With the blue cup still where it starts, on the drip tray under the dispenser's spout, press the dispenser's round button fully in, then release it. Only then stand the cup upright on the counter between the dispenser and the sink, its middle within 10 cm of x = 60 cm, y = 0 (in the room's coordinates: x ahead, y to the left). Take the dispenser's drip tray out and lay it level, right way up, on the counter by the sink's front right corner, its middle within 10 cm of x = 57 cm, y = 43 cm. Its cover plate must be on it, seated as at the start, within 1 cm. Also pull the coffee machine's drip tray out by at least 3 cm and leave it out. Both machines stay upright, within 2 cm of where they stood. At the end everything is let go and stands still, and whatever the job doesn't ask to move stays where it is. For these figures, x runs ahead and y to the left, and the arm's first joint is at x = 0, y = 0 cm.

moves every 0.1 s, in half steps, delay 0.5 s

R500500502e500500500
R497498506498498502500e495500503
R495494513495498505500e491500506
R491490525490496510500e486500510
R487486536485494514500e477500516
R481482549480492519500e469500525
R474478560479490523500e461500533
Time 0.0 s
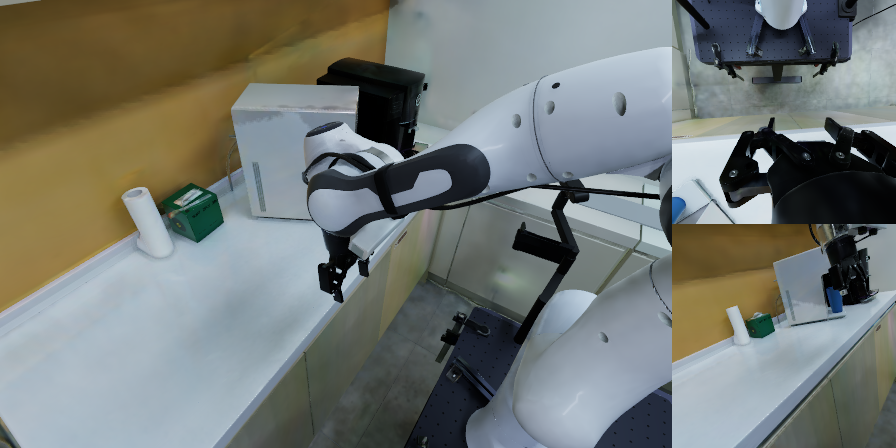C541 R507651368516597482439496421087e585542313

R473476570477488526500e456500541
R471472578476488530500e454502548
R473468589477486536500e455504555
R473464599478484541500e456506559
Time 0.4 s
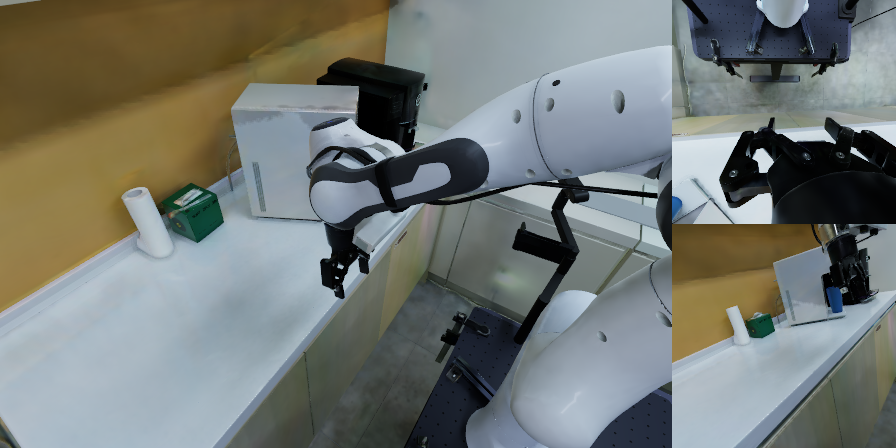C541 R507650370513597480441491420087e585542313

R478460608481482545500e460508564
R482458619487482548500e465510569
R486456628492482553500e470512574
R493452635496482556500e475514577
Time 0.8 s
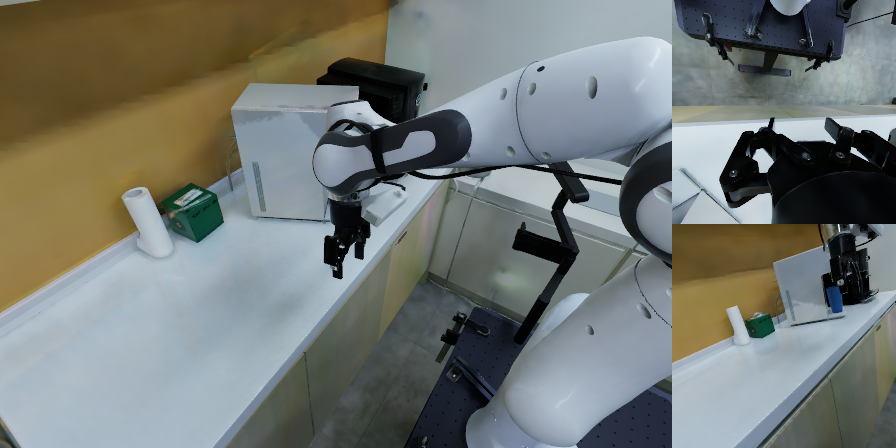C541 R505647380500596472448476418087e581542317

R502450641501482557500e481518580
R511448649507484558500e485520581
R520446652515484560500e493522580
R529444652520484559500e499524579
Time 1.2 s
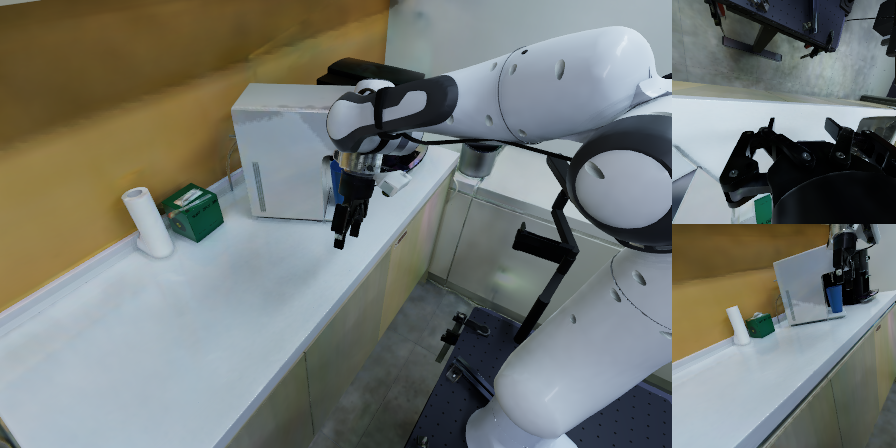C541 R503642396481592465462460417087e577542324

R537442651526486558500e508524579
R544442647529488554500e514526576
R547442641533488551500e519526573
R551444632536490547500e522528569
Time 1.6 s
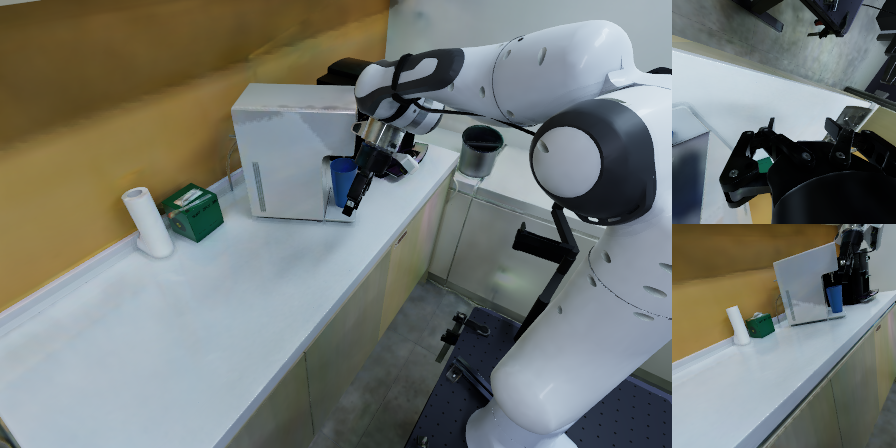C541 R505636416458584465481454413087e575544333

R552444622537490543500e523526563
R554446612535492539500e524526557
R553450599532494535500e525526553
R549454586531494530500e524524547
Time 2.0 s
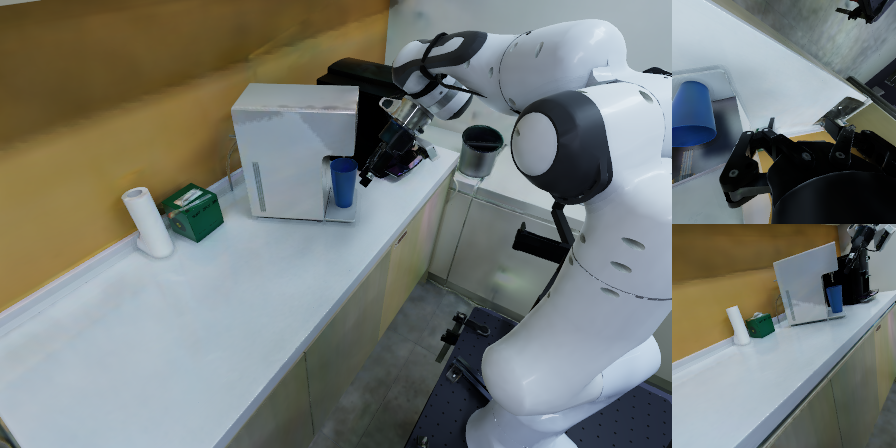C541 R513628438438574474497464407087e576547342

R541460573526494525500e521522541
R530466557521496520500e518518534
R517474540515496515500e512514525
R503480525510496512500e507510518
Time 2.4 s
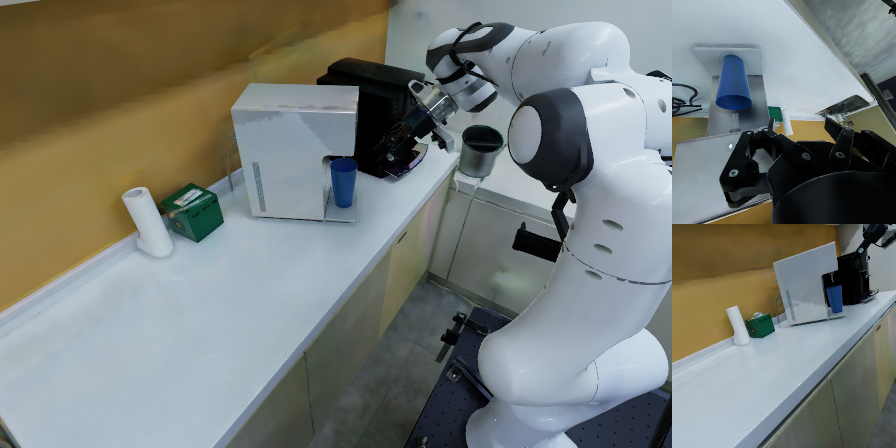C541 R524622455425564485505483402087e580550350

R493482515504496509500
R490484510503496507500
R492484509503498507500
R492486509501498506500
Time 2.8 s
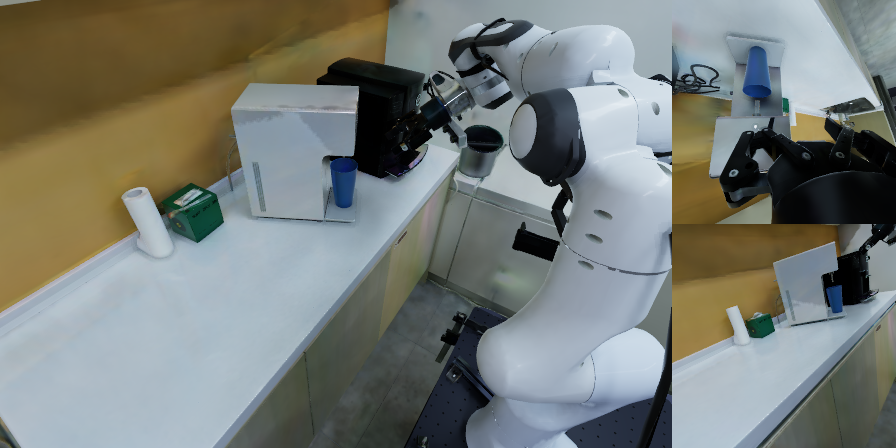C541 R532618465419558492507497400087e583552354

R492486509501498506500
R495490507501498504500
R497494507
R499498504
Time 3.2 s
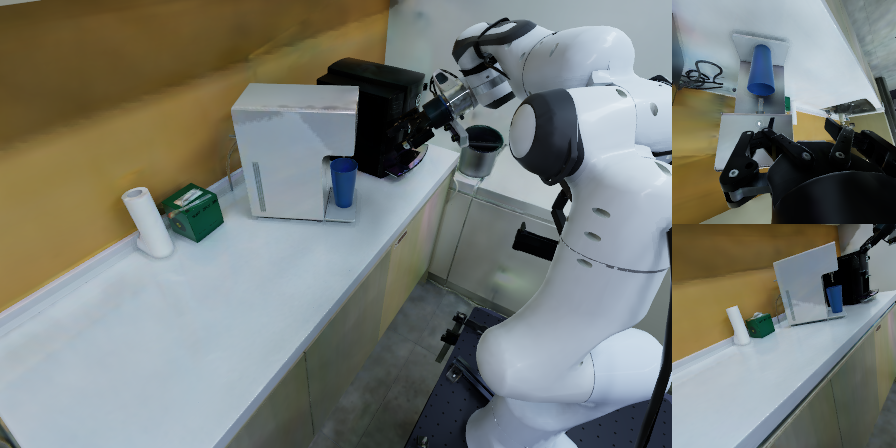C541 R532617466418557493508499400087e583552355

hold
hold
hold
hold
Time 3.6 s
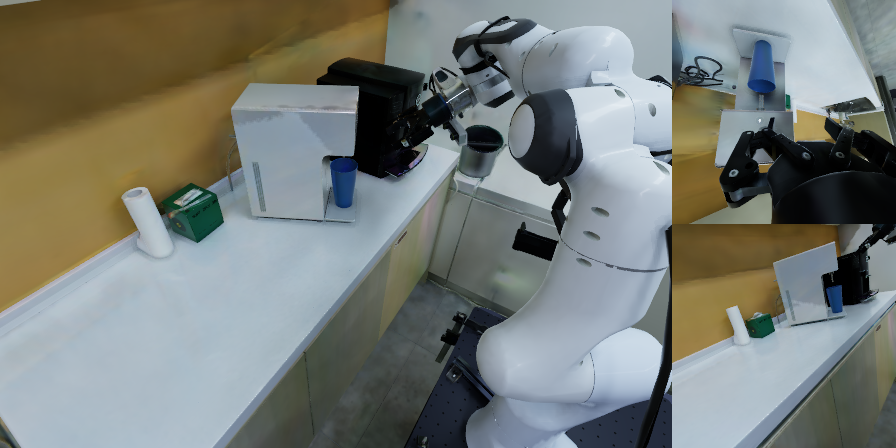C541 R531616467417555493508500400087e583553355

hold
hold
R494502501
R489504504
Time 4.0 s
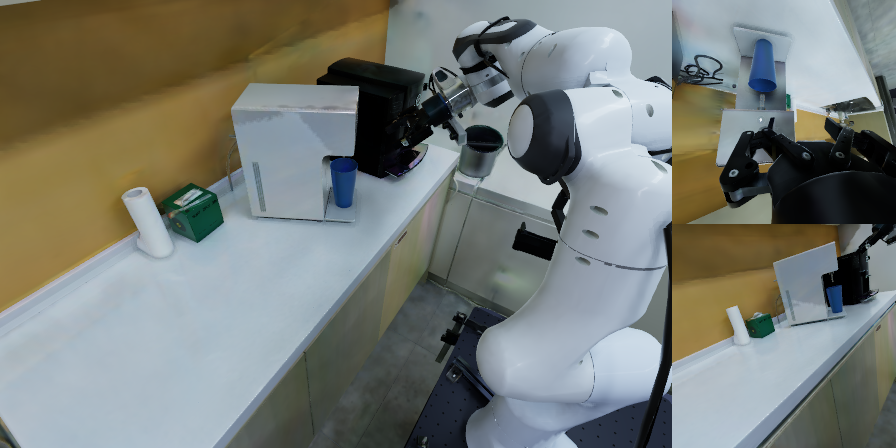C541 R531616467417555493509500400087e583553356

R489504504
R486508508
R486510512
R483512515
R481514517
R480514519
R480514521
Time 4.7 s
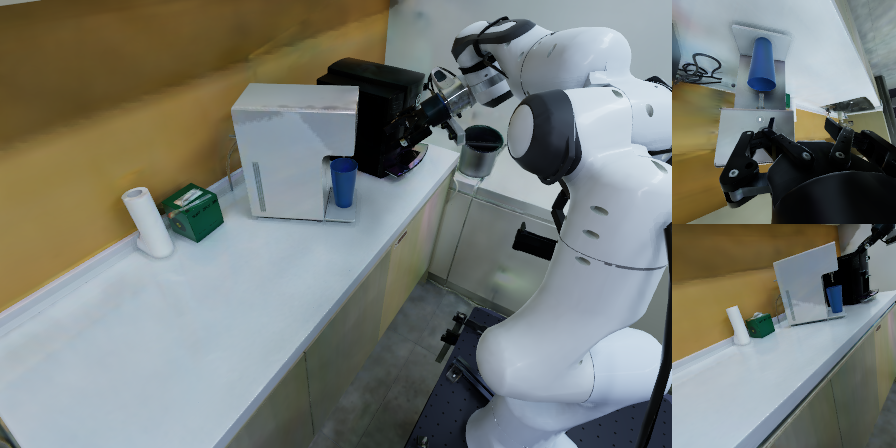C541 R530616467416554492509500400087e583553356

R478514520
R478514520
R476514520500502498500
R476514520
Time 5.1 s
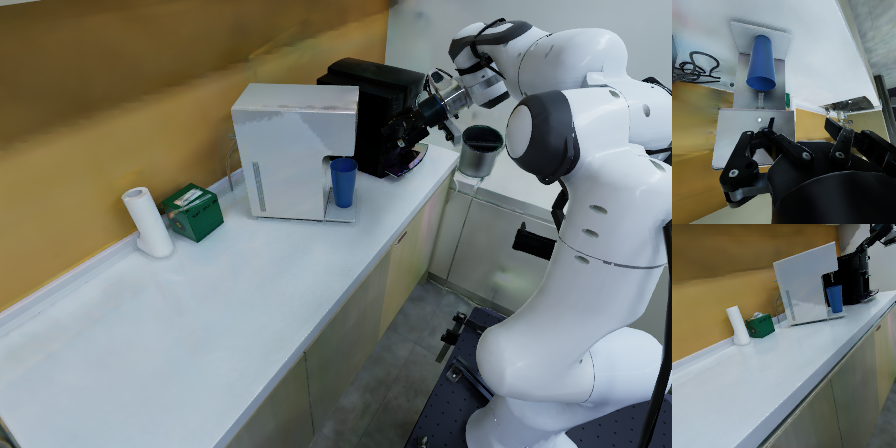C541 R529616467416554491510500401087e583554357

R476514520
R476516520
R476516520
R476514520
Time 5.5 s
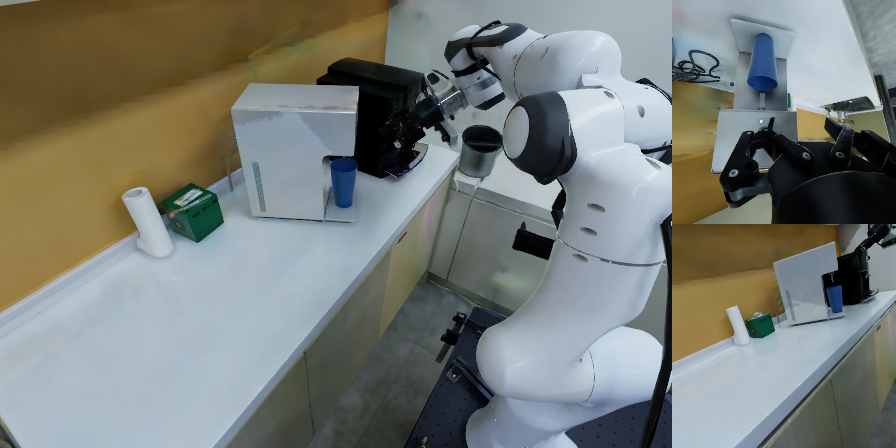C541 R526618469416554491510500401087e583554358

R476514520
R476514520
R476514520
R476514520
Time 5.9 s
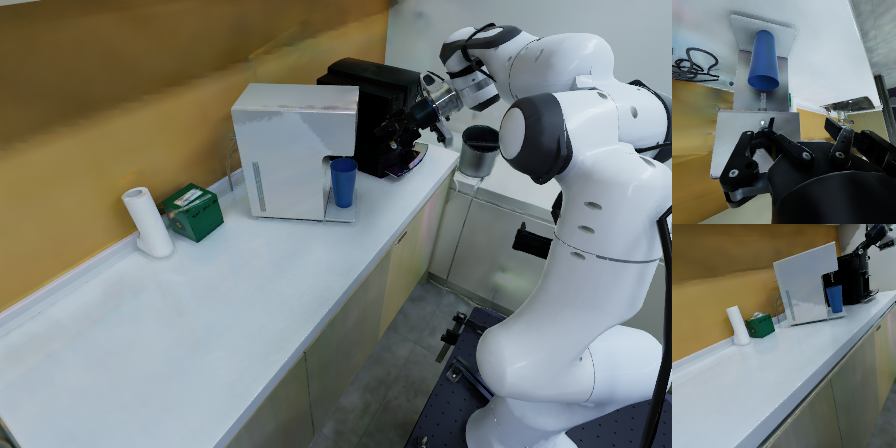C541 R524619470416553491511500401087e582556360

R481510517
R479510516
R479510516
R474510518
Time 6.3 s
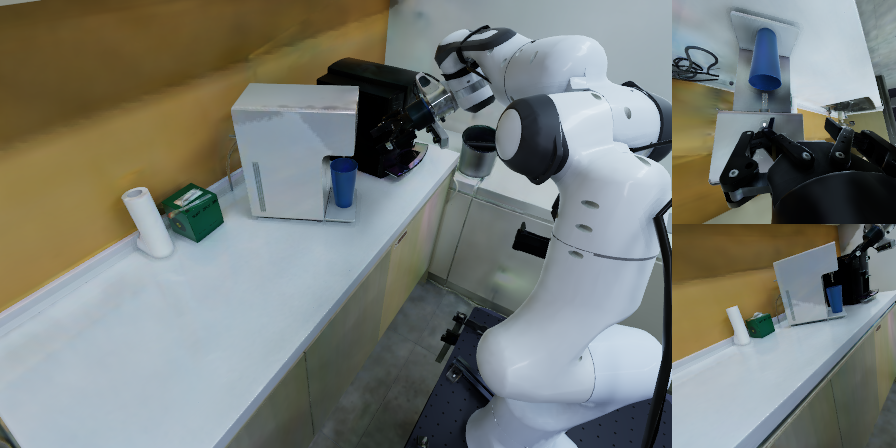C541 R522620471416553491511500401087e582556361

R472510517499504496500
R472510517499504496500
R477508514499504496500
R477508514497506495500
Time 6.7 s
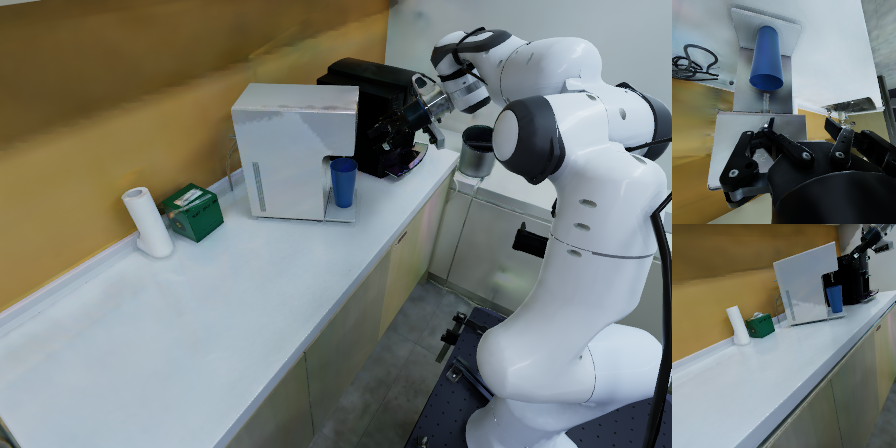C541 R520621472416553490512501401087e581557362

R477508514497506495500
R479506512497506495500
R477506514499506496500
R475506514499506496500
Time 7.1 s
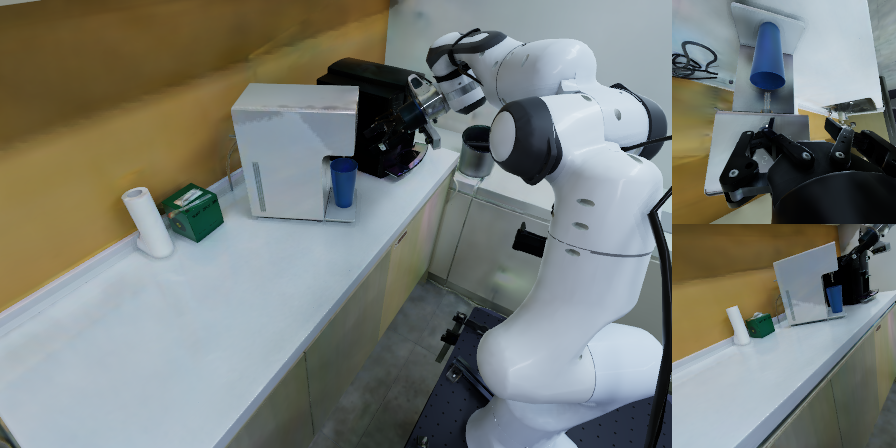C541 R517622473416553490512501401087e580558363

R477506512499506496500
R475508512497506495500
R475508512496506497500
R477506512496506497500
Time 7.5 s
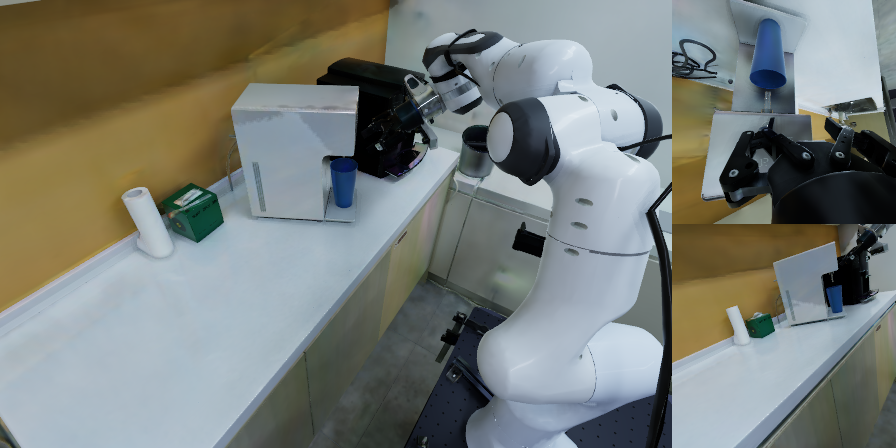C541 R515622473416553490512501401087e580558364

R477506514498506498500
R473506513499506496500
R473506513499506496500
R467506512499506496500
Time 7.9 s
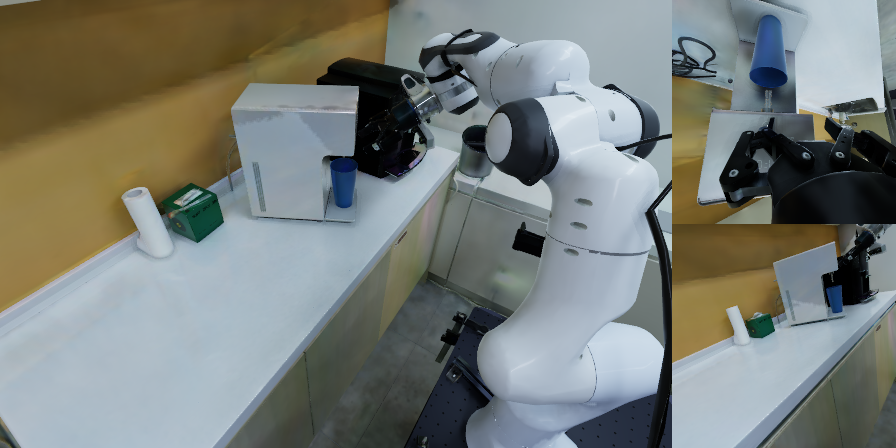C541 R513622473416553490512501401087e579559364

R463506511499504496500
R463506511499504496500
R500500500500500500500
hold
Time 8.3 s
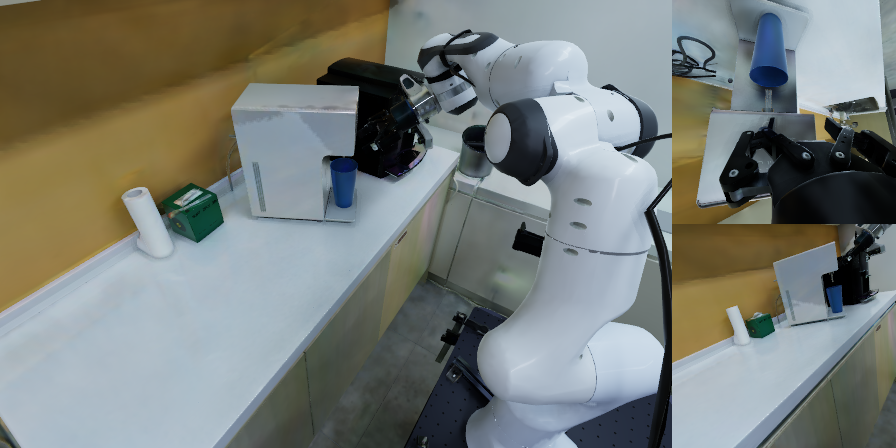C541 R512622474416553490512501401087e579559364

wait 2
R508502500
R519502497
R545506496
R568510494
R572528497500504502500
R563546500500506502500
R537582507499512506500
R512610512499516508500
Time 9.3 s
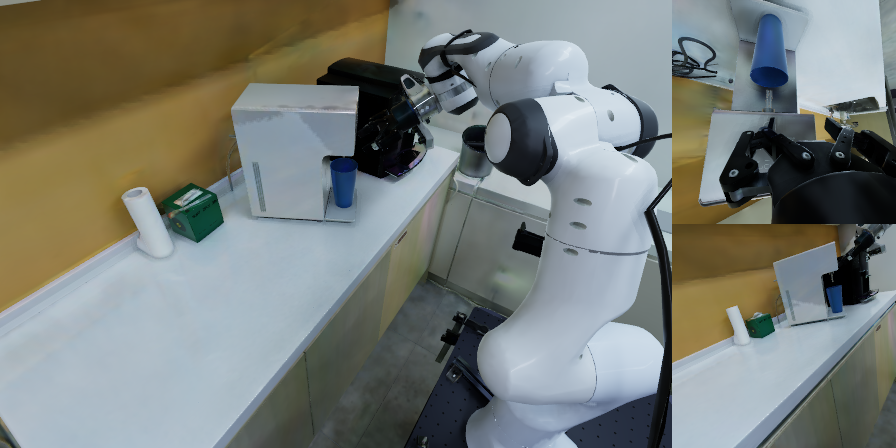C541 R513622474416553490512501401087e579559364

R498638524498520510500
R493656529498524510500
R490662533498524510500
R488662532498524510500
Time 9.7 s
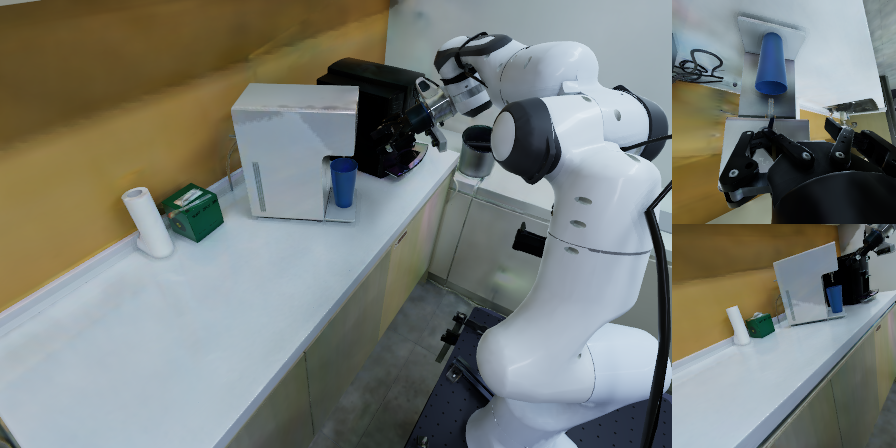C541 R523625475415552492510501401087e582559365

R489642528499522508500
R491622527499520506500
R494586519499514504500
R497556514502510502500
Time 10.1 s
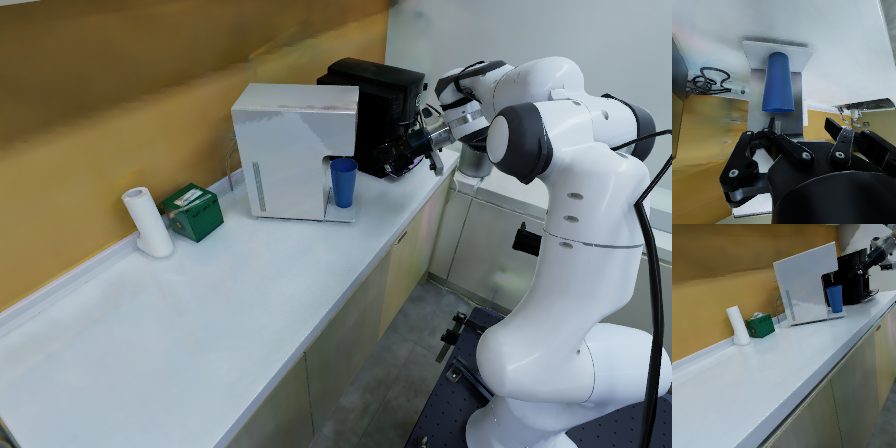C541 R524643478411545500501501400087e583563370

R500526510502508500500
R500510508502506498500
R501504506
R499504504
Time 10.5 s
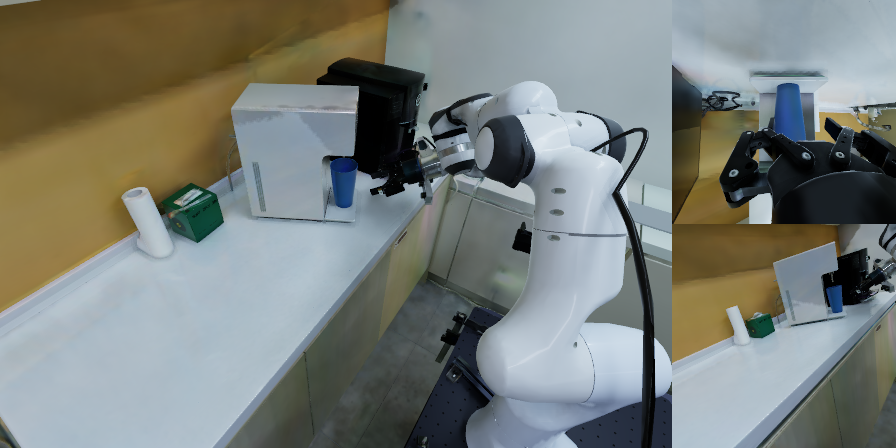C541 R522664483409539509490499400087e582571377

R500504502
R500506502
R500504500
R500502498
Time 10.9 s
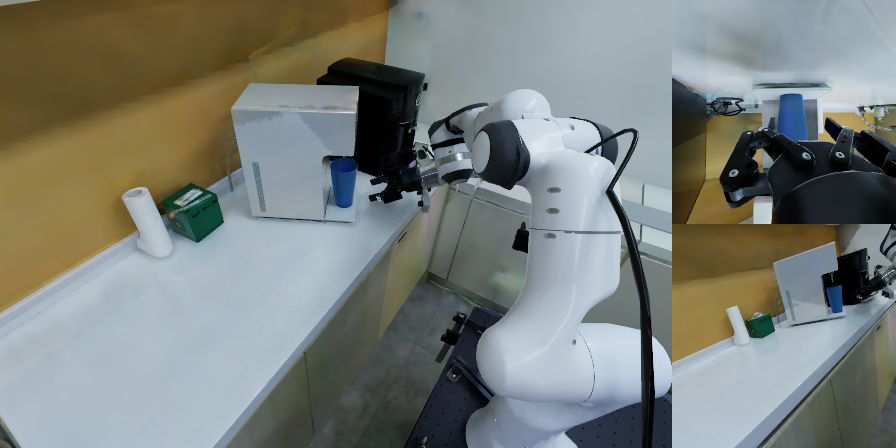C541 R522669484408537511488499401087e583574380

R503502496
R503502494
R503502494
R501500492
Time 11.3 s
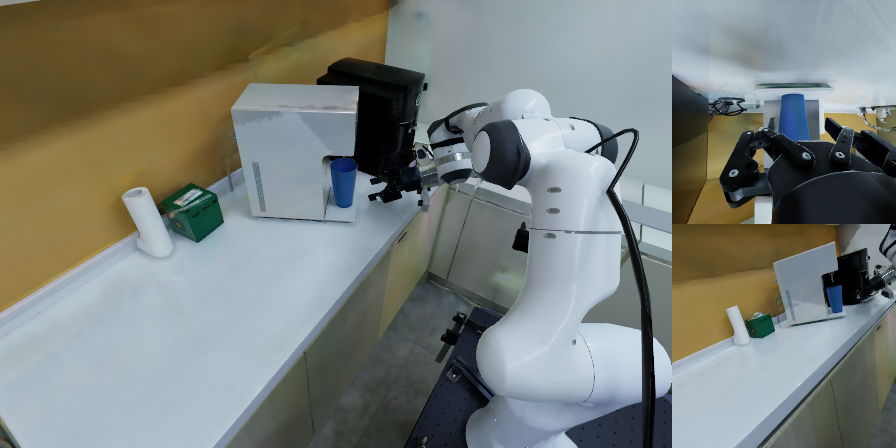C541 R522669485408538512487500401087e583574380

R499500494
R499500494
R501498496
R501498496
R500496498
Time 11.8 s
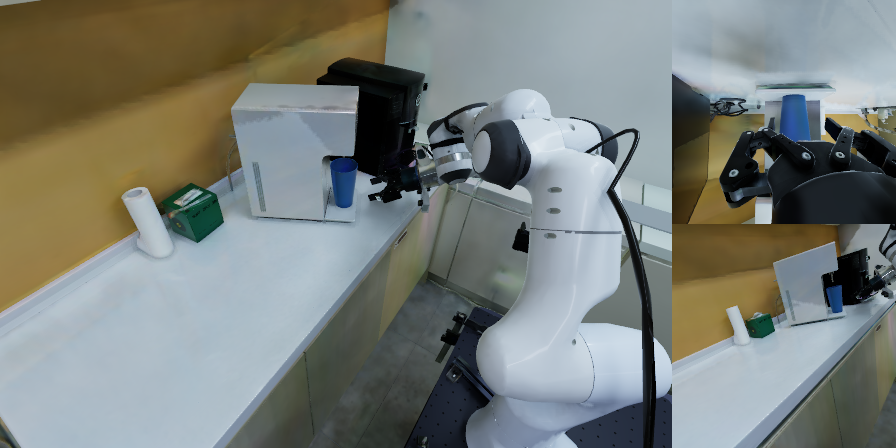C541 R522669485409539513486500401087e583574380

R500496498
R494498499
R488500500
R469506502
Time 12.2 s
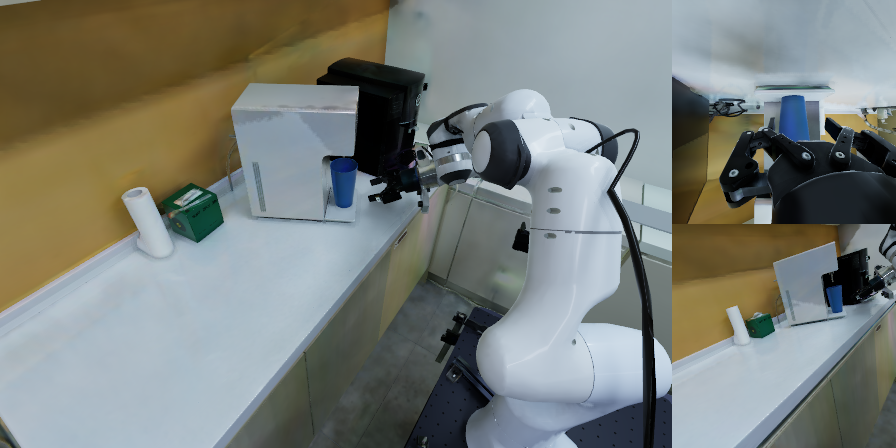C541 R522670485409539513486500401087e583574380

R452510505
R437514509
R428516513
R430518517
R433520520
R436520525
R440518529
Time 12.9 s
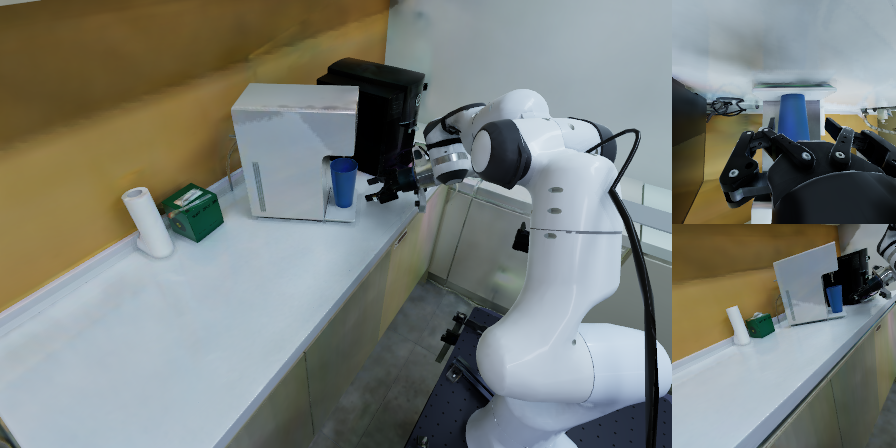C541 R519669484409539513487501401087e582574379

R447518531
R456516530
R468516529
R478514529495502503500
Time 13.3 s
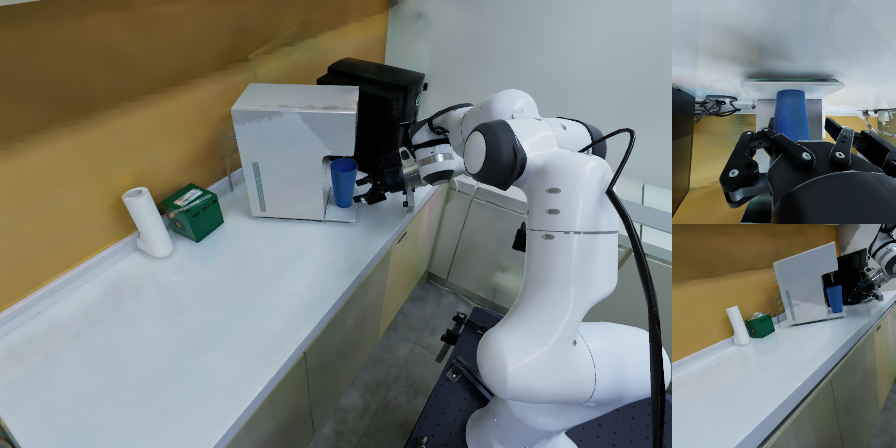C541 R509670483409540512487502401087e579574379

R485512528495502503500
R487512526496504501500
R487512524496502501500
R488512522496502501500
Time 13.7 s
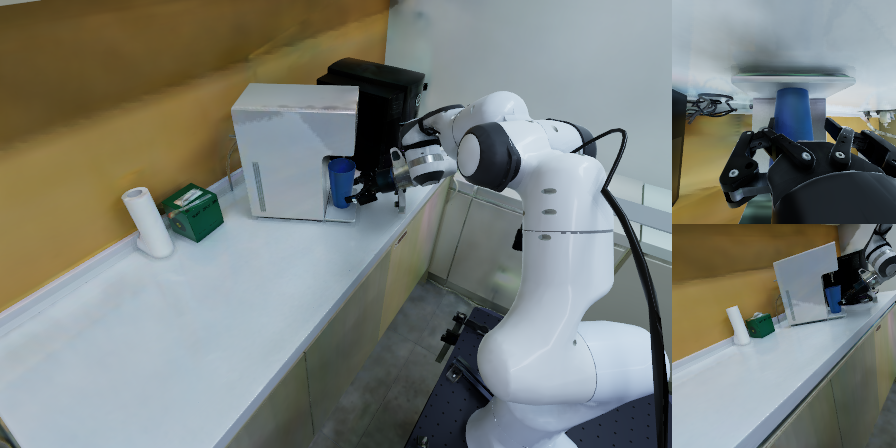C541 R503671484409540512488502401087e576575380

R488512520496502501460
R491510517498502502460
R495504513500502500460
R500500508500500500460
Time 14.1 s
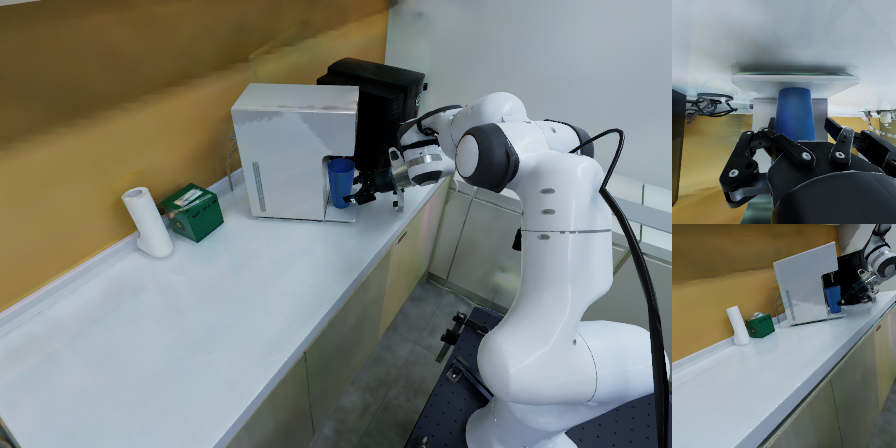C541 R503671485409540512487502401087e576576381

R504500501500500498460
R505500497500500500460
R505500495
R505500495
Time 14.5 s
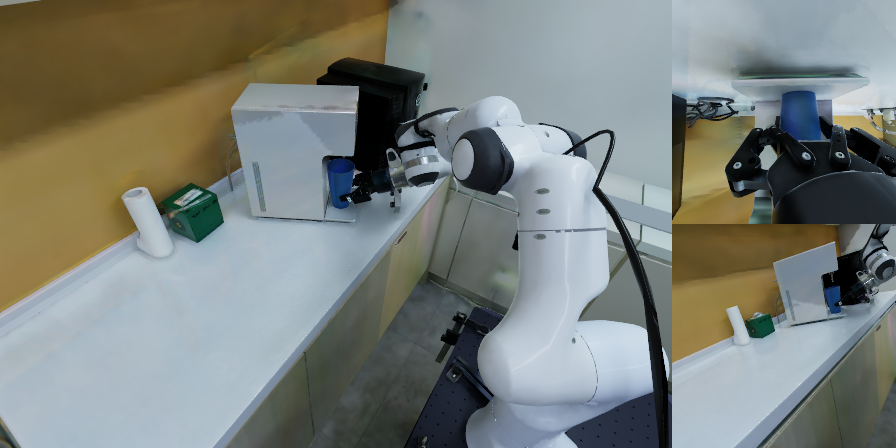C541 R501672487409539512486500401069e575579382

R503500494
R503500494
R503494494
R503490494
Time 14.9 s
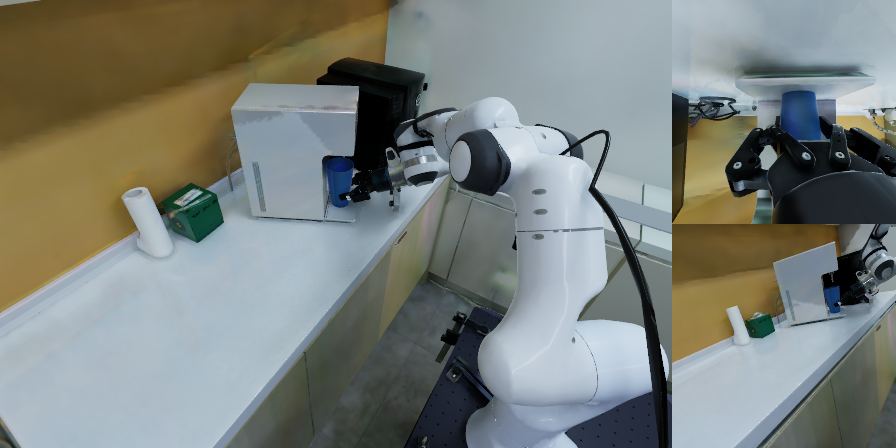C541 R501672488409539513486500401069e574579383

R501484494
R501478494
R501478494
R501478494
R501478494
R501478494
R501480492
R500484492
R500490490
R502498490
R501502492
R501504496
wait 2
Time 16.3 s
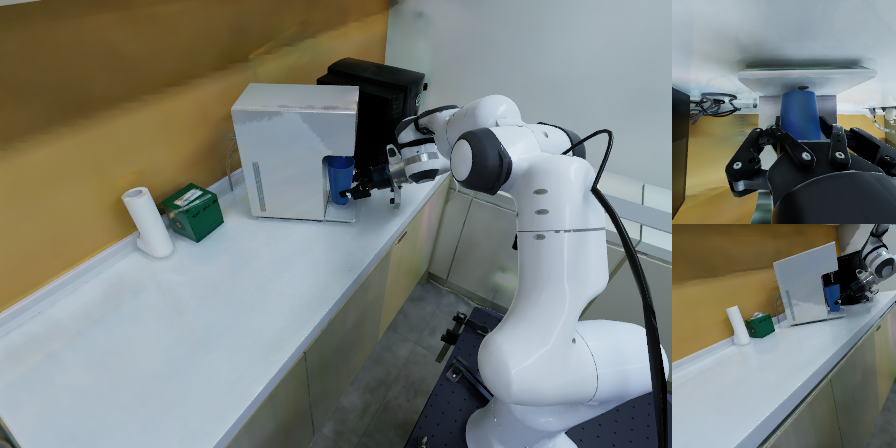C541 R501670488409539513486500401069e575578382

hold
hold
R501500492
R502498480
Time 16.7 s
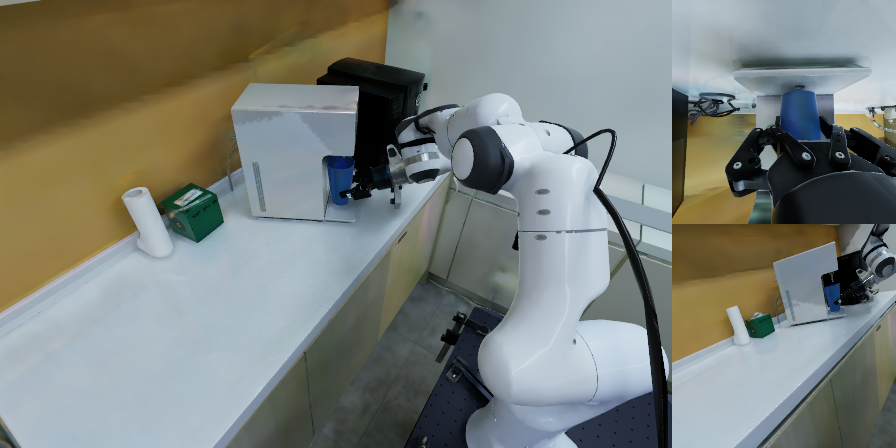C541 R501669487409539513486500401069e575577381

R501494449500496500490
R503488419
R502480382504494501490
R501474354504494501490
R486470337504494501490
R471470330504494501490
R443478339506494501490
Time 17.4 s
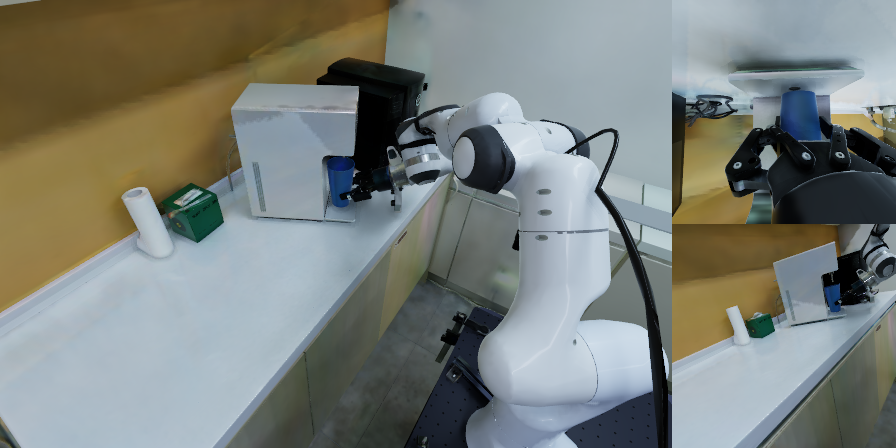C541 R501670484409539512487498401069e575575380

R422486351506496501490
R398498373506496499490
R380508390505496497490
R370510402505496495490
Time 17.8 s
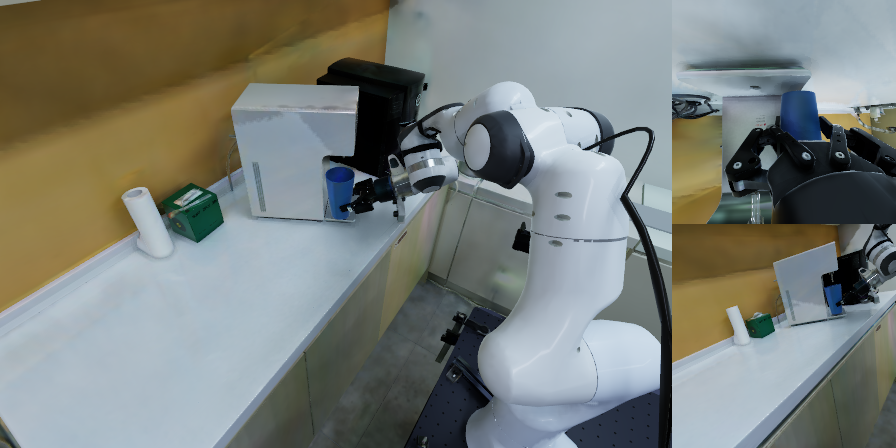C541 R500668465408540507491498400069e575566371

R366512410507496497490
R368510414507496497490
R370510415507496497490
R369510416507496497490
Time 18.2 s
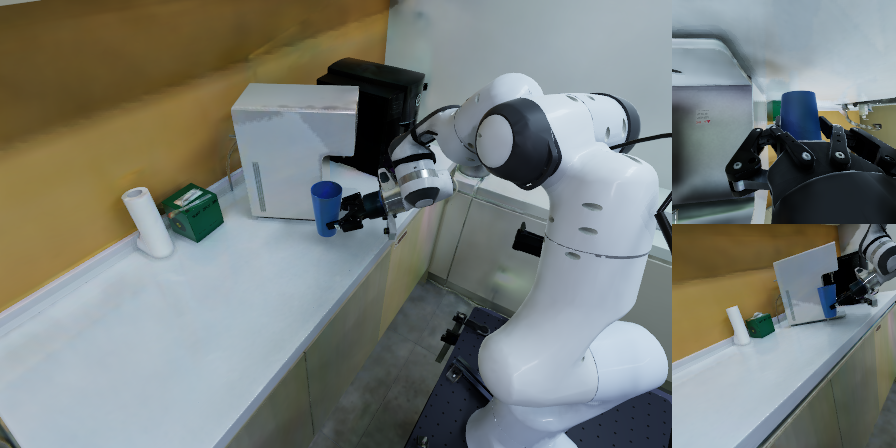C541 R488666443407538503495497400069e573557361

R367510416506496499490
R374512423506496499490
R380516433504496499490
R402524457
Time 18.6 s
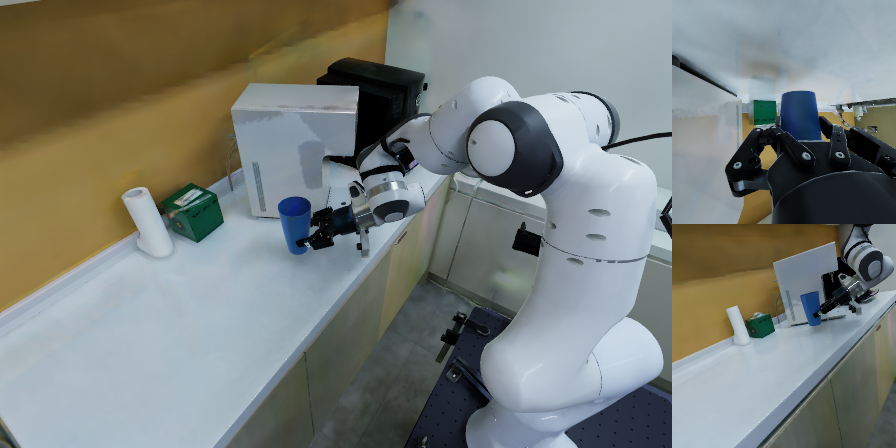C541 R468668427408539500499497400069e566556357

R421530479
R443540500504500503490
R459546511
R470550519
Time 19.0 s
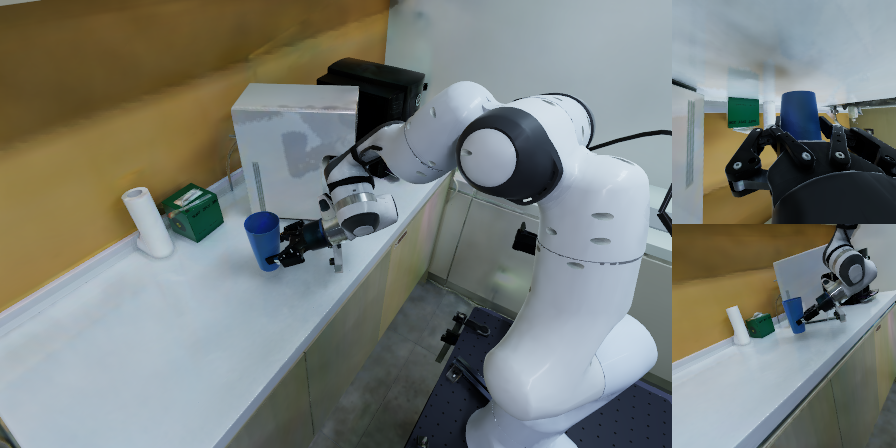C541 R450668412408539497503498400069e560556355

R474550520
R476546518e471534527
R478542518504504503490e471530523
R479530516
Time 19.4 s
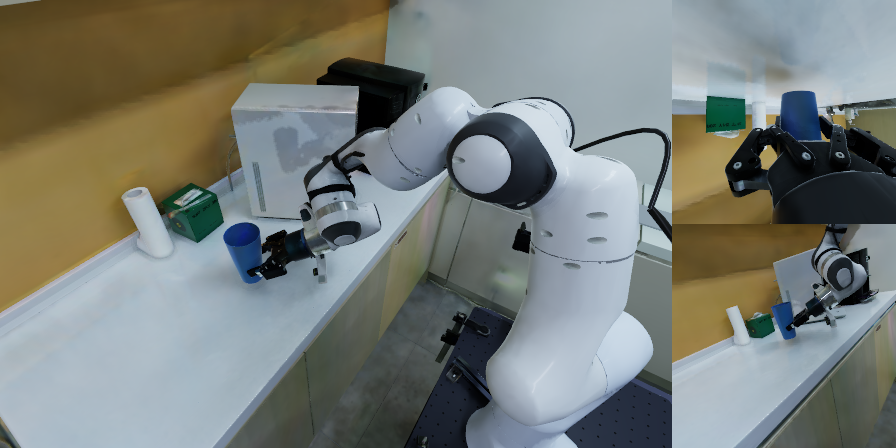C541 R441670405409540495505498400069e556557355

R479518512
R480510510
R482508509
R482508511504502503518
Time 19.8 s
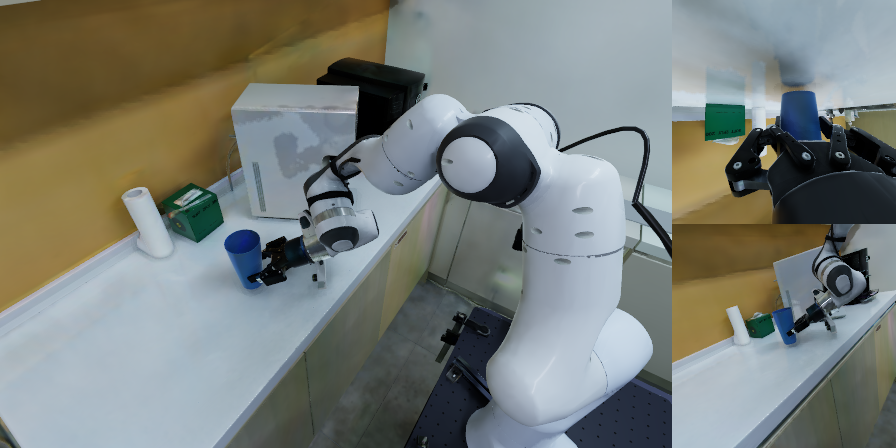C541 R441676405409540495505498400069e554560358

R482508509504502503518
R482508509504502503518
R482508509504502503513
R482508509
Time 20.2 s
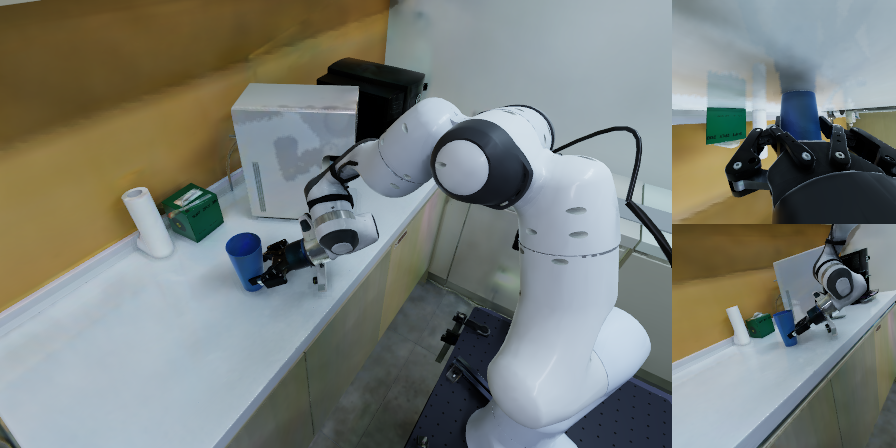C541 R441678405409540495505498400069e553561358

R482508509
R484508509
R486510508
R493508507
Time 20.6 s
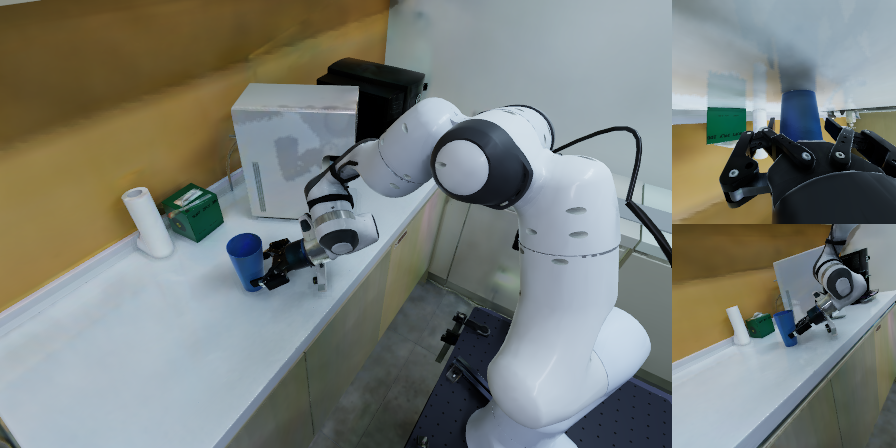C541 R441678405409540495504498400087e553561358

R497506506
R499502504
hold
R502496498
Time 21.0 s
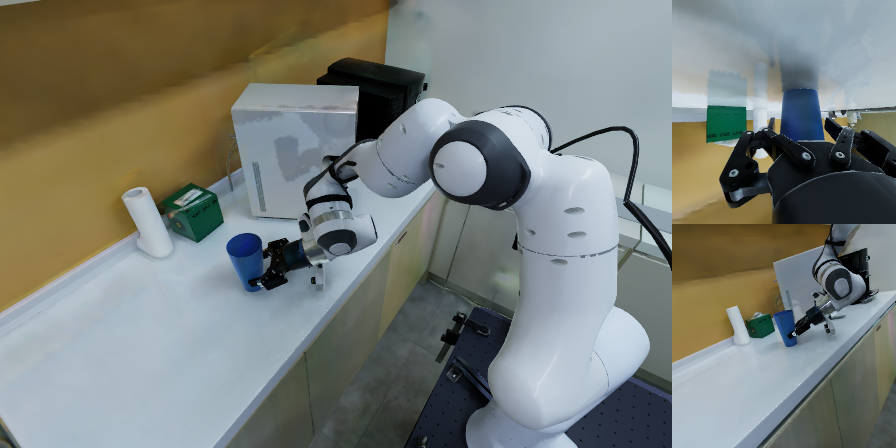C541 R440678405408540496504500400087e552562359

R502496498
R503496496
R503496496
R503496496
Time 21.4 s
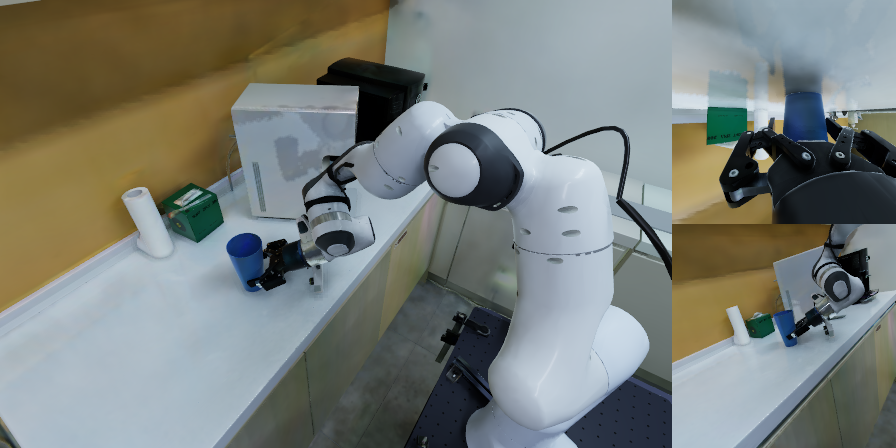C541 R439679406408539497504500400087e552563360

R503496496
R503496496
R515496497
R527494495
R557492490
R588488488
R614478489
R630470488500502498500
R650458491501504494500
R665450490502504490500
R671446512501508486500
R671444532497512485500
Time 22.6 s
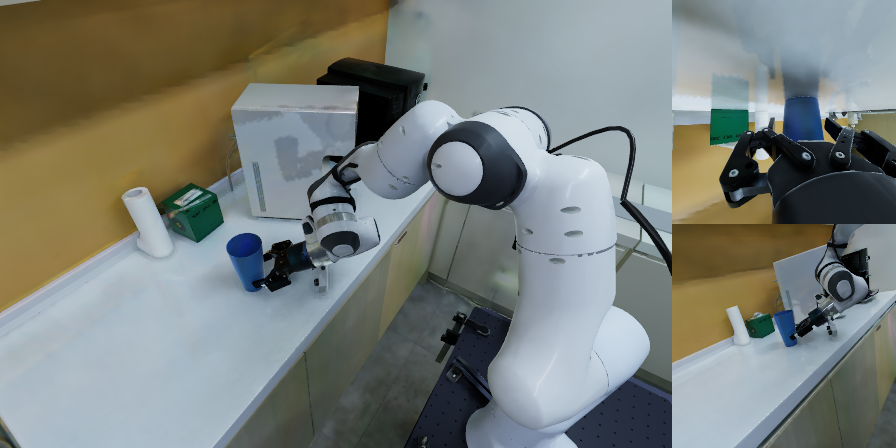C541 R444680406408540497503499400087e553561359

R653446571495516485460
R635452603492520486460
R618462628492522486460
R608472642493522484460
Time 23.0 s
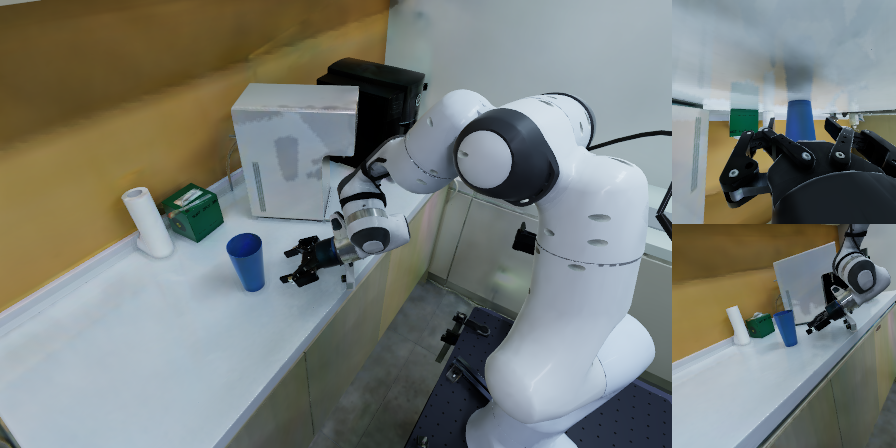C541 R463677409409542502498501400087e561555353

R601478655493522482460
R598482663493524482460
R599490665491524484467
R603500668491524484483
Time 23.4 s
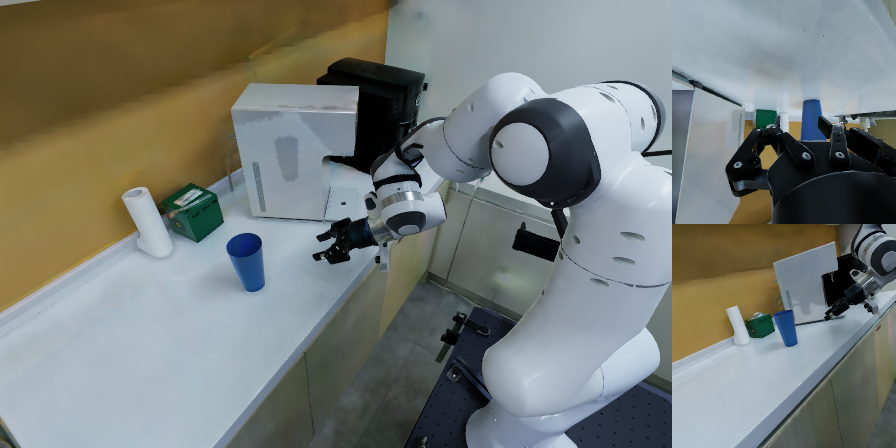C541 R485669422413548511488501401060e569549345

R611510667491524484494
R617516668490524486500
R624520664490524488500
R630522663490526488500
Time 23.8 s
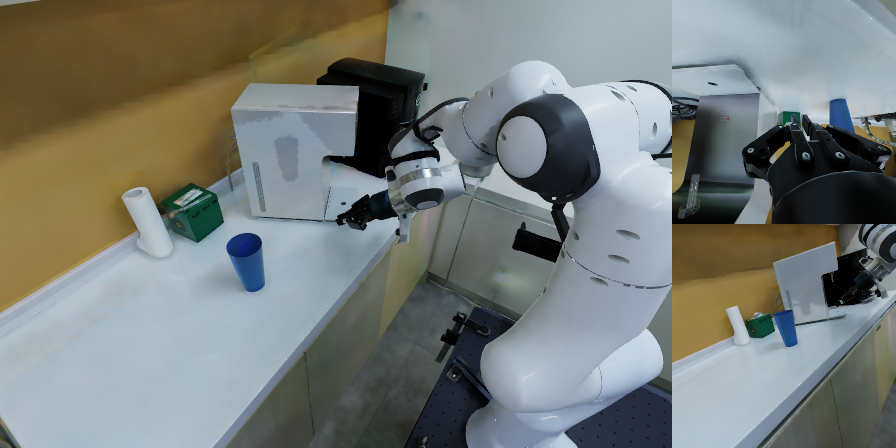C541 R501663444418554522475502403011e573549347

R635524660490526488500
R637524658490526488500
R631528661490526490500
R626532664492526490500
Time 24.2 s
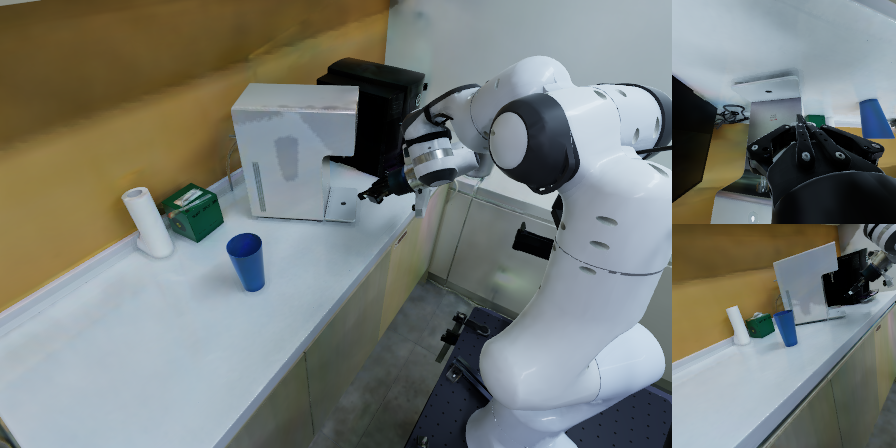C541 R518660467425559531463501407000e575552354

R607542669492526490500
R592550672492526490500
R569556664491524492500
R554558655491522492500
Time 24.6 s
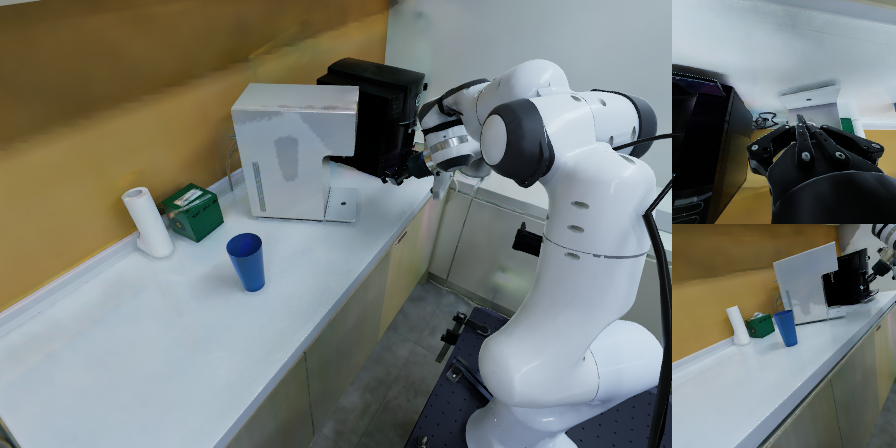C541 R537660489433563539450501413000e577559364

R542552624493516493500
R533544596495512493500
R523532561497508493500
R518520536497504495500
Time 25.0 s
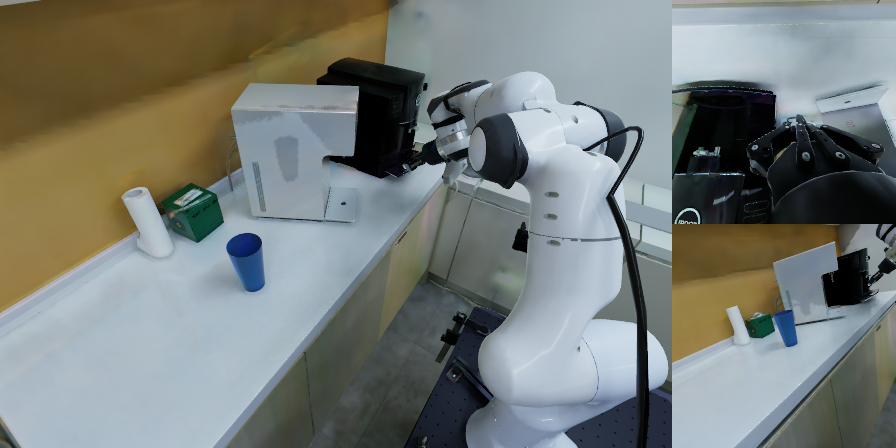C541 R553662510440566546439500421000e578569375

R516514521495504495500
R516510513495502495500
R517512509495502495500
R517516507495502495500
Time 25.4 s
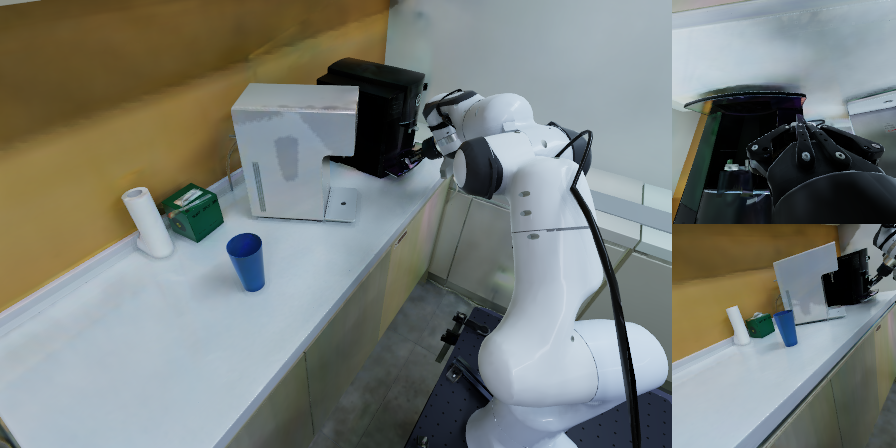C541 R557668526445568549433500425000e578583385

R513518505494502497500
R509514504
R504508503
hold
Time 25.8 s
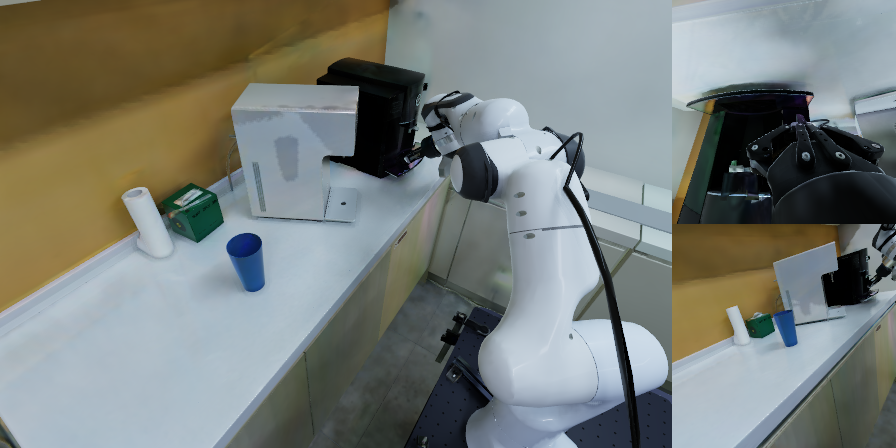C541 R558668529446567550433500426000e578586387

hold
R500494498
R500496498
R501498496
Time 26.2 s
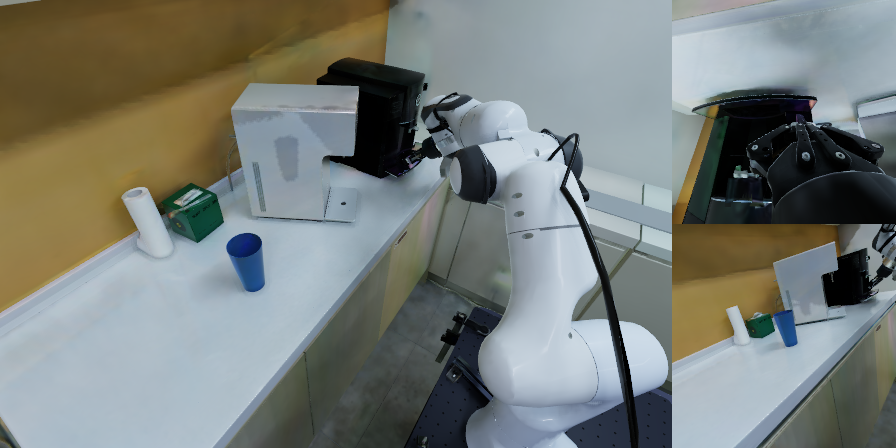C541 R560670530448570549432500427000e578588388

hold
hold
hold
hold
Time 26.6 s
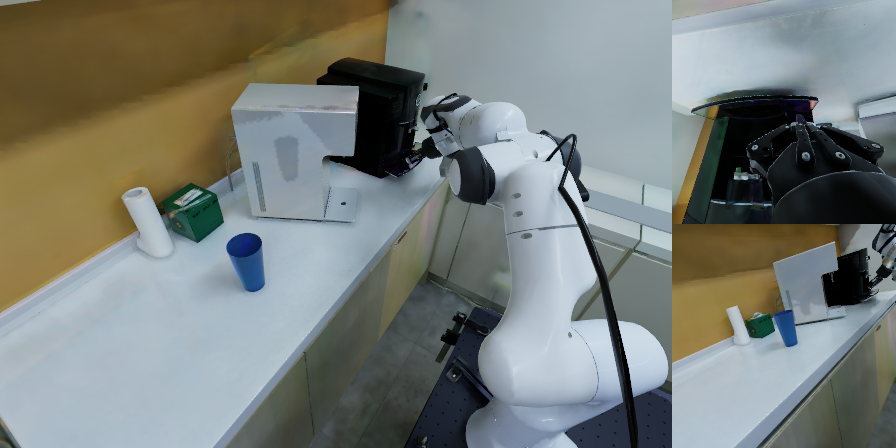C541 R560670530447570549432500427000e578589388

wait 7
R496502501
R495504507
R492504509
R492506513
R488508518
R488510522
R487512526
R486516532
R486518534
R483520536
R483520536
R483518536
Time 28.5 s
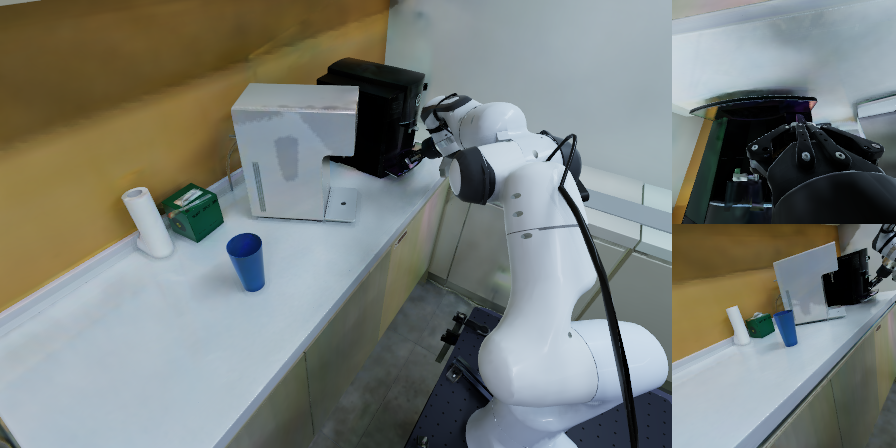C541 R559670530447570548432499427000e578589388

R484518534
R484520534
R486520530
R487522528
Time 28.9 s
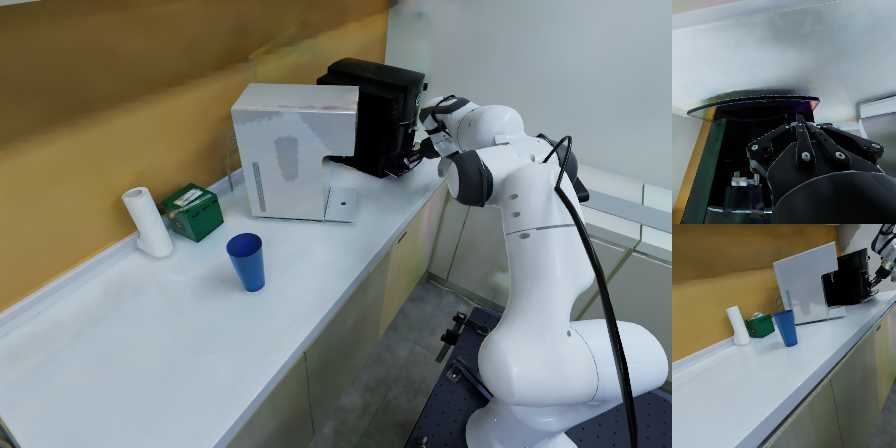C541 R558671532447570548432498427000e578591389

R487524526
R487522524
R490522522
R490524522
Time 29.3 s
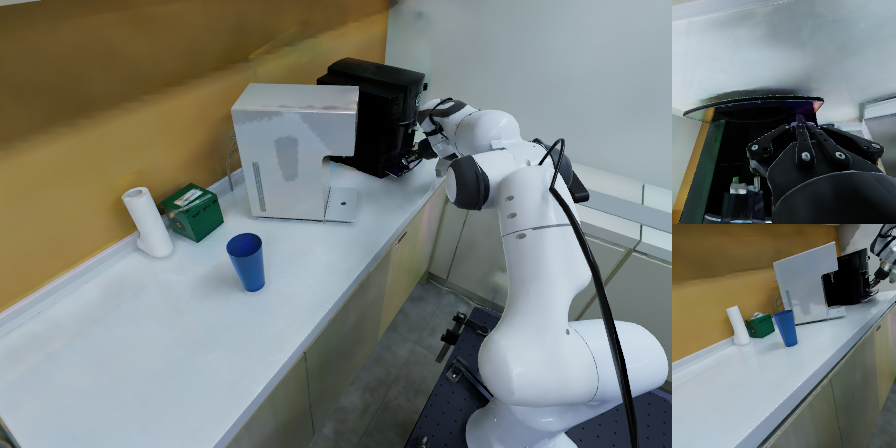C541 R557673534447570548432498427000e578595391

R490520521
R490522521
R490522521
R492522519
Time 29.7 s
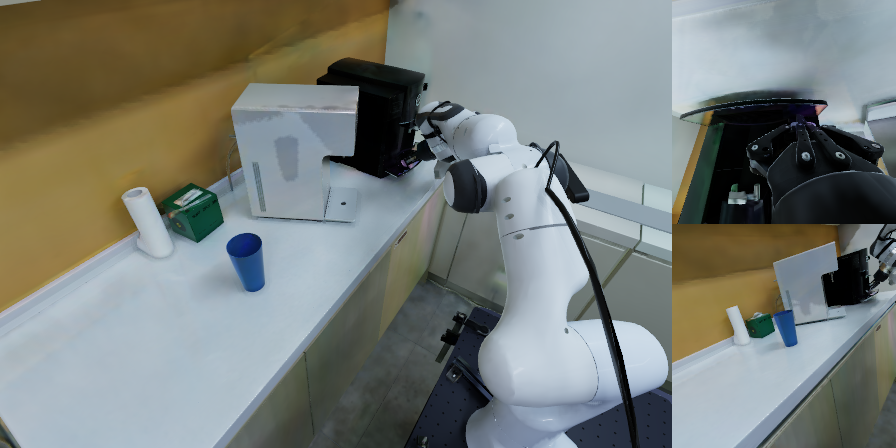C541 R557675535447570548432498427000e578597392

R492528519
R493534517
R500500500500500500500
hold
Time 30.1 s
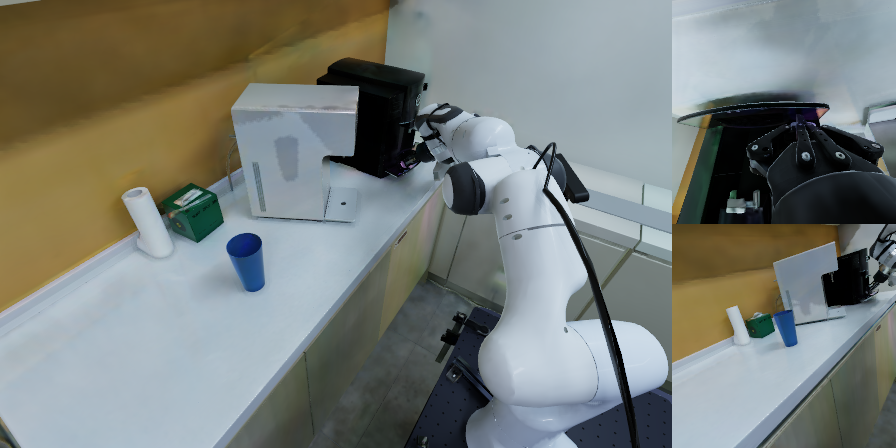C541 R556677535447570548432498426000e578599392

hold
hold
R501512494
R505526487
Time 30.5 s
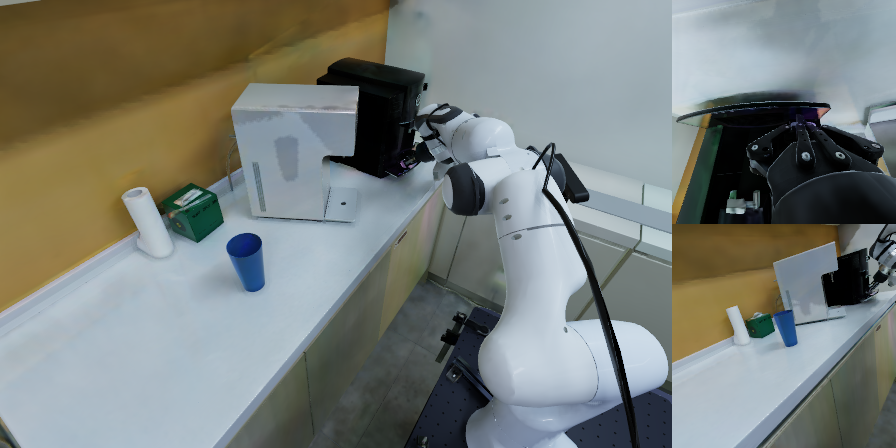C541 R556677535447570548432499426000e578599392

R506538481
R507550475
R508562469
R509574463
R518572461
R525572456
R529572453495498495500
R532572449495498495500
R534572449495498495500
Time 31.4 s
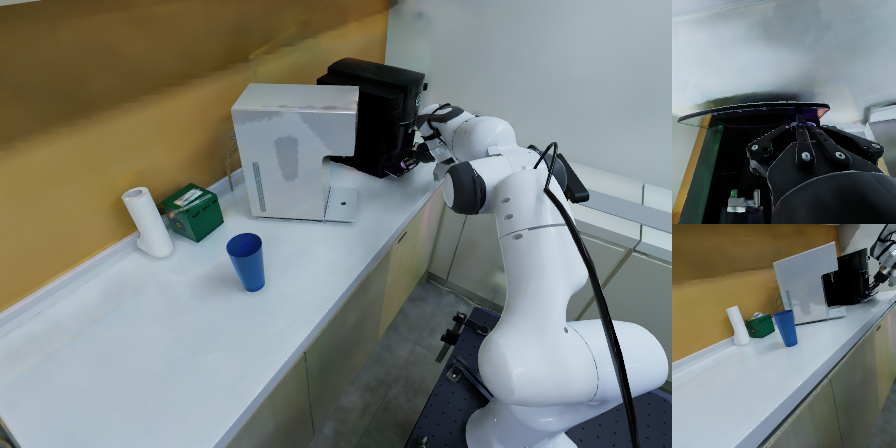C541 R556677535446568549432499427000e578598392

R534572449495498495500
R534572449495498495500
R534572449495498495500
R532572451495498495500
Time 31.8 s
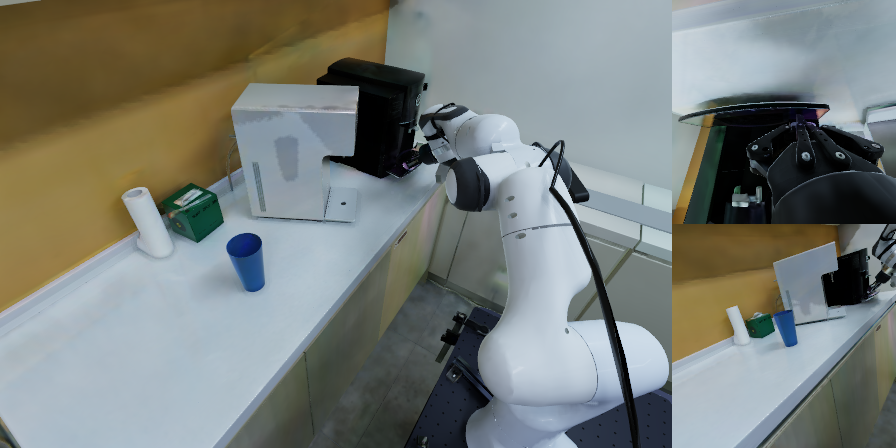C541 R559677533446567550432499427000e579596391

R531572453493498495500
R527572454493498497500
R527572454493498497500
R527572456494498497500
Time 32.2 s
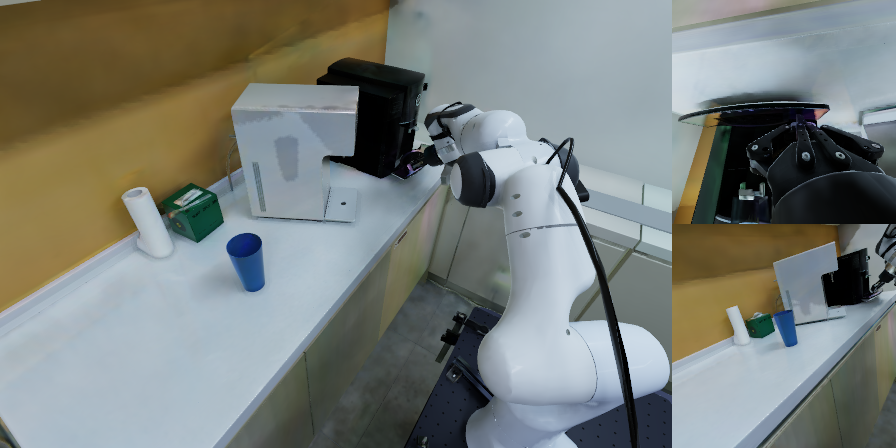C541 R562677531446567550432499427000e581593390

R527572456494498497500
R522572457494498497500
R518572461495498495500
R513572464495498495500
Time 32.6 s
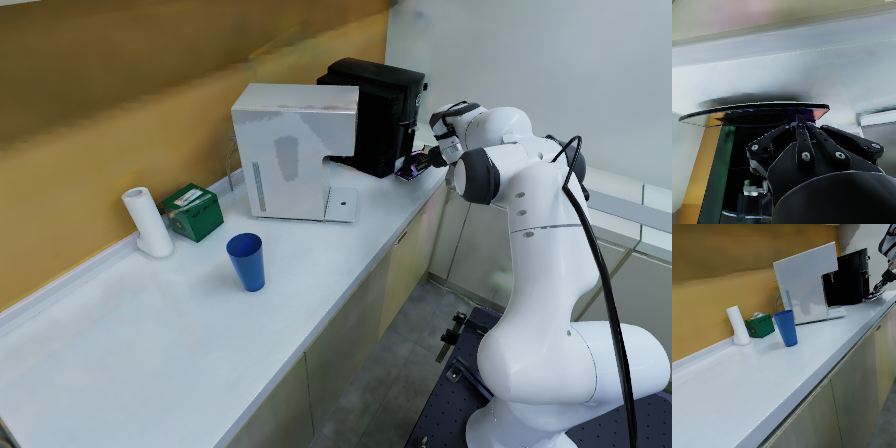C541 R565677529446568550432499427000e582590389

R510572467495498495500
R508572469495498495500
R508572469493498495500
R508572469493498495500
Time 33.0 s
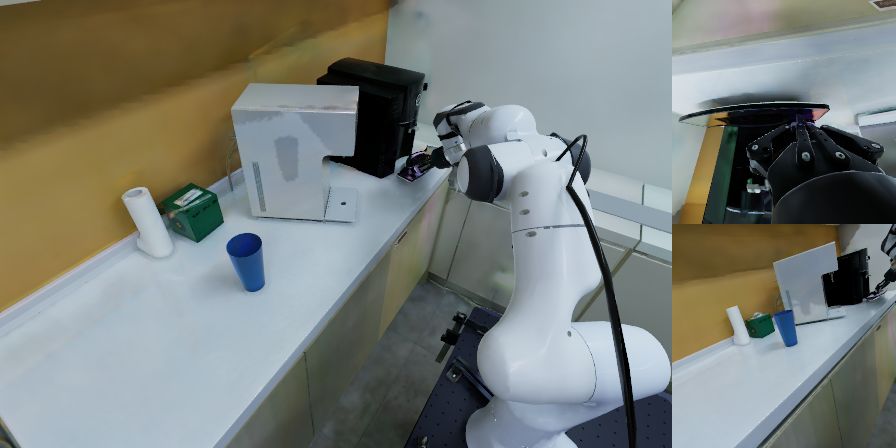C541 R568677527446567550432499427000e583589388

R508572469493498495500
R508572469493498495500
R507560471493498495500
R507548471493498495500
R509518475493498495500
R510488479493498495500
R508460481494496497500
R503434486494496497500
R476434475496490499540
R455446459496484501540
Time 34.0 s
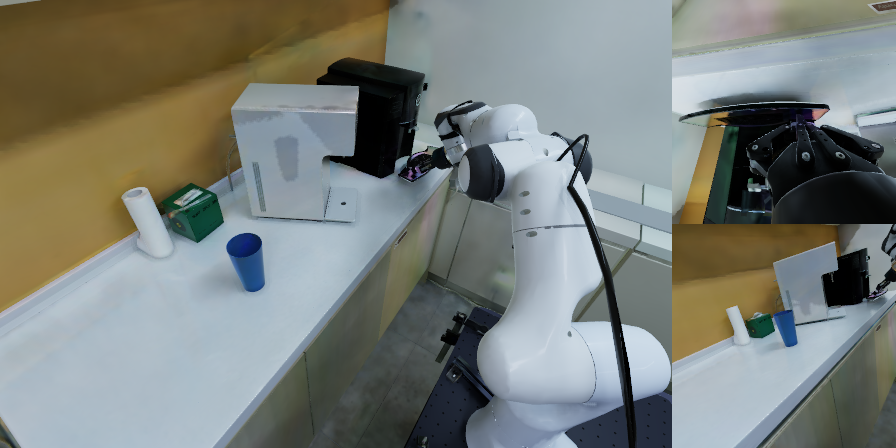C541 R568677527446567550432499427000e583588388

R421474430495474503540
R397496408493466503540
R378506392495458503540
R369508384495452505540
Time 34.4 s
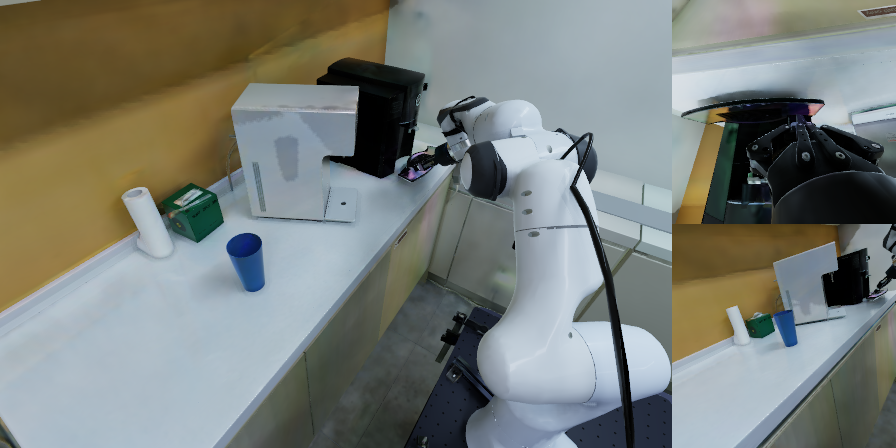C541 R569672525445569547434498425000e583585387

R366506381497452504533
R367506384497454504520
R366510389498458502507
R363512393498460500500
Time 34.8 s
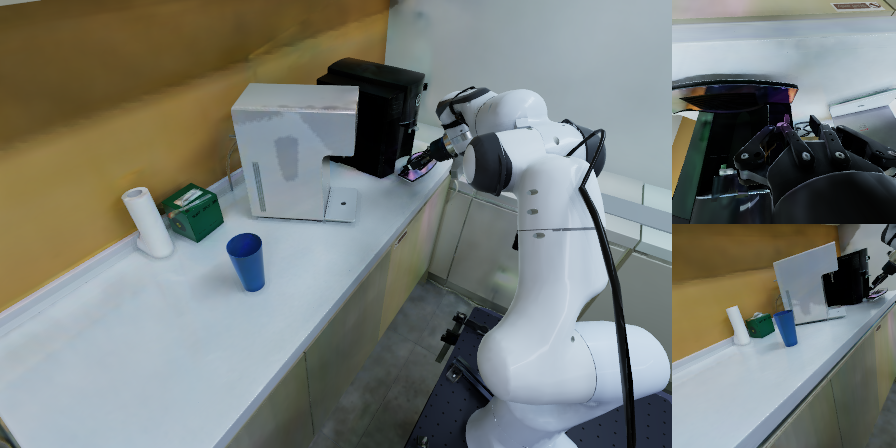C541 R558667516437568537444493417047e582580383

R362518399500462498500
R361520405501464496500
R373520417501470494500
R387518428501474494500
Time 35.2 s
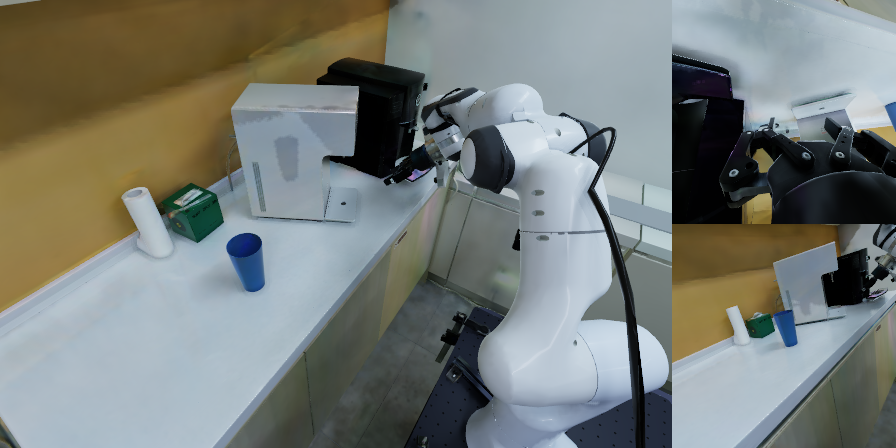C541 R537669499427566518466487407087e578575380

R420514450503482494500
R447508468505488497500
R478504488505494497500
R496500499505498497500
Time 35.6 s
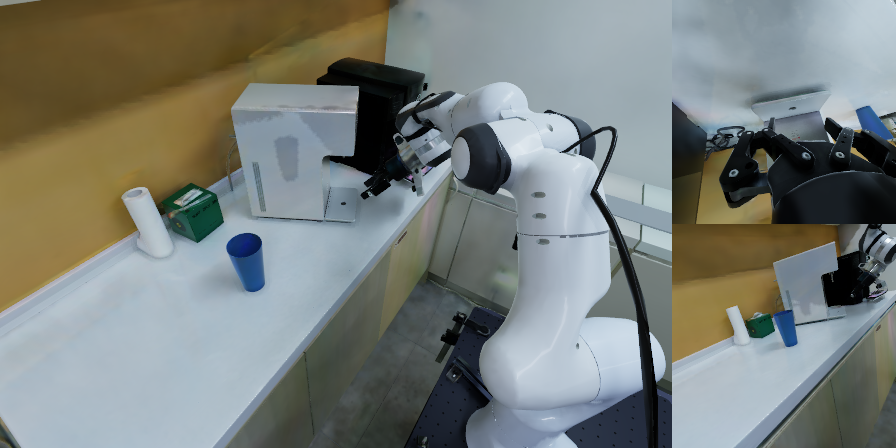C541 R515672484425567501484484403087e572573378

R503498505507500497500
R503498507507500497500
R503498507507500497500
R503498507507500497500
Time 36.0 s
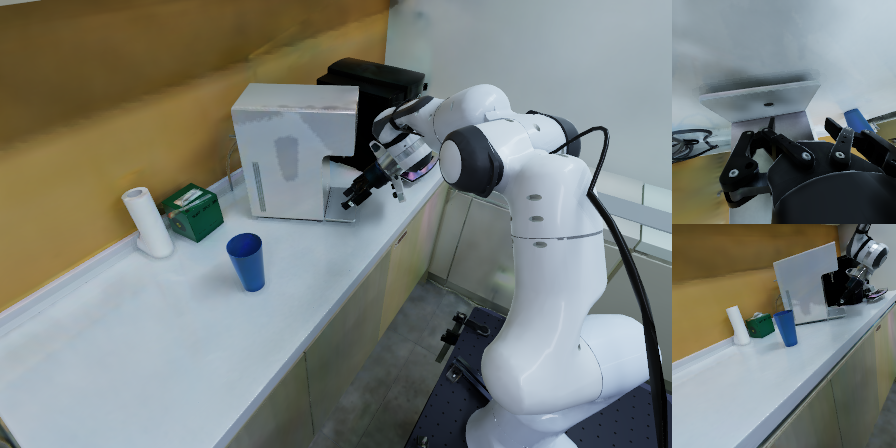C541 R502675474426567492494482402087e567573377

R501498506
hold
hold
hold
R496502499
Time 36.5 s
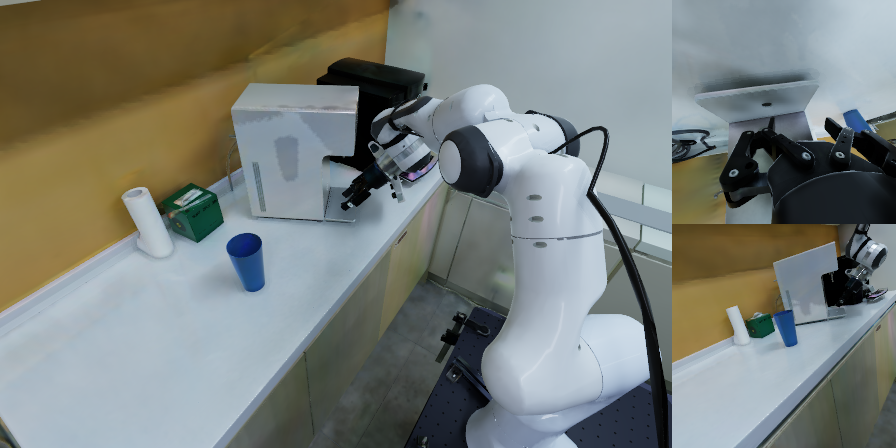C541 R501675474427568492494483402087e567573377

hold
hold
hold
hold
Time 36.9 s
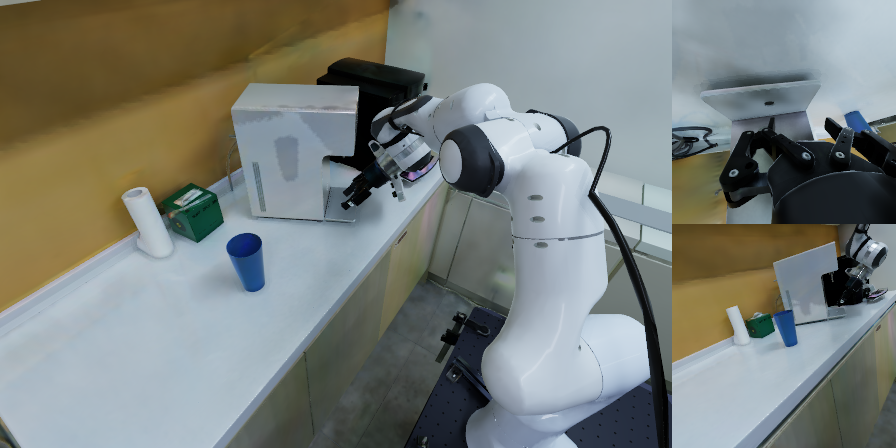C541 R502674475427568494494485401087e567572376

R496508499
R490516500
R482526499
R476536500
R477540502
R482542507
R488540510
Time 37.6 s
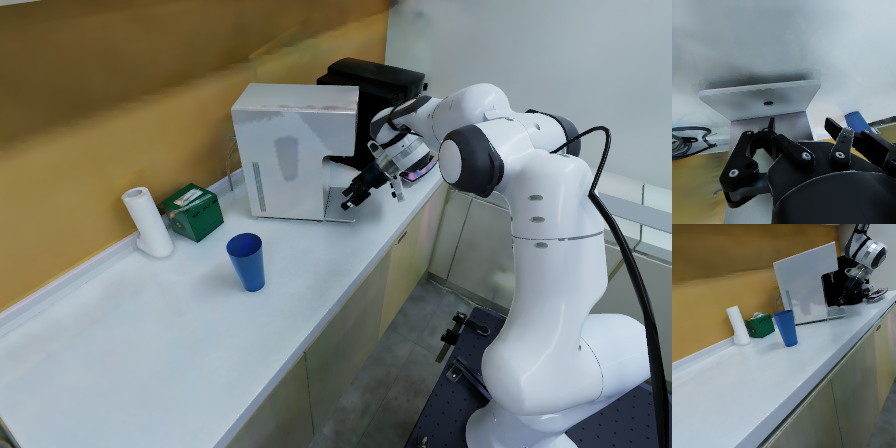C541 R501675475428569494494485401087e567572376

R493538513
R495536513
R495534515
R499530514499502506500
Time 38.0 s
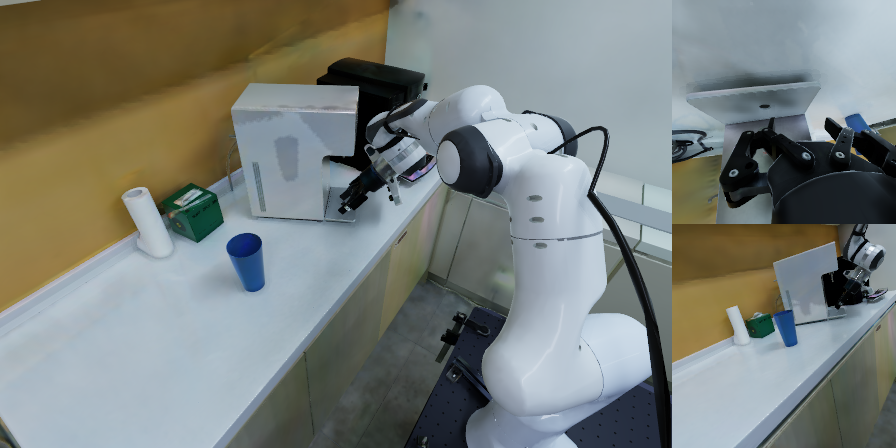C541 R499678473428569493495485401087e566573376

R506526513499502506500
R514524511499502506500
R523524508499504506500
R529524506497504506500
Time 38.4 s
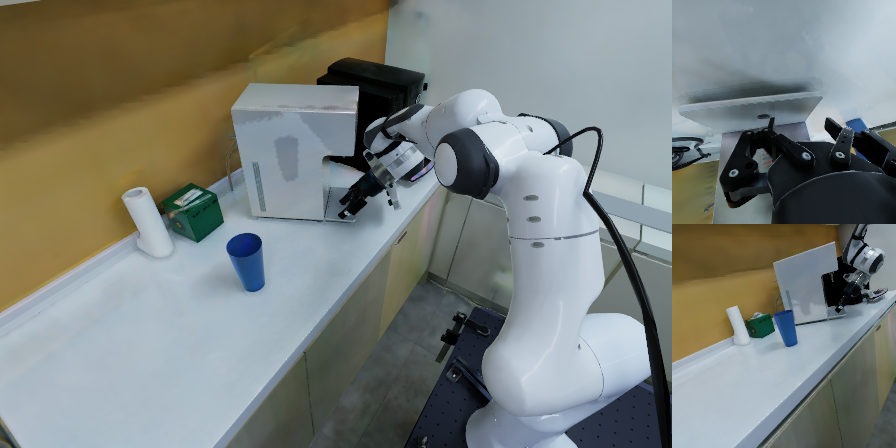C541 R499682472429570493495485401087e565574377

R534524502497504506500
R537522499495504505500
R540522493495504505500
R541522489495504505500
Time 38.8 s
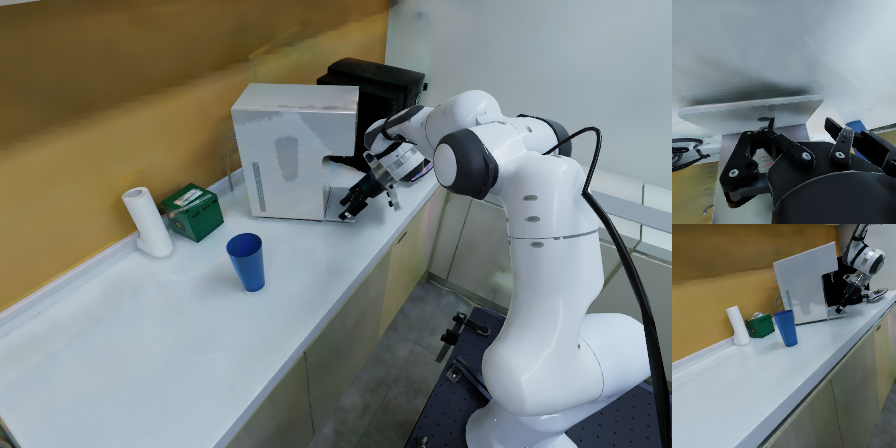C541 R500683472429570493496486401087e565574377

R543522486495502505500
R544522484493502505500
R544522484493502503500
R544522484493502503500
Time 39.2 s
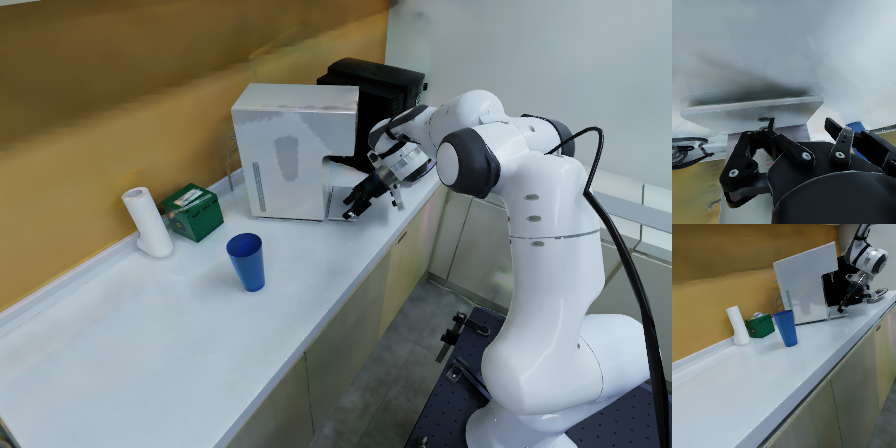C541 R503683473429570494496487401087e567574378

R544524482493502503500
R544524482493502503500
R544524482493502503500
R546524482493502503500
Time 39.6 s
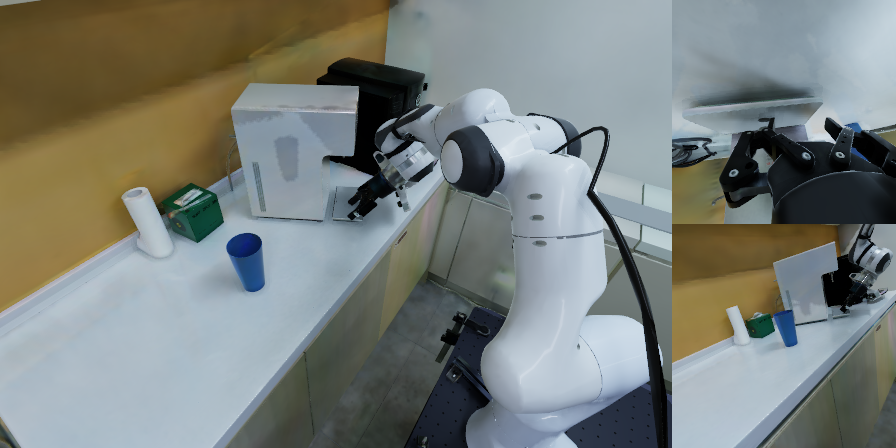C541 R507683473428569495496488401087e568573377

R546524480494502501500
R546524480494502501500
R544524480494502501500
R544524480494502501500
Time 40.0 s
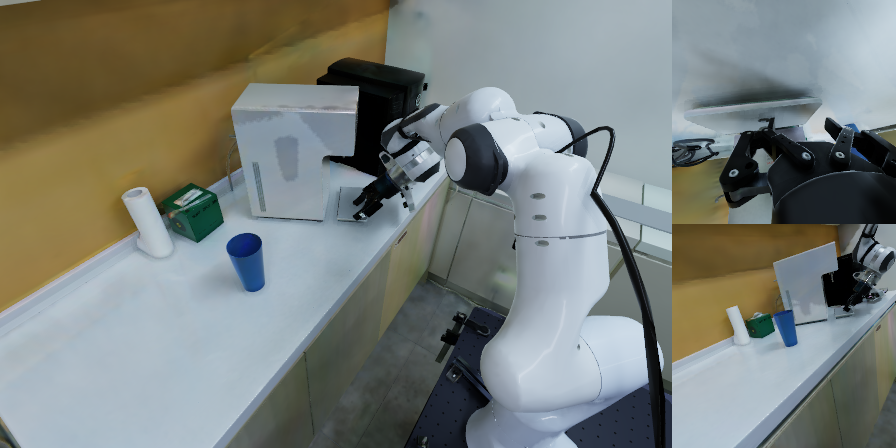C541 R511683472428569495495487401087e570572377

R546524480493502503500
R546524480493502503500
R546524480493502503500
R546524480494502501500
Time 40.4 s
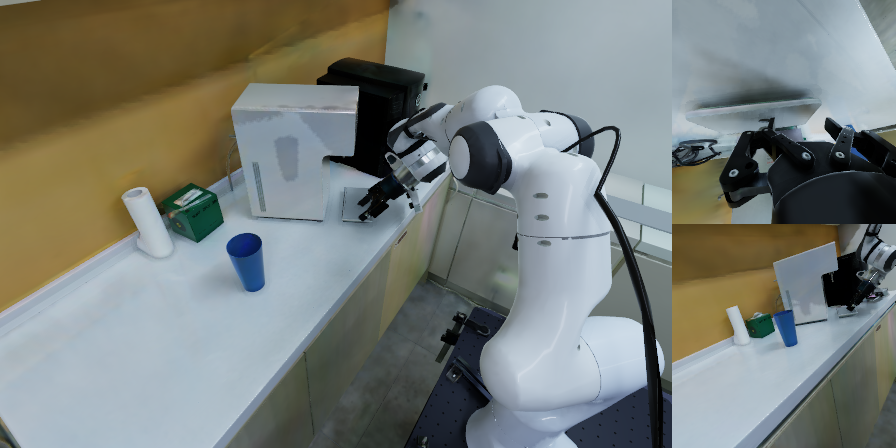C541 R515683472428569495495488401087e571571376

R544524480494502501500
R536524482494500501500
R534524482494500501500
R534524484494500501500
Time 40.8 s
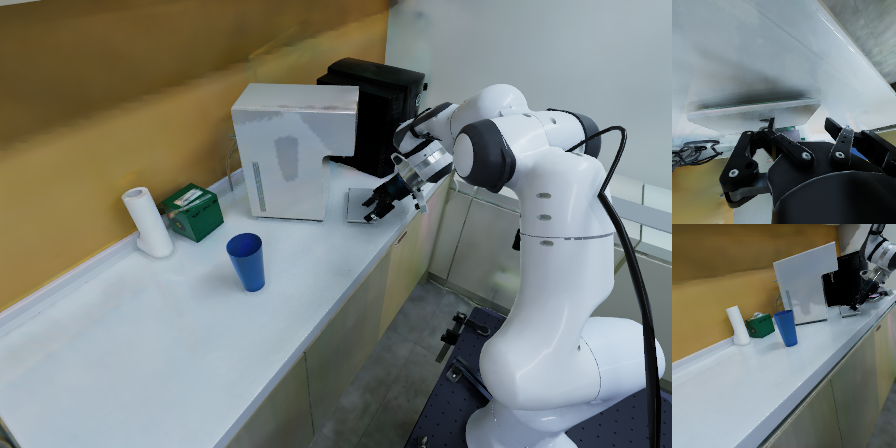C541 R520683471428569495495488401087e573570376

R536524484494500501500
R538524483494500501500
R538524483494500501500
R536524482494502501500
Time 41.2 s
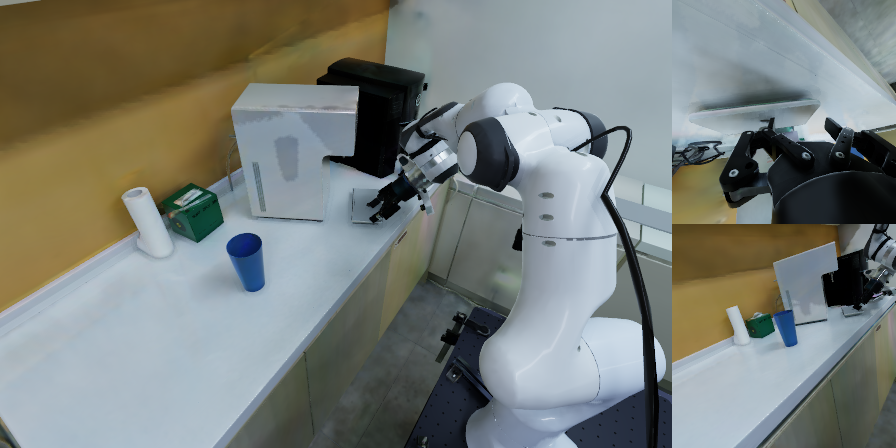C541 R524683470427569495495488401087e574569375

R530524483494502499500
R523524484494500499500
R519524485494500499500
R517524487494500499500
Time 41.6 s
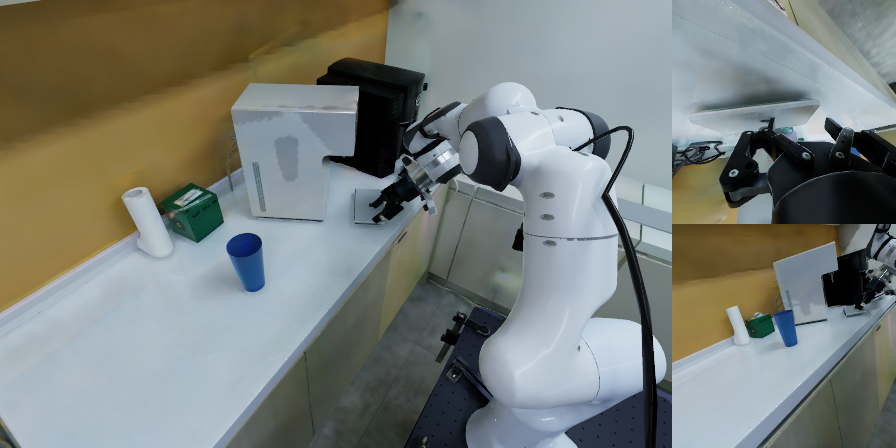C541 R526683469427568495495487401087e575569375

R517524487494500499500
R517524487494500499500
R517524487494500499500
R517524487494500499500
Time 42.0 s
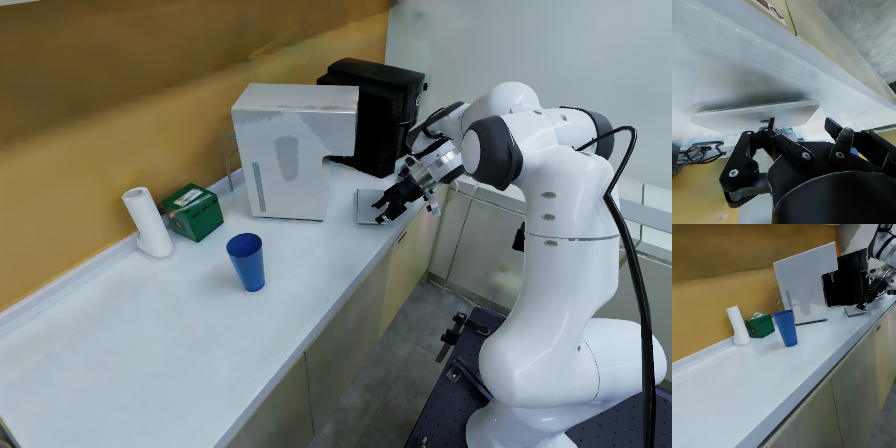C541 R528683469427568495495487401087e576569375

R514514488494500499500
R512504490494500499500
R509482496494500499500
R504460501494500499500
R510456520497496495500
R515458537500490492500
R530472569503482482500
R540490593506476477500
R544506614509472473500
R544524626509470471500
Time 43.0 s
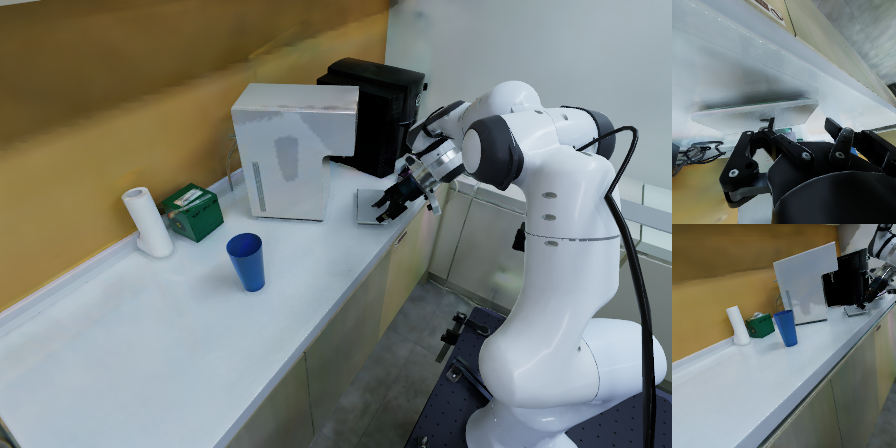C541 R528681469428569495495488401087e576568374

R545536630509470471500
R544540632510470469500
R537544617507472471500
R531546604507476473500
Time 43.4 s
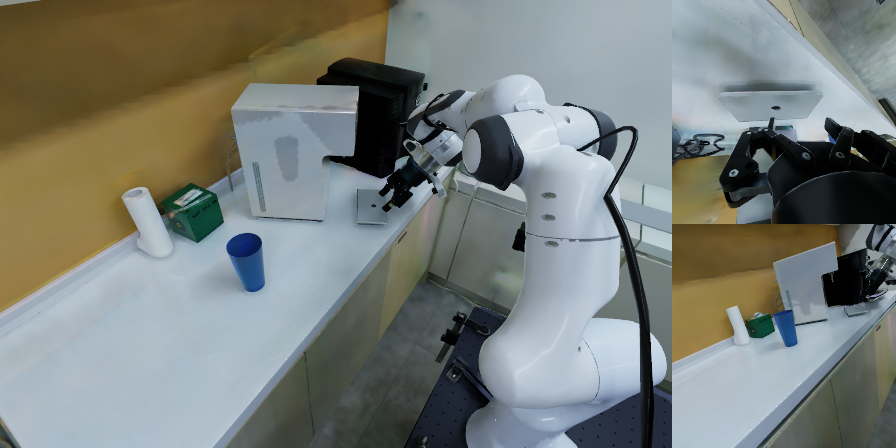C541 R533674476435576492504493400087e576570375

R515560572504484478500
R503574547501490482500
R492574519498496487500
R484564499498498489500
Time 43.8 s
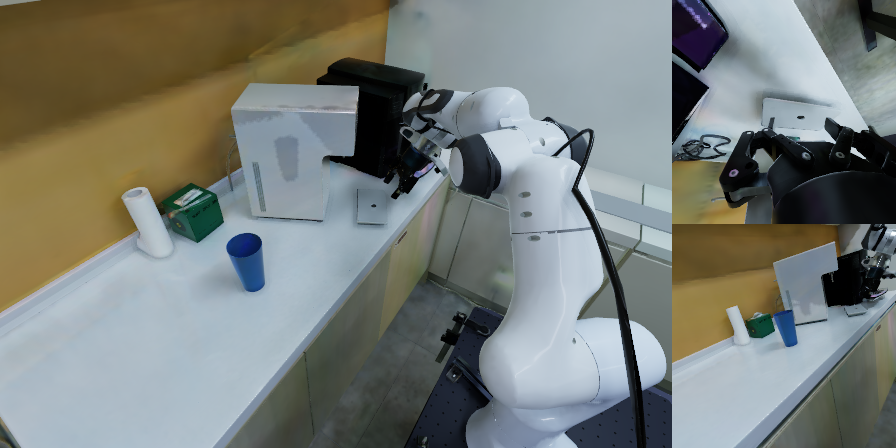C541 R541675492448585490519500402087e575582384

R479544490498500491500
R480530486499500494500
R488520486
R498512487
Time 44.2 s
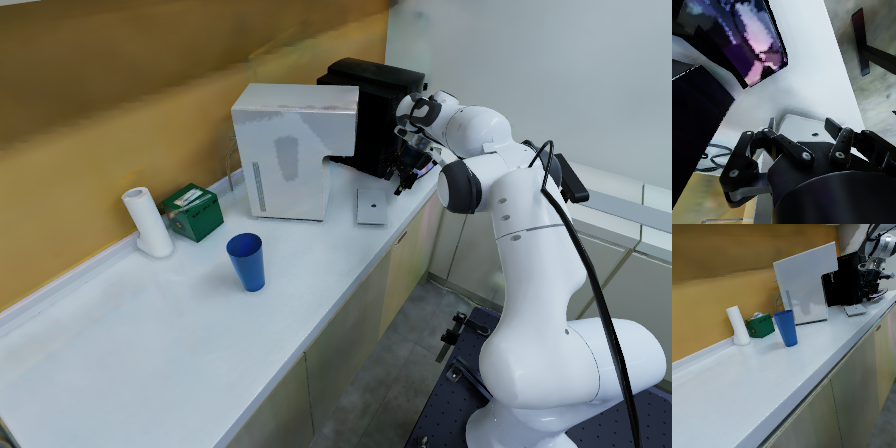C541 R544682501457590490527502404087e574597391

R506506489
R508502489
R508502491
R506502491
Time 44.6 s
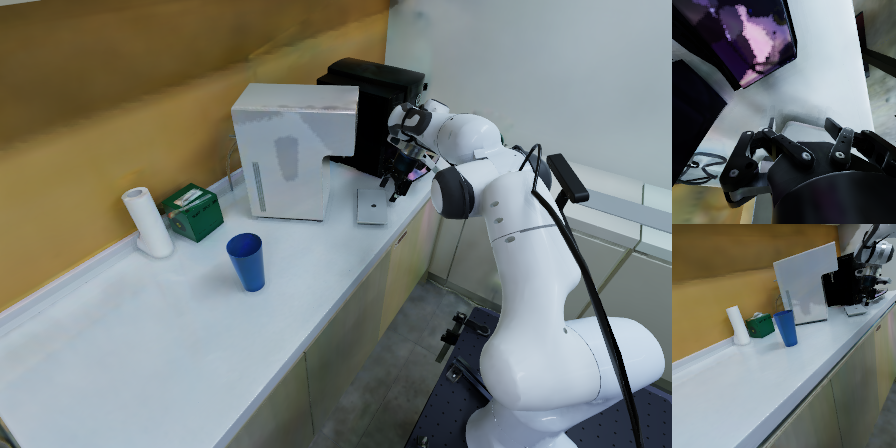C541 R540688501460591489529502404087e572600392

R501504492
R499502494
R497502495
hold
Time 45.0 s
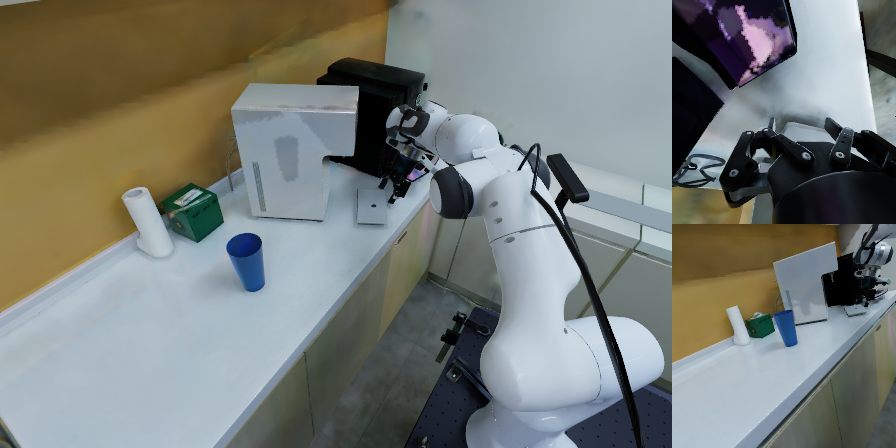C541 R540689501460591489529501404087e571599392

hold
hold
hold
R495498495
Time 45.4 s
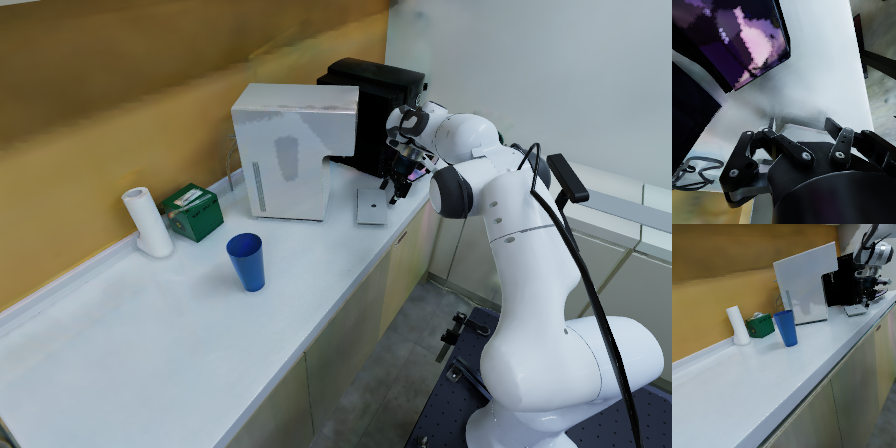C541 R541689500461591489529500404087e571599391

R492496488
R484496479
R479494470
R475494461
R472494452502504500500
R468494441
R468494431
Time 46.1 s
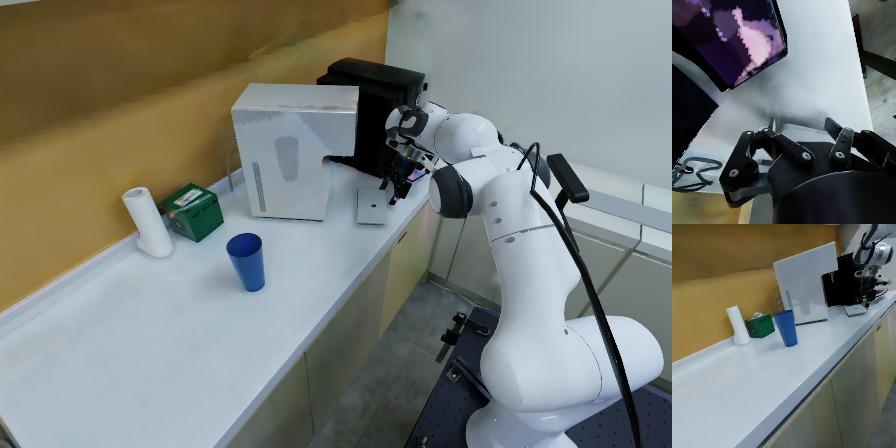C541 R540689499461591488529500404087e570597391

R466494422502504502500
R464494418
R463496414
R460496409504502503500
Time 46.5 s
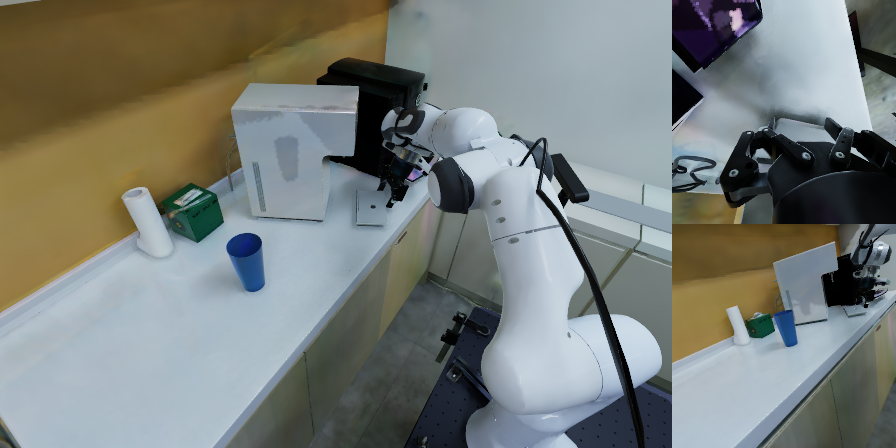C541 R537689494462592488528499404087e568591388

R457496404504502503500
R453496402504502503500
R450494399504504503500
R446494398504504503500
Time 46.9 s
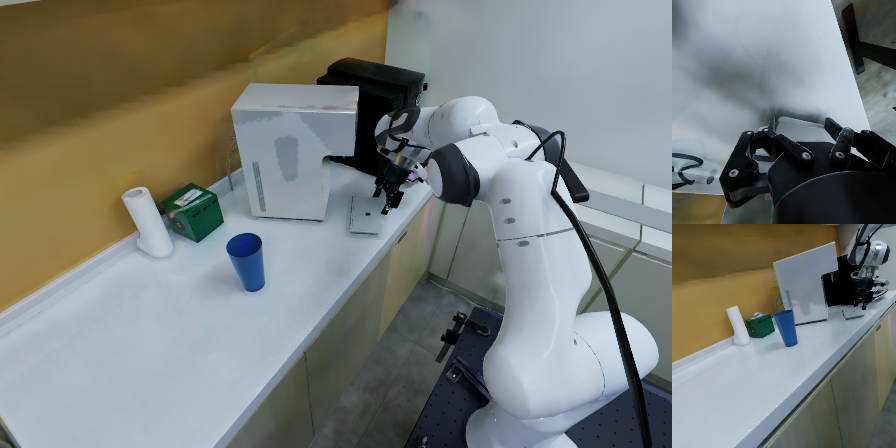C541 R532688484462592488526498403087e565581382

R444494398504504503500
R442492400504504503500
R437492401504504503500
R435490402504504503500
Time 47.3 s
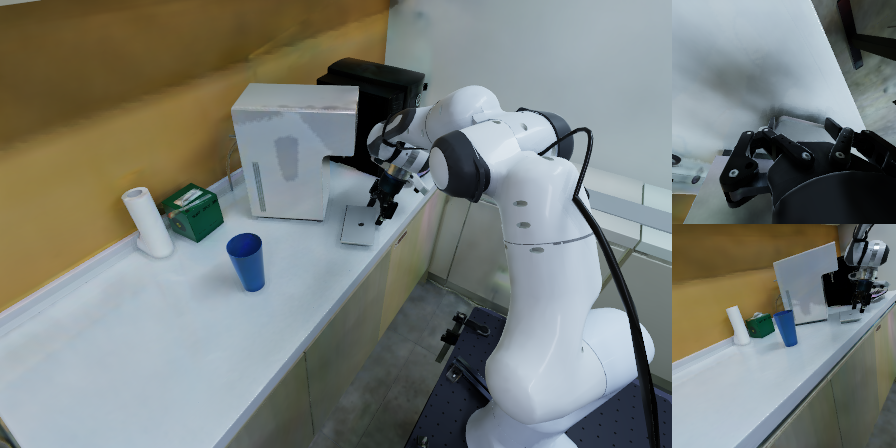C541 R526689470462592489524498403087e562571374

R433490404504506503500
R432488406504506501500
R432488406504504501500
R432488408
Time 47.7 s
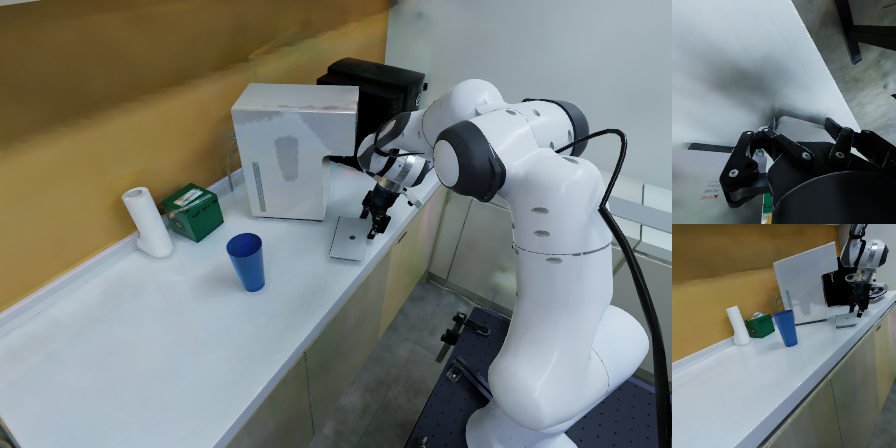C541 R519689455462592489523498403087e561563365

R429488409504504501500
R429488411504504499500
R429488411505504497500
R427488411507502497500
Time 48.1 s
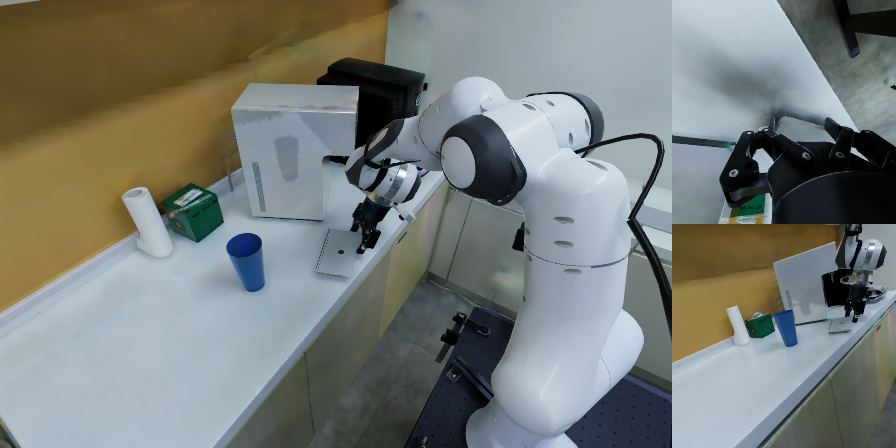C541 R510689440462592490521498402087e560557357

R427488411507502497500
R427488413507502497500
R427488413505502495500
R426488415505500495500
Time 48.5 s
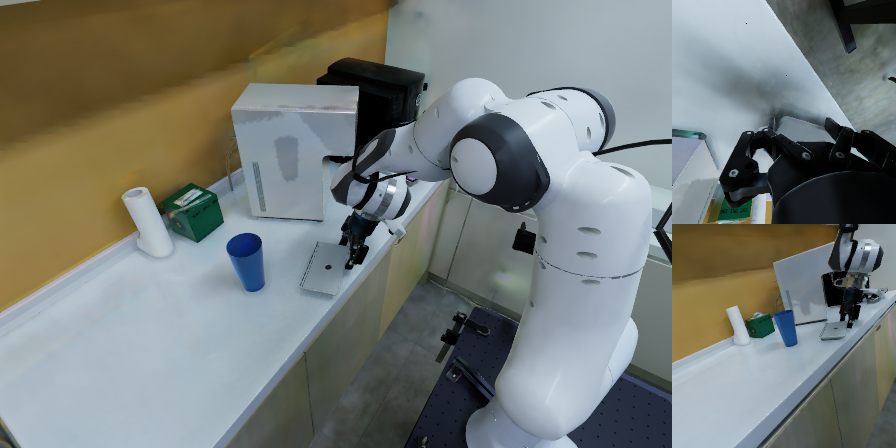C541 R501690425463593490520498402087e559553349

R428488415505500495500
R428488415507498493500
R428488417507498493500
R426488415507498493500
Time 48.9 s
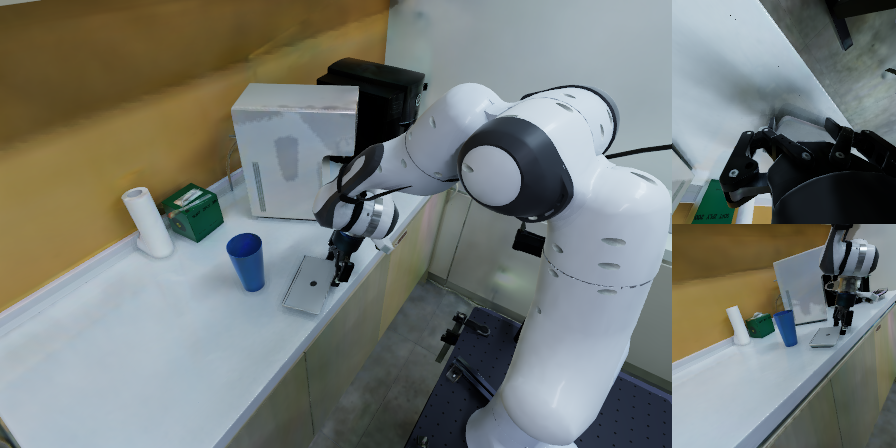C541 R492690410466594491519498402087e558551343

R424488417507498495500
R422488416507500497500
R420488418
R417488419504500499500
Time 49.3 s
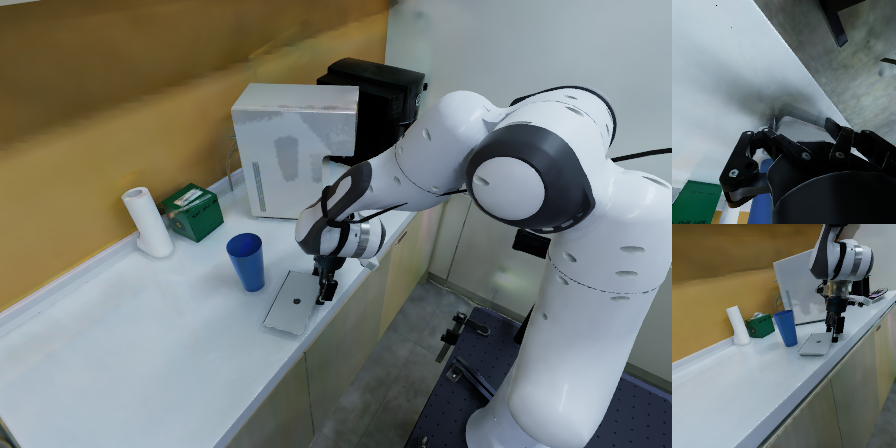C541 R483691396470595492519497402087e556550338

R413488419
R411488420
R405490423
R400492424504500503500
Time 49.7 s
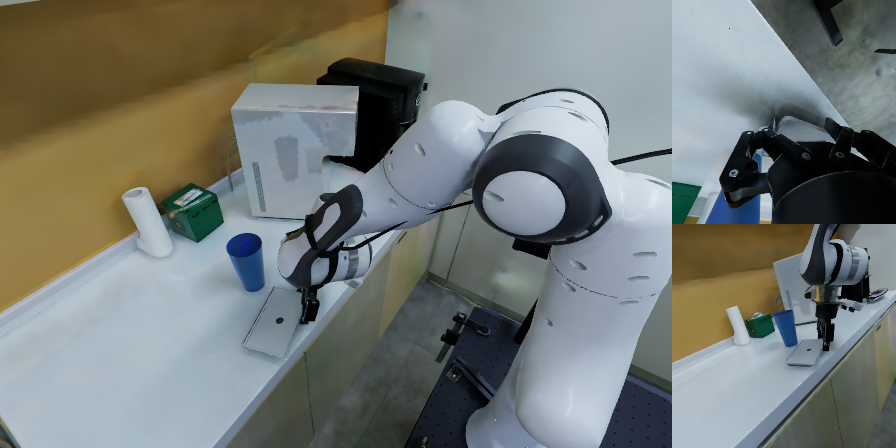C541 R474691382474596493518498402087e554549333

R396494426
R392498425504502501500
R388504424
R386508426
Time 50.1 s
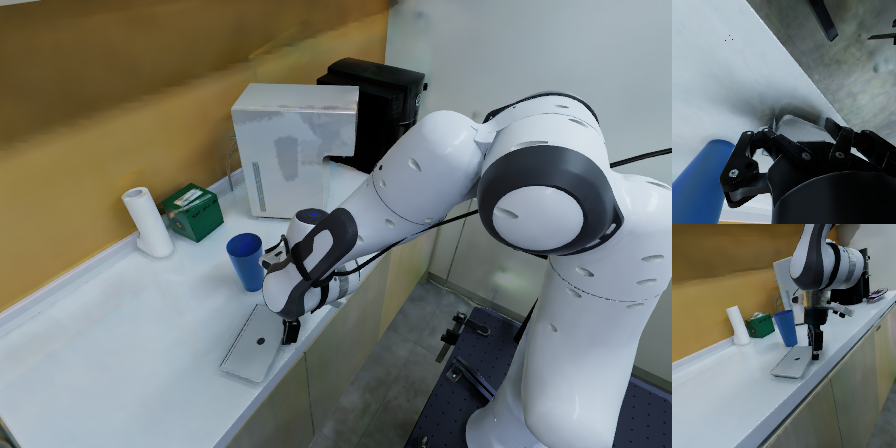C541 R465690368475597493518498402087e552549330

R385512428
R385514430
R385514430504502501500
R385512430
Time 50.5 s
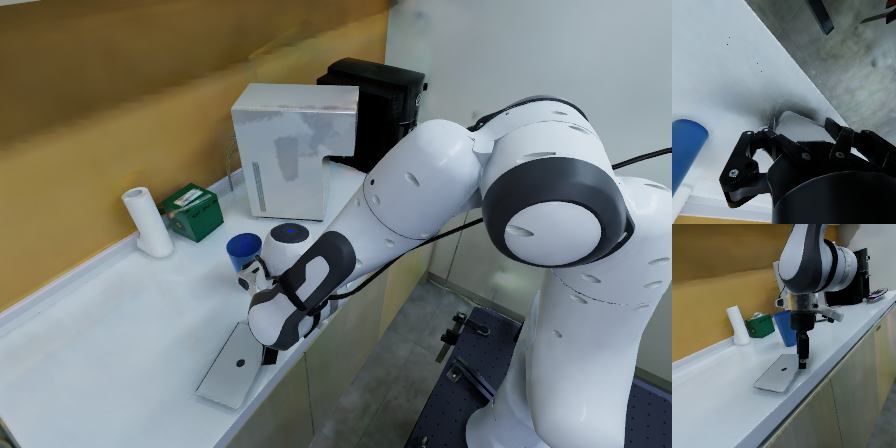C541 R455688355476597494517498401087e549550326

R386512426e431542487
R386512424e432544485
R388512424
R390512422500500500500
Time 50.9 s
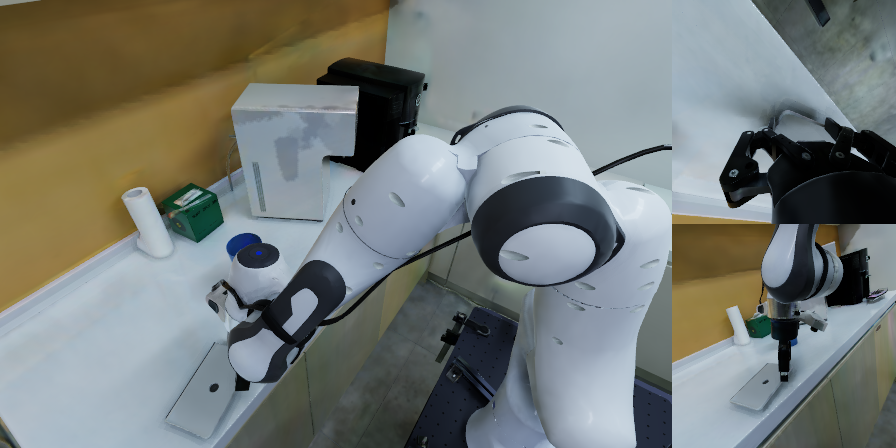C541 R444688342476597494516498401087e544552323

R399512428
R408512438502500498500
R423512457
R436512474
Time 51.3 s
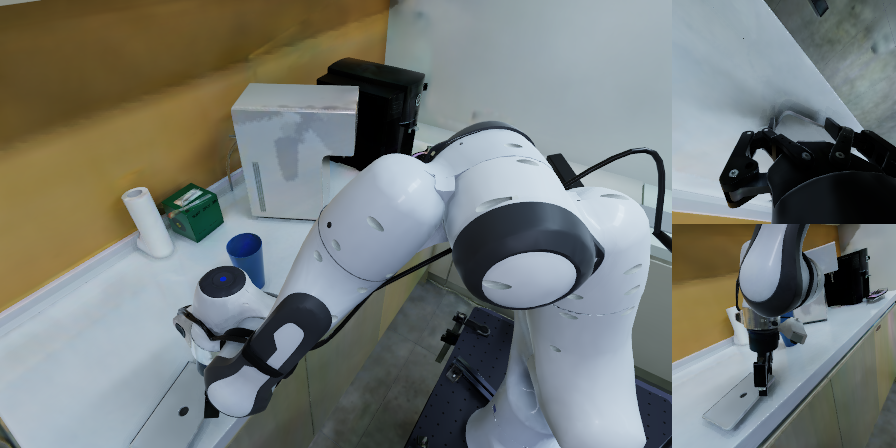C541 R433688330476597496515500401087e538555319

R449512488
R458510496
R464510499
R465508500
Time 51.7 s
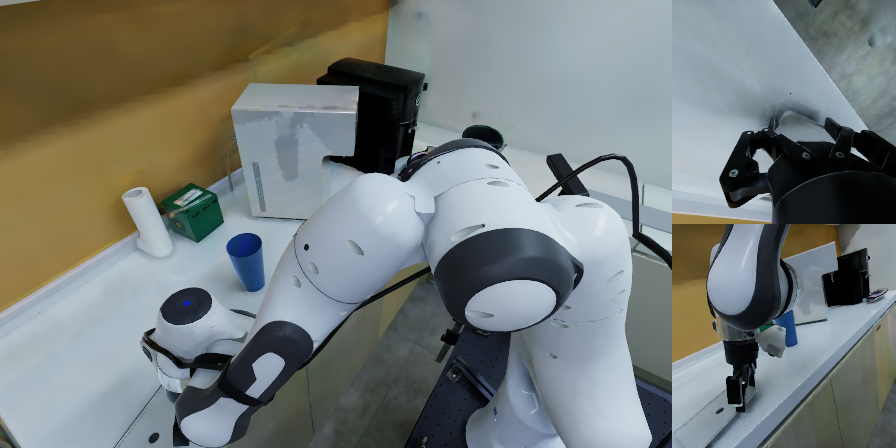C541 R424688319476597495514499401087e533559316

R466508498
R466508498
R468508498
R472504499
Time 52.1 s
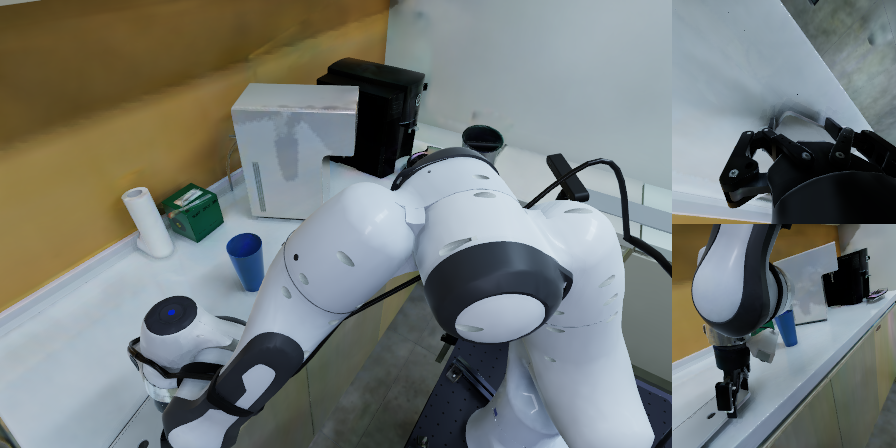C541 R421689317476597495514499401087e531560315

R480500500
R490496500
R498492500
R504492501
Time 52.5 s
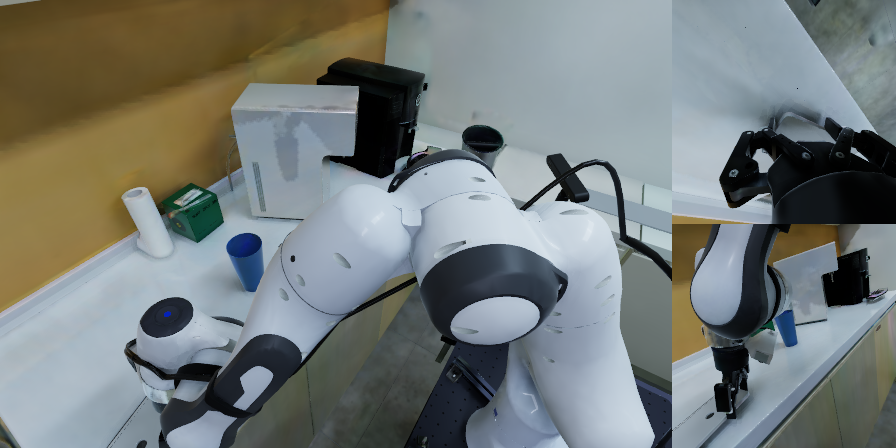C541 R419690317477597496515500401087e530561315

R506492499
R506494499
R506494499
R506494499
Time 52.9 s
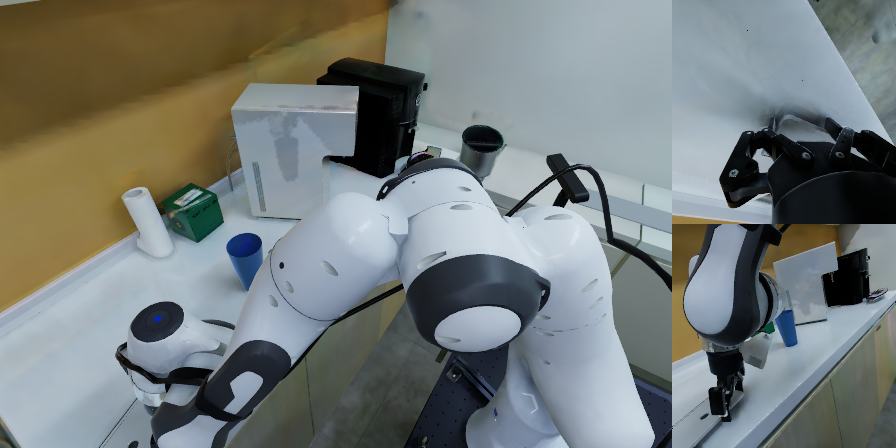C541 R416691317476597497515500401087e527564315

R506494499
R506494499
R506494499
R508494500
R508496500
R508498500
R506500501
R504502501
hold
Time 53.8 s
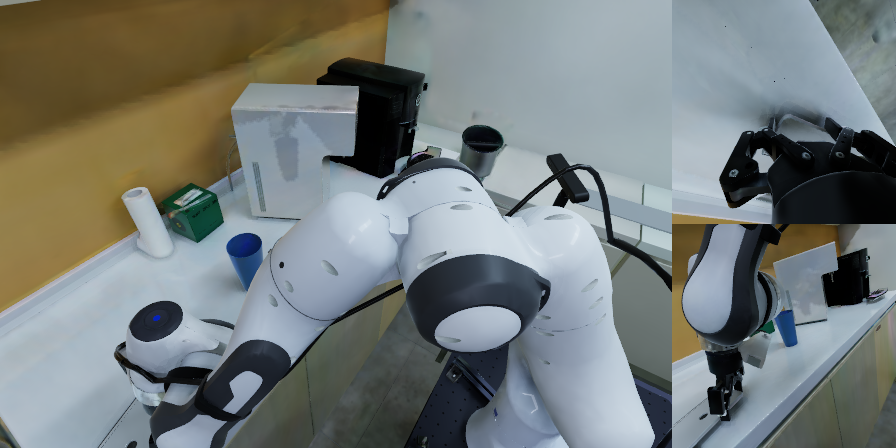C541 R415690316476597497515500401087e527563315

hold
hold
hold
hold
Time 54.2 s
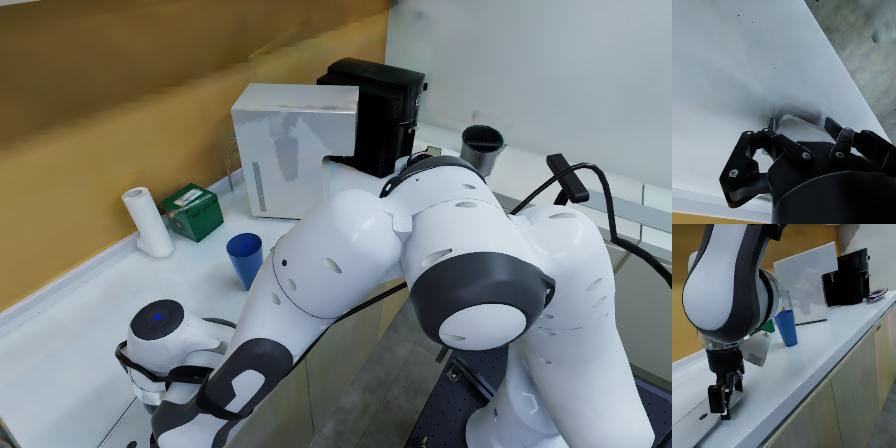C541 R416690316476597497515500401087e528563315

R506496501
R514492503
R529474506499500504500
R546458507499500506500
R553428508496500520500
R557404509494500531500
R558398507493500535500
R558402505493498535500
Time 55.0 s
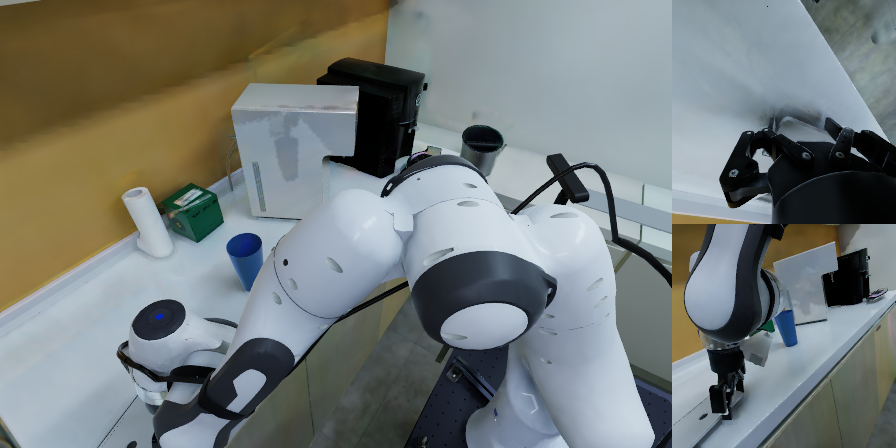C541 R417690317477597497515500401087e529562315

R548424505495498528500
R536444505498498522500
R519470506499498514500
R506486503500498508500
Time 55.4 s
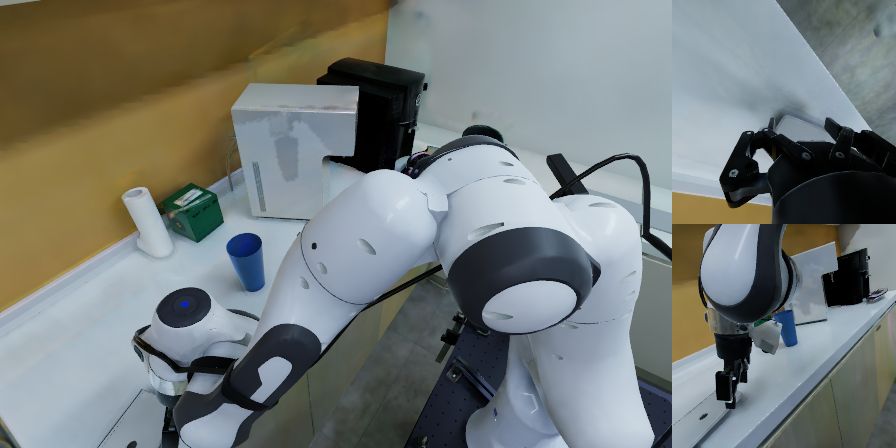C541 R422681318468595496513501401087e537556315

R497494504499498506500
R493498503
R491496504
R491496504
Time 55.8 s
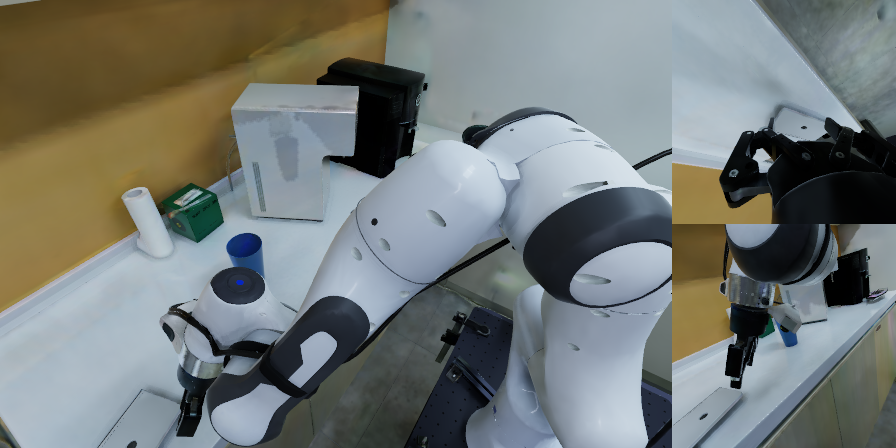C541 R429669318456590494513500401087e550549316

R493498505
R495500503
hold
hold
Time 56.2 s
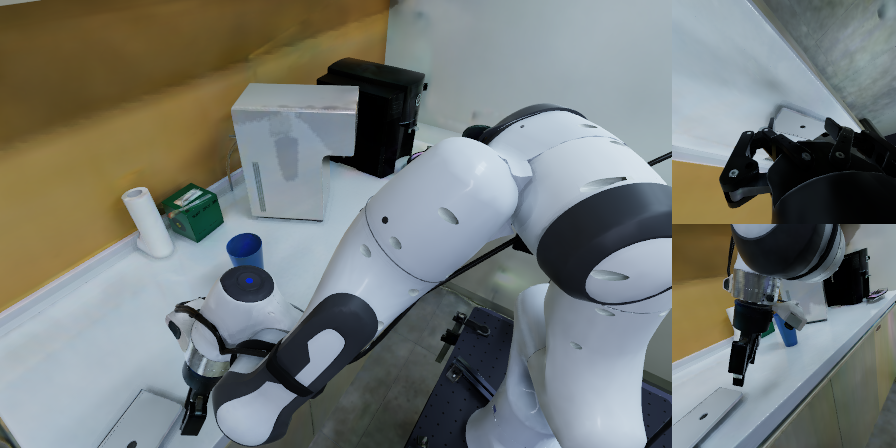C541 R430669318455589494514500401087e551548316

R498502498
R498504498
hold
hold
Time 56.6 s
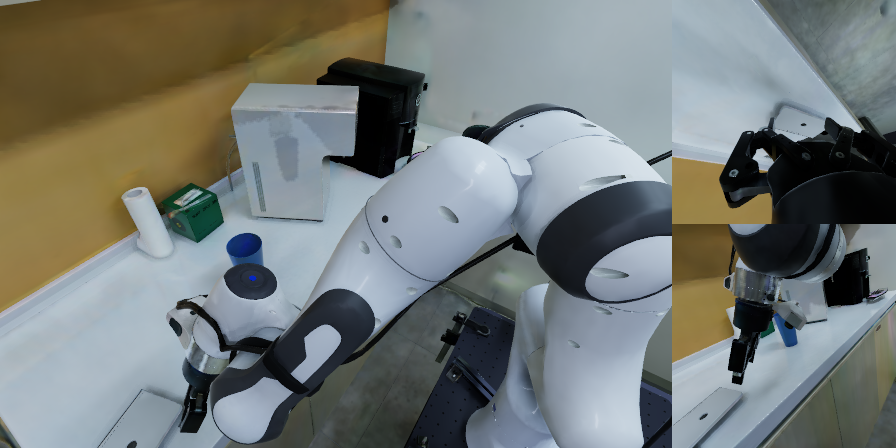C541 R430668319454588493514500401087e551548316

hold
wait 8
R496498499
R496498499
R496498499
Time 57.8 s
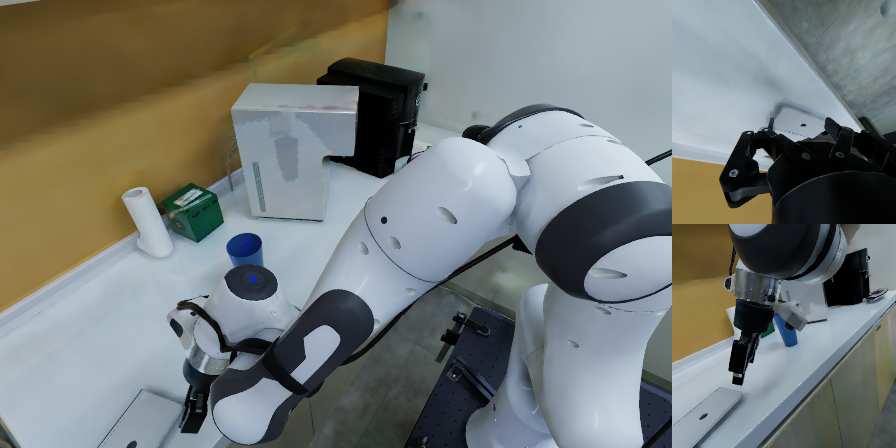C541 R430668319454588493514500401087e551548316

R496498499
R496498499
hold
hold
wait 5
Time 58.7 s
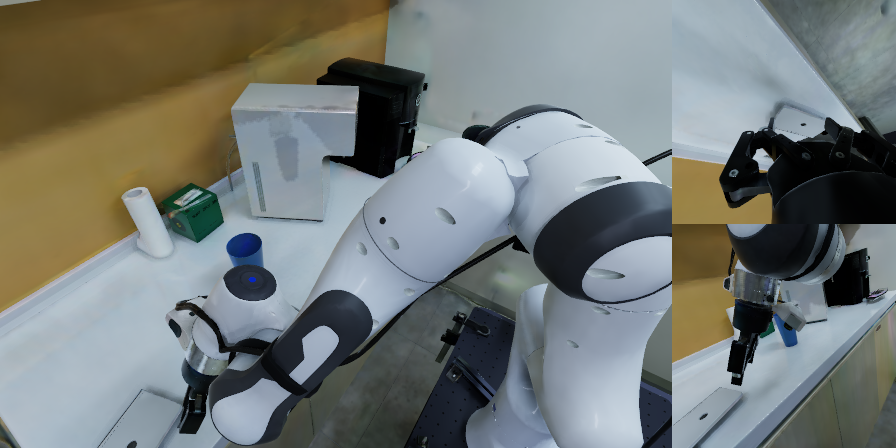C541 R429668318453588493514500401087e551548316

done
